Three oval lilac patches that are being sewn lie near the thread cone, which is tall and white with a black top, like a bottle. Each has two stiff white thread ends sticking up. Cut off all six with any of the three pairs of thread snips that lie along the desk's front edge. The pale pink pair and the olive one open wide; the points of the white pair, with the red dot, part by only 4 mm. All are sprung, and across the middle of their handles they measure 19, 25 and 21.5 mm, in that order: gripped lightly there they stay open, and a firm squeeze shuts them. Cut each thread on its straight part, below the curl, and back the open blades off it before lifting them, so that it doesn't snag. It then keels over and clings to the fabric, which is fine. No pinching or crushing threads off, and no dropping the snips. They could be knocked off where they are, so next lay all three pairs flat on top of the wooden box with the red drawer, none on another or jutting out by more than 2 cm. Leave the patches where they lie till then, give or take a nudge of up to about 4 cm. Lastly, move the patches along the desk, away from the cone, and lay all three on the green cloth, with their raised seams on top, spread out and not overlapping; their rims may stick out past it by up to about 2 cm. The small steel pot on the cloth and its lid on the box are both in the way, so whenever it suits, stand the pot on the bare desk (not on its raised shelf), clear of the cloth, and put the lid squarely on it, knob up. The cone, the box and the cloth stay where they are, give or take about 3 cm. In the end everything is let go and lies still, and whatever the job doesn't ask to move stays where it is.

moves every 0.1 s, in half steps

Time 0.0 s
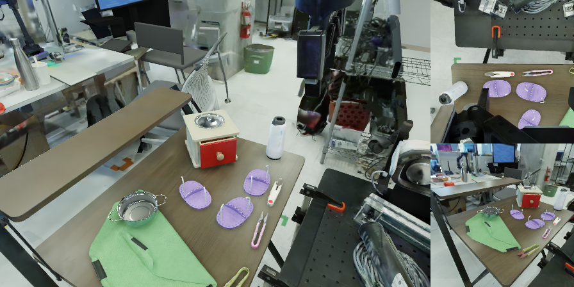C535 R543546357519598510453518414089e633457295

R490510500500498500460
R478520500500494502460
R455538500499490504460
R438554497497484504460
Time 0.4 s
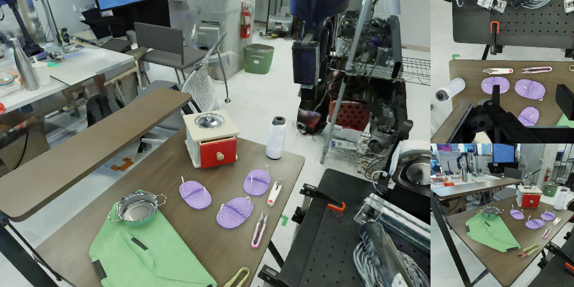C535 R540549358518598510455517413061e631457296

R442552496498484502468
R436556495496484501478
R430560496496482501488
R421562496495480503500
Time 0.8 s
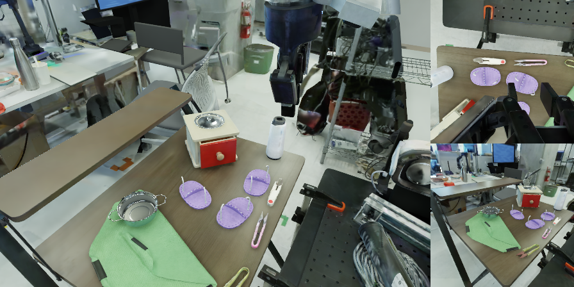C535 R531558357515598511461516409034e624455301

R417564497495480503500
R413564499495480503500
R411564500495480503500
R409564500495480503500
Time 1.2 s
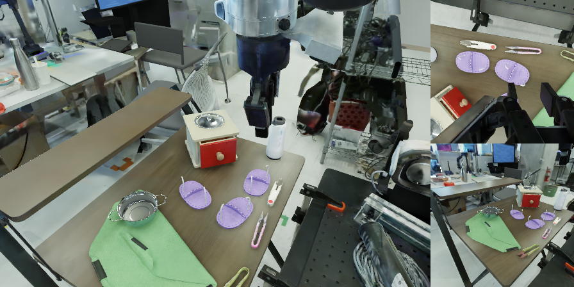C535 R521568357512599510470513406034e614454307

R409564500495478503500
R409564500496478501500
R408564502496478501500
R408564502496480501500
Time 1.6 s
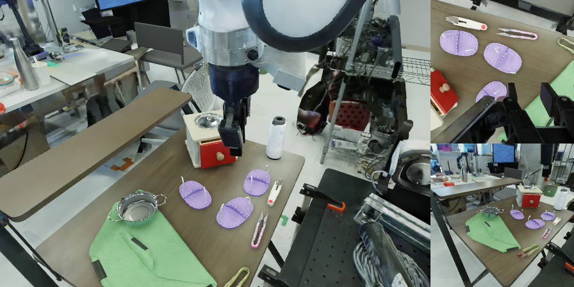C535 R510578356509599509479511403034e602454313

R408566504496478501500
R408566506496478501500
R408568506495478503500
R406568506497478504500
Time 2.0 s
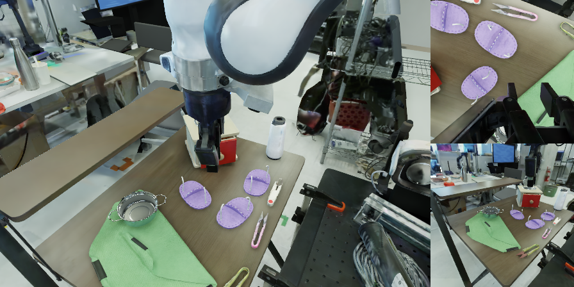C535 R498587356506600507489508401034e589458319

R408568504497478504500
R406568504498478502500
R406568504496478501500
R404568503496478501500
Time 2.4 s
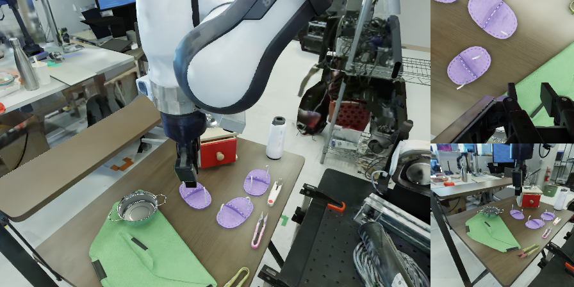C535 R488597356504600505498506400034e578463325

R404568505495478503500
R404570505497478504500
R404570503497478504500
R404570503497478504500
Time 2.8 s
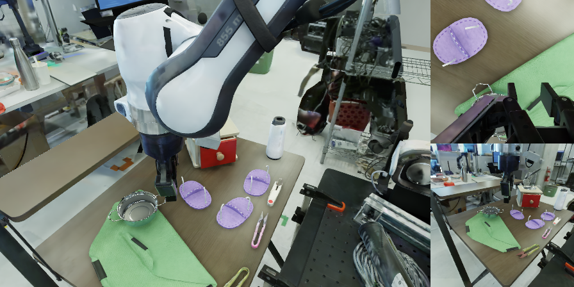C535 R476607356502600503508503400034e567471330

R406566504495480503500
R426550505498484502500
R432544506498486502500
R438536505498486502500
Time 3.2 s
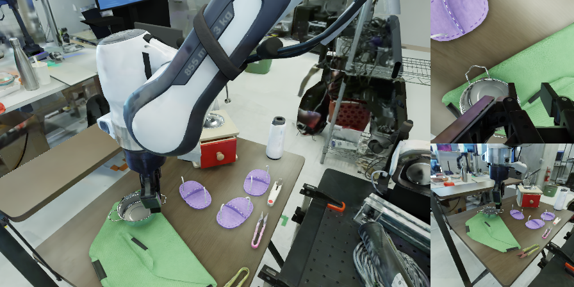C535 R468615356501600501516501401034e559479333

R442532504500488502500
R449528503500488502500
R455524502500490500500
R463518504500492500500
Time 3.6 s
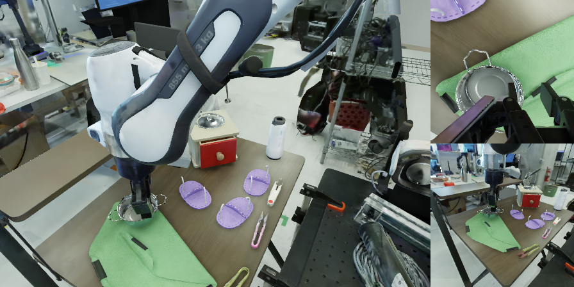C535 R462620356500600500520500402034e555484335

R467514502500492500500
R471512503500494500500
R473512501500494500500
R473512501500494500500
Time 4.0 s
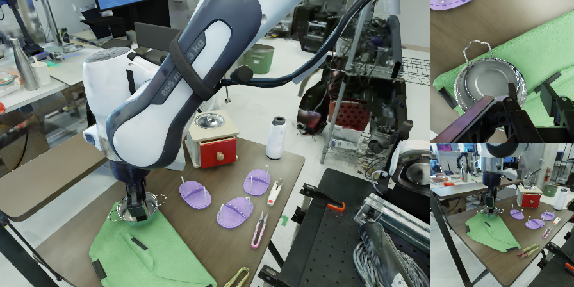C535 R459622356500600500522500402034e553487336

R475510502500494498500
R479508502500494498500
R484504501
R487500502
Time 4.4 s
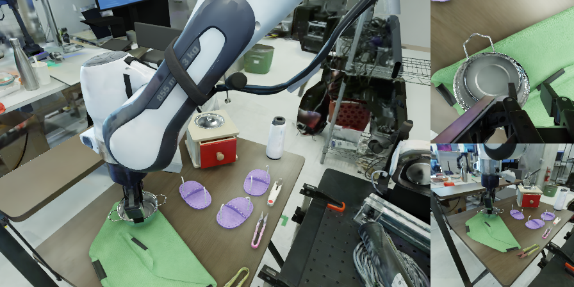C535 R458623356499600499523500403034e552488336

R490498500
R492496501
R494496501
R496498501
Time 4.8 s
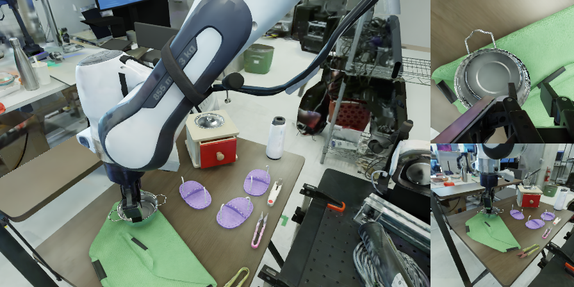C535 R457623356500600500524500403034e551489336

hold
hold
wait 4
R502522498
R505544497
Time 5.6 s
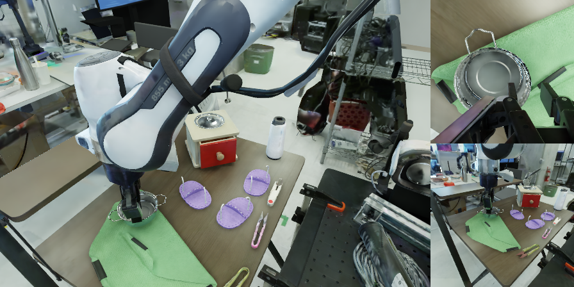C535 R457624356501600500525499403034e551490336

R504550499
R500548500
R493532503
R491518506
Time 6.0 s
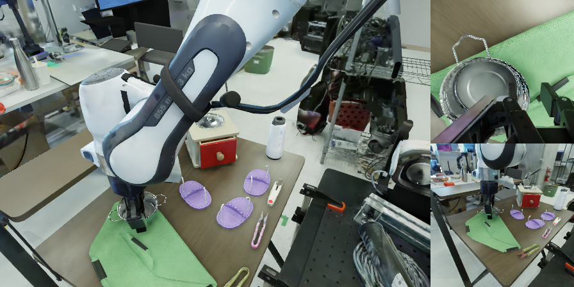C535 R458630355502600499525498403034e549493337

R490508508503502505500
R490502508503502505500
R493502507503502505500
R493504507503502505500
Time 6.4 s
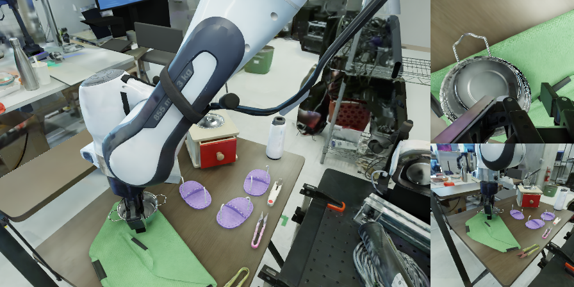C535 R458630355502600499525498403034e549494337

R495504507503502505466
R497504506501502504466
R500504502502502502469
R502502500500502500479
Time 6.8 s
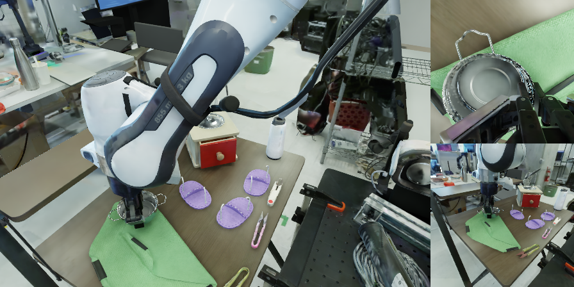C535 R457631356500600500525500403010e548494337

R502500498500502500489
R502498498500502500491
R502498498500502500492
R504498499500502500492
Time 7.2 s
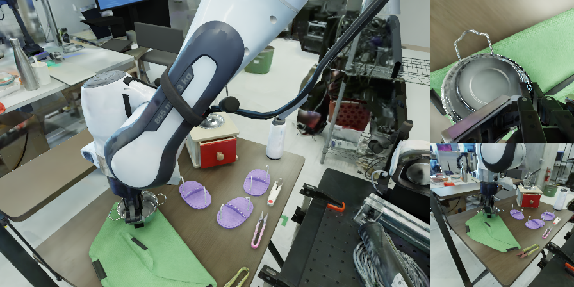C535 R457631356500600500524500403009e548494337

R504498499
R504498499
R504498499
R504498499
R504474499
R504450501
R510420526
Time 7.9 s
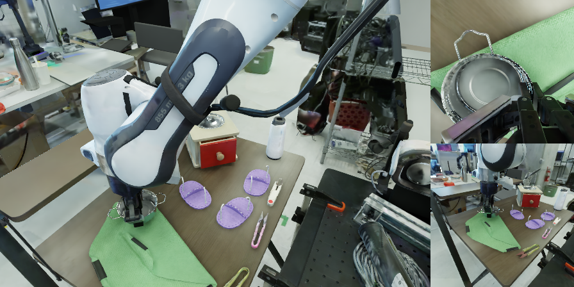C535 R456629357499600500524501403009e549493337

R519396552
R529406574
R537426588
R539450588494496497492
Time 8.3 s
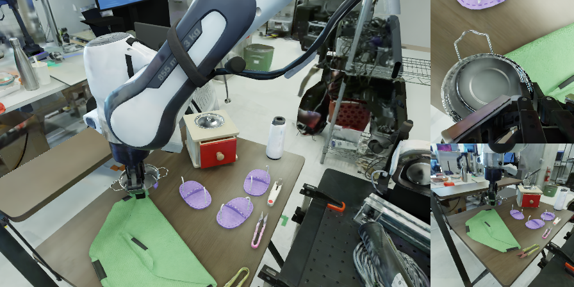C535 R458617368499600503522503403009e554487339

R538476584494496497492
R534490583492496497492
R528496580492496497492
R522510579492496499492
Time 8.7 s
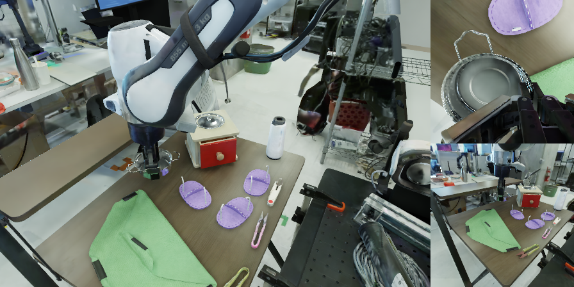C535 R464616382500600503522503403009e557487343

R514528580494496499492
R509542575494496499492
R499538551494496499492
R491546537494494501492
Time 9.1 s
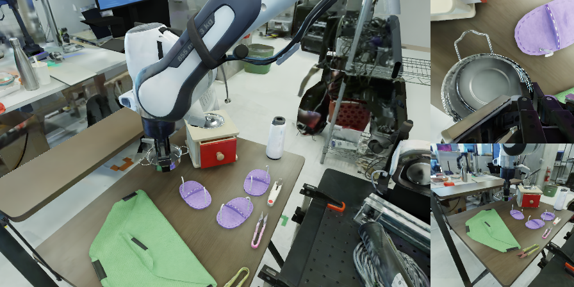C535 R468620391501600503522502403009e557490347

R487548526494494501492
R486548524493496503492
R485546526495496503492
R484536523495496503492
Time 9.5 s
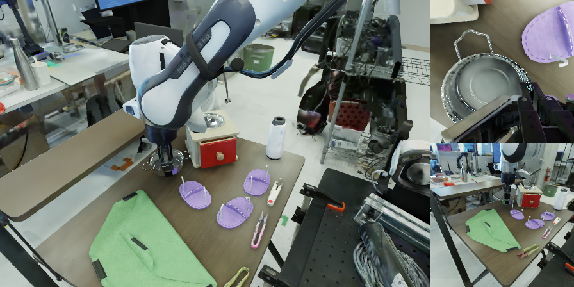C535 R469626394502600502523501403009e556494349

R482530519495496503492
R481524513495496503492
R482524511497496504492
R482524509497496504492
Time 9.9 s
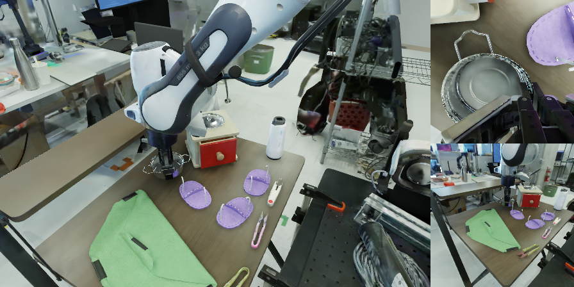C535 R468629394501600501523501403009e555496350

R484526507497496504492
R484526507
R484520509
R484512511
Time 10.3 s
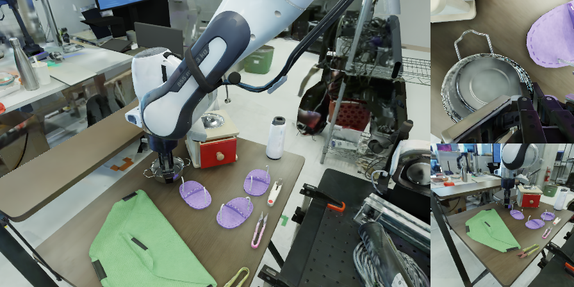C535 R468632394501600501523501403009e554498351

R484508511
R484504511
R486504510
R486506510
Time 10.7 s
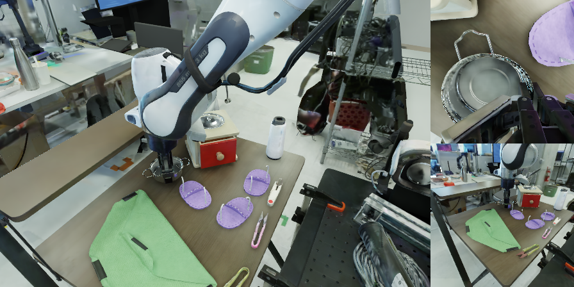C535 R468632394501600501523501403009e554498351

R488506508
R493506505
R495504503
hold
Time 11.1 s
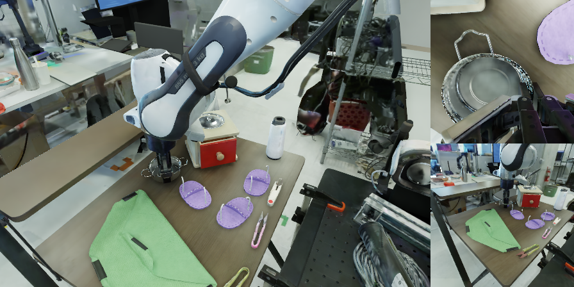C535 R466633396500600501525501403009e553500352

R501498496
R501496494
R501496492
R503496494
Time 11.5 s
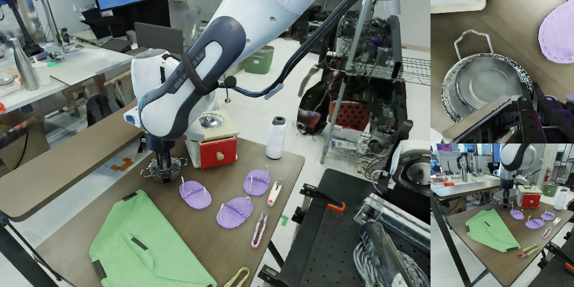C535 R466633396500600501524501403009e553500352

R503496494
R505496497
R504496499
R504496499
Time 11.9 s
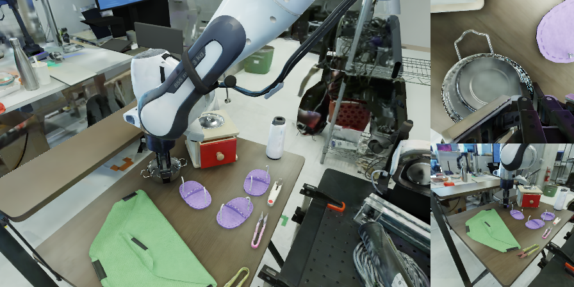C535 R466633395500600500524500403009e553500352

R504496499500500500526
R502496498500500500526
R502494498500500500524
R502492498500500500514
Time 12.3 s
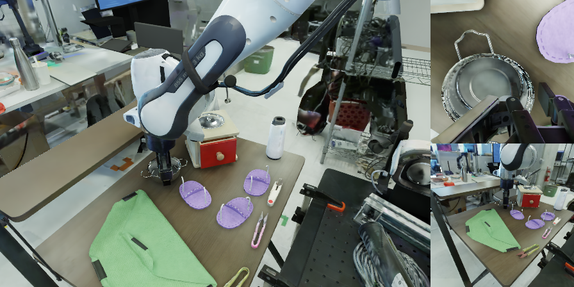C535 R466633395500600500524500403032e554500352

R502470498500500500505
R502448498
R511414508500504500500
R519386518500508500500
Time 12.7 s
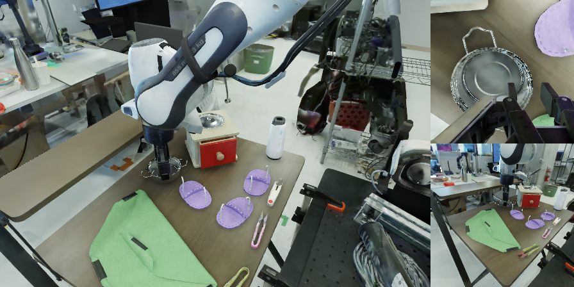C535 R465626396500600500523500403034e555497351

R536380535500514500500
R549386545500518500500
R561404556500522498500
R566422563500526498500
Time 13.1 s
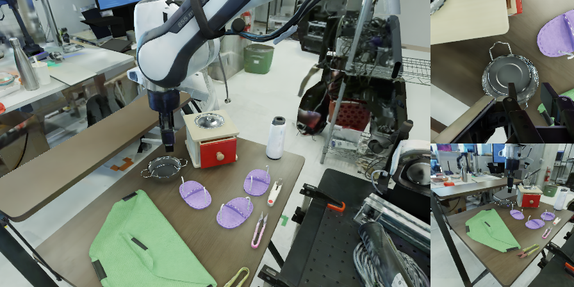C535 R471609404500600499515499401034e562488351

R567448567500530498500
R567466571500532498500
R555482558502528498500
R555490558502530498500
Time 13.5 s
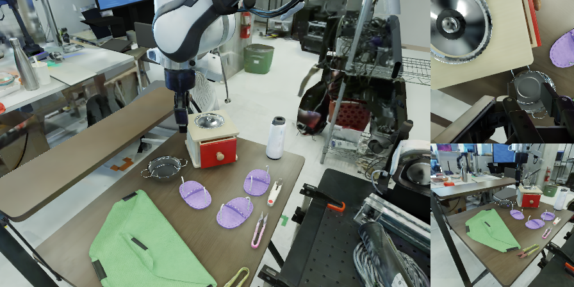C535 R479602415500600499503499400034e566485352

R554492562502532498500
R547494555502528498500
R548494561502528498500
R544496559502528498500
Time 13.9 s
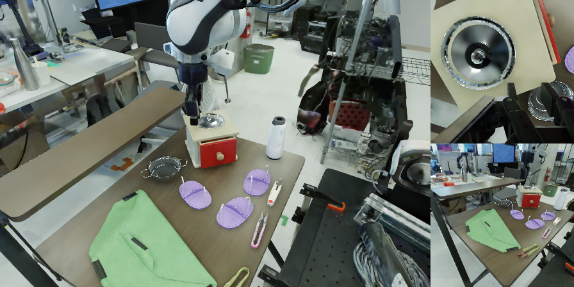C535 R487602424500600498491498400034e569484354

R538496558502526498500
R531498552502524498500
R523498541502520498500
R516502535502518498500
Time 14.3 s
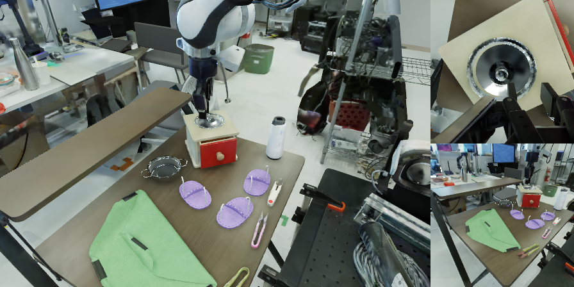C535 R492601430499600498482498402034e571484356

R513504531504516499500
R509506530504514499500
R509508528502512498500
R507508528502512498500
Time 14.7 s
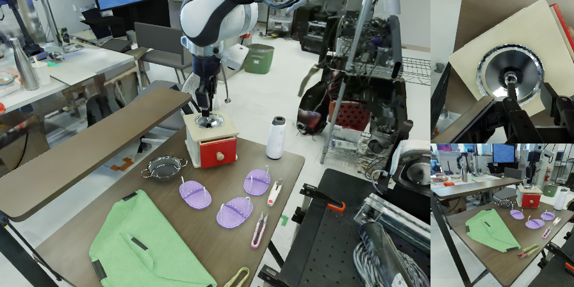C535 R494600433500600499478499403034e571484357

R507510530502512498500
R507510530502512498500
R503512527502510498500
R500514522502510498500
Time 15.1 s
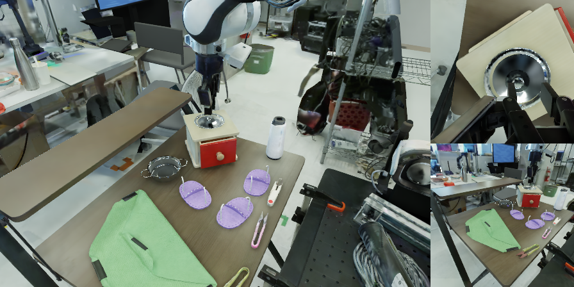C535 R496600435500600498475498403034e572484357

R497514518502508498500
R495514515502506498500
R493512515504506499500
R493512515504506499500
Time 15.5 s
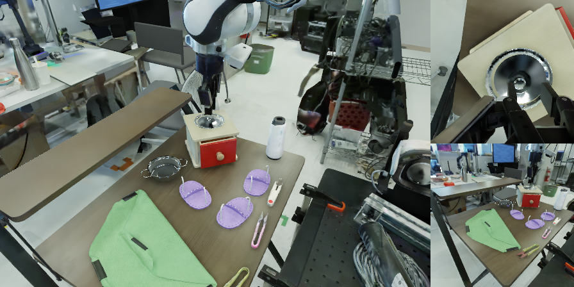C535 R496600435500600498474498404034e572485357

R496512513504506499500
R496508511
R495506507
R495502505
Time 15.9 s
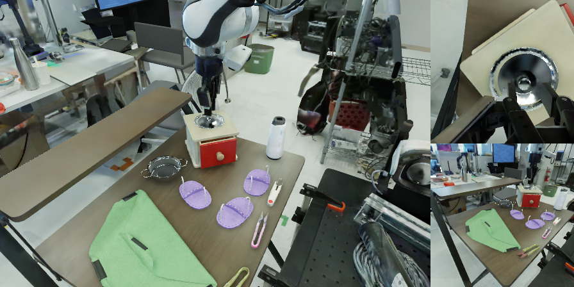C535 R496602436500600499472499404034e571486358

R497498504
hold
hold
hold
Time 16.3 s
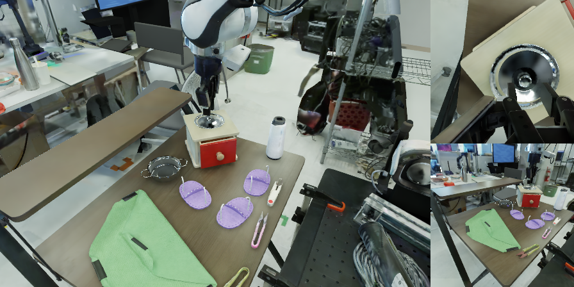C535 R495602437500600500471500404034e570486358

hold
hold
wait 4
R503510494
R503518494
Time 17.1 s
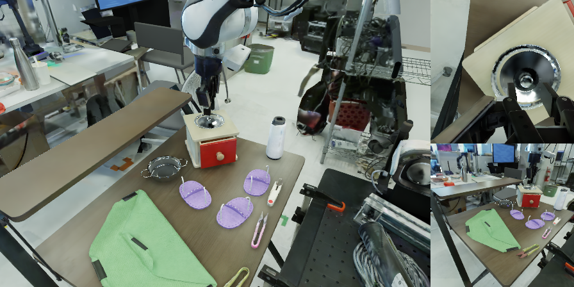C535 R495602437500600500472501404034e570486358

R503520494
R503522494
R503524496
R503522496
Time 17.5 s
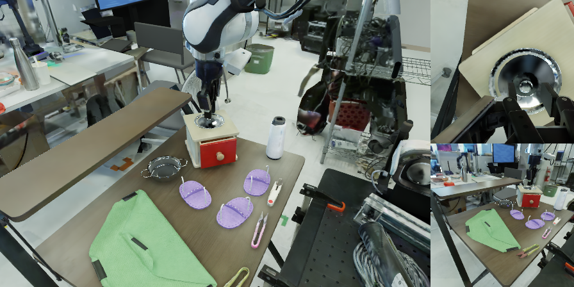C535 R496604436500600500472500404034e570487358

R500522498
R500520500
R500516500
R500514500
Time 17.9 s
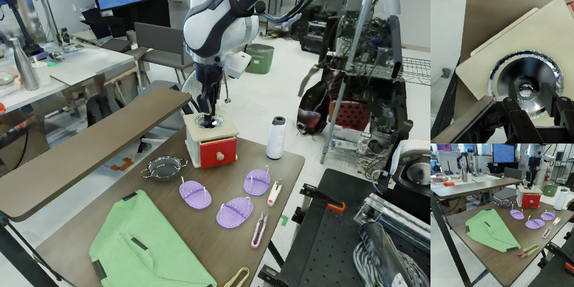C535 R496607436500600500472500404034e570488358

R500510500
R500508500
R500508500
R500506500
R500506500
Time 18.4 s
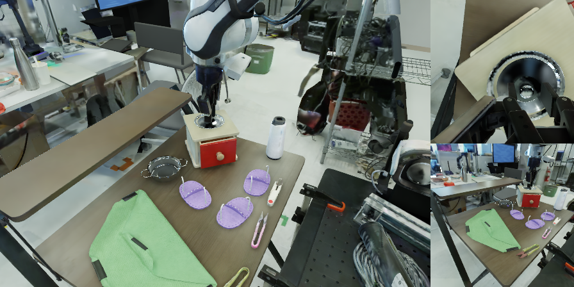C535 R496607436500600500472500404034e569488359

R500504500
hold
hold
hold
hold
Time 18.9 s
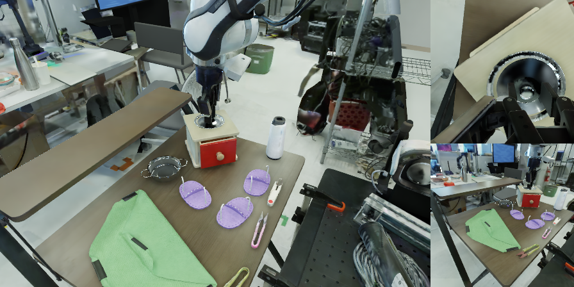C535 R496608436500600500472500404034e569488359

R500500502498500500466
R500500500498500500466
R500500500498500500469
R500500500498500500479
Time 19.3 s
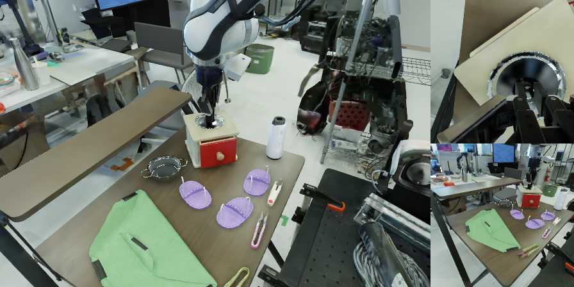C535 R496608436500600500472500404016e569488359

R500500500498500500484
R500500500498500500484
R500500500498500500484
hold
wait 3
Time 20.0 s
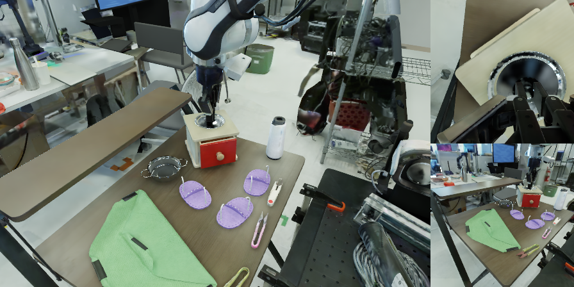C535 R496608436501600500471500404016e569488359

R496476497
R494452497
R474450477500510502490
R455452455502520502490
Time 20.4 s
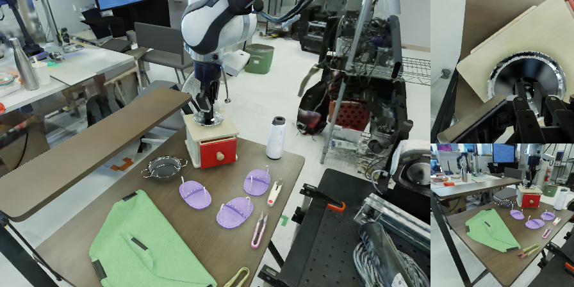C535 R494605436500600500470500405016e569488358

R447460442502524502490
R440472428500528500490
R436482424500532500490
R438486424500534500490
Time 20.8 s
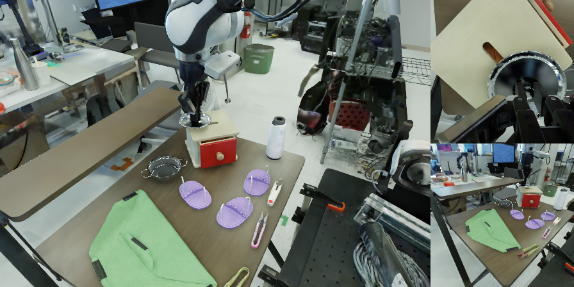C535 R484602427500600500457500410016e566487355

R438490428500534500490
R437492430500536500490
R451492447502530498490
R448496450502530498490
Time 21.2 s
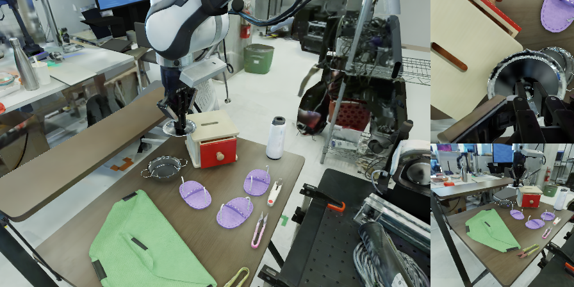C535 R475602416500600499443499418016e562487351

R444498449502532498490
R439506444502534498490
R433512441502534500490
R452540459502526500490
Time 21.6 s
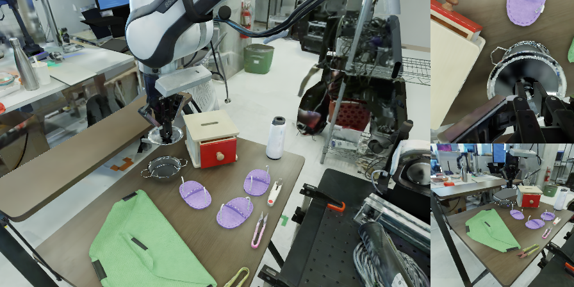C535 R466603407500600499432499427016e558489348

R471564481502518500490
R487582502502510500490
R496582513504506501490
R495562515
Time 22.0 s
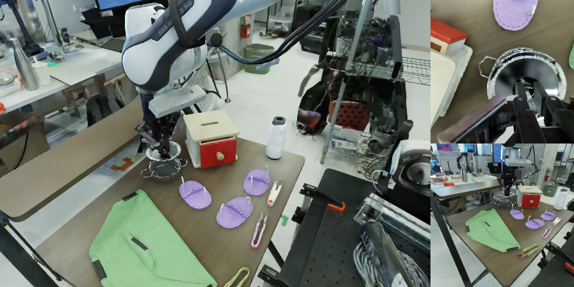C535 R465615405502600498428500430016e554495348

R490548512504504503490
R488536510503502505490
R486530508503502505490
R488522508503502505490
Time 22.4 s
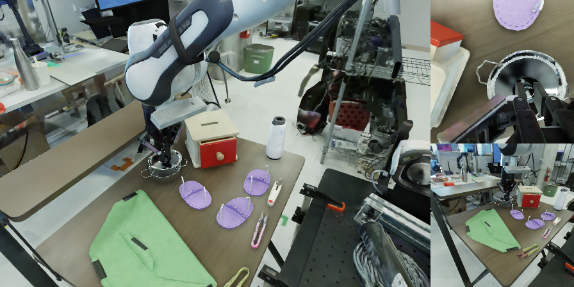C535 R465621405502600498428500430016e552499349

R490518508503502505490
R490516508503502505490
R491516506503502505490
R493516507
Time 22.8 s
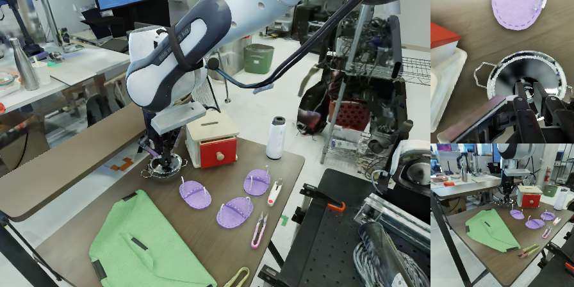C535 R465625405502600498428500431016e552501350

R493516507
R492516509
R492510509
R492504509
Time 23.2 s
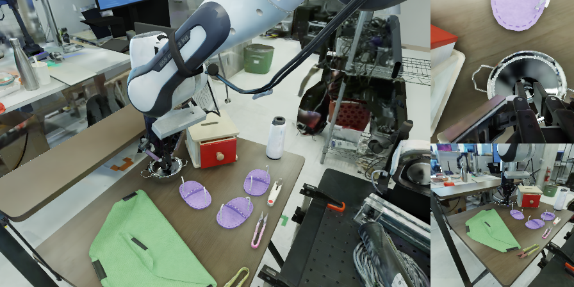C535 R465627405502600498428500431016e551502350

R492500509
R492496509
R493498507
R495498505
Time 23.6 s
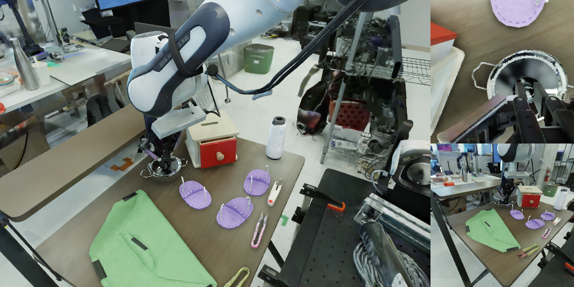C535 R464627406500600499427499431016e551502350

R498500502
R498500500
hold
hold
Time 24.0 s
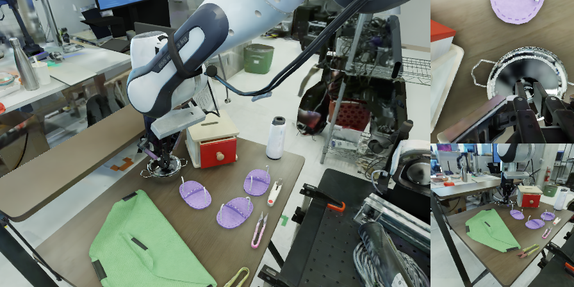C535 R464627406500600500427500431016e551502350

hold
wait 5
R505500497
R507500493
R507500493
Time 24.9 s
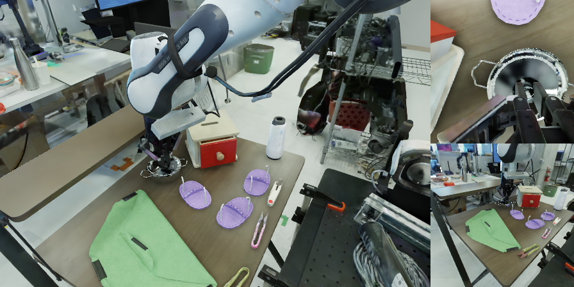C535 R464627406500600500427500431016e550502350

R507498495
R505496495500500500518
R505494495500500500518
R507494495500500500518
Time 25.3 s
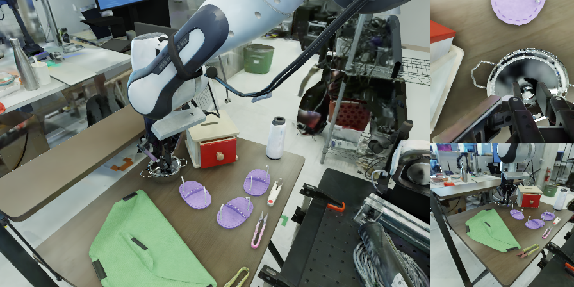C535 R464628406500600500427500431029e551502350

R505490495500500498510
R505464497
R500438498
R517434473500514498500
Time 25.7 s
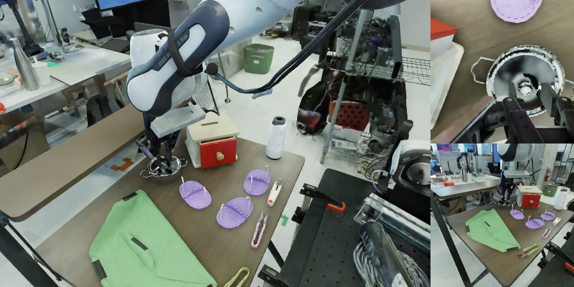C535 R463624406498600501427499431034e551500349

R536438444498528498500
R544456437499530496500
R552470424499536496507
R557482419500540498507
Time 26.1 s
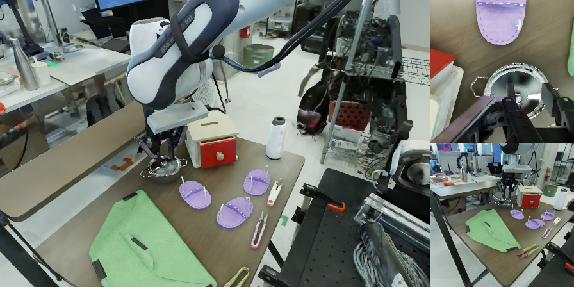C535 R467619398499600500419499442039e554492344

R553488428500538498505
R556490423500540498500
R557488421500542498500
R551486430500538498500
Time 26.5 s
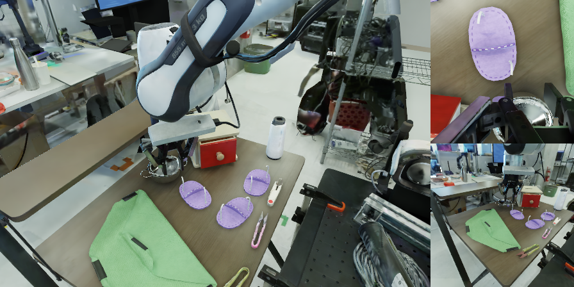C535 R474619388500600500409500458042e556485339

R552486424500540500500
R553486420502542500500
R547486429502538500500
R550486424502540500500
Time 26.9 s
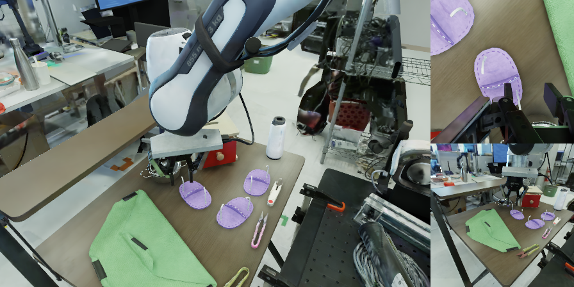C535 R480619377500600500403500475042e559478333

R551486420500542500500
R545486429500538500500
R546486425500538500500
R547486421500542500500
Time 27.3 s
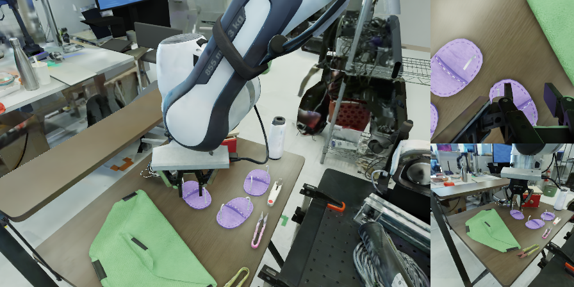C535 R487619367500600500400500494042e562474328

R541486428500538500500
R542488424500538500500
R545490421500542500500
R539490430502536500500
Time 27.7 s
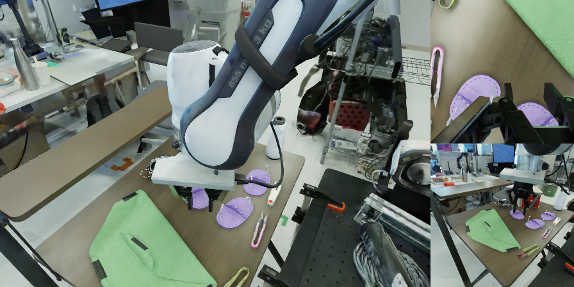C535 R493619356501600500401501513042e566470323

R542496426502538500500
R542502422500540500500
R539502430500538500500
R539510428500538502500
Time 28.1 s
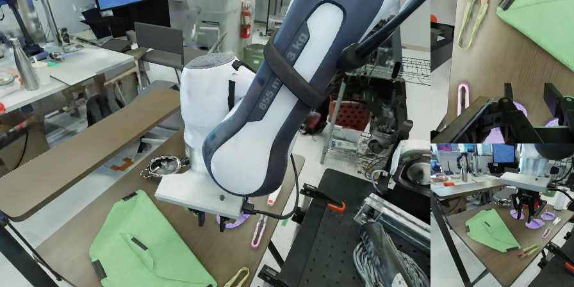C535 R500621345501600500405501530042e568467318

R538514425500540502500
R535516431500536502500
R532516433500534500500
R529514440502532500500
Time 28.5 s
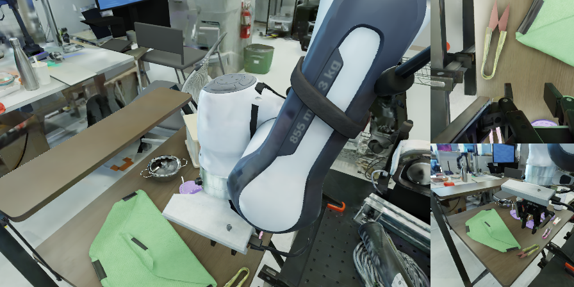C535 R506625336501600500411501546042e568467314

R524512447502530500500
R516508454500526502500
R511506463500520502500
R505504470500516502500
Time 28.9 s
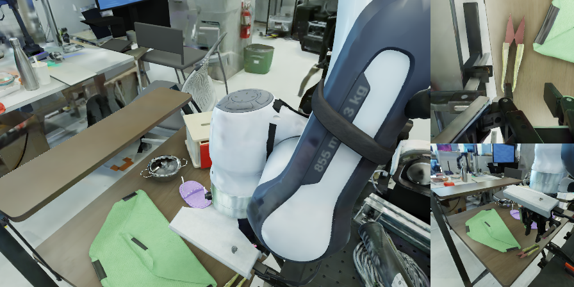C535 R510627330501600500417500556042e568467311

R503504472500514500500
R501502472500512500500
R499504473500512500500
R498504475500512502500
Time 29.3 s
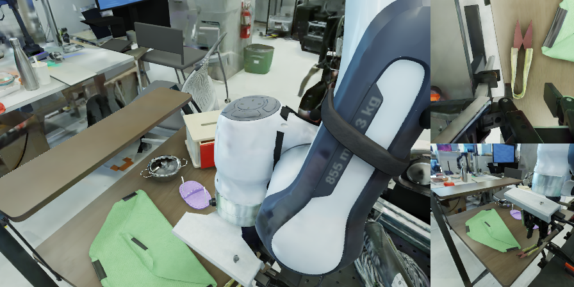C535 R512628327501600500420500561042e568467310

R498504475500510502500
R498504479500508502500
R493502481500506500500
R491502484
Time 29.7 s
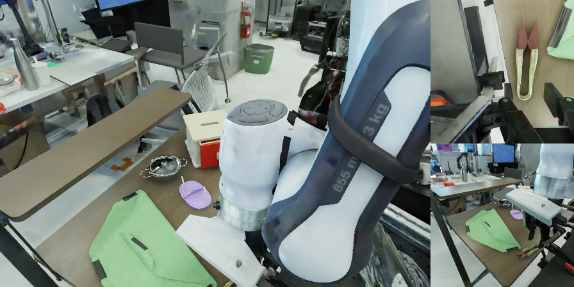C535 R513628326500600501422500563042e568467309

R488500486
R488500488
R488500490
R490500490
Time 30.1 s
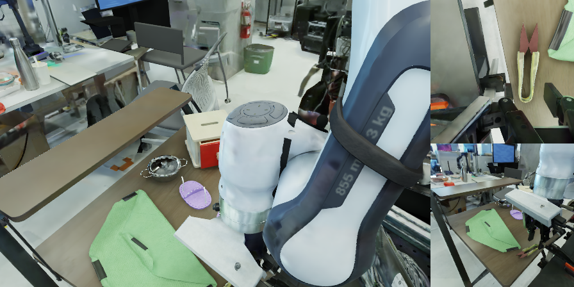C535 R513628325500600501423500564042e568467309

R489500494
R491500496
R494502499
hold
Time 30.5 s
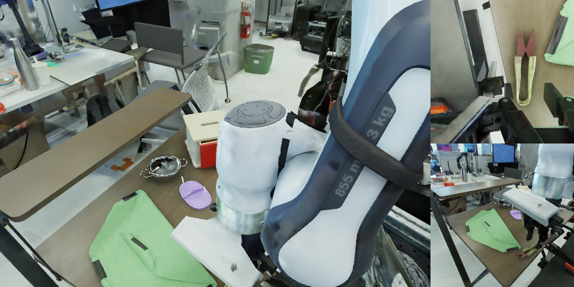C535 R511628324499600501423499564042e568467308

R500504498
R502504498
R502504500
hold
hold
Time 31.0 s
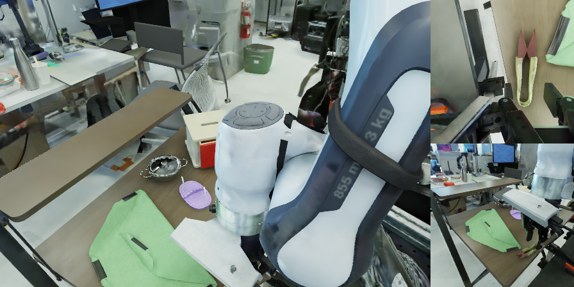C535 R511628324500600501423500564042e567467308

hold
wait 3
R500510502
R498518502
R498524500
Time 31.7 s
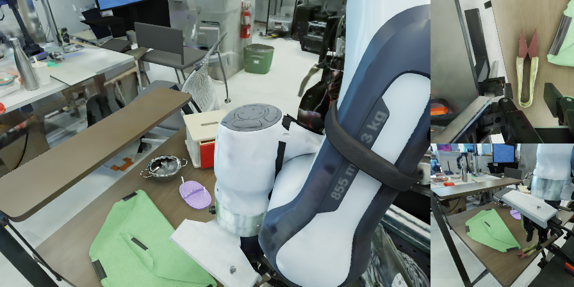C535 R512629324501600500423501564042e566468309

R496526501
R494526501
R491522503
R491520503
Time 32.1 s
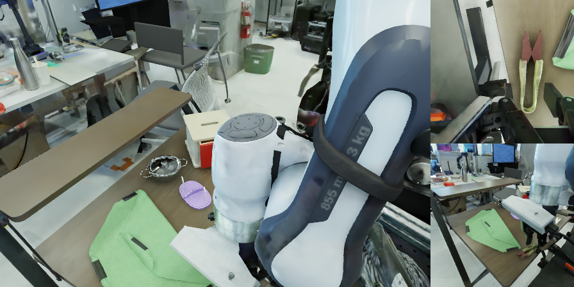C535 R512633324502600500423502564042e564470309

R491516503
R491514503
R493512503
R493508503
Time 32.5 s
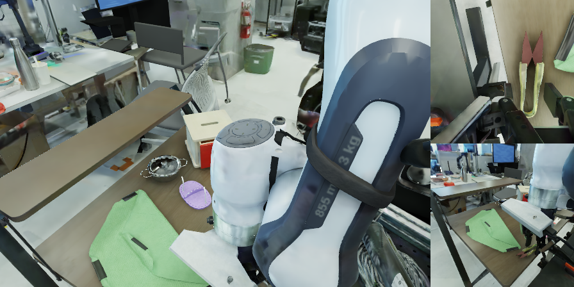C535 R512634324503600500423502564042e562471309

R493506503
R493502503
R493502503
R496502501
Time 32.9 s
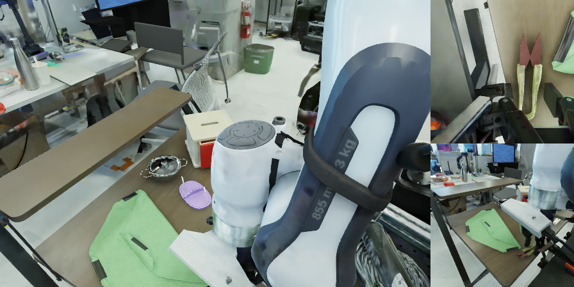C535 R511635324501600500424501565042e561471309

R500500502
hold
hold
hold
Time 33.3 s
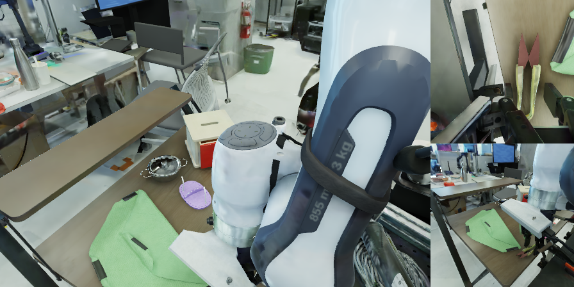C535 R511635324500600501423500564042e561472309

hold
R504500501500502500480
R504500501500502500480
R504500501500502500483
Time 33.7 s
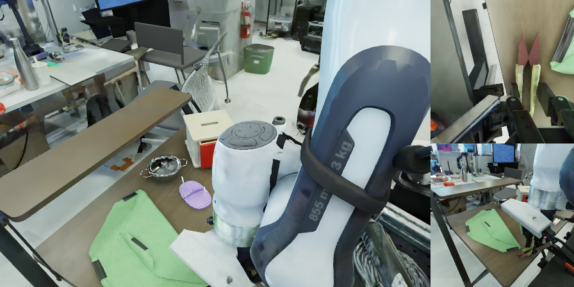C535 R511635324500600501423500564025e561472309

R502498498500500500494
hold
hold
hold
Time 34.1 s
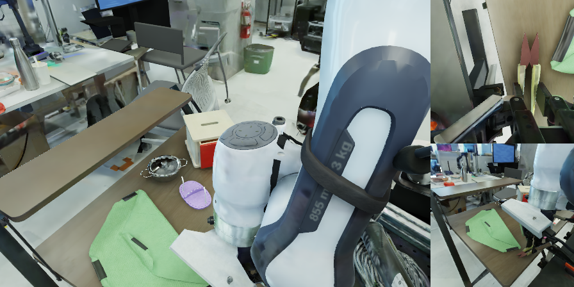C535 R511635324500600501423500564022e561471309

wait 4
R500472498
R500444498
R490428510500484500500
R482420521500470498500
R476434530501456496500
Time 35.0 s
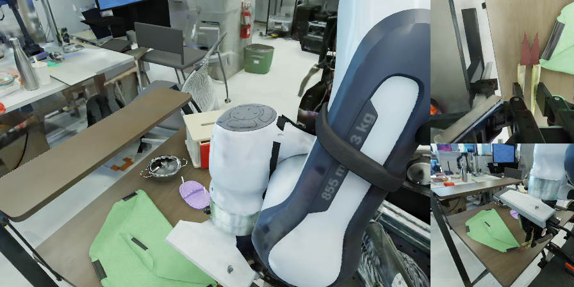C535 R508628325499600501418499557022e566468309

R473454540501450496500
R468470543503446496500
R463482548503444494500
R463486550505444495500
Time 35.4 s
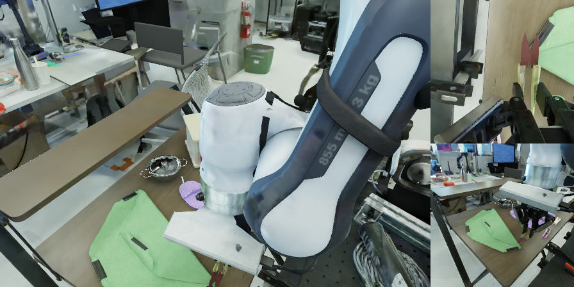C535 R505623330499600502406498534022e569466312

R458488551505444495500
R457492549505444495500
R457494549503444494500
R455498549503444494500
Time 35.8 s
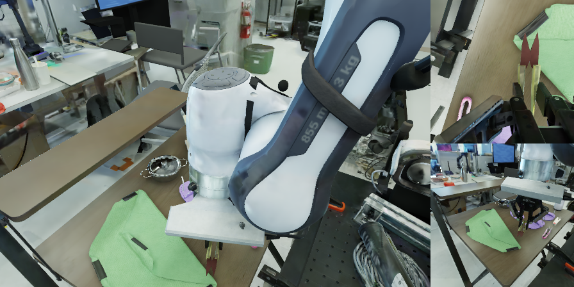C535 R499621336498600504400498506022e569466314

R454500551505442495500
R454502551505442495500
R455502549505442495500
R455502549505442495500
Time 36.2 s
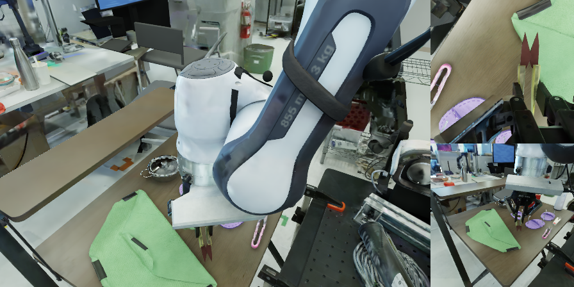C535 R494619342496600505403498478022e568467318

R452500550505444495500
R454500551505444495500
R454500551505444497500
R454502551505442497500
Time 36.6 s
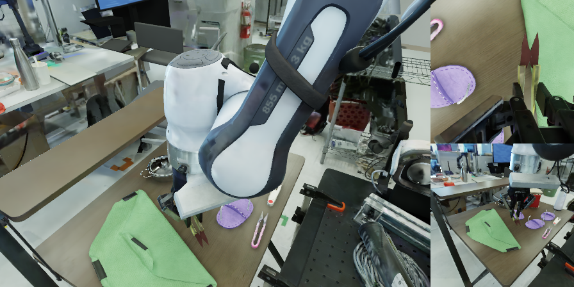C535 R488618348494600506413498451022e567469321

R454502551505442497500
R454502551505442497500
R452502550505442497500
R452502550503442496500
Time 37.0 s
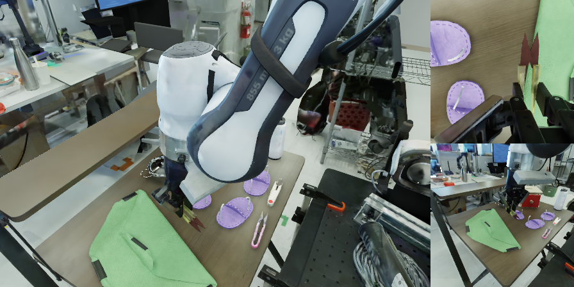C535 R483616354491599506430498428022e566471326

R452502550503444496500
R454502553503444496500
R454502553505444497500
R452502550504442499500
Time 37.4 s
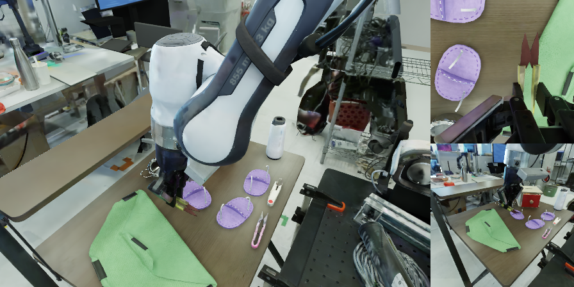C535 R477615360489599505453499412022e565473331

R452504550502442498500
R452504550502442498500
R452504552502442498500
R452504552502444498500
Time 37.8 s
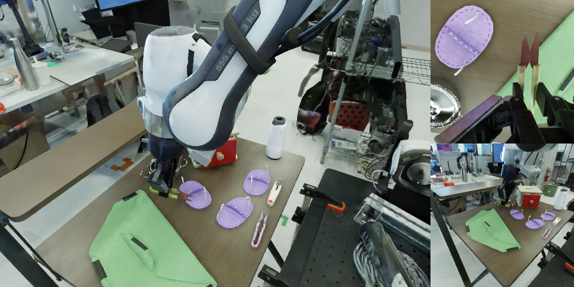C535 R472614366487599502480499402022e565475336

R452504552502444498500
R452506552500442500500
R452506552500442500500
R452510552500442500500
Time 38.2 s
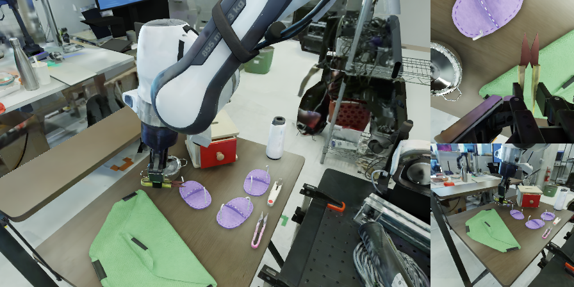C535 R466613372485599499509500400022e564479342

R450514552500444500500
R455538545500454498500
R463558536500464498500
R473560528500476498500
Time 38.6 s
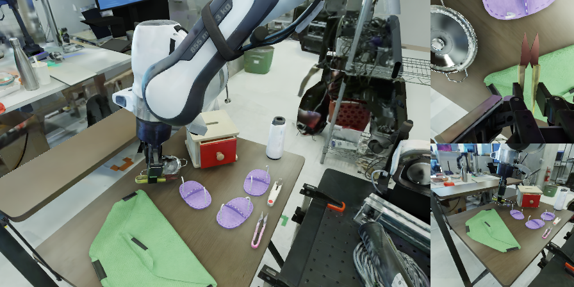C535 R462616377485599495530500405022e563484348

R482562519500486498500
R487554518500492498500
R489548516
R489542518
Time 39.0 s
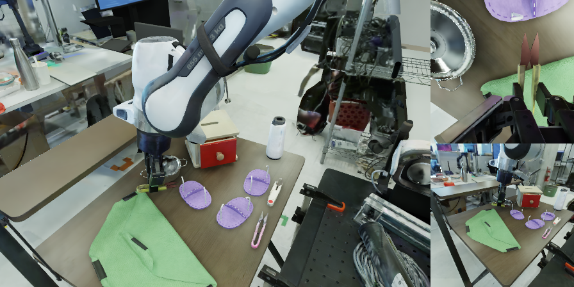C535 R462623377486599494534499406022e560489350

R489536518
R488528520
R496522524
R502518525
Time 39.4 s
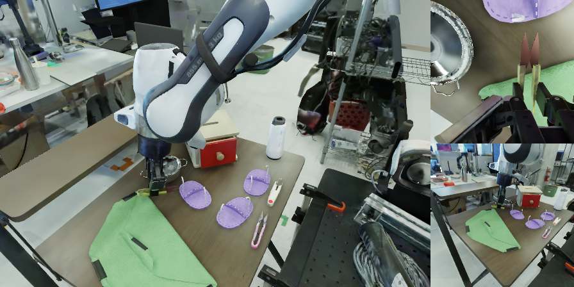C535 R462625377486599493534498406022e560491351

R507516528
R510516526
R508514522
R505514517
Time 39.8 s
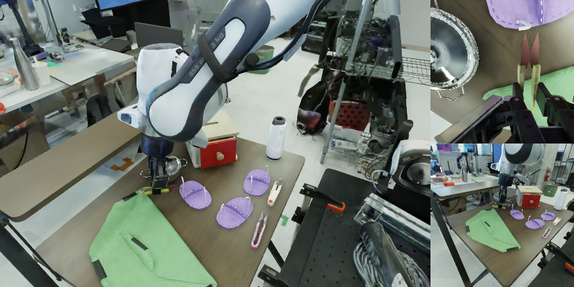C535 R463626378486599493534498406022e560491352

R502512513
R502512513
R502512513
R502512513
R502512511
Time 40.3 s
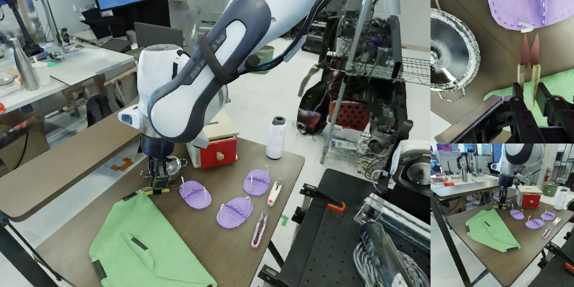C535 R463626379486599494535499406022e560491352

R500508510
R499504508
R497500504
R495498503
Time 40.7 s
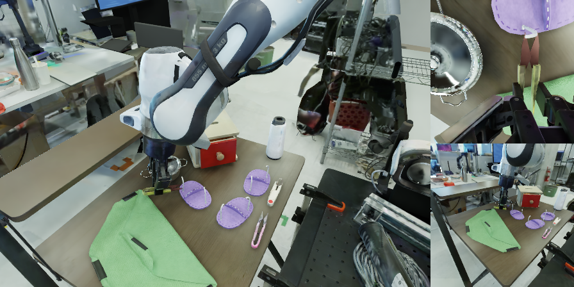C535 R463627380486599495535500406022e560492353

R496498501
R496498501
hold
hold
hold
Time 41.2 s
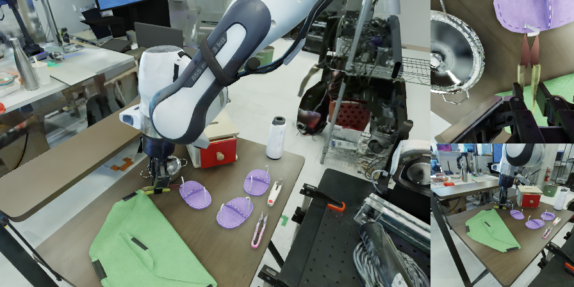C535 R463627380486599495535500406022e560492353

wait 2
R506504499
R510504502
R513504504
R515502505
R514500502
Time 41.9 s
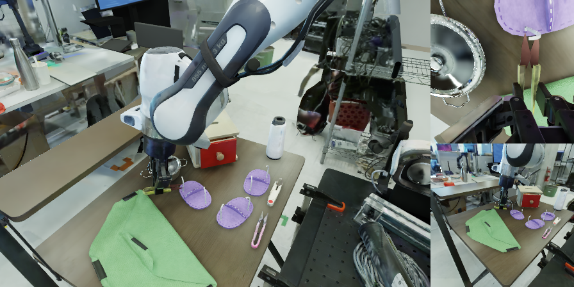C535 R464628381486599495535500406022e560492353

R514500500
R512500500500500500494
R511500498500500500494
R511500498500500500495
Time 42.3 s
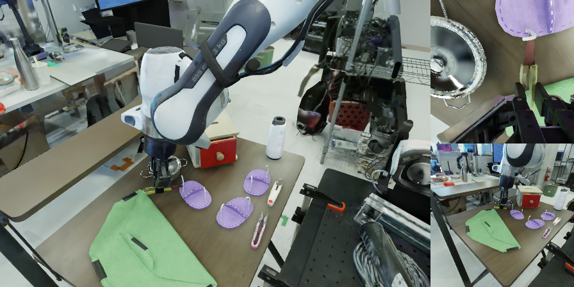C535 R464628381486599495535500406017e560492353

R511498498
R509498497500500500505
R506496499500500502505
R491494494500500502505
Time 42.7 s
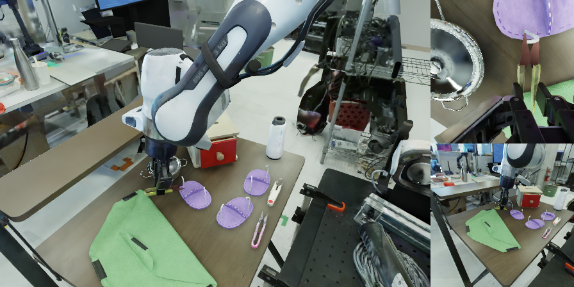C535 R464629381486599495534500406022e560492353

R479490490
R468488486
R454486482
R474478477
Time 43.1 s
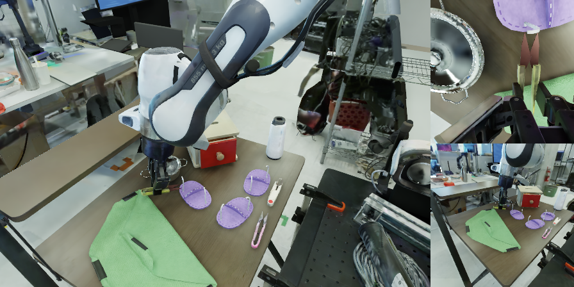C535 R462627380485599495535501407022e559492352

R497474471
R522480467
R541482465
R549486462
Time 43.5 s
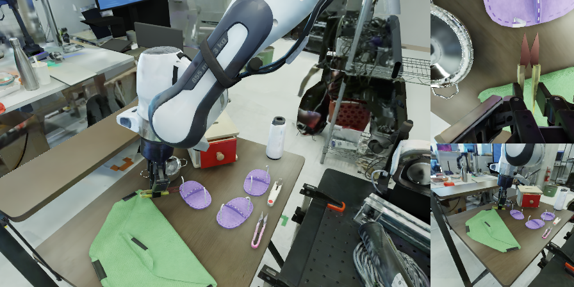C535 R463626376486599495536501407022e560490351

R552488460498502498500
R553492463
R548494468
R537492476
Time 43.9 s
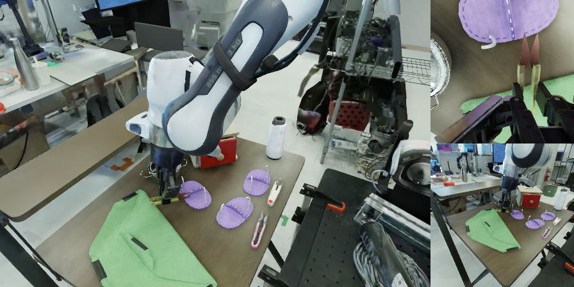C535 R470627371486599495537500407022e562487350

R532492481
R529492485
R526492488
R524492490
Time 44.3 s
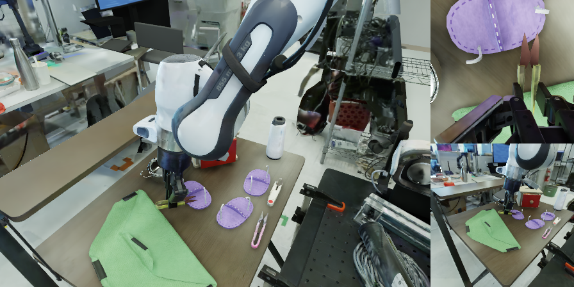C535 R474628370487599494537500407022e563485349

R521492494
R521490498
R520490502
R518490503
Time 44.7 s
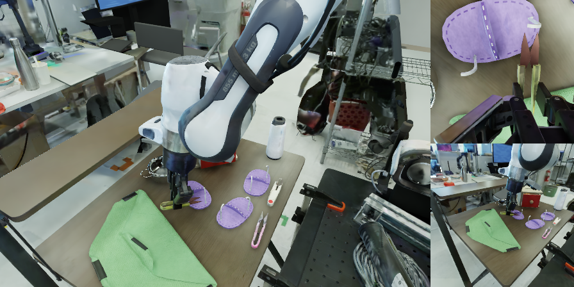C535 R477629370487599494536500407022e564484349

R512488500
R506488499
R503488496
R501488496
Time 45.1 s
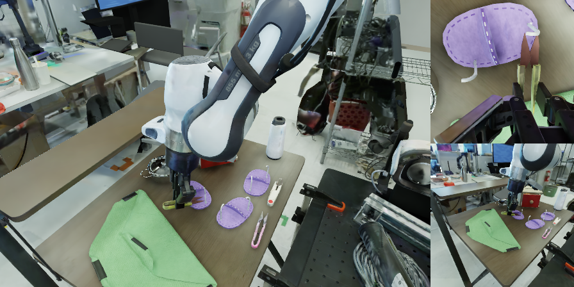C535 R478629370487599494536500407022e565484349

R500488498
R500488498
R501490496
R501494496
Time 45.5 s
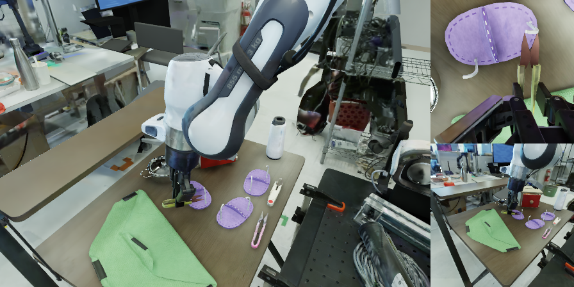C535 R478627370486599495536500407022e565483349

hold
hold
hold
hold
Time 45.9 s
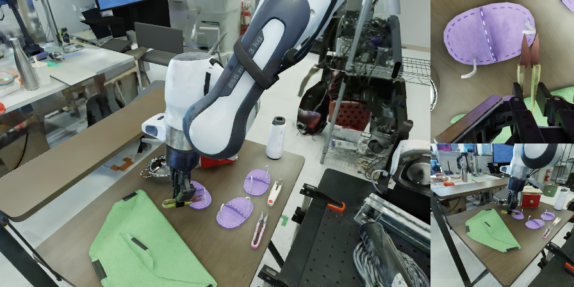C535 R478627370486599495535500406022e566482349

hold
R506504503
R511506504
R513506506
R513504506
R508502503
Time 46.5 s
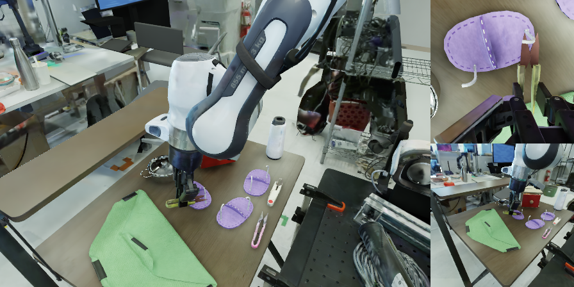C535 R480628370487599494535499406022e566482350

R506500503
R502500500502498502494
R500498500502498502494
R498498500502498502495
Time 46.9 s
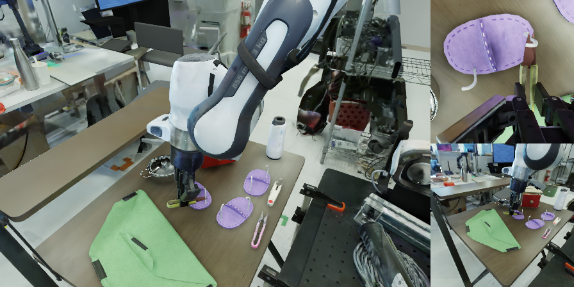C535 R480628370487599494535499406018e566482350

hold
R496498501500498502504
R496498499
R483498495
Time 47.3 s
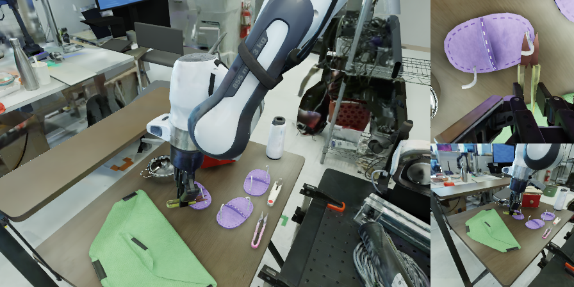C535 R480628370486599495535500406022e566482350

R467496490
R454494486
R442494484
R438496483
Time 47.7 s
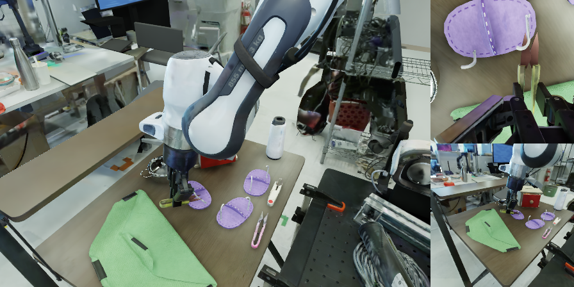C535 R475625368484599495537501407022e566482349

R438500481
R451486487
R464472496497504495500
R464452520497504495500
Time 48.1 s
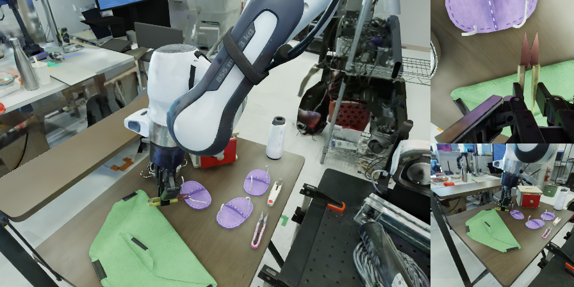C535 R469622367484599495537502407022e564482347

R458434541497506495500
R449452560497506495500
R443478571496504497500
R451506560494502497500
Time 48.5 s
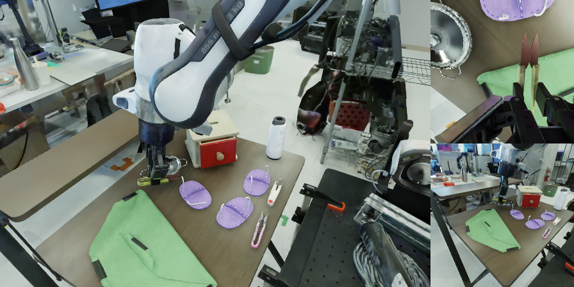C535 R463613375485599497535503406022e565482347

R463544538494500497500
R472570519492500497500
R480578509494500497500
R484574507
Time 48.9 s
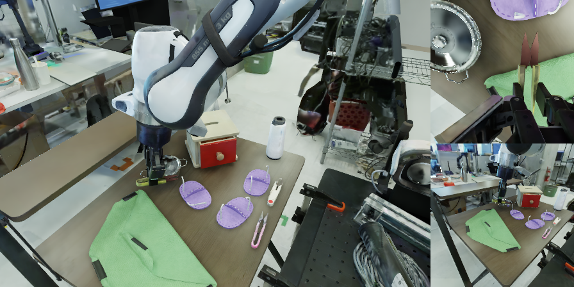C535 R462618378486599495535501406022e562486350

R486562510
R486552512
R488544512
R486538512
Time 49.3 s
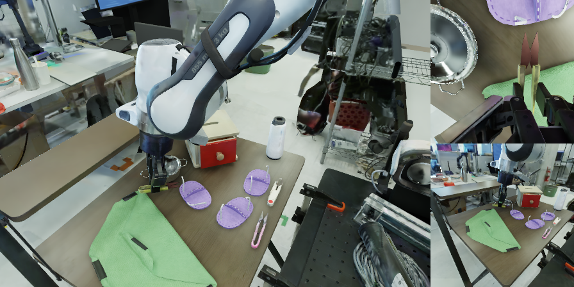C535 R462624378486599494534500406022e561489352

R492532513
R495528515
R501526516
R500522514
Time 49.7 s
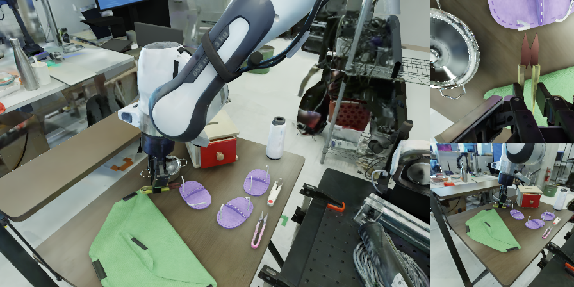C535 R463625379486599495534500406022e561490352

R498522510
R497520508
R497520506
R497520506
R497520506
R495520505
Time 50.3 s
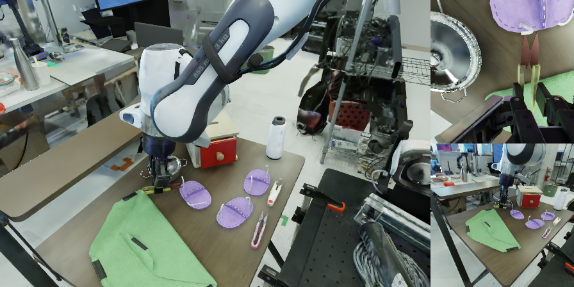C535 R464626379486599495535500406022e560491353

R493514505
R491508505
R491502503
R492498501
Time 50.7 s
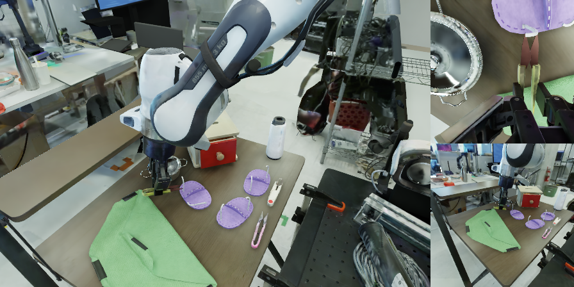C535 R463628380486599495535500406022e560492353

R496496501
hold
hold
R504500499
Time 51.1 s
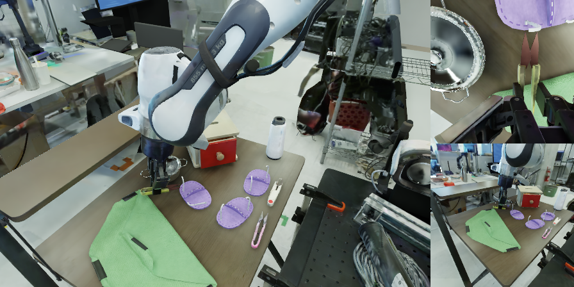C535 R462627380485599495535501406022e559492353

R504500499
R505500497
R505500497
R505500497
R504500499
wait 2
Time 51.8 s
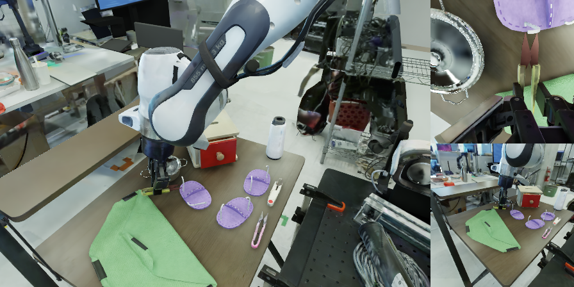C535 R463628380486599495535500406022e559492353

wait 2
R508502501
R514504502
R516504503
R518504503
R516502503
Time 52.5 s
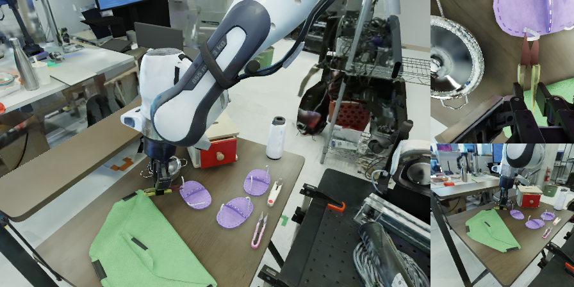C535 R464629380487599495535500406022e559492353

R512500502
R508498501500500502494
R506496499500500502494
R504496499
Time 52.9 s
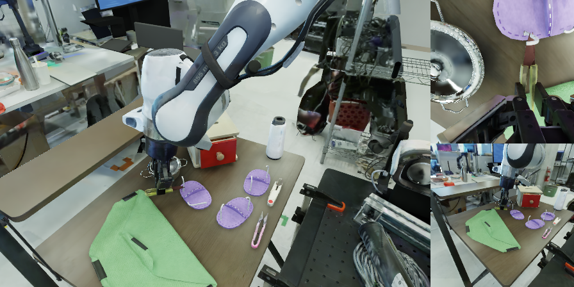C535 R465629381487599495534500406017e560492353

R504496499
R502496498500498502505
R503496496500498502505
R489494492
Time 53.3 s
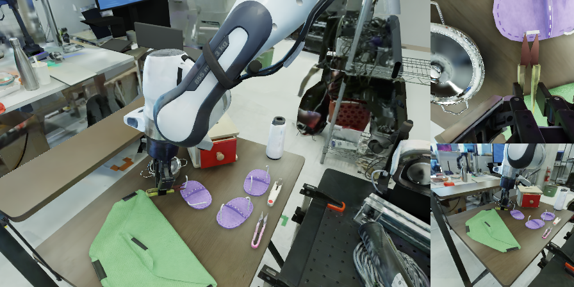C535 R465629381487599495535500406022e560492353

R474490487
R460488485
R452488483
R474480477
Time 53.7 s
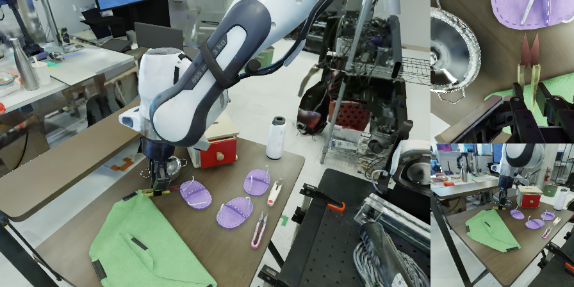C535 R462627379485599495536500407022e560492353

R497476469
R528480454498504498500
R553484442498506500500
R552486446
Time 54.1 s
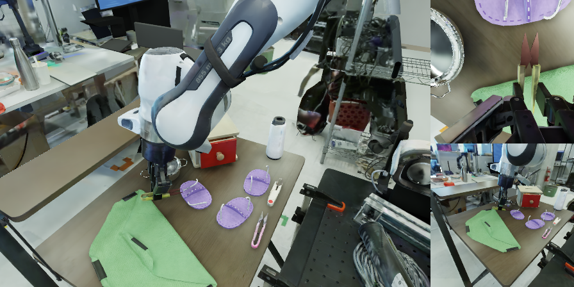C535 R465626373485599494537500407022e561489351

R561488442498506502500
R566488439497506504500
R561490444497506504500
R563490444499506504500
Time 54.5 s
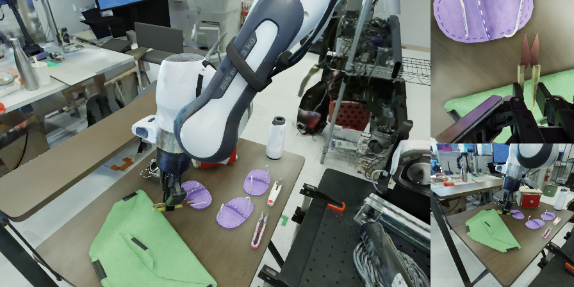C535 R474626365483598493537500407022e564483348

R556492449500506502500
R549492454
R539490462
R530492471
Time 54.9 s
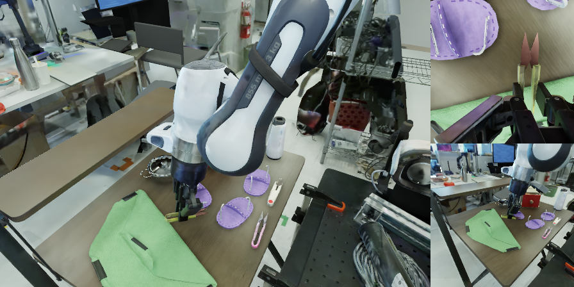C535 R481627358483598493536500407022e567479346

R524494480
R517496485
R514496488
R507496493
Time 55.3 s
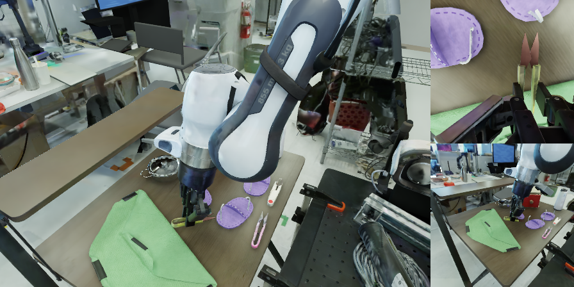C535 R485628356483598493536500407022e568478345

R508496499
R509494506
R511494508
R506494509
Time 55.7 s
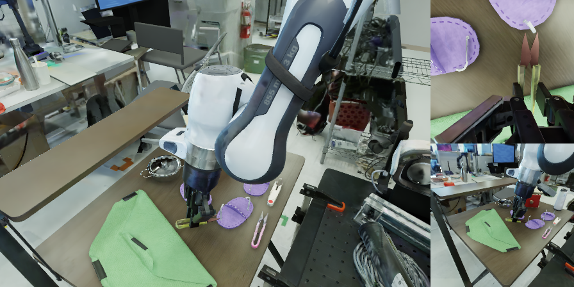C535 R488628356483598493536500407022e569477345

R501494506
R495492503
R493492503
R491492503
R491492503
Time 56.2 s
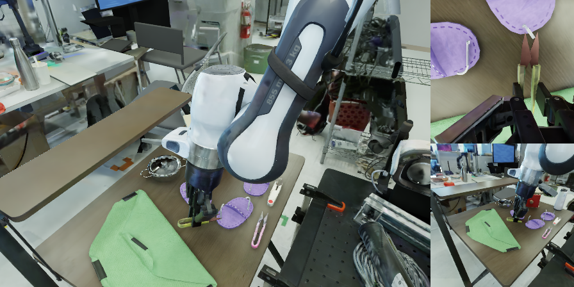C535 R488628356483598493535500406022e569477345

R491494503
R494496501
R494498501
R494500499
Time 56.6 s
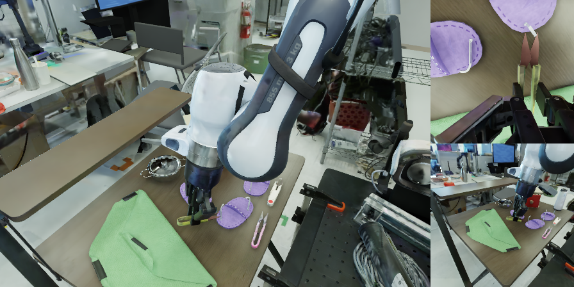C535 R488627356482598494534500406022e569476345

R496500499
R496500499
R496500499
hold
hold
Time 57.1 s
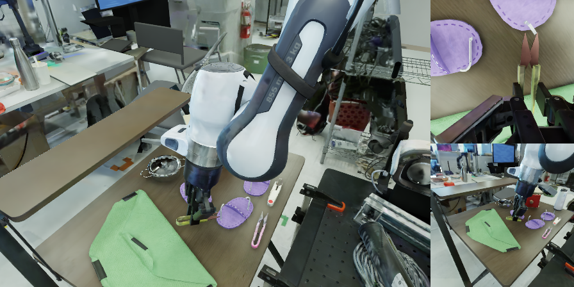C535 R487627356482598494534500406022e569476345

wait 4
R508506503
R513508506
R515508509
R519508509
R519508509
R519508507
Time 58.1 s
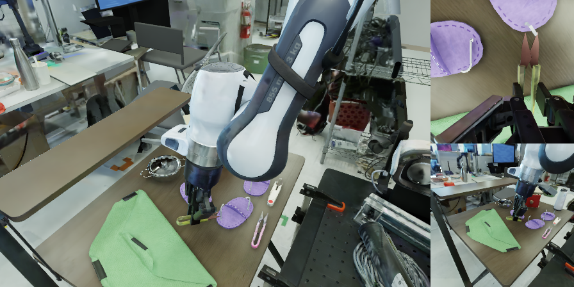C535 R488627357482598494534500406022e570476345

R517506505498500502494
R515506505498498502494
R513506504
R510504502
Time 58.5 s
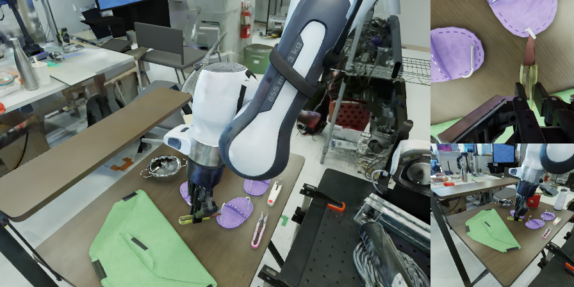C535 R489627358483598494533500406017e570476346

R504504499500498502505
R500502498500498502505
R485500493
R472496489
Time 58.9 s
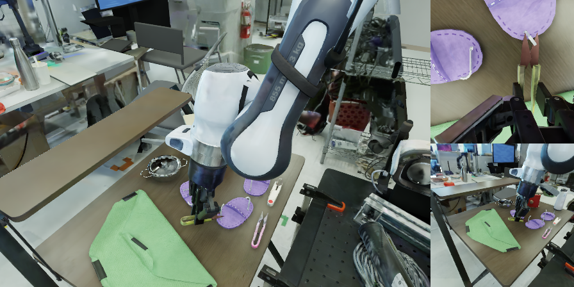C535 R490627357482598493534499406022e570476346

R460496487
R451494487
R478488500
R510482512
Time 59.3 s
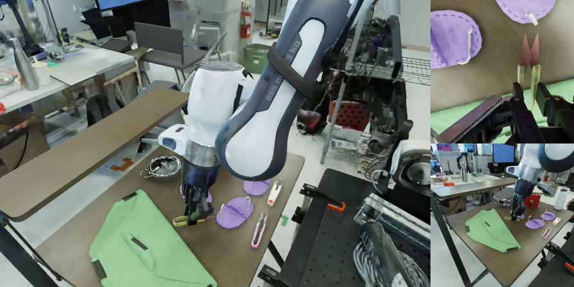C535 R486626356481598493536500407022e570476346

R540488525
R561490533
R565492532
R559490525
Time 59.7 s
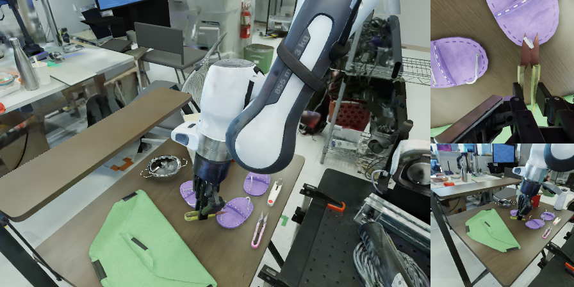C535 R493627360482598492535499406022e573476348

R544490516
R535490510
R531492510
R528496511
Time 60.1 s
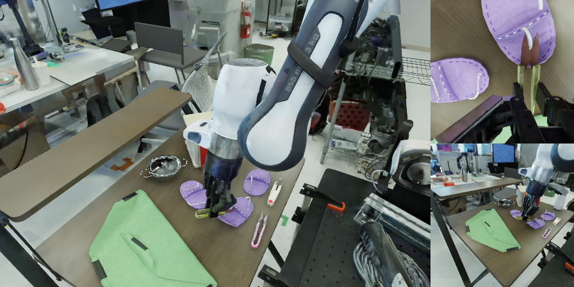C535 R498627362482598492535499406022e576475349

R528496513
R526496513
R523494510
R521492510
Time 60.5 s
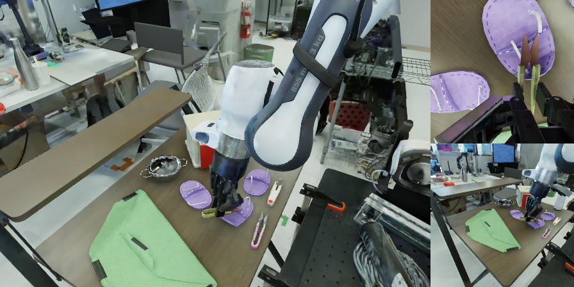C535 R502628363482598492535499406022e577475350

R519490507
R521490510
R517490507
R511488506
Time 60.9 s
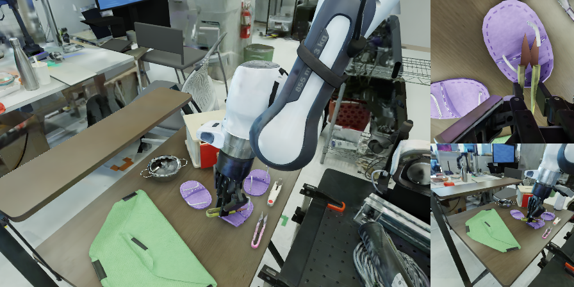C535 R504629364482598492535499406022e578475351

R507488505
R504486503
R503486505
R503488505
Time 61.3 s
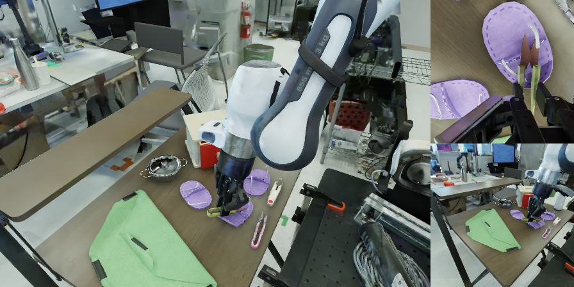C535 R505628364482598492535499406022e579474350

R503490505
R502492502
R502496500
hold
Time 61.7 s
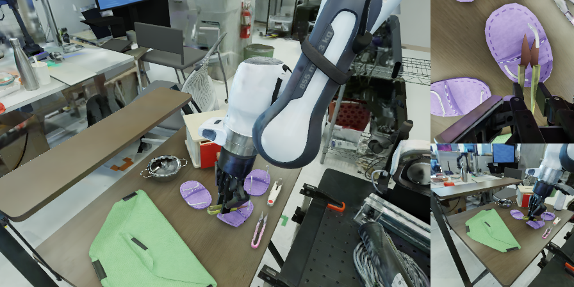C535 R505627365482598493535500406022e579473349

hold
hold
hold
hold
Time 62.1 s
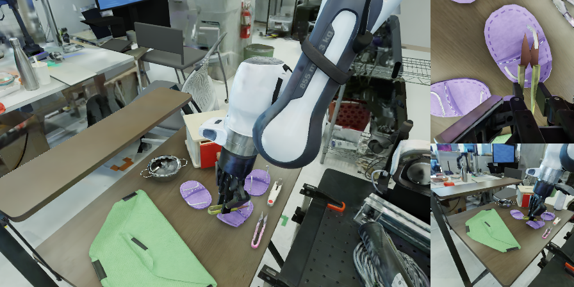C535 R505627365482598493535500406022e579473349

R504504503
R509504504
R511504506
R513504506
R511504508
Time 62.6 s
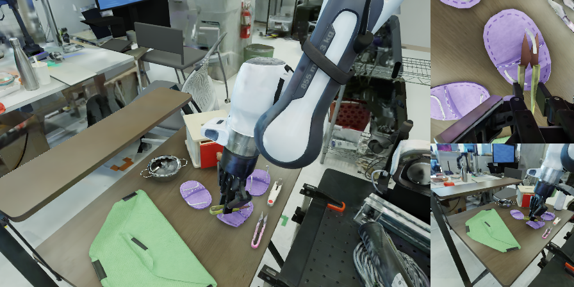C535 R506627365482598493534499406022e580473349

R509502506
R505502505500498500494
R504500503500498500494
hold
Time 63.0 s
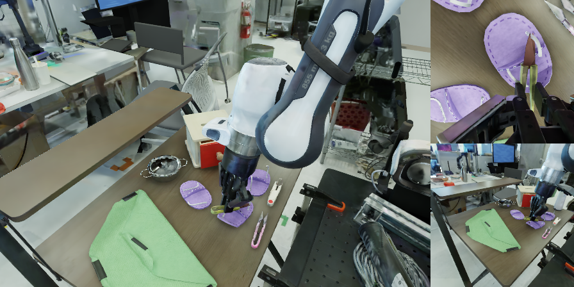C535 R507628365482598493534499406017e580473350

hold
R500500502500498500505
R498500500500498500505
R483498493
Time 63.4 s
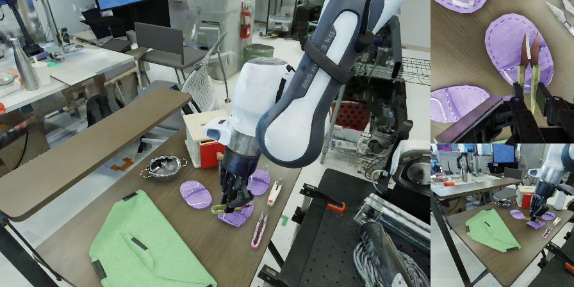C535 R507628366482598493534500406022e580473350

R468496488
R454494484
R442492482
R437494479
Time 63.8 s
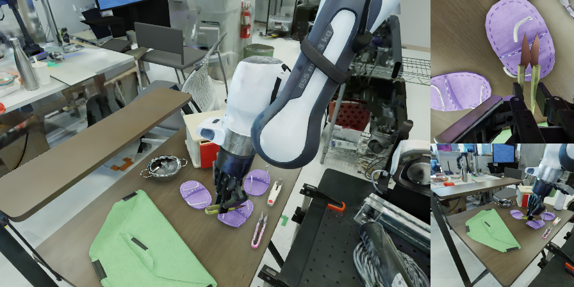C535 R503626364481598493536501407022e579473349

R437496479
R462492506
R488488532499504496500
R513498561499506496500
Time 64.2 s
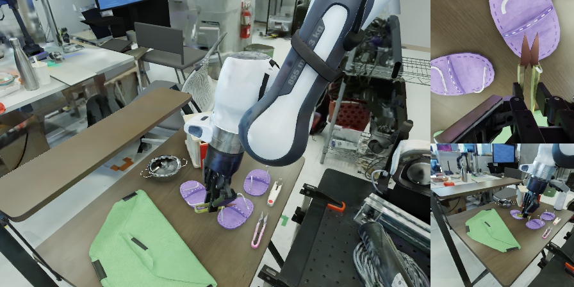C535 R498624364480598494535501407022e578473348

R526504572
R530508570
R521510553
R513514539
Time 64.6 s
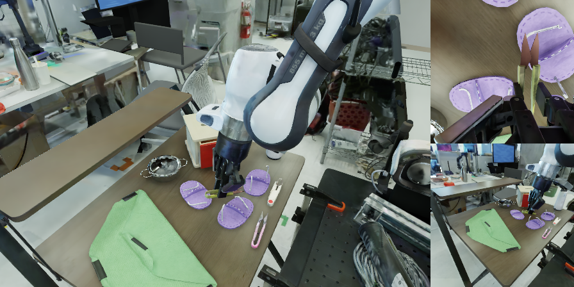C535 R504624375481598495534502406022e581473351

R508516526
R502520521
R501522518
R499522516
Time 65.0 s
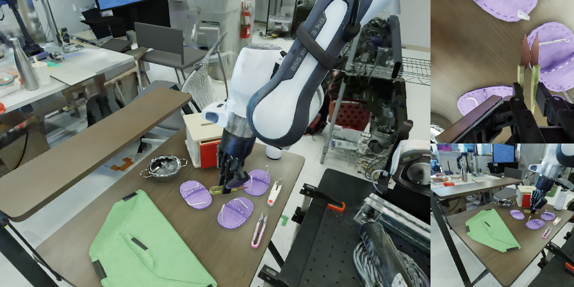C535 R506625378481598495534502406022e583473352

R500520512
R502520511
R505518509
R505516507
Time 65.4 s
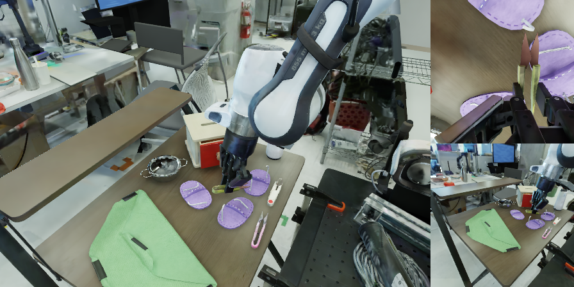C535 R508625380481598495534502406022e583474353

R501516504
R498514500
R494514497
R493512495
R492512497
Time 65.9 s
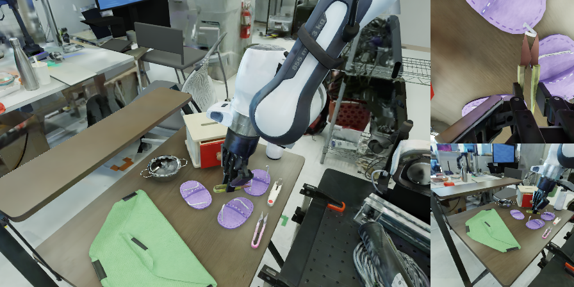C535 R508626381481598495534502406022e584474354

R494512497
R494512499
R494510501
R493506503
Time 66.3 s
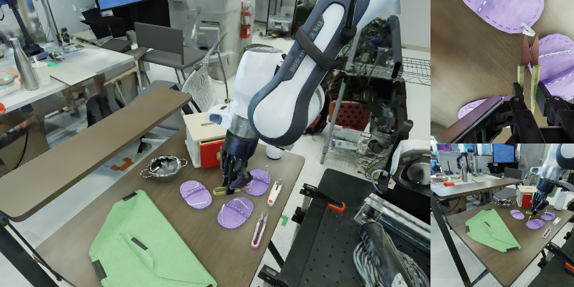C535 R508627380482598494534500406022e583475355

R495502503
hold
hold
hold
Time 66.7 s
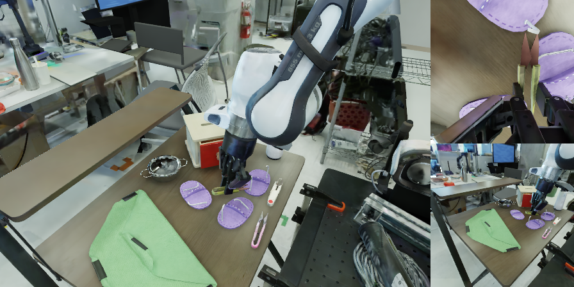C535 R507627381482598493534500406022e583476355

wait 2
R508500501
R515500505
R519500505
R520500504
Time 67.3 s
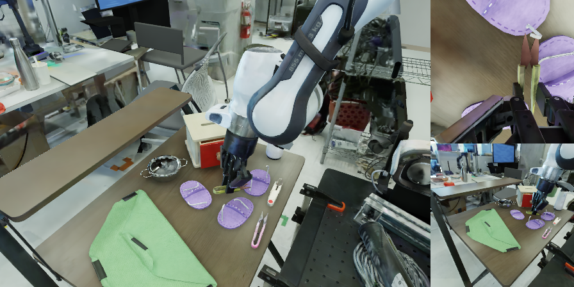C535 R508628382482598493534500406022e584476356

R518500499
R515500497
R509498494500498500494
R507498493500498500494
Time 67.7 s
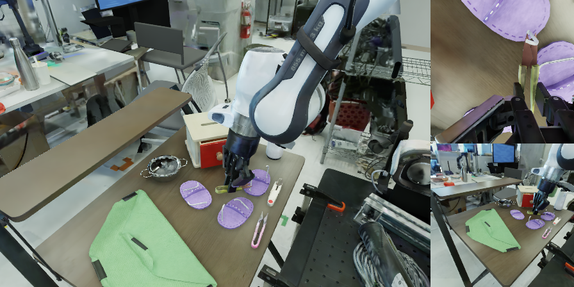C535 R509628382482598493534500406019e584476356

R505498493
R507498495
R505498495500500500505
R503498496500500500505
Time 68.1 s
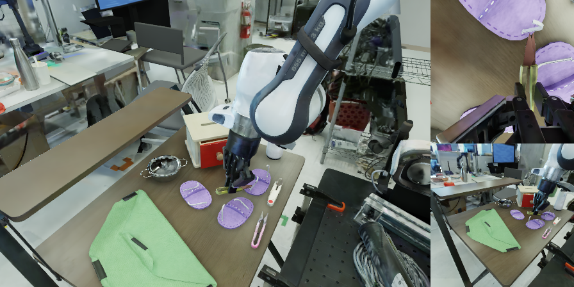C535 R510628381482598493534499406020e584476356

R489494494
R475492492
R466490488
R455490488
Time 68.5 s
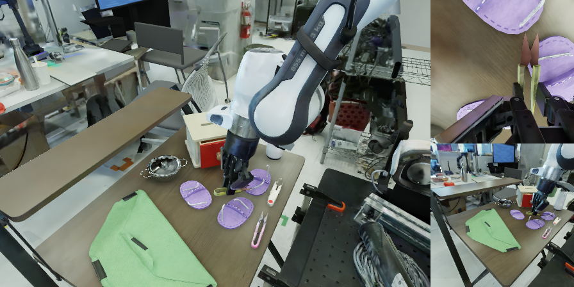C535 R508627380482598492536499407022e584476356

R478482508
R501474529
R528478548
R544484561
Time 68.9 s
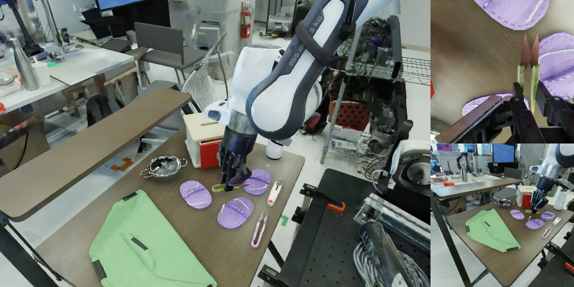C535 R508626383482598493535500406022e585475356

R548492559
R544498550
R529500534
R520502524
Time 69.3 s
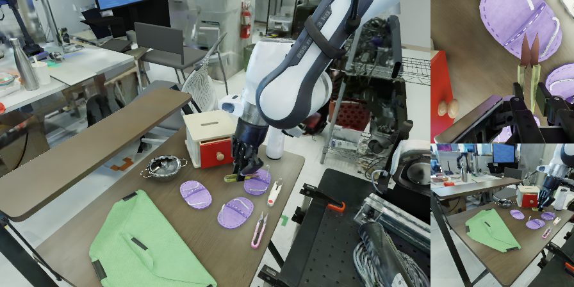C535 R516626391482598494535500406022e590475358

R515504517
R512506514
R512506512
R508508510
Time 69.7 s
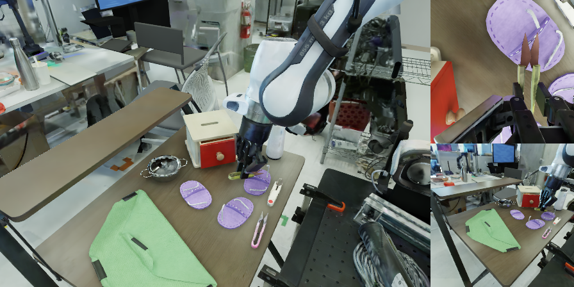C535 R518626394482598494535500406022e591475359

R509508508
R509508506
R513508504
R511508504
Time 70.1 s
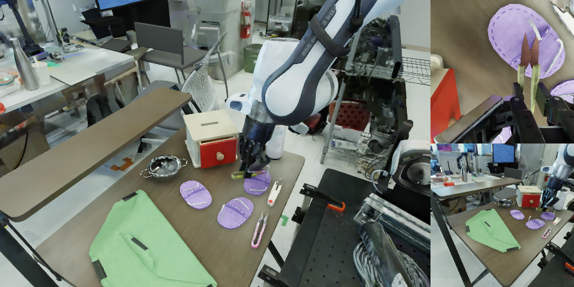C535 R521626395482598494535500406022e592475359

R506506503
R500504500
R496504499
R494504499
R494504499
R494504499
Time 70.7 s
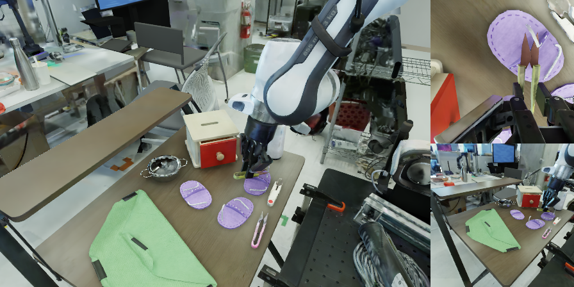C535 R522627395483598493535500406022e593475359

R494502499
R494502501
R495500503
R495500503
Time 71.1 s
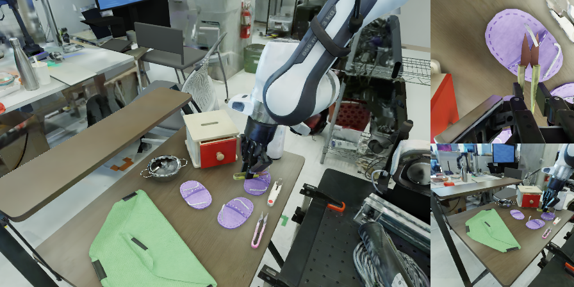C535 R521627394482598493534499406022e593475360

R495500503
R495500503
R495500503
R497500504
hold
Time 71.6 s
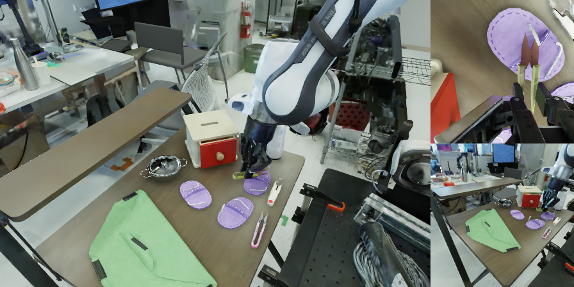C535 R521627395482598493534499406022e593475360

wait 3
R506502503
R513504506
R517504509
R521504510
R519502509
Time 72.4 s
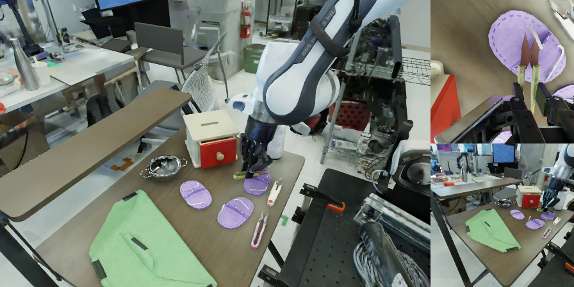C535 R522627396482598493534500406022e593476360

R517502507
R513500504500500500494
R510500502500498500494
R510500502
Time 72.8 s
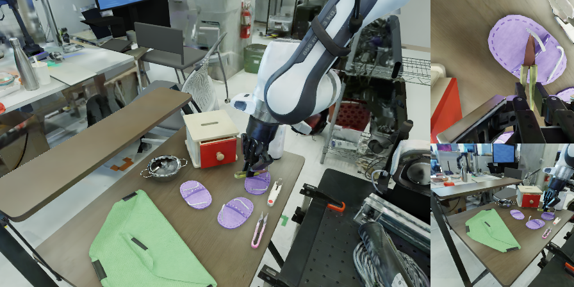C535 R522627396482598493535500406017e593476360

R508500499
R506500499500500500505
R503500496500500500505
R488498490
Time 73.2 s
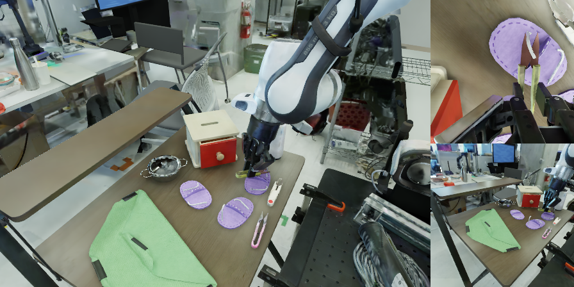C535 R523628397482598493535500406022e594476360

R470496485
R457492480
R445492478
R441490479
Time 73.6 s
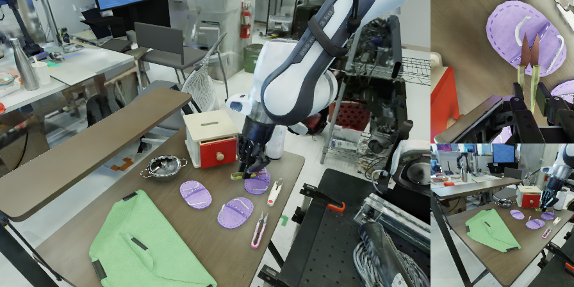C535 R519627394481598493537500407022e592476360

R438490481
R446478474
R453466467
R452460451499504496500
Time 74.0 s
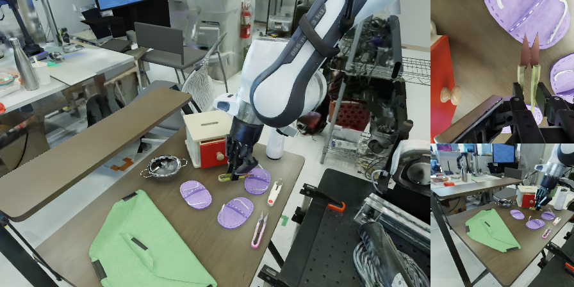C535 R510625390480598493537501407022e589475358

R452452439499504496500
R455450433501504494500
R456448427501504494500
R459450424501504492500
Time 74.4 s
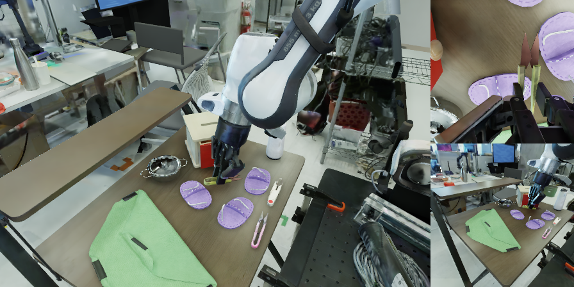C535 R501620381479597492537500407022e586473354

R463454422501504492500
R463462420501504492500
R462470418503506492500
R462476418503506492500
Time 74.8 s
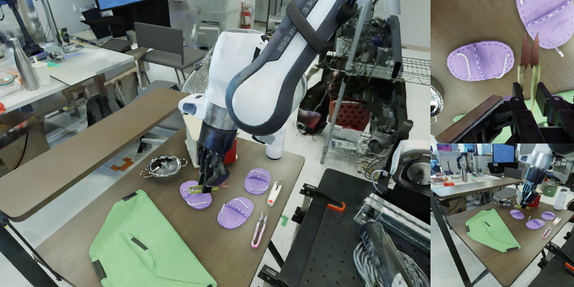C535 R493616369479597491537500407022e582471349

R461484420503504492500
R460490426503504492500
R464494439505504495500
R474518463505504495500
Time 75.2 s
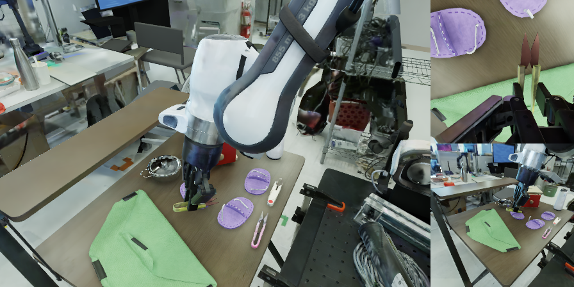C535 R486616356480598490536498407022e577471345

R484536485507504495500
R492548501505504497500
R495552507
R494548509
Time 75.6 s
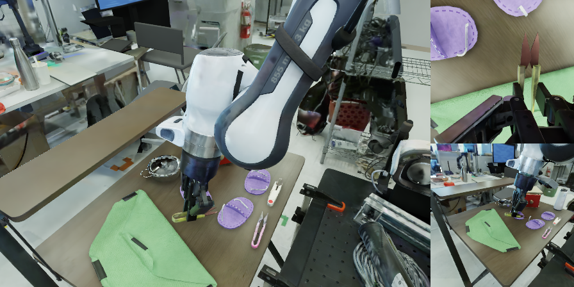C535 R486621354482598491536499407022e573474345

R494540509
R492532509
R491524506
R497516508
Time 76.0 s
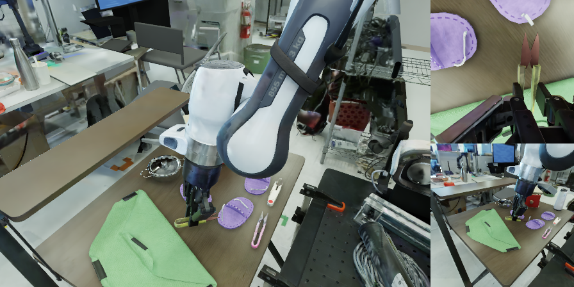C535 R487626355481598491536498407022e571477347

R501510508
R506506509
R506504509
R505502505
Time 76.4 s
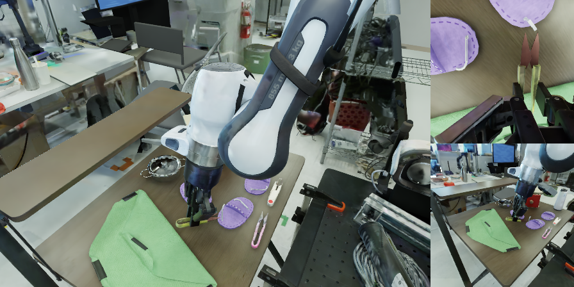C535 R488627355481598491535498406022e571477347

R504502503
R504502503
R504502503
R504502503
hold
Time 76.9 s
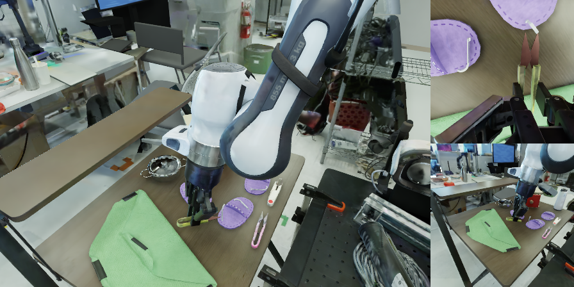C535 R488627356482598492535499406022e571477347

hold
hold
hold
hold
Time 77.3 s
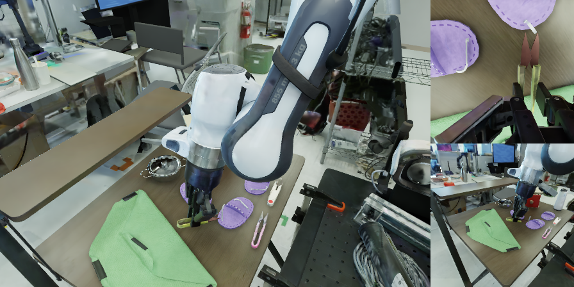C535 R488628356482598493535499406022e570477347

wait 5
R506500503
R511502506
R515502507
R517502507
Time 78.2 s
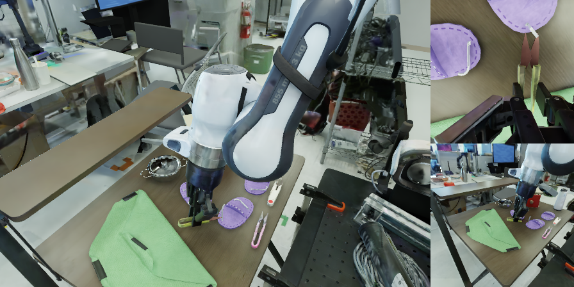C535 R489628356482598493534500406022e570477347

R515500505
R513498504
R509498504500498500494
R508496503500498500494
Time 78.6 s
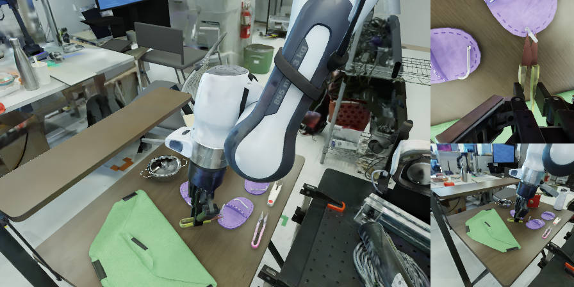C535 R490628357482598493534500406019e570477347

R508496501
R506496501
R506496501500498500505
R504496501500498500505
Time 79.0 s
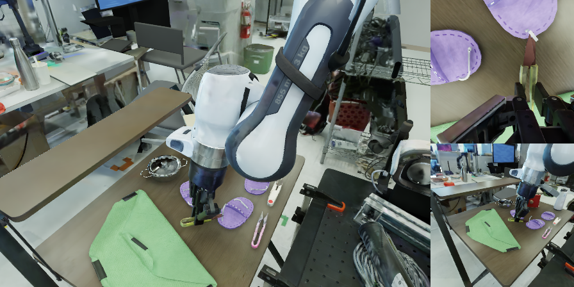C535 R490628357482598493534500406020e571477347

R489494494
R476494488
R462494483
R454494482
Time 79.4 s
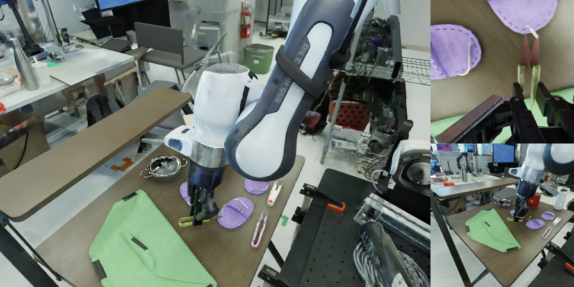C535 R488627356481598493535500406022e571477347

R460482485
R470472488
R481462493
R489452496499504496500
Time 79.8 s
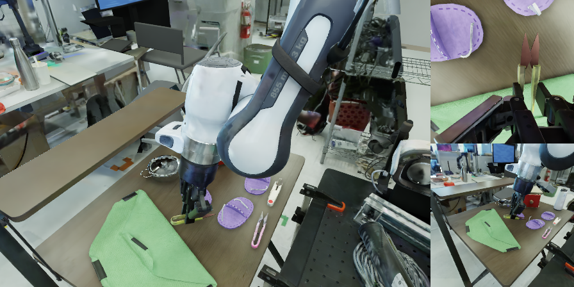C535 R485623355480598494537502407022e571476345

R492462497496506497500
R497476495496506497500
R501490494497504495500
R504500491497504495500
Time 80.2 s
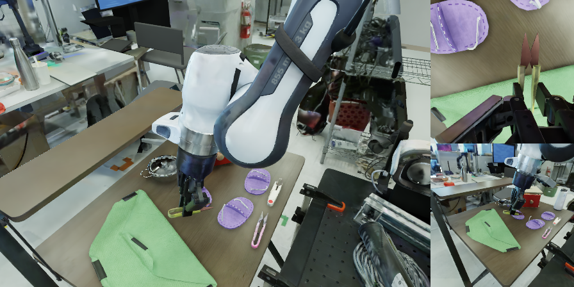C535 R484619356480598495536502407022e573473344

R502502490495504495500
R500502490497504495500
R497500491
R497498495
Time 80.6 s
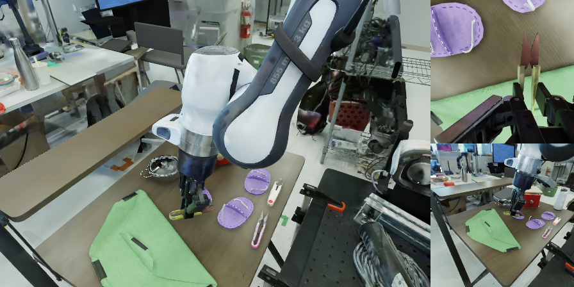C535 R485620355482598493536500407022e573473344

R494498497
R494498499
R494498501
R496500501
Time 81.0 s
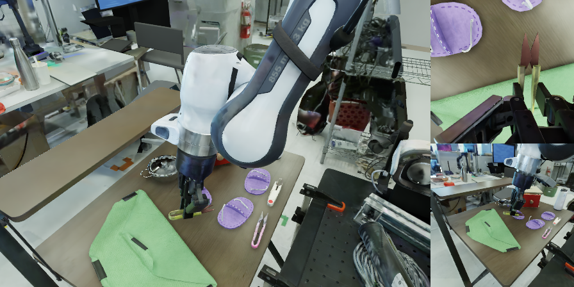C535 R484619355482598493535500406022e573473344

hold
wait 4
R502518502497500504500
R504530503497500506500
R504536501497500508500
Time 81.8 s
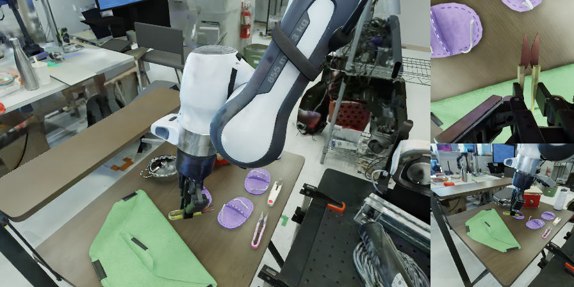C535 R484620355482598493534500406022e573474344

R506540501496500509500
R508538501496498509500
R508534501498498510500
R508530503499496508500
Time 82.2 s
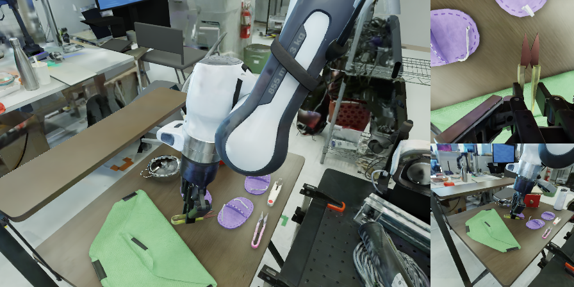C535 R486624355480598492533499405022e571476346

R511524504499496508500
R515518507499496506500
R515514507501496506500
R511510506501496506500
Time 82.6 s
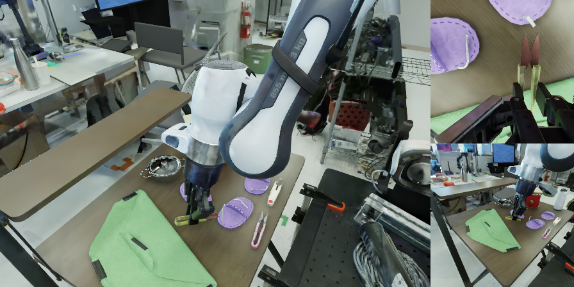C535 R487626356480598492532499405022e571476347

R508508503501494506500
R506508501501494506500
R504506501501494506500
R504506501501494506500
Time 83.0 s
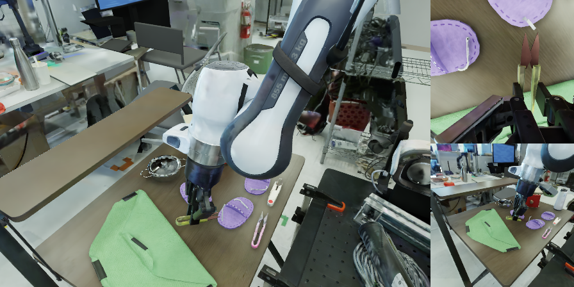C535 R488626356480598492533499405022e571476347

R504506501501494506500
R504506501499496506500
R502506498
R498504498
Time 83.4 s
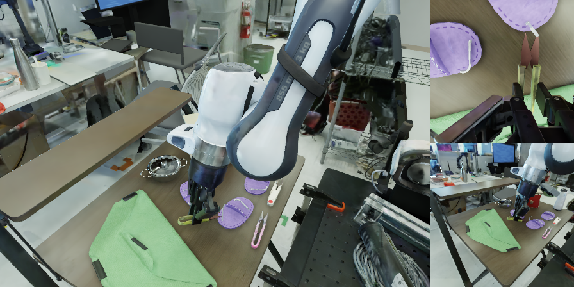C535 R489627357478597492534500406022e572477348

R495502495
R495500495
R495498495
R496498499
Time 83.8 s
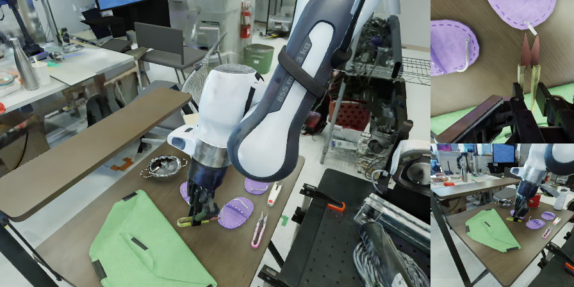C535 R488627356477597491535500406022e572477349

hold
hold
hold
hold
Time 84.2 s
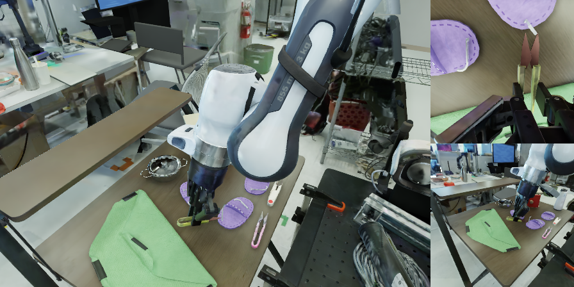C535 R488627356477597491535500406022e572477349

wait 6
R508504501
R513506504
R517506505
R519504505
R518502503
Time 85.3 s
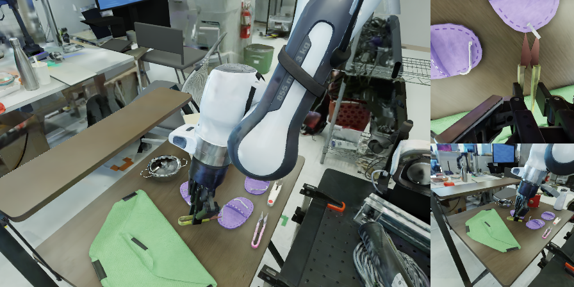C535 R489627357477597491534500406022e572477349

R516502501
R514500499502498500494
R511500496502498500494
R511500496
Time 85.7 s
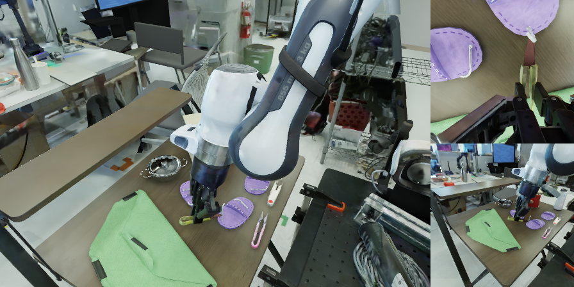C535 R490627357477597491533499406017e573477350

R509498497
R507498497502498500505
R504498501502498500505
R490494498
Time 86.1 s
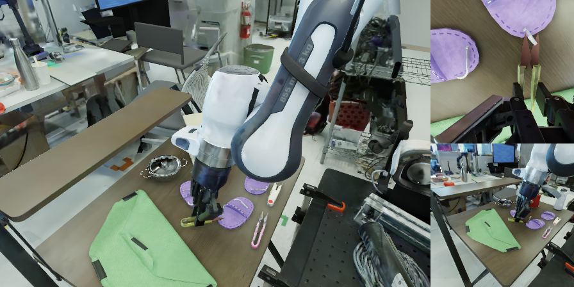C535 R490628356477597491534499406022e573477350

R477492494
R465490490
R455488488
R463476491
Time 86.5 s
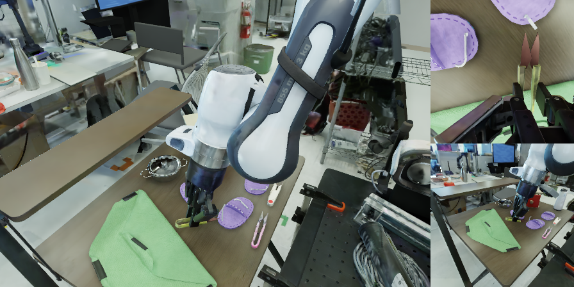C535 R487626355476597491536501407022e572477349

R476466498
R487456502499504496500
R494448501499506496500
R498456500497506495500
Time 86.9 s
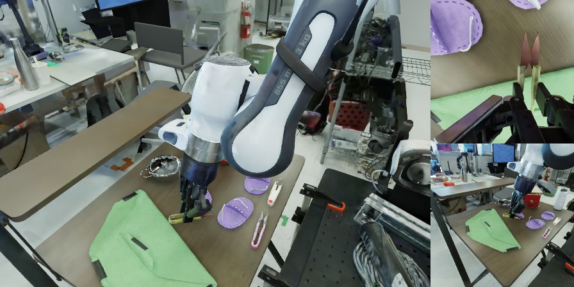C535 R484622355475597492537502407022e573476347

R502470500497506495500
R506482499497506493500
R509492497497504493500
R507494495497504495500
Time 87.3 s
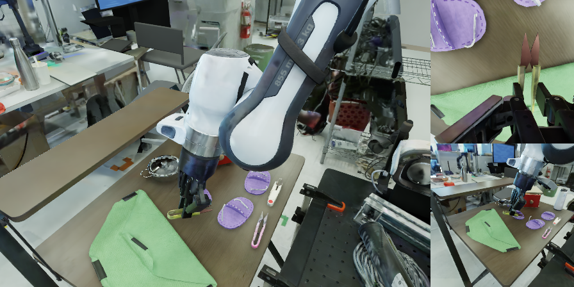C535 R484620355476597493536502407022e574474346

R505492495497504495500
R503492496496504497500
R502492498
R502496500
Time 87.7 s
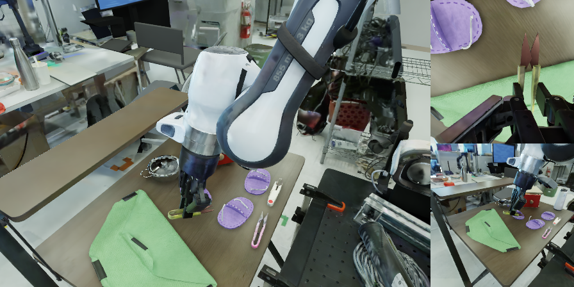C535 R484619355477597491535500406022e575473346

hold
hold
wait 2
R500518498
R500530500
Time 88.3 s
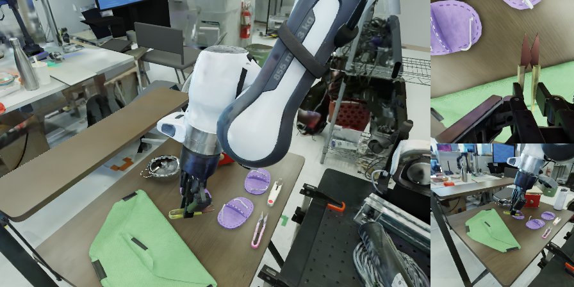C535 R485619354478597491535500406022e575473346

R500536500
R501542504
R499542506
R497540506
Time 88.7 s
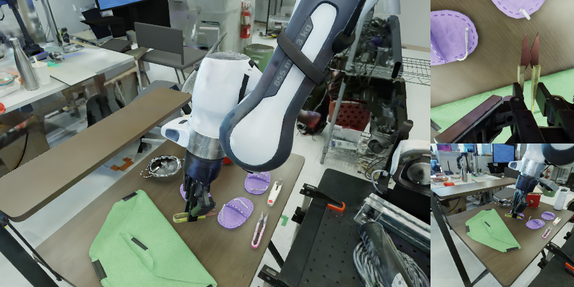C535 R487622355479597490534498406022e574475347

R497538506
R493532503
R497526506
R501522506504496503500
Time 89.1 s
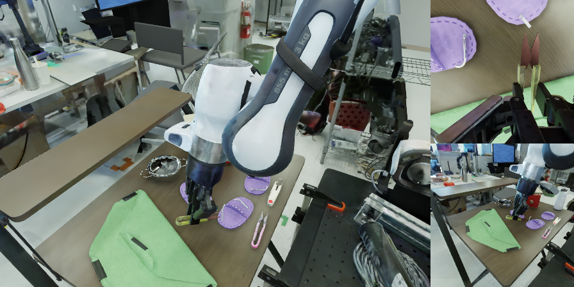C535 R488625355479597490533498406022e573476348

R505518509504496503500
R501516508504496503500
R497514508503496505500
R495514507505496505500
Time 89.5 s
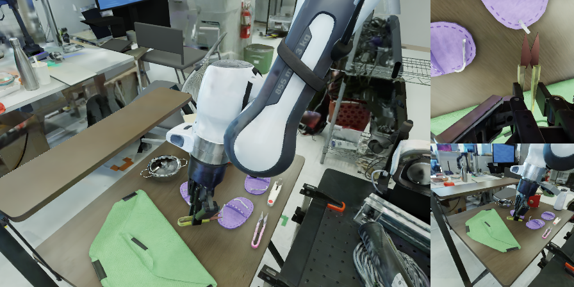C535 R489625355479597490533498406022e573476348

R495514507505496505500
R495514507503496505500
R495512505504496503500
R493512503
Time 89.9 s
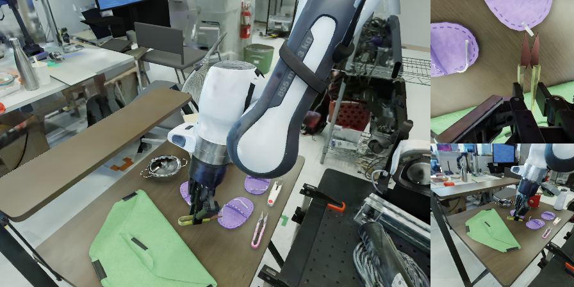C535 R489626356478597491534499406022e573476348

R494510501
R492508499
R494504501
R493500503
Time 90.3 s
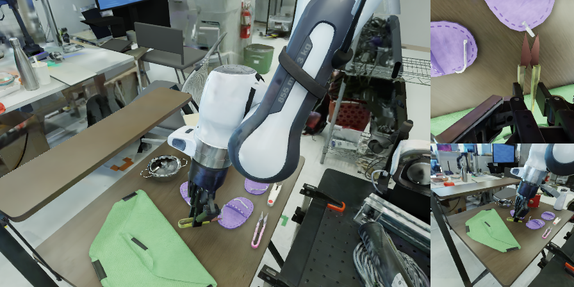C535 R489627355478597491535500406022e572477348

R495498505
R497498504
hold
hold
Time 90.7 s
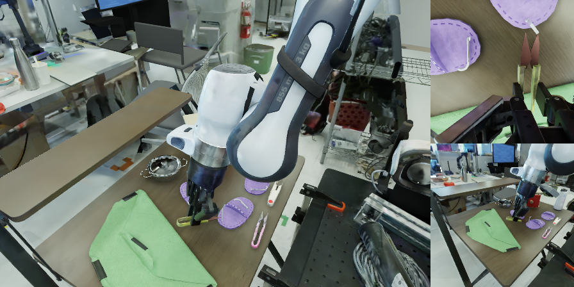C535 R488627356477597492535500406022e572477349

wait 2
R508502501
R511502504
R517504507
R521502508
R523502506
R522500504
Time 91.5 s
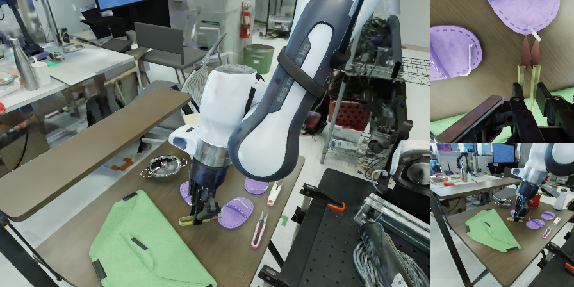C535 R489628357478597492534500406022e572477349

R520498502
R516498499
R514496499
R513496498
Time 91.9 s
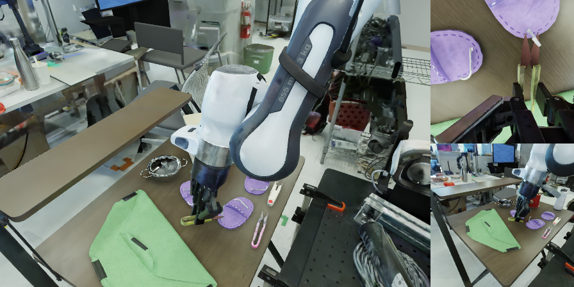C535 R490628357478597492534500406022e572477349

R513496498
R511496498
R507494497
R503492496
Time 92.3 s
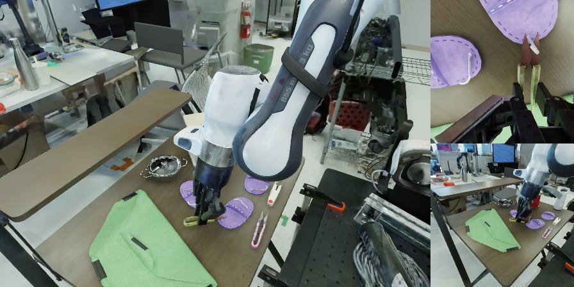C535 R492628357478597491535499406022e573477350

R500492498
R500492498
R500494500
R502496500
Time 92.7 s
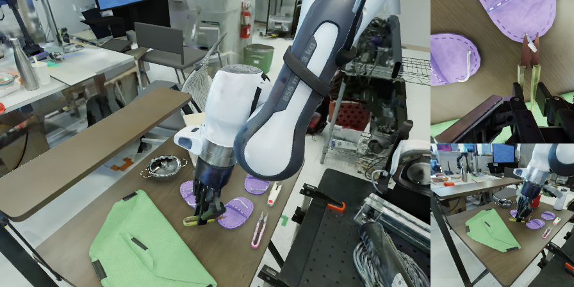C535 R492628357478597491535500406022e573477350

hold
hold
hold
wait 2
R498500502500502500493
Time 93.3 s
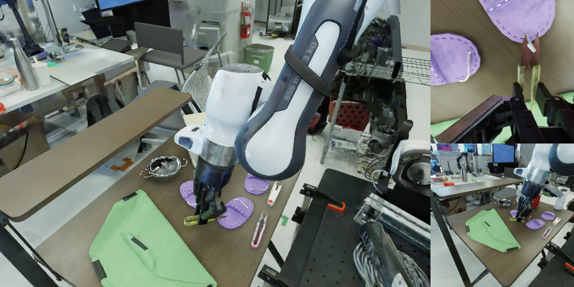C535 R492627357478597491535500406021e574477349

R498500502500502500493
R498500502500502500495
hold
R496500499500500500505
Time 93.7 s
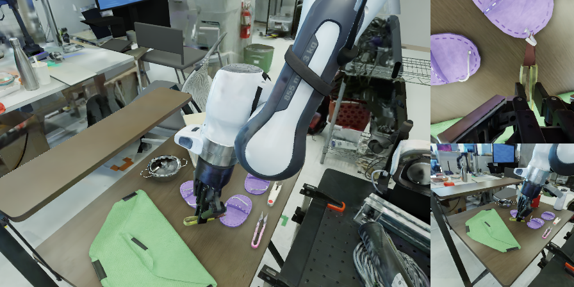C535 R492627357478597492535500406017e574477349

R496500499500500500505
R485498495500500500505
R471498491
R460496487
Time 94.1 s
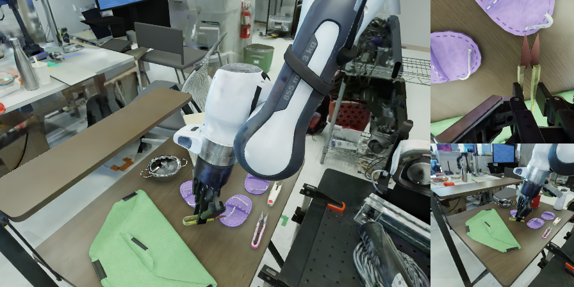C535 R491627357477597492535500406022e573477349

R451496481
R462484485
R475476490
R489466496
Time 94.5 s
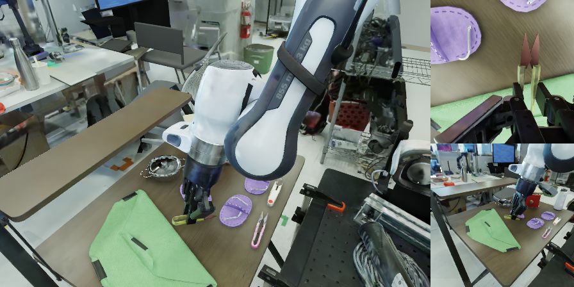C535 R485624355476597492535501406022e572476348

R496456497
R500462498
R504476499
R507490497
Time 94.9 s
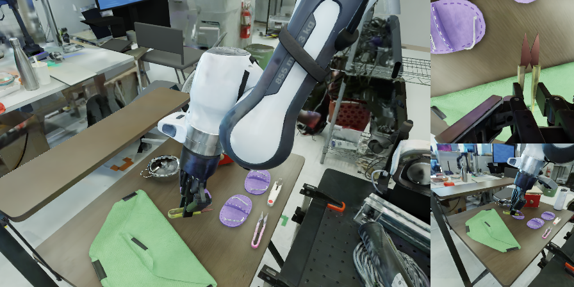C535 R484619355476597493535502406022e575474346

R509498495
R509500494
R509500494
R507500495
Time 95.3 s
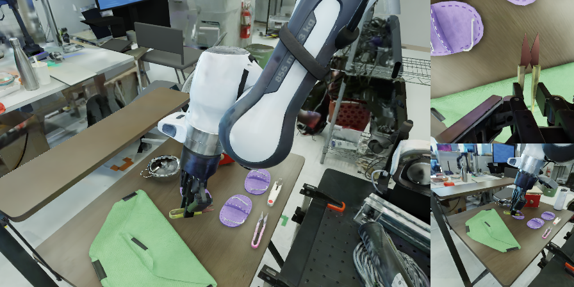C535 R485619355477597492534500406022e575473346

R504498499
hold
hold
hold
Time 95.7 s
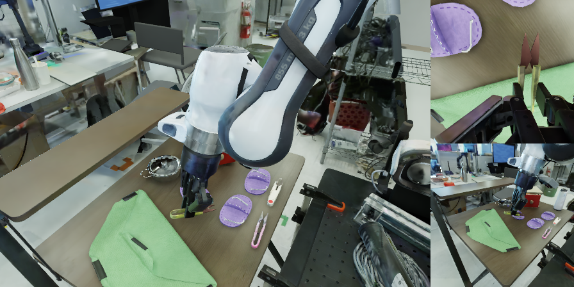C535 R485619355478597491535500406022e575473346

hold
hold
hold
R500494520
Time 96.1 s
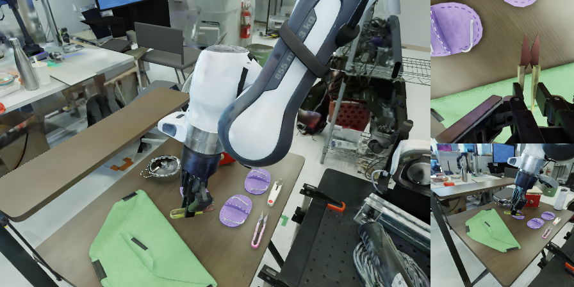C535 R485619355478597491535500406022e576473346

R501486539500502498500
R503476565
R499468585503502496500
R494464588
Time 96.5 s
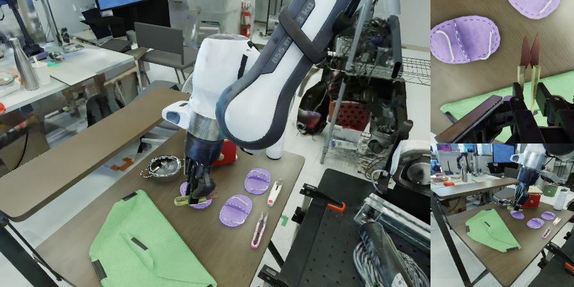C535 R487616364479598492534500406022e578472347

R492464590
R490464588500502498500
R492466590501502496500
R490476565
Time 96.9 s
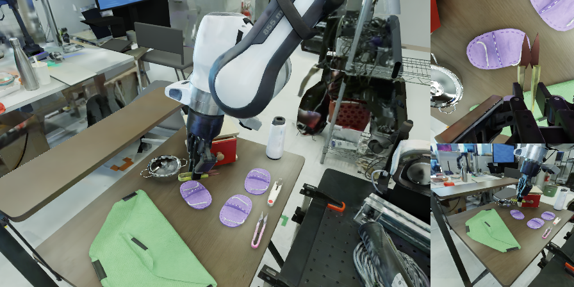C535 R488610377481598494533500406022e582471348

R488476567
R489476571498500498500
R491472584499500496500
R490480569
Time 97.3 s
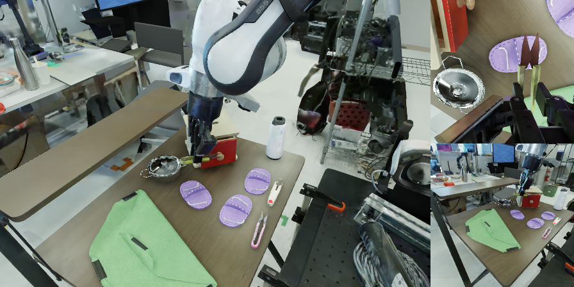C535 R488605387483598494533500406022e583471350

R489484573
R488490579500502498500
R490492592
R486500577
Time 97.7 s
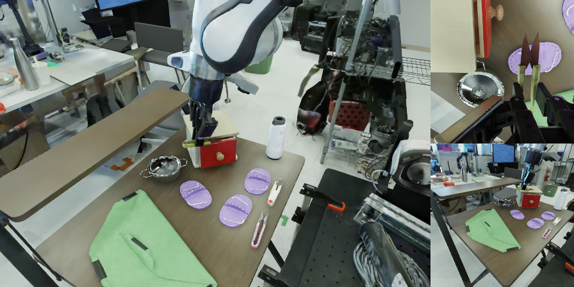C535 R489600397484599495533501406022e584472351

R487510583498502498500
R488518589
R488520603501502496500
R487524585
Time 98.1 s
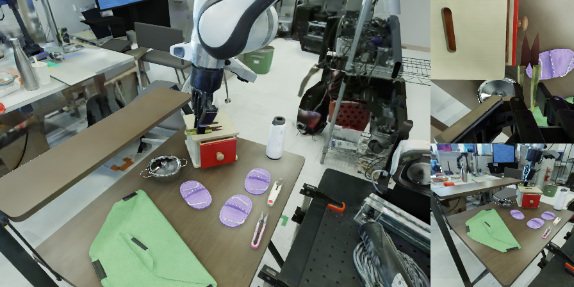C535 R489599407486599495532500405022e584474354

R486526591
R487528595501500494500
R491528610501500494500
R490528592
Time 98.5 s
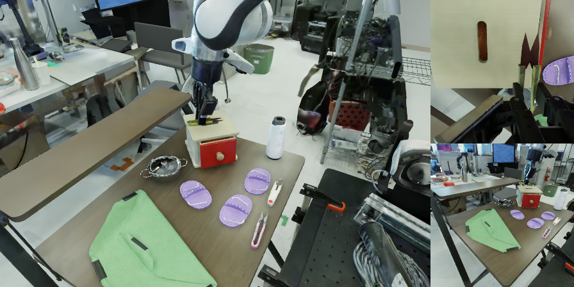C535 R490598418487599495532499405022e583479359

R489532596503500494500
R491534598503500494500
R491532586503500494500
R489532583505500495500
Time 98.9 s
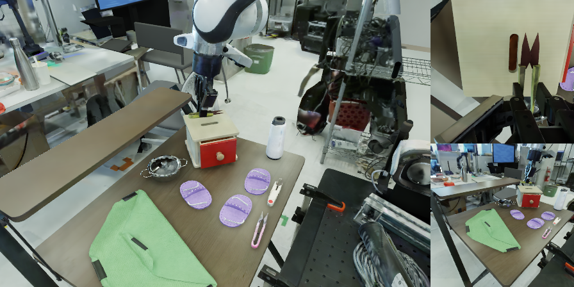C535 R490599429488599495531499405022e582484363

R490532581505500495500
R490532577505500495500
R491532574503500494500
R492532557503500494500
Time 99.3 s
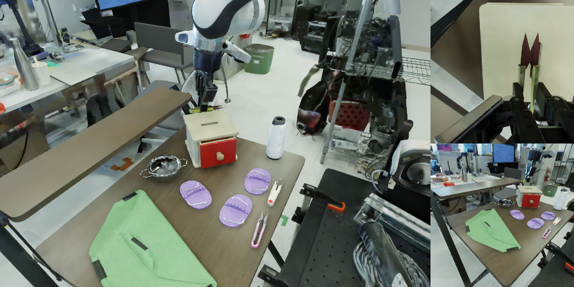C535 R490599436488599495531499405022e581488366

R491540551505500495500
R490546545505500493500
R493548539505500493500
R492550533505500493500
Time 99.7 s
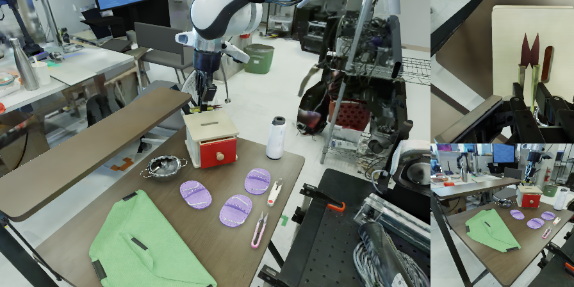C535 R490601440489599495531498405022e579491368

R493550527505500495500
R494550523505500495500
R496550522505500495500
R496546522507500495500
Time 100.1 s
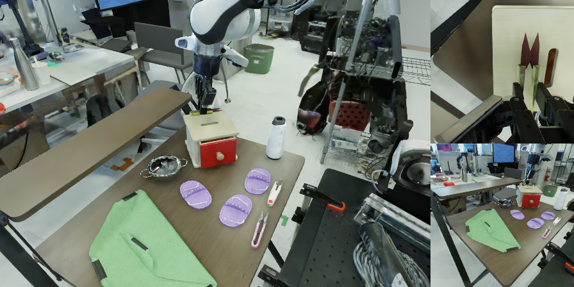C535 R490604440489599494531497405022e579493369

R494542523507500495500
R494536523507500495500
R493532525507500497500
R493530525509502497500
R493530525509502497500
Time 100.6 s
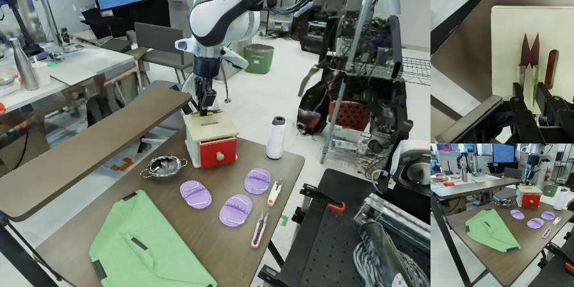C535 R490605440490599494531497405022e578494369

R493532525507502497500
R492528521507502497500
R491522515
R494512509
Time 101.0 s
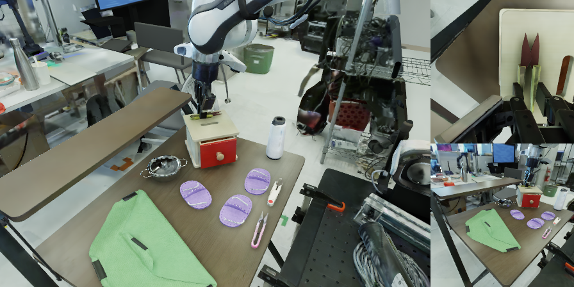C535 R489608442491600497532500405022e576496370

R497502504
hold
R504498501
R504498499
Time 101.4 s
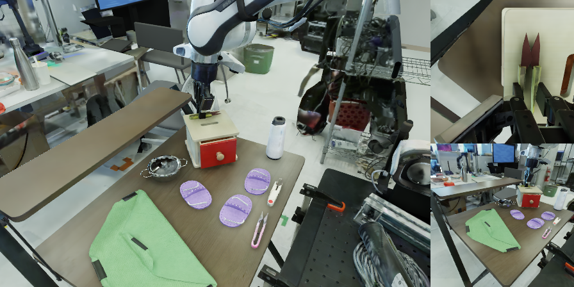C535 R489609443491600497531500405022e576497370

R502498498
R502498498
R502498498
R502498498
R502498498
R502498498
R502496498500500500515
R502496498500500500515
R502494498500500500512
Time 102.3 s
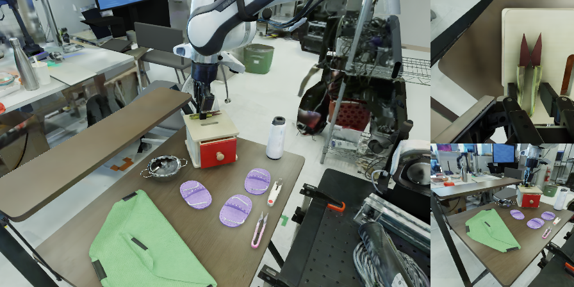C535 R489609443491600497531500405036e576497370

R502494498
R503468496
R503440496
R516438468498490500500
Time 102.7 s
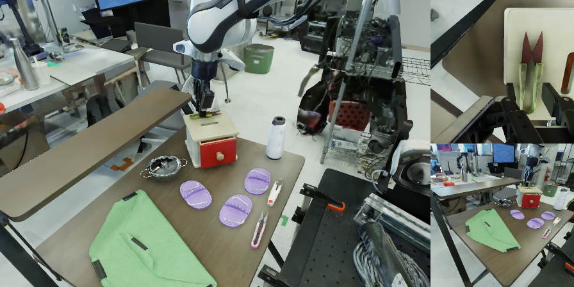C535 R488606444491600499531502405037e576495369

R530446436498482498500
R540464410497476495500
R551482393497472495500
R555494388496470497500
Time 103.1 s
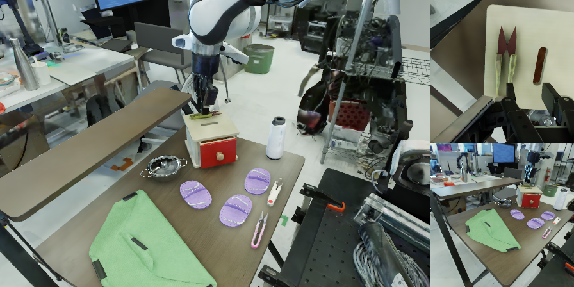C535 R491601435493600497539501408037e579488365

R559500387498470498500
R551500409500476498500
R552500412500476498500
R553500410500472498500
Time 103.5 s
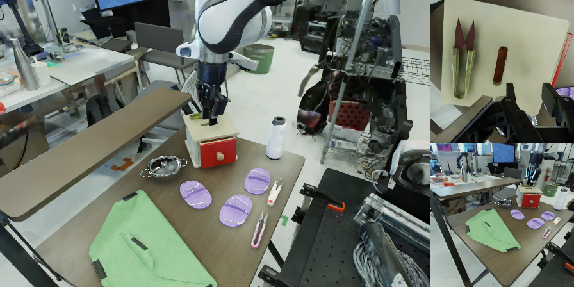C535 R496602422494600496549499413037e583480361

R554500402500470498500
R547498419502476500500
R547500417502474498500
R550502413502472498500
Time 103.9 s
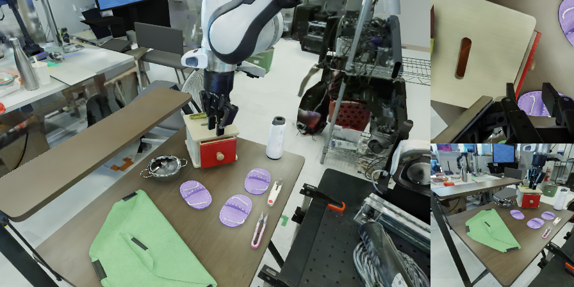C535 R501604411496600496558499419037e585475356

R552506404502470498500
R545502421502476500500
R547508421504476501500
R549514421504474499500
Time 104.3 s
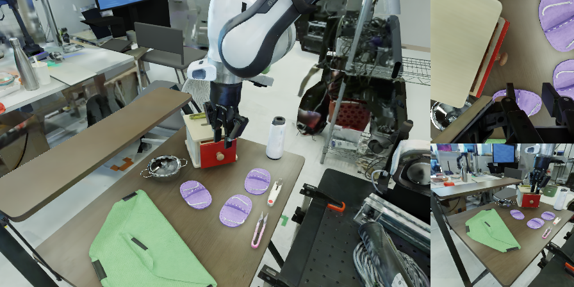C535 R505607400497600496567499426037e587471351

R552522414504472499500
R543516428502476498500
R541518428502476498500
R541522428502476500500
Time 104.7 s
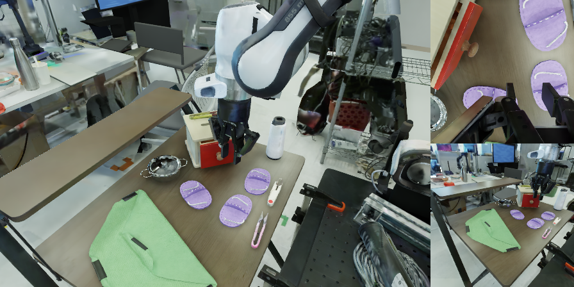C535 R510611390498600496574499433037e588469348

R543528420504474501500
R538522434502478500500
R539522430504476499500
R537524427504474499500
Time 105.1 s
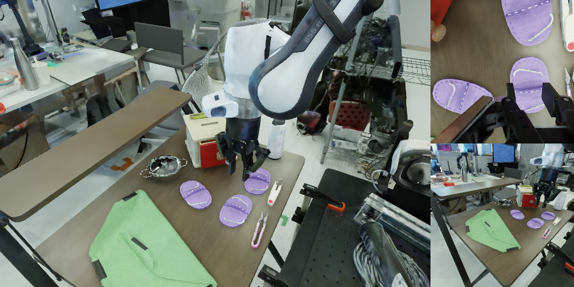C535 R515617380499600497580499441037e588468347

R539528418504472499500
R532520433504478499500
R534522433504480499500
R535522439504482499500
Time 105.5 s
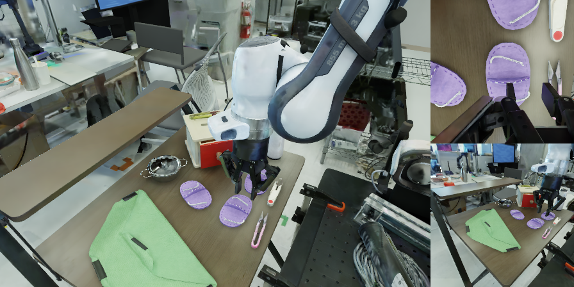C535 R519622370499600497587499450037e587467346

R535522441504482499500
R532520445504484501500
R524512458504488501500
R518510465504490501500
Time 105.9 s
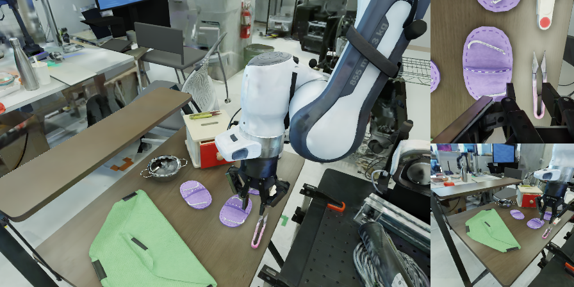C535 R523626362500600498590499457037e586468345

R515508470504492501500
R515506474504492501500
R512506476502494500500
R512506478502494500500
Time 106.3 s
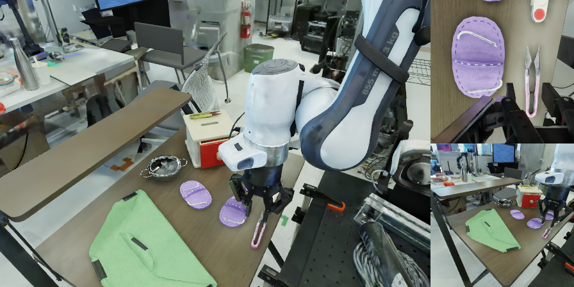C535 R525627359500600499592500461037e585468344

R510506479
R510506479502494500500
R508506479
R507504485
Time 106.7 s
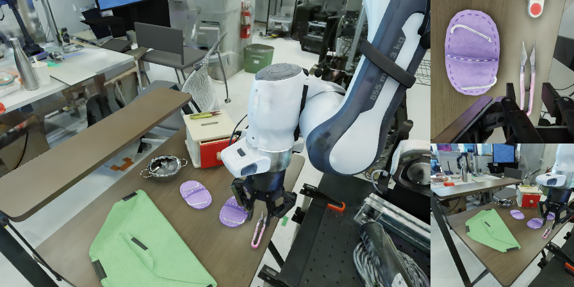C535 R526628357500600499593500463037e584468344

R504502489
R503502492
R501500492
R501500492
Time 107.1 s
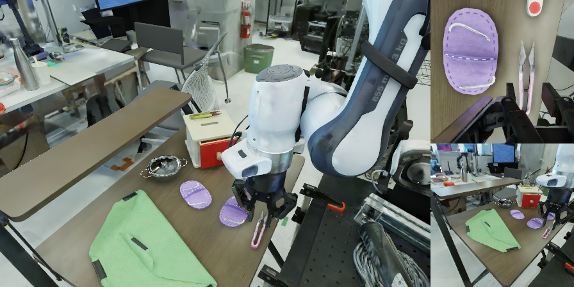C535 R526629356500600499593500463037e584468344

R501500492
R501500494
hold
hold
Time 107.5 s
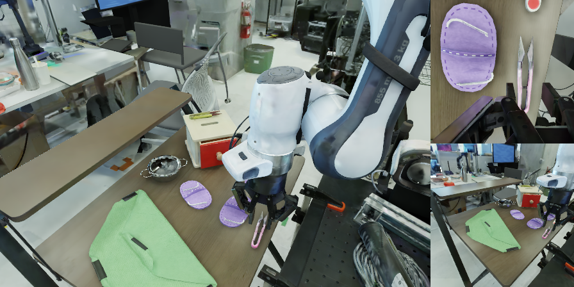C535 R526629355500600499593500463037e583468344

hold
hold
R502508502
R502516502
R500520500
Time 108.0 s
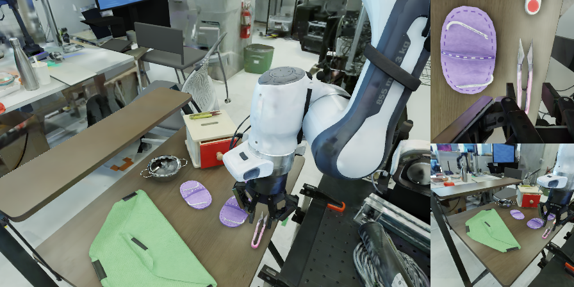C535 R526629356500600500593500464037e583468344

R498524498
R497528495
R496528497
R494526499
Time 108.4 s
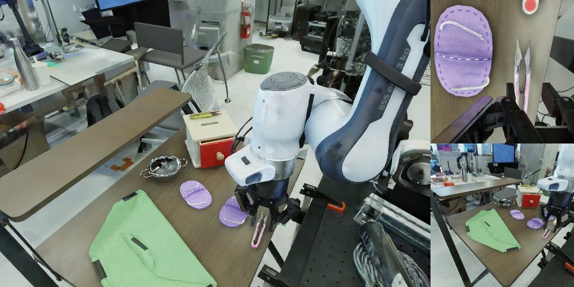C535 R527631355500600500593500464037e581469344

R492526501
R489524502
R487522502
R487520502
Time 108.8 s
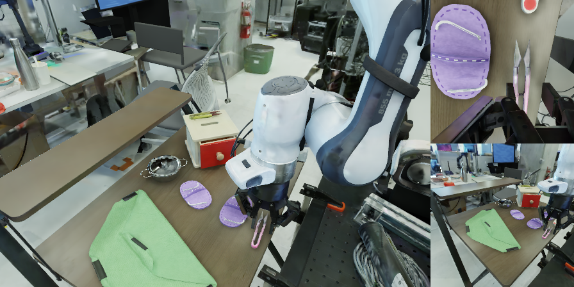C535 R528633355500600500593500463037e580470345

R489516502
R489514502
R489512504
R489512504
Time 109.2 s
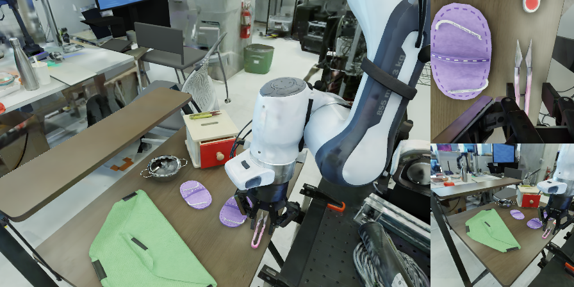C535 R527633355500600500593500463037e579471345

R491512503
R496510501
R498506500
hold
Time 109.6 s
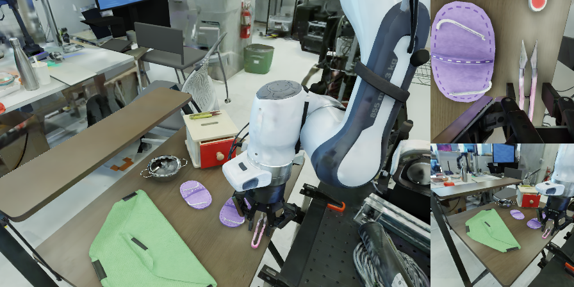C535 R526635355500600499593500463037e578472347

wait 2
R502496500
R502496500
R502496500
R502496500
R502496500
R502496500
R502496500
R502496500502500500463
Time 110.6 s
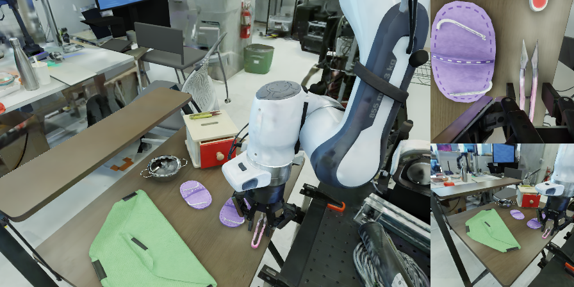C535 R526635355500600499593500463035e578472347

R502496500502500500463
R502496500500500500467
R500496500500500500477
R502496500500500500486
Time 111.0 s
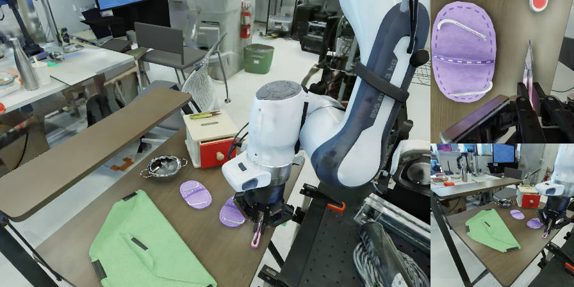C535 R526635356500600500593500463012e578472347

R502498500500500500489
R502498498500500500489
R502500498500500500489
hold
hold
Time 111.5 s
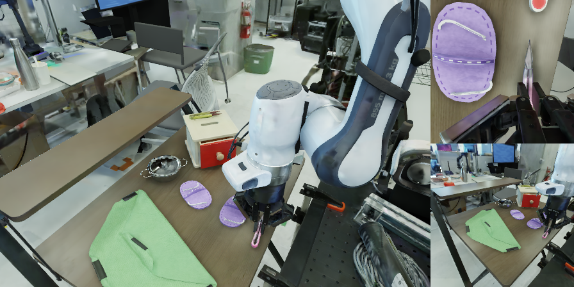C535 R526635356500600500593500463012e578472346

hold
hold
R500474500
R500450500
R492420521500506500490
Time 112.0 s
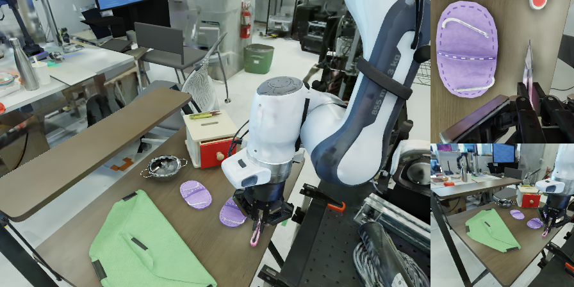C535 R525632355499600499593501462012e580470345

R490400545500512498490
R487408571501518496490
R485426583501522496490
R479446586499524496490
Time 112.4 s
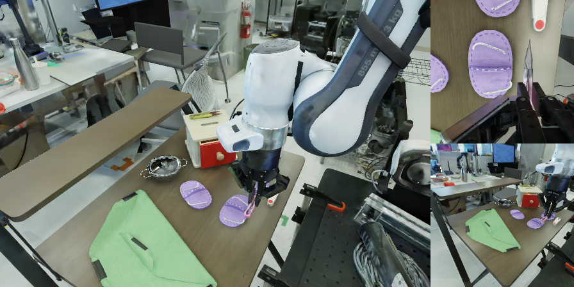C535 R523619365499600501588502452012e588464339

R479470561496516497490
R471476560496516497490
R466476563494518497490
R460472574494524499490
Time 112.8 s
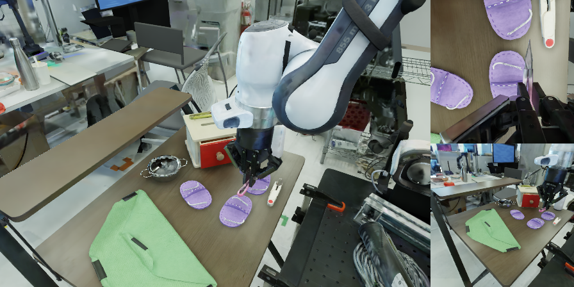C535 R520614375499600502583502444012e590463339

R467480559494518499490
R464482563494520499490
R464484565492524499490
R458482576492528499490
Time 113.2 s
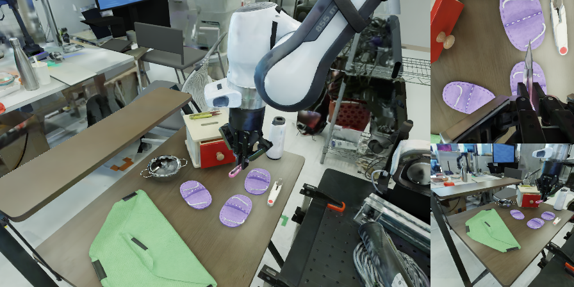C535 R516608384499600503576503436012e590463340

R464490563492522499490
R464492567492524499490
R463494571492526499490
R459490582492530501490
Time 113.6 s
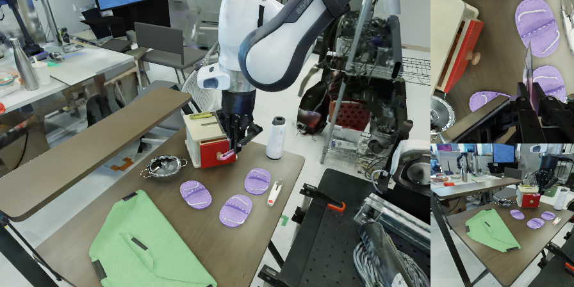C535 R512604394500600504568503427012e589465342

R464498565492522501490
R461504568490524500490
R458510574490526498490
R454510587490530498490
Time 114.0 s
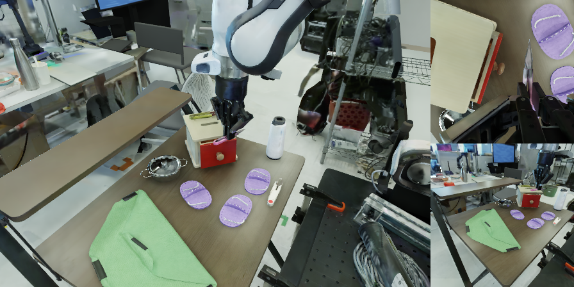C535 R508601404499600503559503420012e588468347

R459514568492522499490
R457518572492524499490
R456522573492526499490
R455522579492528499490
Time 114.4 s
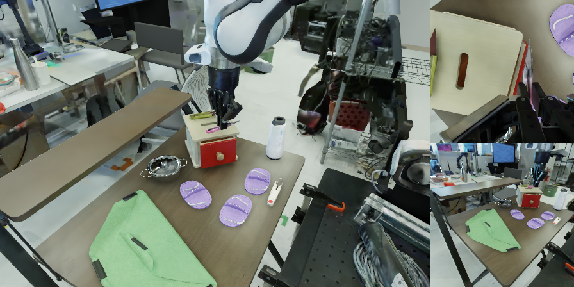C535 R504600414499600503550503413012e585472352

R455522583492528499490
R455524583492528499490
R459526572492524499490
R462526562492520499490
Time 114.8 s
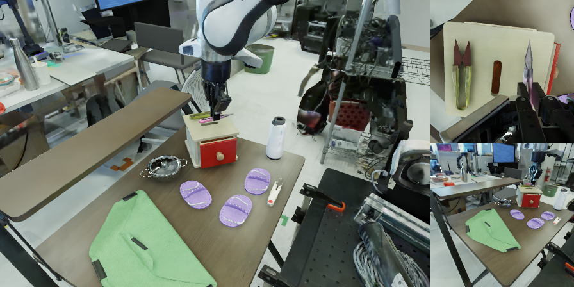C535 R499600425499600503539503408012e582478357

R468528553492518499490
R473528548492516499490
R480526535492512499490
R485532526492510499490
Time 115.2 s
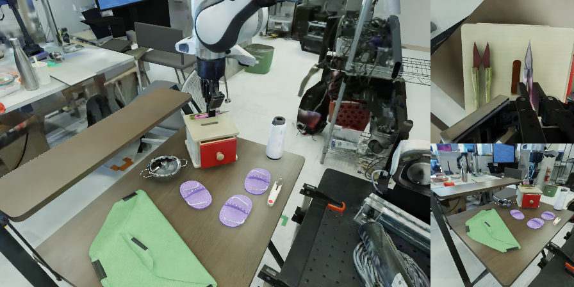C535 R497601431499600503534503406012e579482360

R488538520492510499490
R491540517492508499490
R494542511492506499490
R494542509494506499490
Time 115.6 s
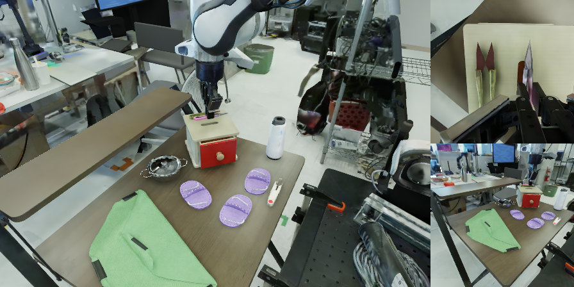C535 R496603432499600502532502405012e578484362

R495540505494504499490
R495540507494504499490
R494534509
R494530511
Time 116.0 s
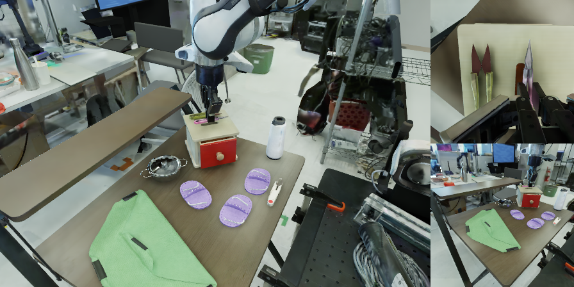C535 R496606431500600501531501405012e578486362

R494526511
R494522511
R494520509
R497514506
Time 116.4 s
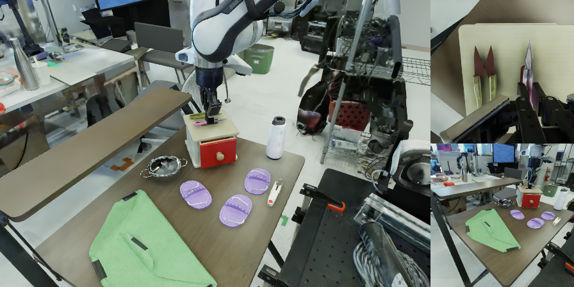C535 R496608433499600500530500405012e577487364

R498508502
hold
R503500496
R503500496
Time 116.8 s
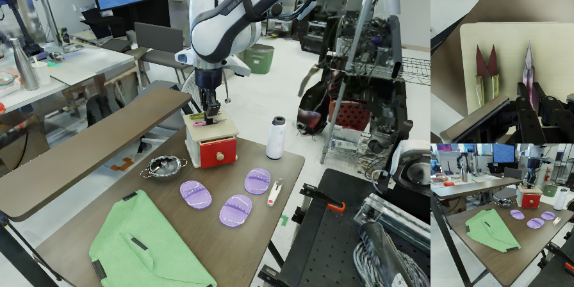C535 R495609433499600500530500405012e576489364

R503500496
R503500496
R503500496
R504500499
R504500499
R504500499
R504500499
R502498498500500498520
R502498498500500498520
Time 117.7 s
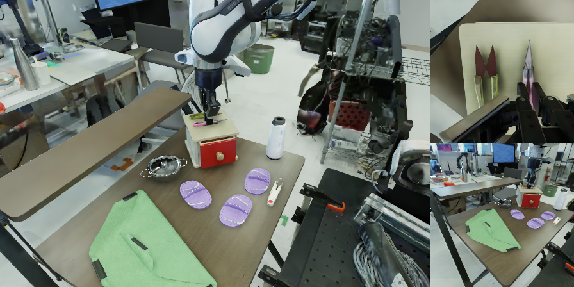C535 R495609433500600499530499405016e576489364

R502496498500500500519
R500494500502500500510
R500466500
R500440500
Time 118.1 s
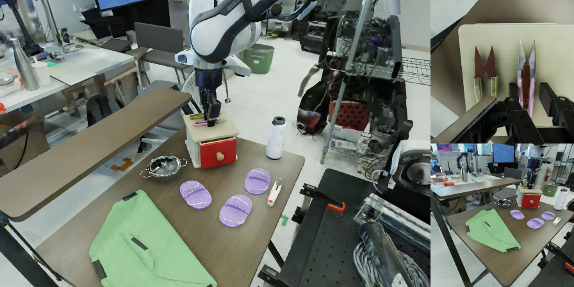C535 R495608433500600499530499405031e577488364

R522436478502490500500
R542440457502478500500
R558452435500472502500
R573470422500468502500
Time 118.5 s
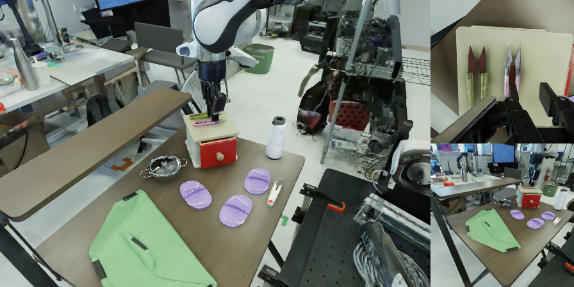C535 R499602428502600499538498407031e579482360

R580482417501466504500
R582490417501464504500
R567492431503470505500
R565492430503470507500
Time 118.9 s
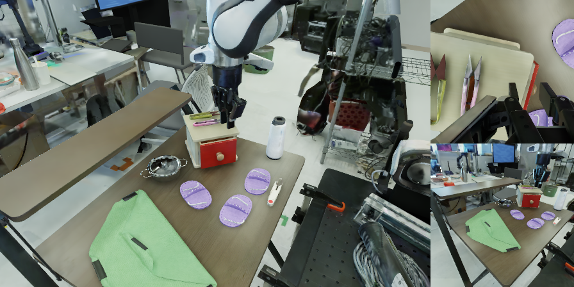C535 R509603419503600498551497414031e585474355

R564492428503468507500
R571494423503466507500
R558492437505472507500
R560496436505472505500
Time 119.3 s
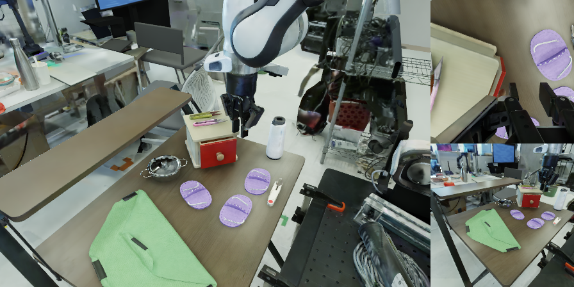C535 R518604410502600497563497422031e590469350

R563500434505470505500
R568506427505466505500
R555502441505472507500
R550518446505476507500
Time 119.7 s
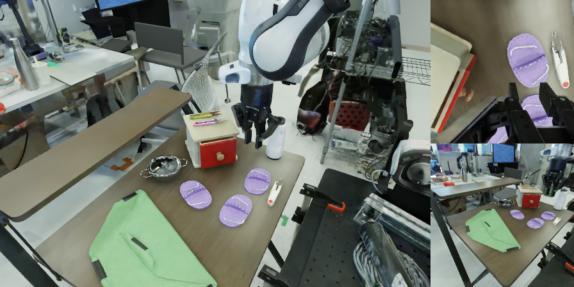C535 R526607401502600497573497432031e593465345

R545532451505476505500
R546550449505476505500
R537542462505478505500
R537548466505478505500
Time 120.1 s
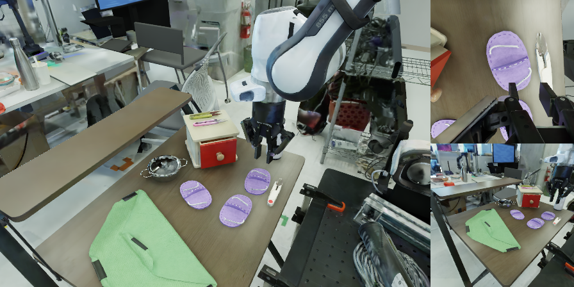C535 R532614394502600497579497438031e593465345

R532550471505478505500
R529554473505480505500
R523552474503482505500
R514542478503484507500
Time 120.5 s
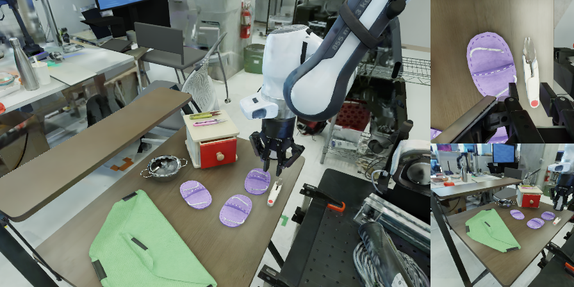C535 R538621390503600498583497445031e593466347

R505532481503486507500
R501526482503488507500
R499520484503488505500
R499518486503490505500
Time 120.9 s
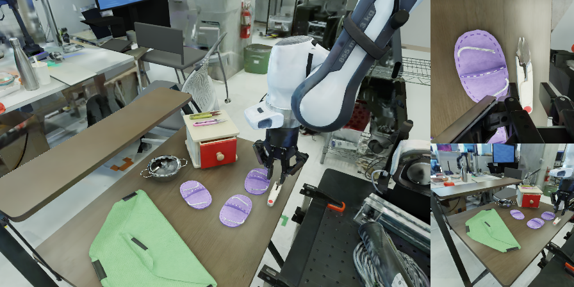C535 R540626388503600498585497448031e593468349

R496516487505490507500
R496516487505490507500
R497516485503492507500
R495514485503494507500
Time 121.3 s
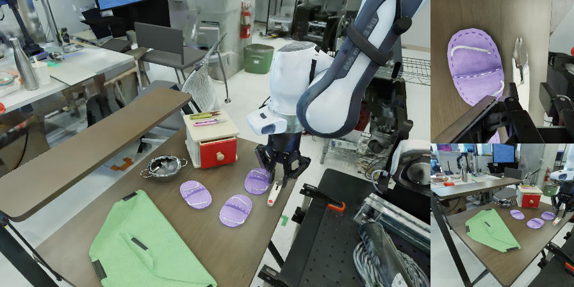C535 R542628387502600498587497451031e592469350

R490508488503496507500
R490504490503496505500
R487500492503496505500
R487498492503496505500
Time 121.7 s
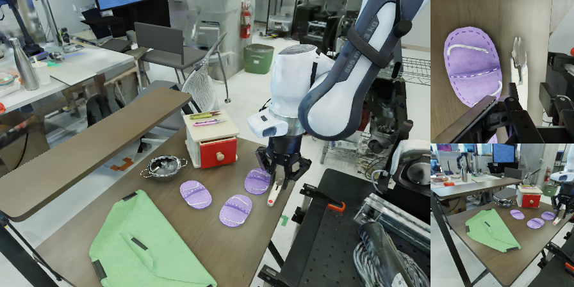C535 R542629387502600498587497451031e592469351

R487498494503498507500
R489498494503498507500
R491500492
R495500493
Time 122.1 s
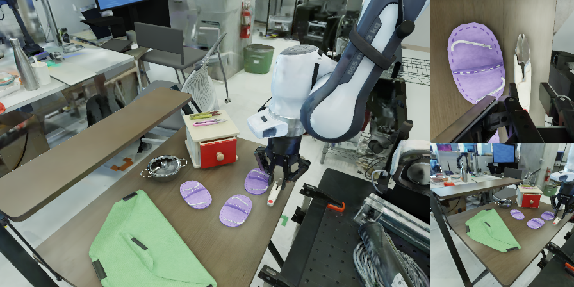C535 R541629386500600499588499452031e592469351

R497500495
hold
hold
hold
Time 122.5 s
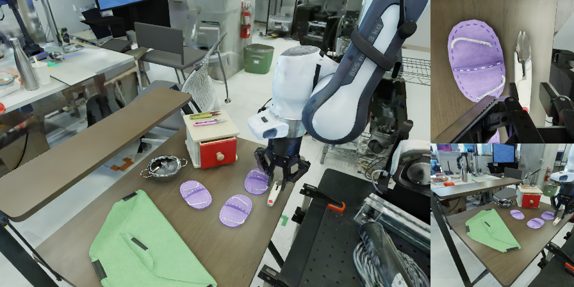C535 R540629386500600500588500452031e592469351

hold
R500508502
R500516502
R501520504
R501524504
R501526506
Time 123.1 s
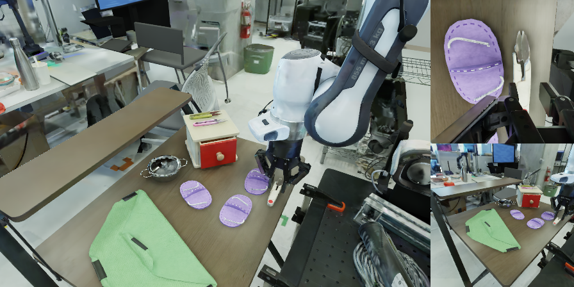C535 R541631385499600499588500452031e591470352

R497524508500498498500
R494524509
R492522509
R492518509
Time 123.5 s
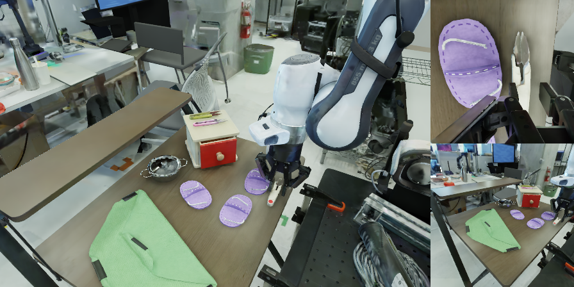C535 R541633385500600499588500453031e590472354

R492516509
R494512511
R494510511
R496508509
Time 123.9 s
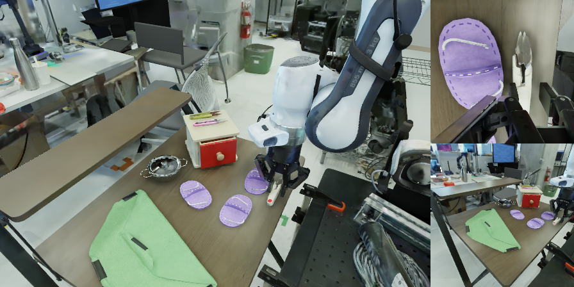C535 R541634385499600499588500453031e590472355

R496508509
R497508508
R497508508
R497508508
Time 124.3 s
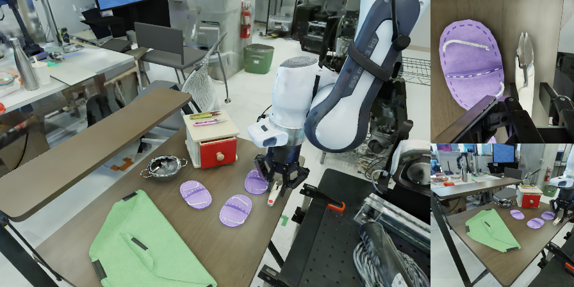C535 R541634386500600499588500453031e589473355

R497506506
R497502504
hold
hold
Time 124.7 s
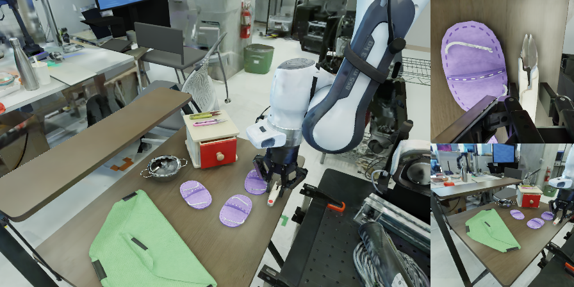C535 R540635386500600500588500453031e588473355

hold
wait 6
R502498498500500500469
R502498498500500500469
R502498498500500500473
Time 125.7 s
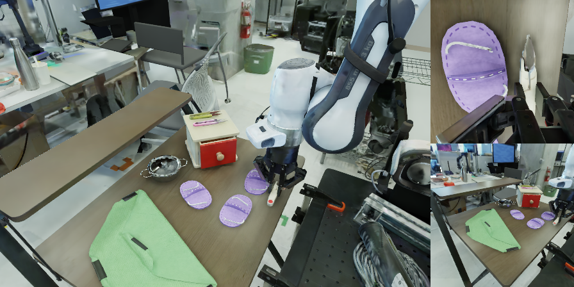C535 R540635386500600500588500453018e588473355

R502498498500500500482
R502498498500500500482
R502498498500500500482
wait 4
R502474498
R502450498
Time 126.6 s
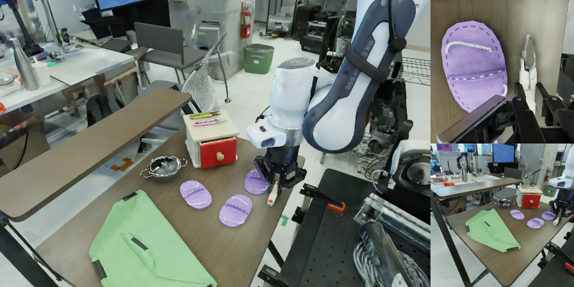C535 R540634386500600500588500453018e589472354

R488414510500508500490
R476388522500514500490
R452384544500526500490
R432394561500534500490
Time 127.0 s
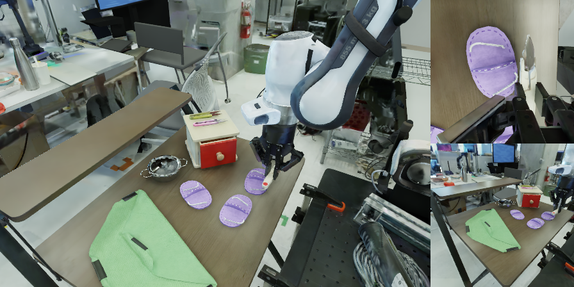C535 R536621390500600501583500444018e593466347

R414408574498542500490
R401422578496548501490
R402440574496546501490
R403454564494542501490
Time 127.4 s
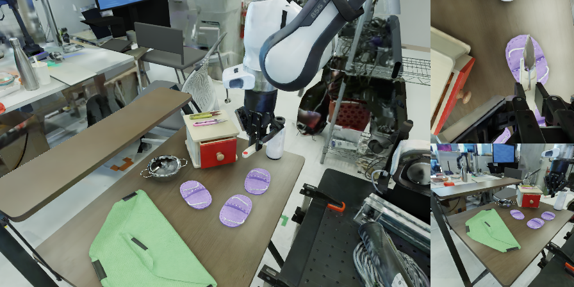C535 R525607402501600503569502427018e593465344

R419476546493532503490
R419490546491532503490
R418500552491534503490
R431506547491528503490
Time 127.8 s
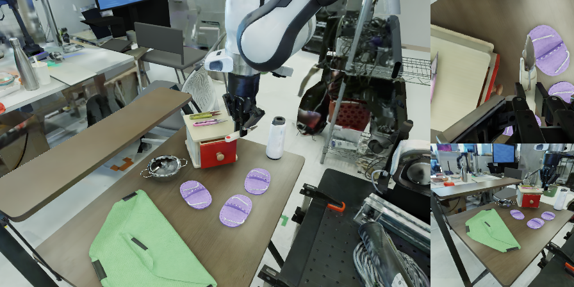C535 R516601408501600503556502417018e590467346

R424512551491530503490
R421516553491532503490
R433518543493526503490
R438520540493522503490
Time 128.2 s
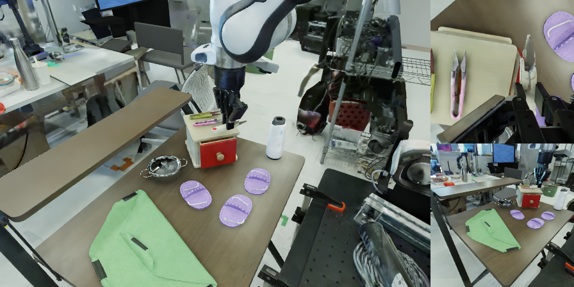C535 R508600415500600503544502410018e586471351

R443520535494520501490
R447518535494520501490
R447518535494518501490
R452526530494516501490
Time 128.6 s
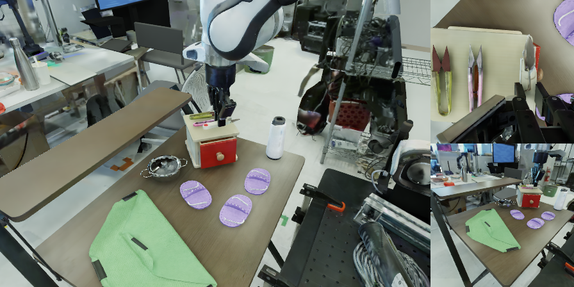C535 R503601419500600503536502407018e583474354

R459532525494514501490
R466536520494512501490
R473538514494508501490
R480538511494504501490
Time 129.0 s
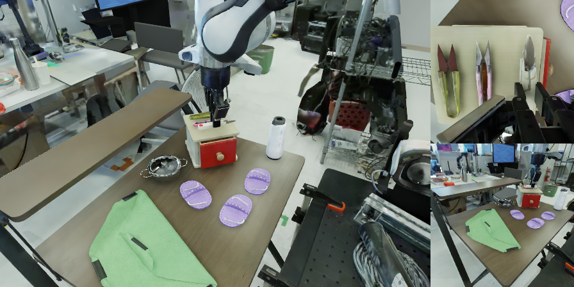C535 R500603421500600502532502405018e581477356

R484536507494502501490
R487536506
R487534506
R485528505
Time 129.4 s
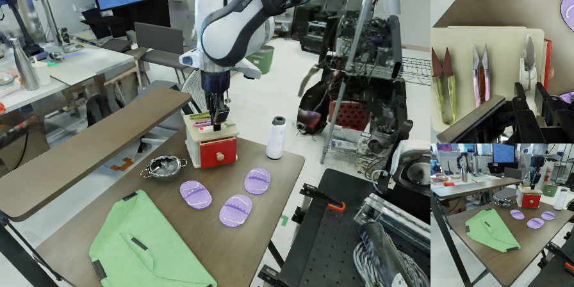C535 R500606420501600501531500405018e580479357

R482522507
R482520509
R482518509
R484518507
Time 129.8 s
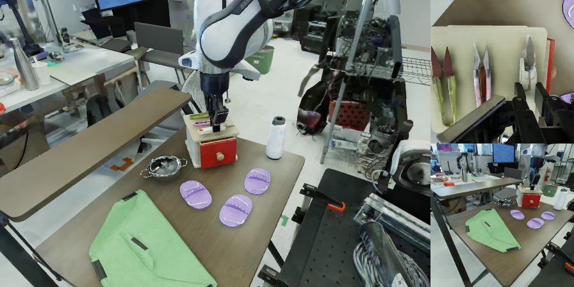C535 R500607421501600500531500405018e579480358

R487514504
R491508503
R496502501
hold
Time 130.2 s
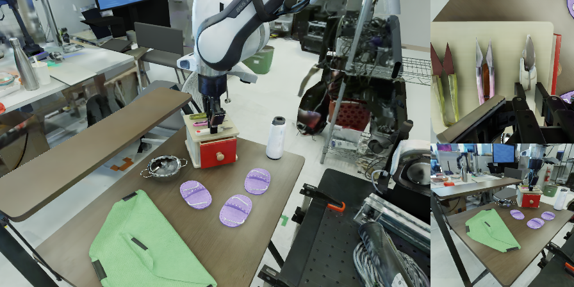C535 R498609421500600500530500405018e578482359

hold
hold
R502498498500500500515
R502498498500500500515
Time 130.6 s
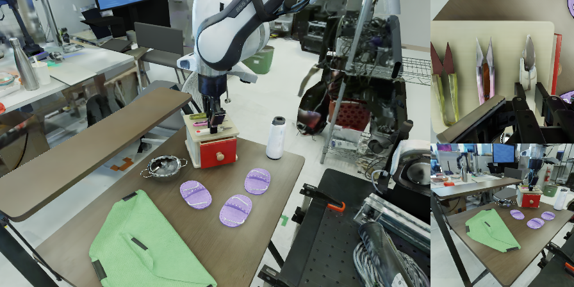C535 R498609422500600499530499405022e578482359

R502496498500500500515
R502494498500500500507
R502468498
R503442496
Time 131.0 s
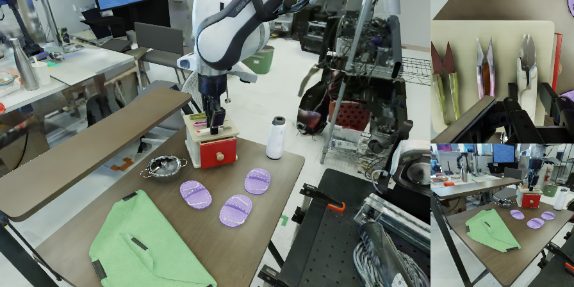C535 R498608422499600499530500405033e578481359

R495438469500494500500
R491440437500488498500
R488452410499484496500
R491472393499482494489
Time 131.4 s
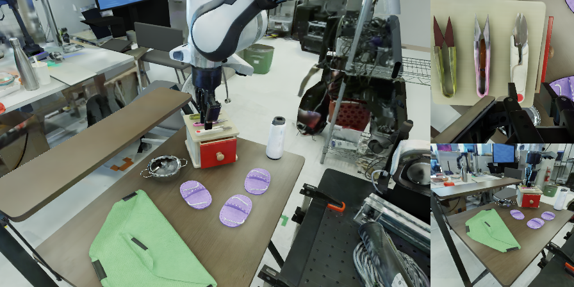C535 R493602416498600500536501407032e578478355

R496484387499482494489
R497492390499480494492
R505492418501486496500
R504498421502486498500
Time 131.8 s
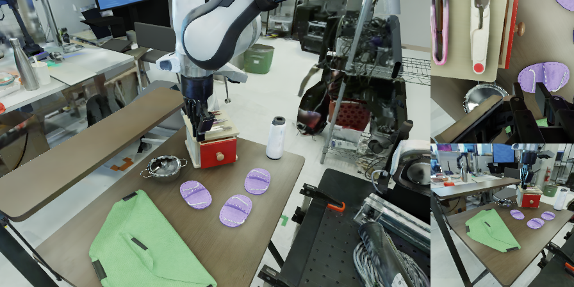C535 R489602402499600498544499410022e577475351

R502504423504484499500
R497510412504482499500
R500506429505484497500
R504526442505488497500
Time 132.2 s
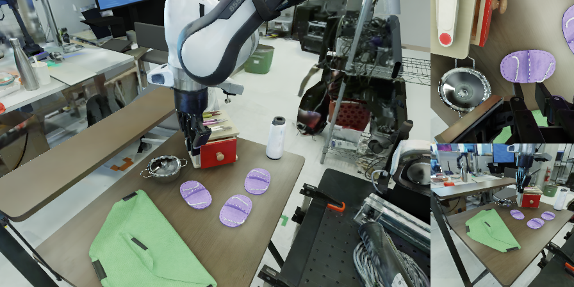C535 R486606390499600498551498414022e576475349

R508544457504490499500
R509562463504492499500
R508574475
R507576485
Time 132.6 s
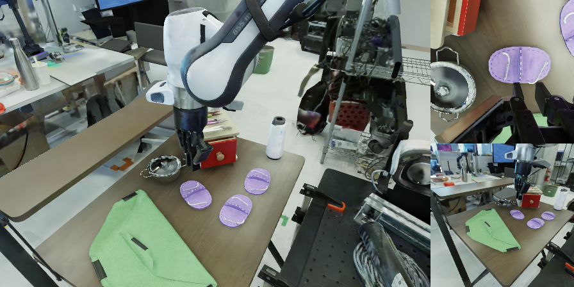C535 R487614385499600498555499417022e573477349

R505566495
R504552501
R502540502
R499530504504504499500
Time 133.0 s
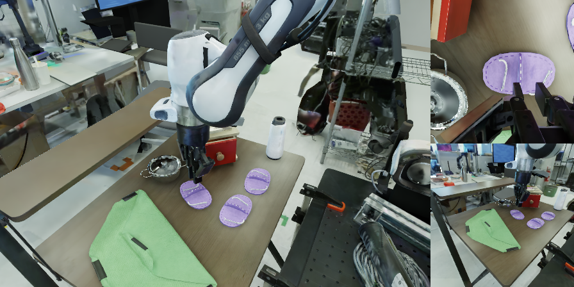C535 R488622384499600498556498417022e571481352

R497522504504504499500
R495520503
R495518503
R495520503
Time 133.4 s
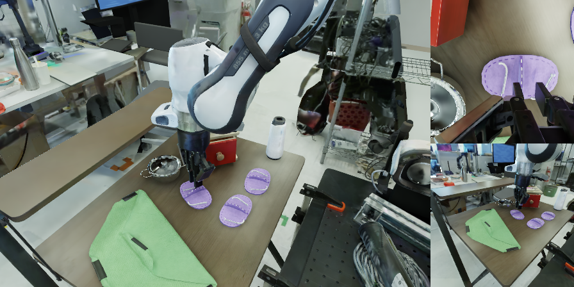C535 R488625384499600498555498417022e569482353

R495520503
R495516503
R495510503
R495504503
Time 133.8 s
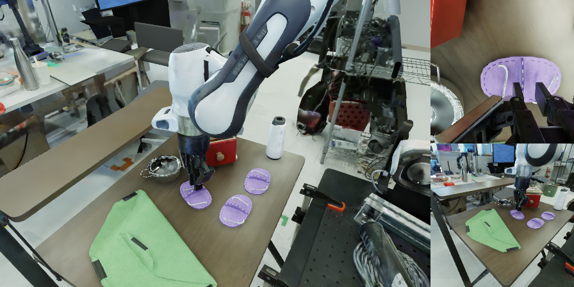C535 R488628384500600498555498417022e568484354

R495500503
R495498503
hold
hold
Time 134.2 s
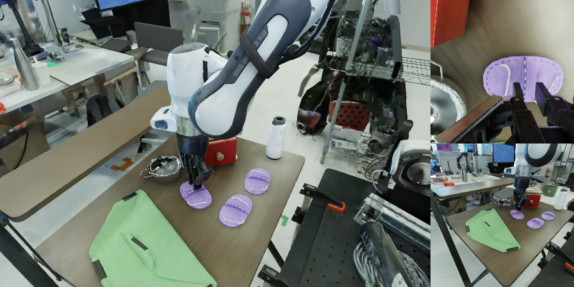C535 R487628385500600499554500416022e568484354

hold
hold
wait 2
R502518500
R502534500500498500500
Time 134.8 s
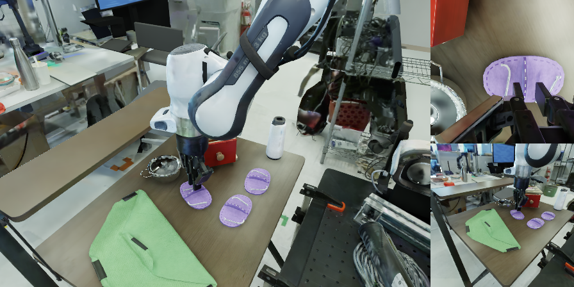C535 R487628385500600500554500416022e568485354

R500538500
R498536502
R496524501
R495514503
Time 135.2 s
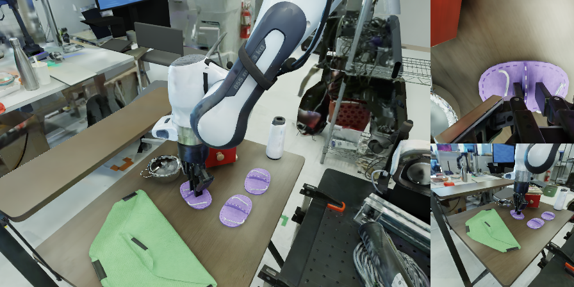C535 R488633384500600499555499416022e566487355

R495506503
R497502504
R497500504
hold
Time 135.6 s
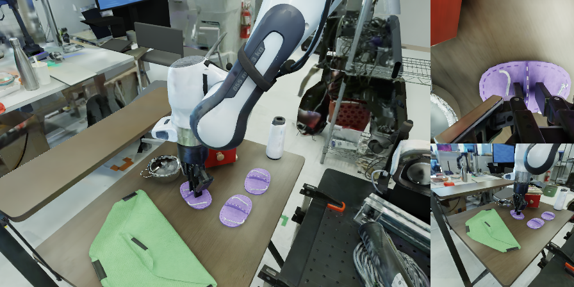C535 R487634384500600499555499416022e566488355

R497500504502498500478
R498500502502498500478
R498502502500500500481
R500502500500500500491
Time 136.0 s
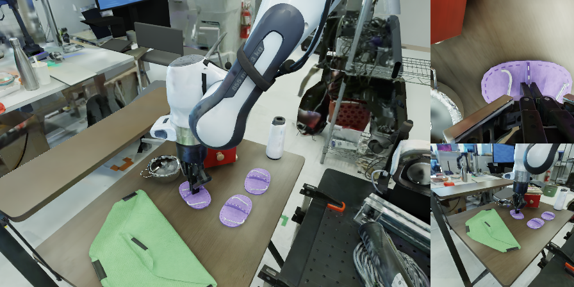C535 R486633385500600500555500417005e566488355

R504504499500500500495
R504504499500500500495
R504504499500500500495
R505504497
R505504497
R505504497
R505504497
R505480497
R505454497
R497418493498510500495
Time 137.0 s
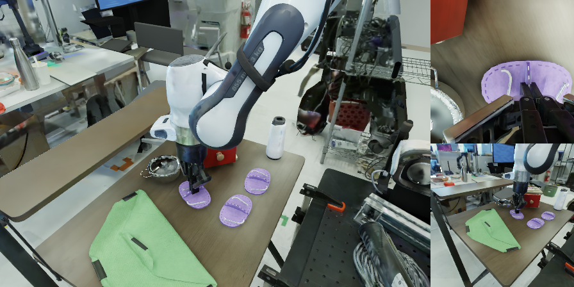C535 R486633385499600500555501416005e566487355

R490384488498518500495
R482380476498532498495
R475392467498542498495
R472422461496548497495
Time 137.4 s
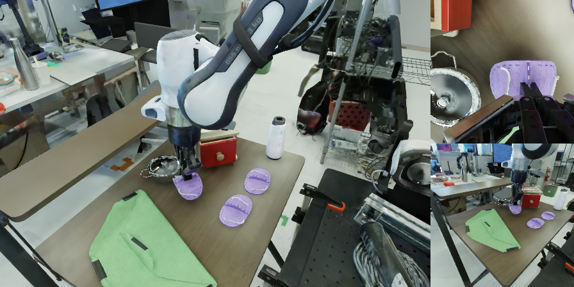C535 R481620384498600501541502409005e568482350

R469448458496550497495
R466468461496552497495
R465476469497554495495
R462480473497554495495
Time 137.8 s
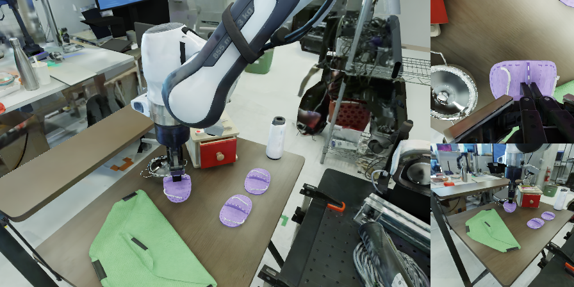C535 R476617379499600501516501401005e566480346

R458484474496554497495
R454488474496554497495
R454490474496554497495
R452492473496554497495
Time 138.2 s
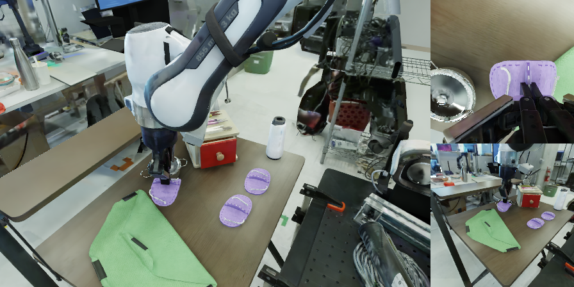C535 R470616375498600502489501401005e562482343

R452492473496554497495
R452492473496554497495
R452492473494554497495
R450496471494554497495
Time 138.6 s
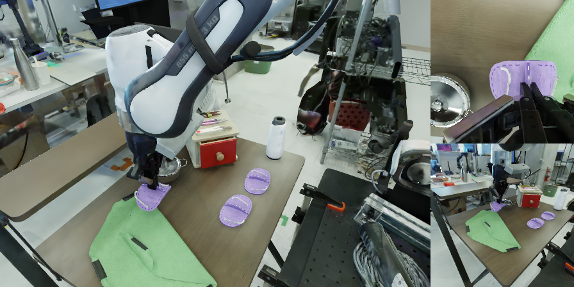C535 R463616371498600502462501407005e557484340

R448500470494554497495
R446502470494554497495
R445506468495554495495
R444508470495554495495
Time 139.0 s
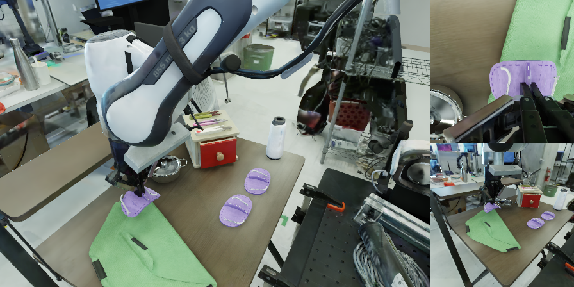C535 R456617366498600502439500421005e553488337

R444508470496554497495
R457520478496544497495
R470532485496532497495
R483526493494520497495
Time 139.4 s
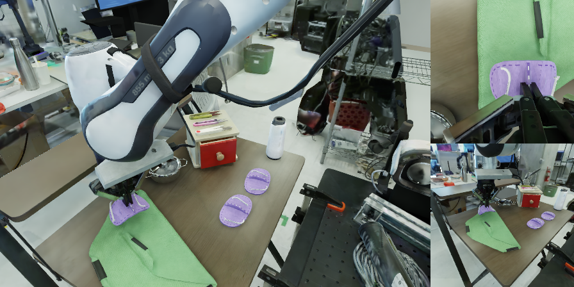C535 R450621363499600502424501435005e548493334

R492528499494512497495
R495524503494508497495
R498520502496504499495
R496512499
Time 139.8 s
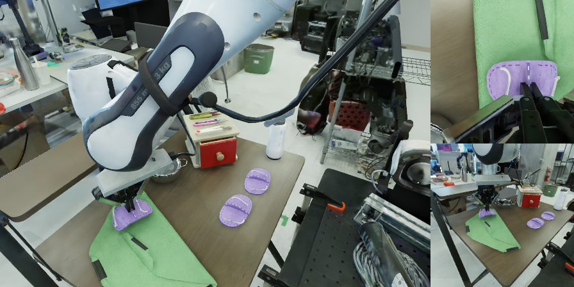C535 R450626363500600502422501437005e546496335

R494510497
R494508499
R494508499
R494510499
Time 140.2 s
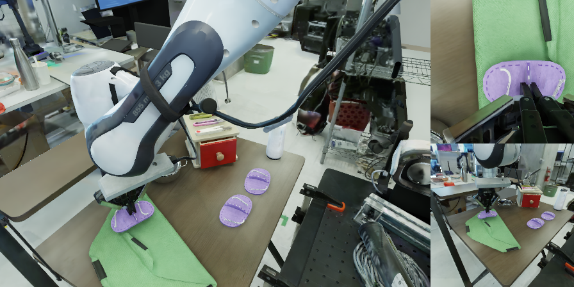C535 R451629363500600502422501437005e545497335

R494512499
R494508499
R494502499
R492496499
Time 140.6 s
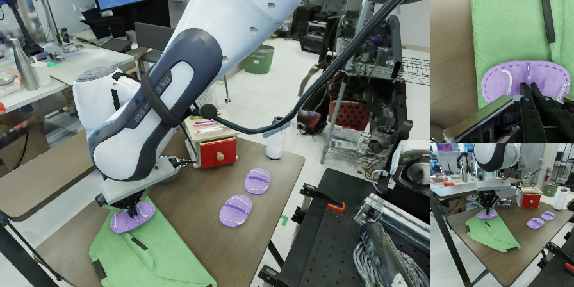C535 R451631363500600502422501437005e545499335

R492494499
R492494499
R494494499
R496494497
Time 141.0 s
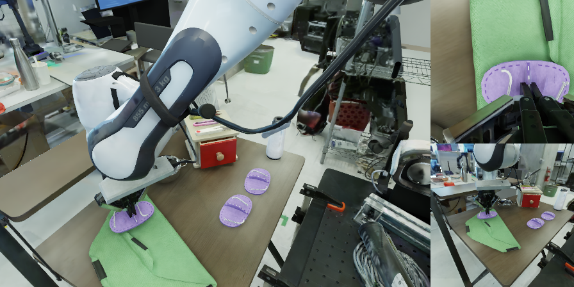C535 R450631364500600502422501438005e545499335

R498496498
hold
hold
hold
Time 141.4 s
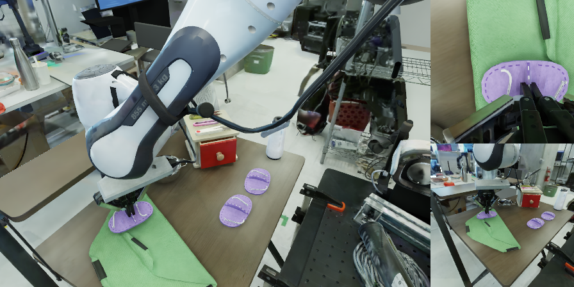C535 R450630363499600501421500439005e545499335

hold
hold
hold
hold
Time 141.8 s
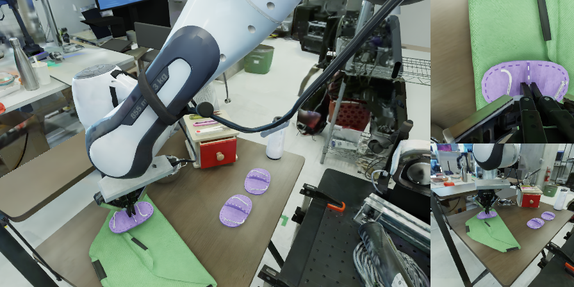C535 R450630363500600501422500438005e545499335

hold
R500498500498502500517
R500498500498502500517
R500498500498500500516
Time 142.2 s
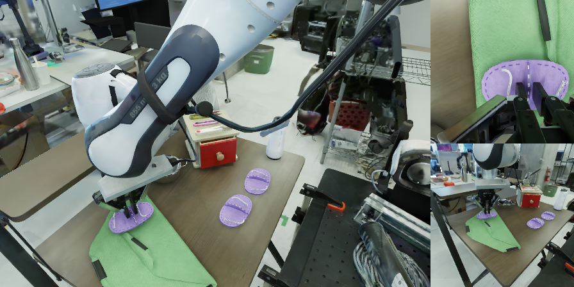C535 R450630363500600500421500438019e545499335

R500496500500500500506
R502472500
R502446498
R531444510500494500500
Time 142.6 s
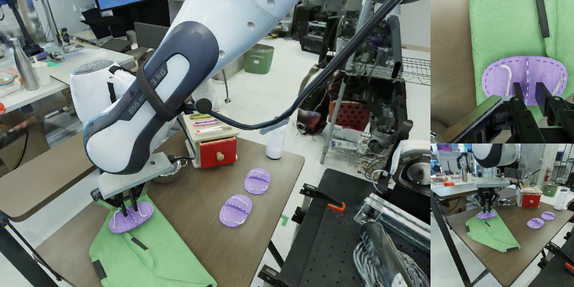C535 R449628364500600501422500438022e545498336

R561448521500488500500
R588460528498486500500
R608474531498484500500
R613484528500482500500
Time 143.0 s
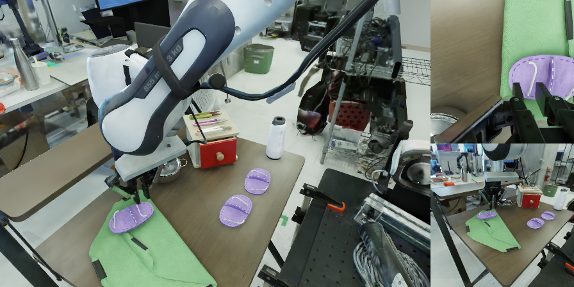C535 R458624370501600499426500433022e550492338

R613488526502480502500
R587488511502484502500
R587488511502484502500
R589486514503484505500
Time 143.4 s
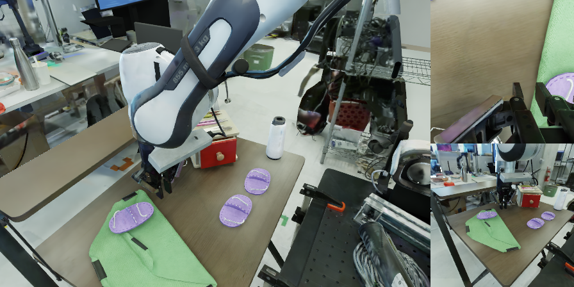C535 R470625375502600498431500427022e555487341

R600488522503482505500
R584486517504484503500
R588486518504484503500
R588484520504482503500
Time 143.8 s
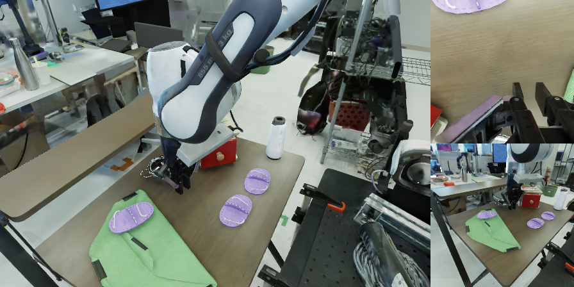C535 R481625379502600498437499422022e560483343

R596486521505480505500
R580486516505484505500
R584486517506484503500
R586486517504482503500
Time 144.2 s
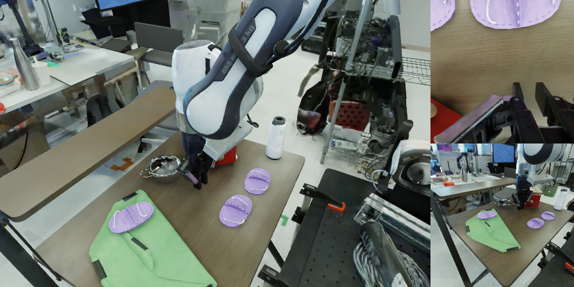C535 R492626384502600498443499418022e565480345

R596488521504480503500
R578486516503484505500
R580486516505484505500
R584486517505482505500
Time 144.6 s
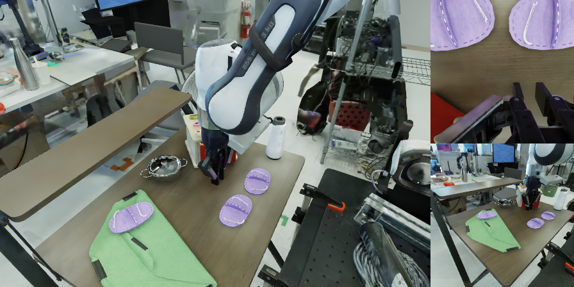C535 R503627389501600498449499414022e570477347

R592486520506480503500
R577486514504484503500
R579486514504484503500
R573486513506484503500
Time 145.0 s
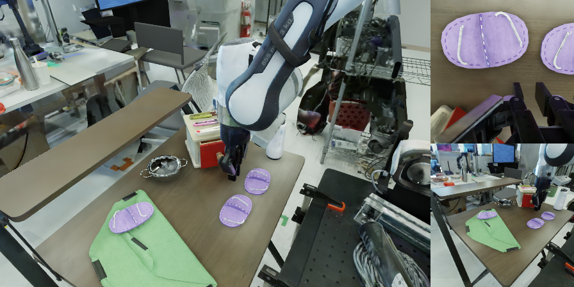C535 R514627393502600498456499410022e575475349

R573488513506484503500
R567488510505486505500
R554486506505488505500
R544488502506490503500
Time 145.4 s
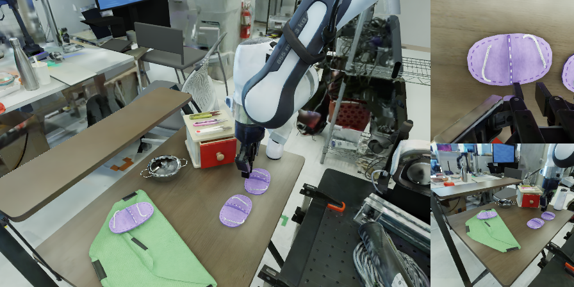C535 R523628397501600498461499408022e579474351

R537488498506490503500
R531490497504492503500
R529490497504492503500
R527490499506494503500
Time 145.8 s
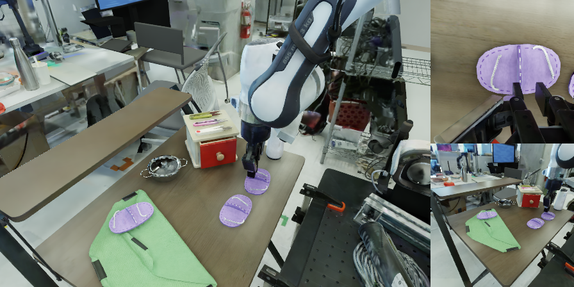C535 R526629398501600498464498407022e580474351

R525492498506494503500
R525492496506494503500
R523492496506494503500
R519490495506496503500
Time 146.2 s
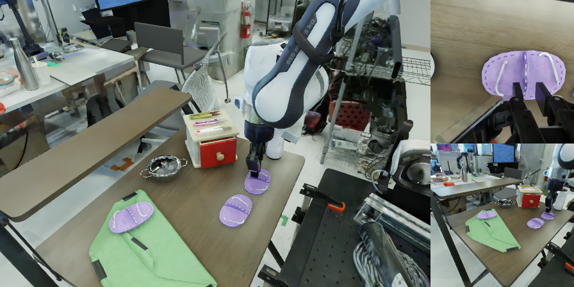C535 R529629399501600498465498406022e581474352

R515488495506496503500
R511488494506496503500
R509486494506498503500
R509486494506498503500
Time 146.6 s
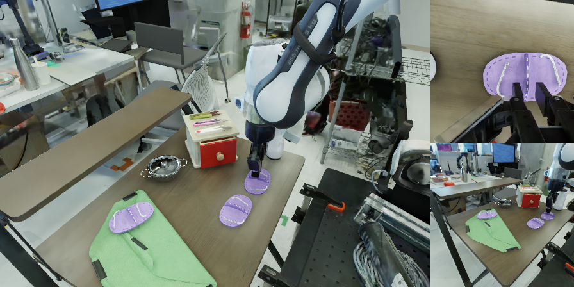C535 R529629399501600498466498406022e581474352

R509488494506498503500
R510488492
R509490494
R505492495
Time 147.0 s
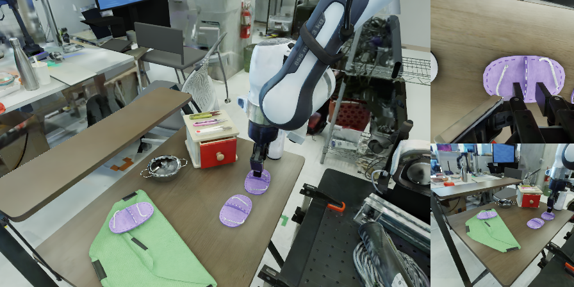C535 R530628398500600500468500405022e583473351

R500496498
hold
hold
R498504502
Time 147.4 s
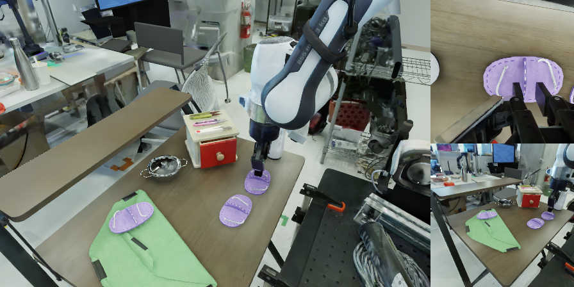C535 R531627398500600500467500406022e583472350

R498504502
R498504502
R498504502
R496504501
R498504502
R498504502
R496520501
R496538501
R495544503
R495544505
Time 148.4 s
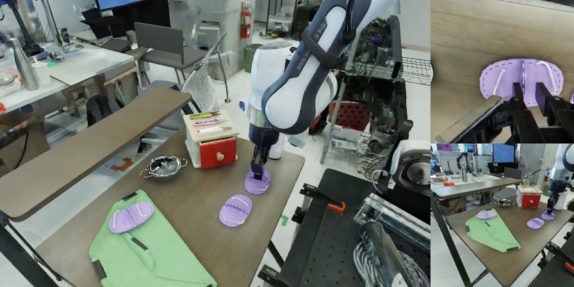C535 R530630397500600500467500406022e582473352

R496532509
R498520512
R498512512
R498508512
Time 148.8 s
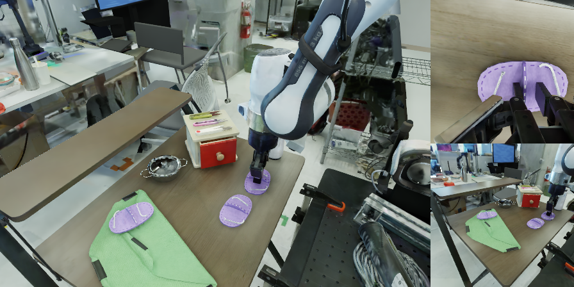C535 R530633397500600500467499406022e581476354

R498506510
R499506504
R498504500500500500478
R498502498500500500478
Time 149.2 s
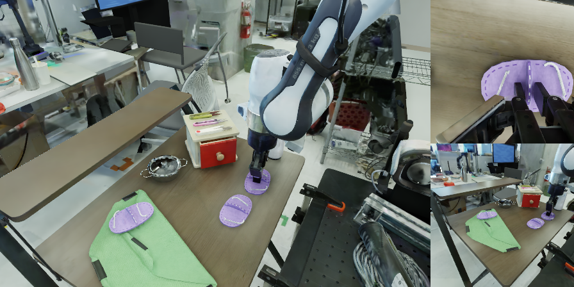C535 R530634398500600500467500406014e580476354

R500500500500500500481
R502502498498500500491
R507504495498500500495
R505504495498500500495
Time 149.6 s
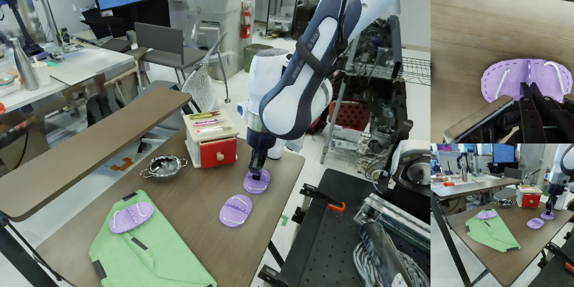C535 R529633399499600501467501406005e580476354

R505504495498500500495
R505504495
R505504495
R505504495
R505504495
R505478495
R505450495
R495418481498504500495
R483388469498506500495
R465392447500512500495
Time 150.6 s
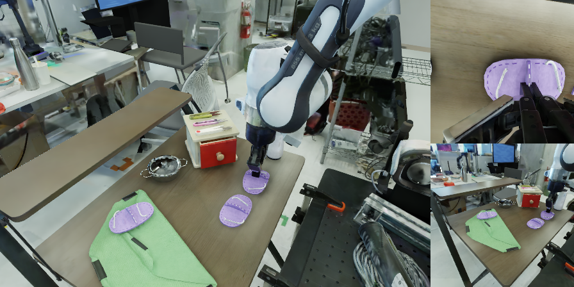C535 R528628397500600499465499406005e581473351

R454410429502516500495
R455436423502516500495
R452456416500518500495
R450466416500520500495
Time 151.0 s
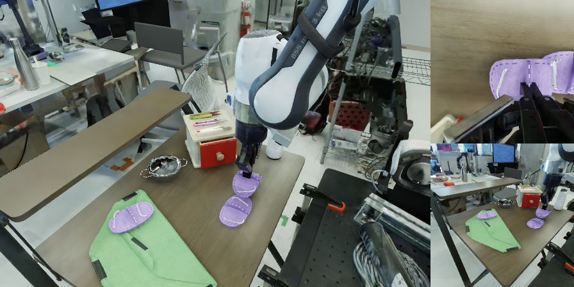C535 R520622387500600500458500409005e581469344

R453470425500518500495
R449470424500520500495
R447468423502520500495
R443470421502522500495
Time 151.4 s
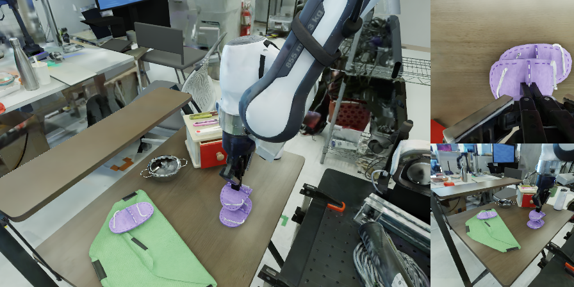C535 R512622375500600499449499414005e578469340

R458470442502516500495
R457470444502516500495
R455470443502516500495
R446472436502520500495
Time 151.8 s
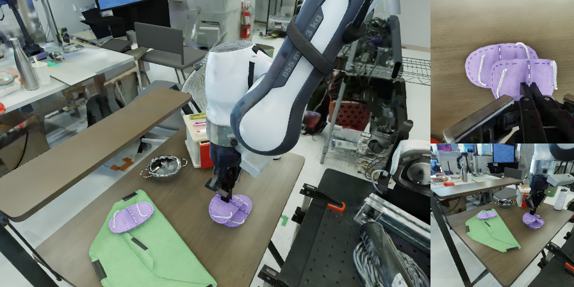C535 R506621366500600499443499418005e575469337

R451472445502516500495
R445474442502516500495
R444476439502518500495
R437478434500520498495
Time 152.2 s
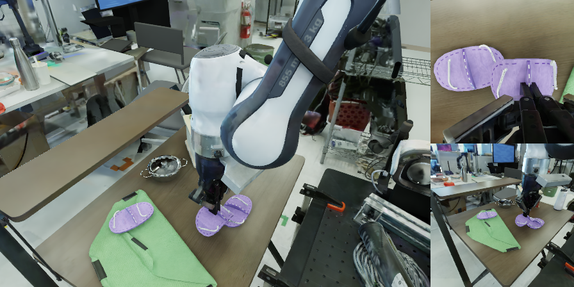C535 R499620356499600500436499423005e572469333

R447480446500516498495
R443484443500516498495
R440486440500518500495
R435488434500520500495
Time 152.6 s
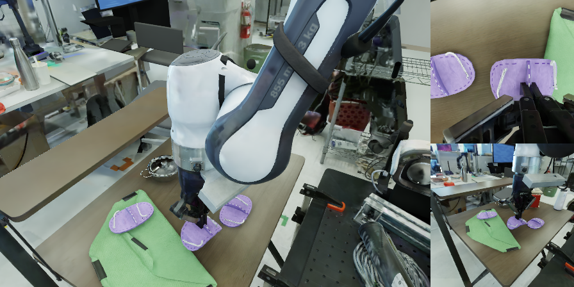C535 R492620346499600500430499428005e569469329

R443488445500516498495
R441488443500516498495
R437486442500516498495
R437486442502518498495
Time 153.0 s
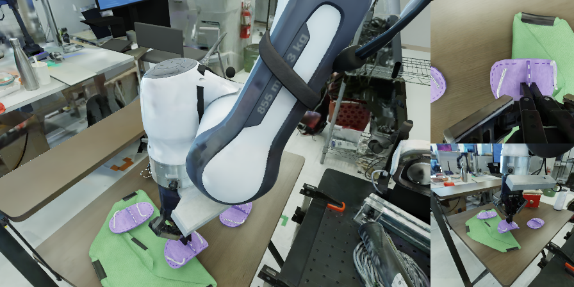C535 R485620336500600500425499434005e565471326

R441490445502516498495
R448492452502514500495
R461506471500510500495
R472520487500508498495
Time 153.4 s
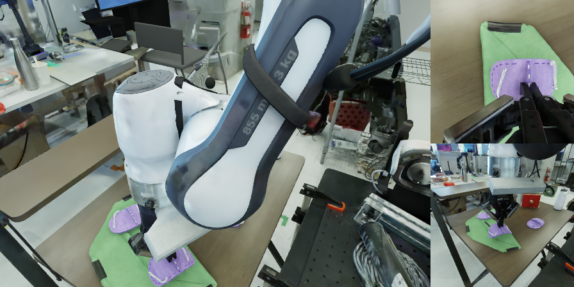C535 R479621329500600500421500438005e561474324

R482528501
R485528505
R485522505
R481514503
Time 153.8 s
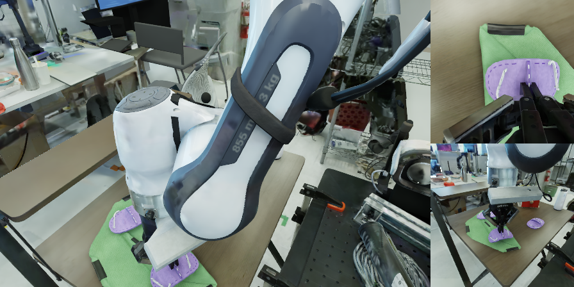C535 R480627329502600499420501440005e558477324

R481508503
R479506502
R481504503
R481504505503500505495
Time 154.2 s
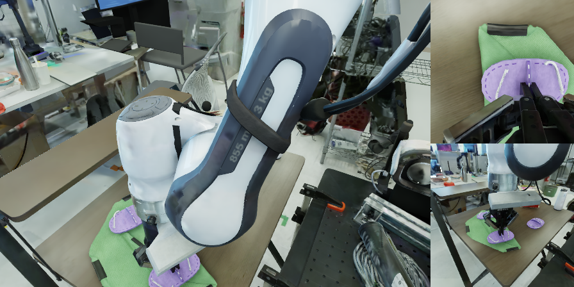C535 R480630329502600499420501440005e556479325

R481500503503500505495
R479494502
R479490502
R479488502
R481488503
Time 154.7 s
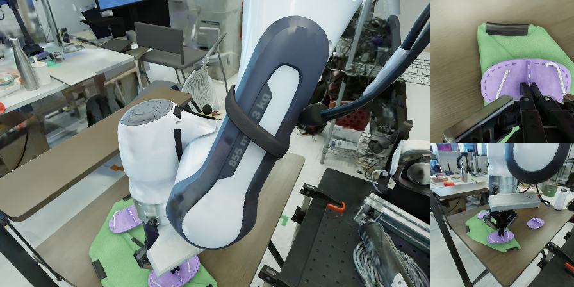C535 R480631330502600499420501440005e555480325

R481490503
R484490501
R490492500
R496496501
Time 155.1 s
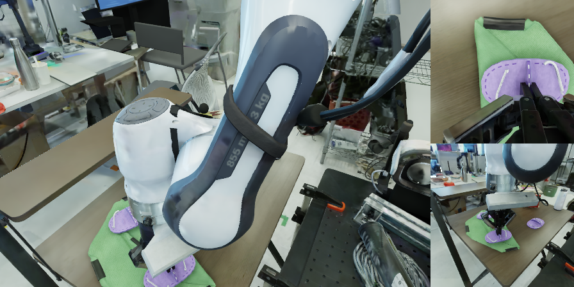C535 R478630330500600500420500440005e555480324

R500498502
hold
hold
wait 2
R502498498500500500517
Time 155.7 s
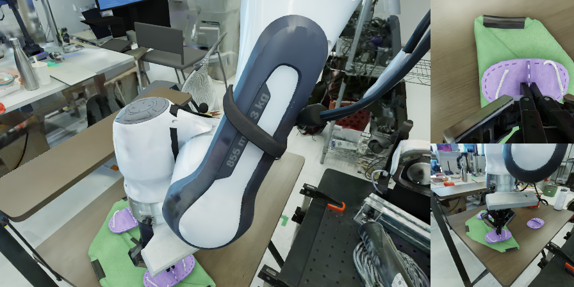C535 R477630330500600500420500440006e555480324

R502498498500500500517
R502496498500500500516
R502494498500500500506
R504468501
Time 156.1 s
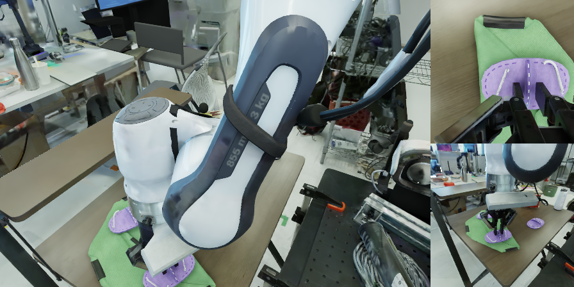C535 R477630330500600500420500440022e555479324

R506440503
R526440525500492500500
R551448546498484498500
R576464562499478496500
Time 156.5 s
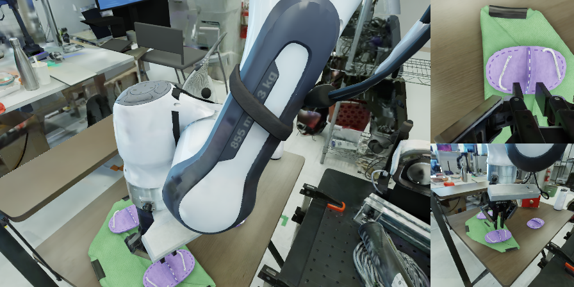C535 R478625334498600501422500437022e558476325

R570478551497482495500
R572486549496480497500
R571490547496478497500
R576492554496474499500
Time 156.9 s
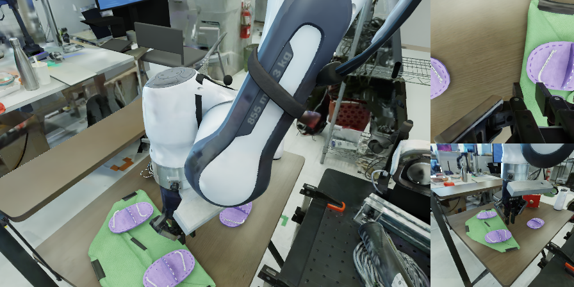C535 R487624344501600501427501431022e563474328

R563492546498478502500
R565492548498478502500
R566492550498476502500
R571494555498472502500
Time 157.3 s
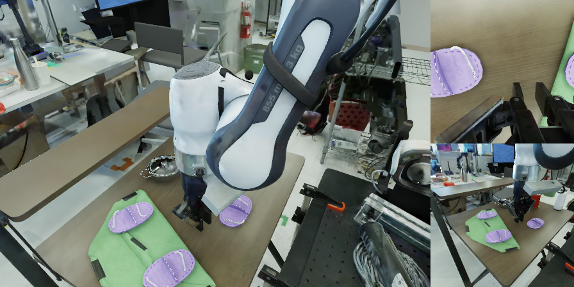C535 R495625353501600501434501425022e566472332

R561492545498476502500
R563492548498476502500
R559492545498476502500
R557492543498478502500
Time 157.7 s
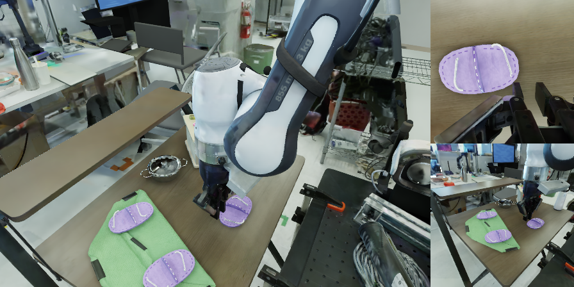C535 R503627362501600501442501418022e570472336

R552492540498480502500
R542490528498484502500
R533492518498484502500
R528492513500486502500
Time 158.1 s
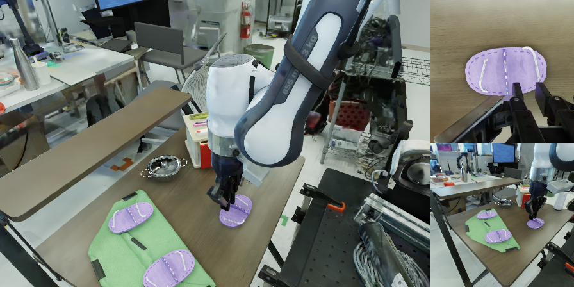C535 R508627368501600500447501415022e572472339

R525494508500488502500
R525494508500490502500
R523496508498490502500
R523496510498490502500
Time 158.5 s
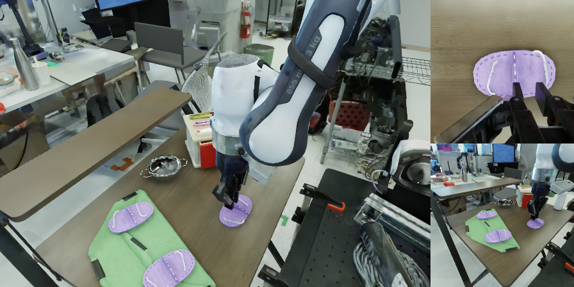C535 R511628369501600501450501413022e573472340

R522496512498490502500
R521496510498490502500
R515496505500492502500
R511496498500494502500
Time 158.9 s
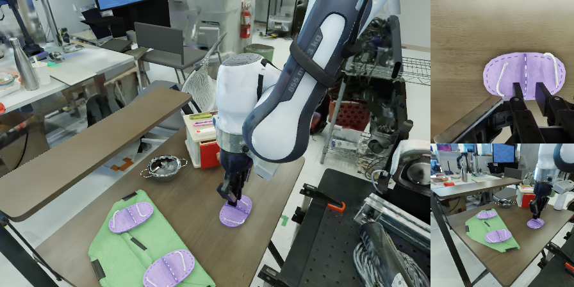C535 R512628372501600501452501412022e573472341

R507496495498494502500
R507496495
R507494495
R507494495
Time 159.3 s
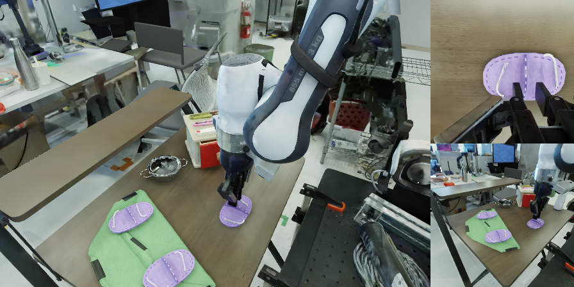C535 R513628371501600500453501412022e574472342

R507494495
R507494497
R504494499
R502494498
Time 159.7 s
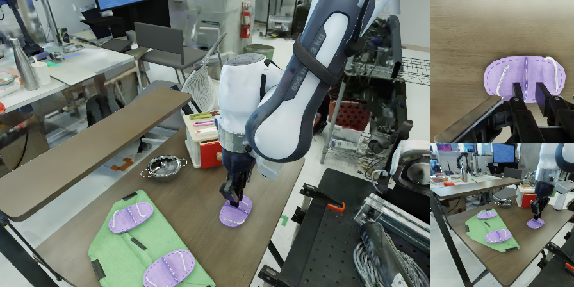C535 R514628371501600500454500411022e575471342

R500494498
R498496498
hold
hold
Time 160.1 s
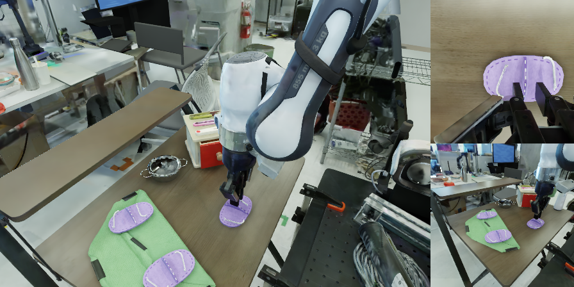C535 R513627371500600500454500411022e575471342

hold
hold
R500520500500502500500
R500536500
R500542500
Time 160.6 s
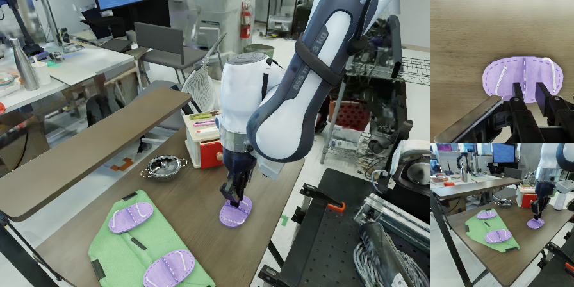C535 R514628371500600499454499411022e575471342

R500546502
R497538504
R495530505
R493522507
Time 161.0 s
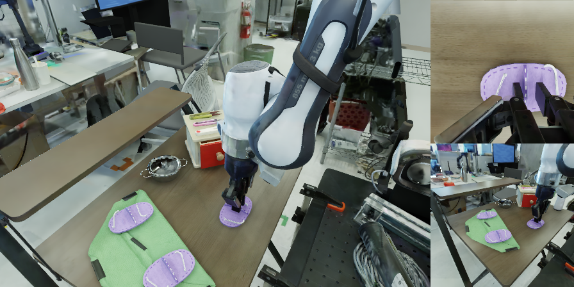C535 R515631370500600498453498412022e573473343

R492520509
R492518509
R492518509
R492518509504502499478
R491518506504502499478
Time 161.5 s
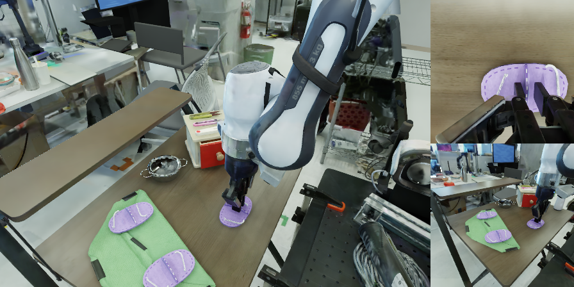C535 R515632370500600499453499412014e573473343

R491516506502502498481
R491512505502500498491
R495512503500500500495
R500512502
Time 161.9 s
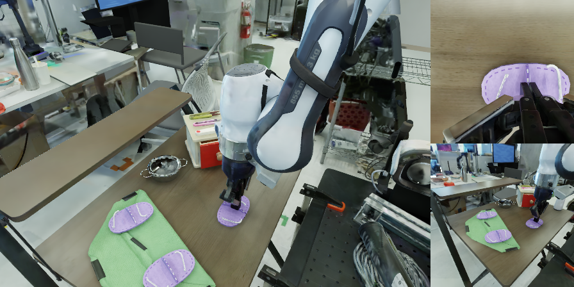C535 R513633371499600501453500411005e571474343

R504512501
R504510499
R504510499
R504510499
R504510499
R504486499
R504462499
R488430490498506498496
R471400481498510498496
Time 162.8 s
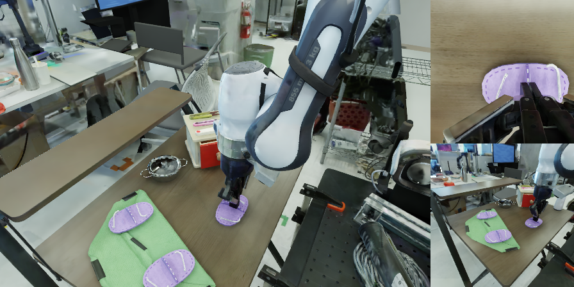C535 R511630371499600501453500412005e572473342

R449402465498514498496
R437418454498518500496
R430442447498520498496
R453466455496516497496
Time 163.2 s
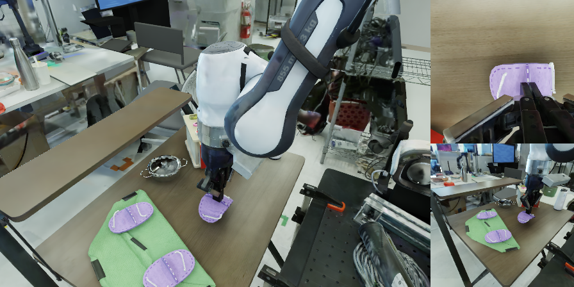C535 R501621366499600502446501416005e573470337

R451474457496516497496
R444478460496518497496
R431480455496520497496
R445484464494516497496
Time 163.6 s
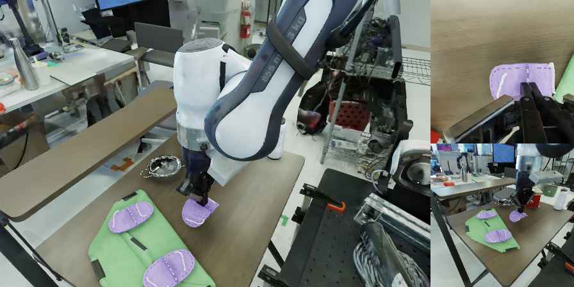C535 R492619361498600502440501420005e570471334

R442486463494516497496
R438488462494518497496
R426486458494520497496
R443488465496516497496
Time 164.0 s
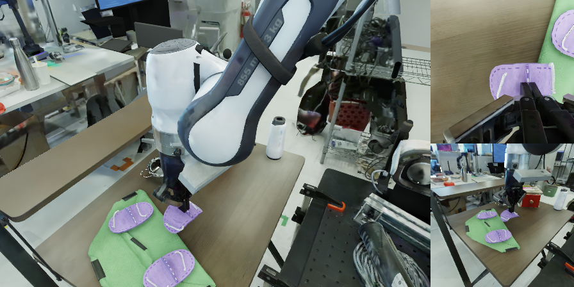C535 R482618356498600502434500425005e566473333

R440490463496516497496
R438492462497518495496
R426490460497520495496
R444490470497516495496
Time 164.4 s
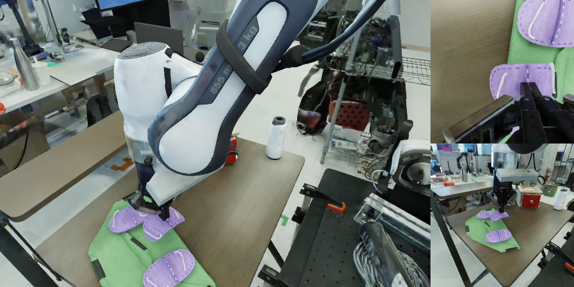C535 R472618350498600502428500431005e561477331

R439496467494516497496
R437500466494516497496
R437502468494516497496
R454518475497512495496
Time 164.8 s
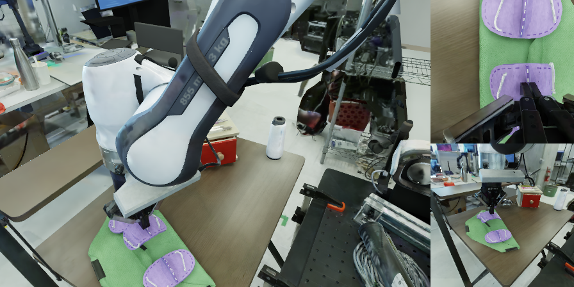C535 R463619345498600502424500436005e555481330

R474530485497508495496
R491526494497506495496
R500526502496504497496
R501520504
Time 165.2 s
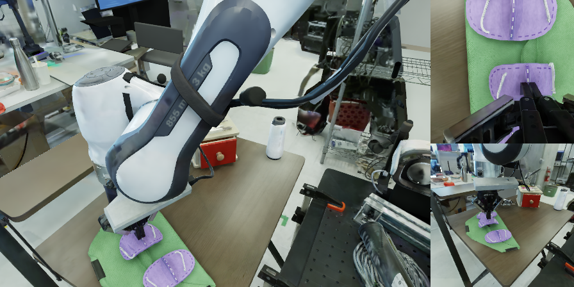C535 R461625344500600501422501437005e551485329

R501516504
R500508502
R498504500
R498502500
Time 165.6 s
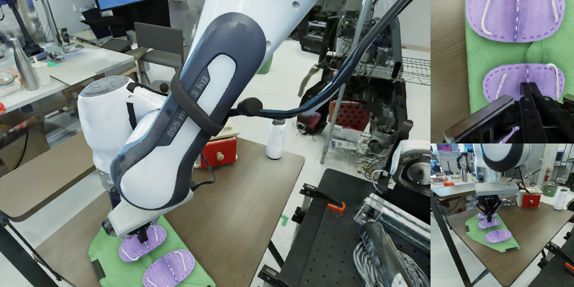C535 R462628344500600501422501438005e550487330

R498504500
R498506502
R500506502
R498502502
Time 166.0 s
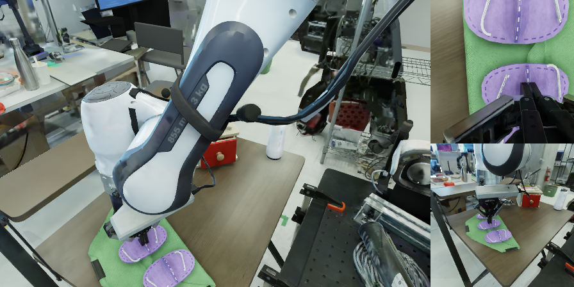C535 R462631344500600501422501438005e549488330

hold
R498496500
R498496500
R498494500
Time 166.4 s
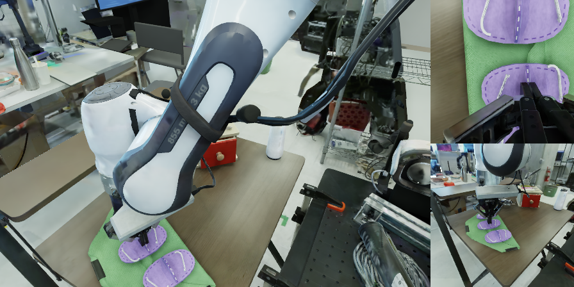C535 R462631344500600501422501438005e549489330

R500496500
R500496500
R500496500
R500496500
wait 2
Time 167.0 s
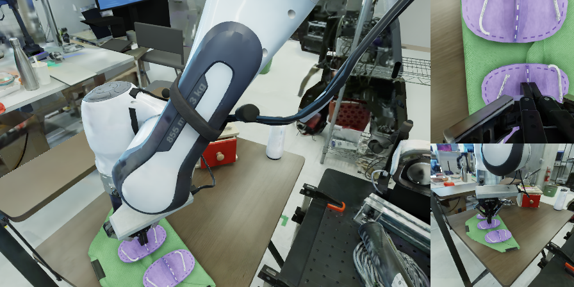C535 R461631345500600501421500438005e549489330

hold
hold
hold
R502496500500498500518
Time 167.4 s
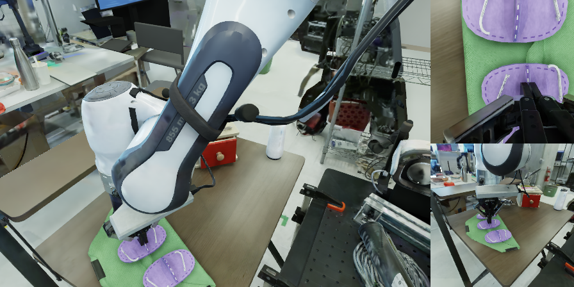C535 R461631344500600500422500438005e549489330

R502496500500500500518
R502494500500500500516
R502494500500500500507
R502474500
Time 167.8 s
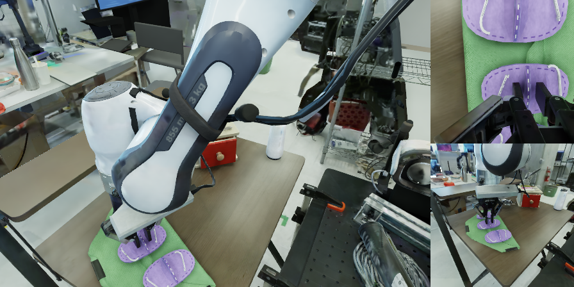C535 R461631345500600500422500438023e549488330

R502454500
R509418497
R517390495
R537374488
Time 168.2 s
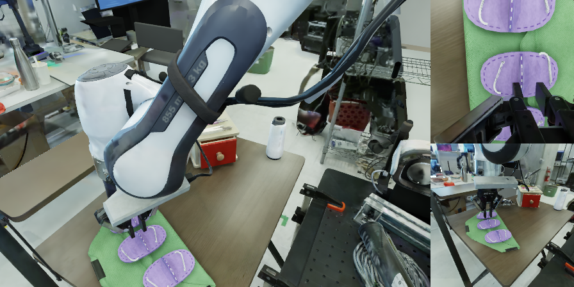C535 R459621346498600501422499438023e552484329

R554368483
R562386483499500496540
R562406483497500495540
R553442487497500495540
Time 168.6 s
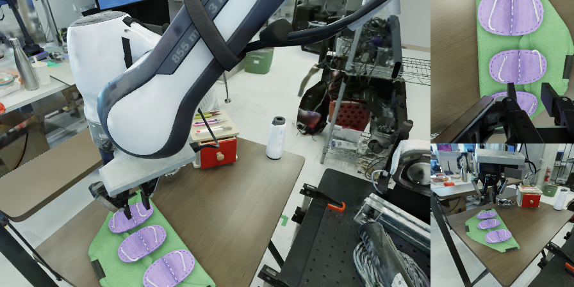C535 R463605344498600501422499438040e561475326

R543470489499500496540
R534488492499500496540
R526496492499500496536
R521496494499500496527
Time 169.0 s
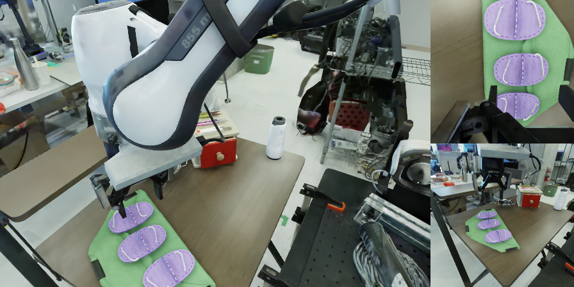C535 R465603344498600501422499438076e563472326

R519494493499500496518
R517494495499500496508
R513492498
R506494499
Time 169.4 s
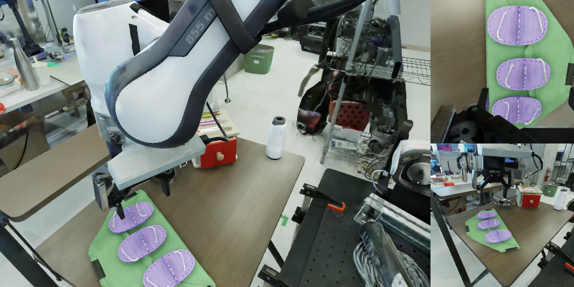C535 R467603343500600500422500438089e564472326

hold
hold
hold
hold
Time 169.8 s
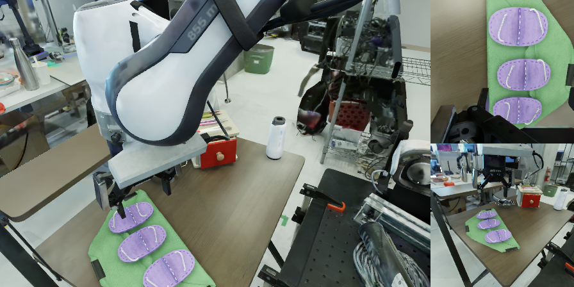C535 R468602343500600500422500438089e565471326

hold
hold
hold
hold
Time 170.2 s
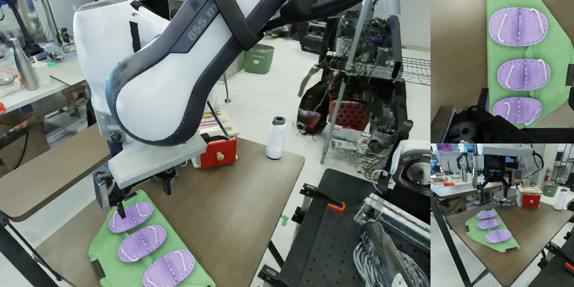C535 R468602343500600500422500438089e565471326

hold
hold
hold
hold
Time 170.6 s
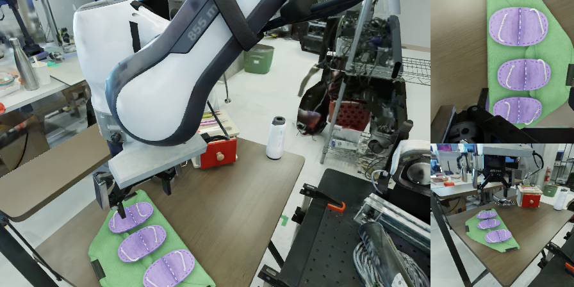C535 R468602343500600500422500438089e565471326

hold
hold
hold
hold
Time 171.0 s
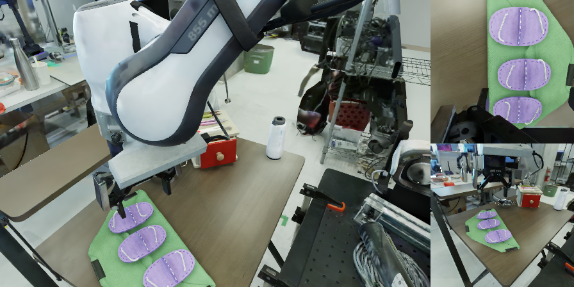C535 R468602343500600500422500438089e565471326

done
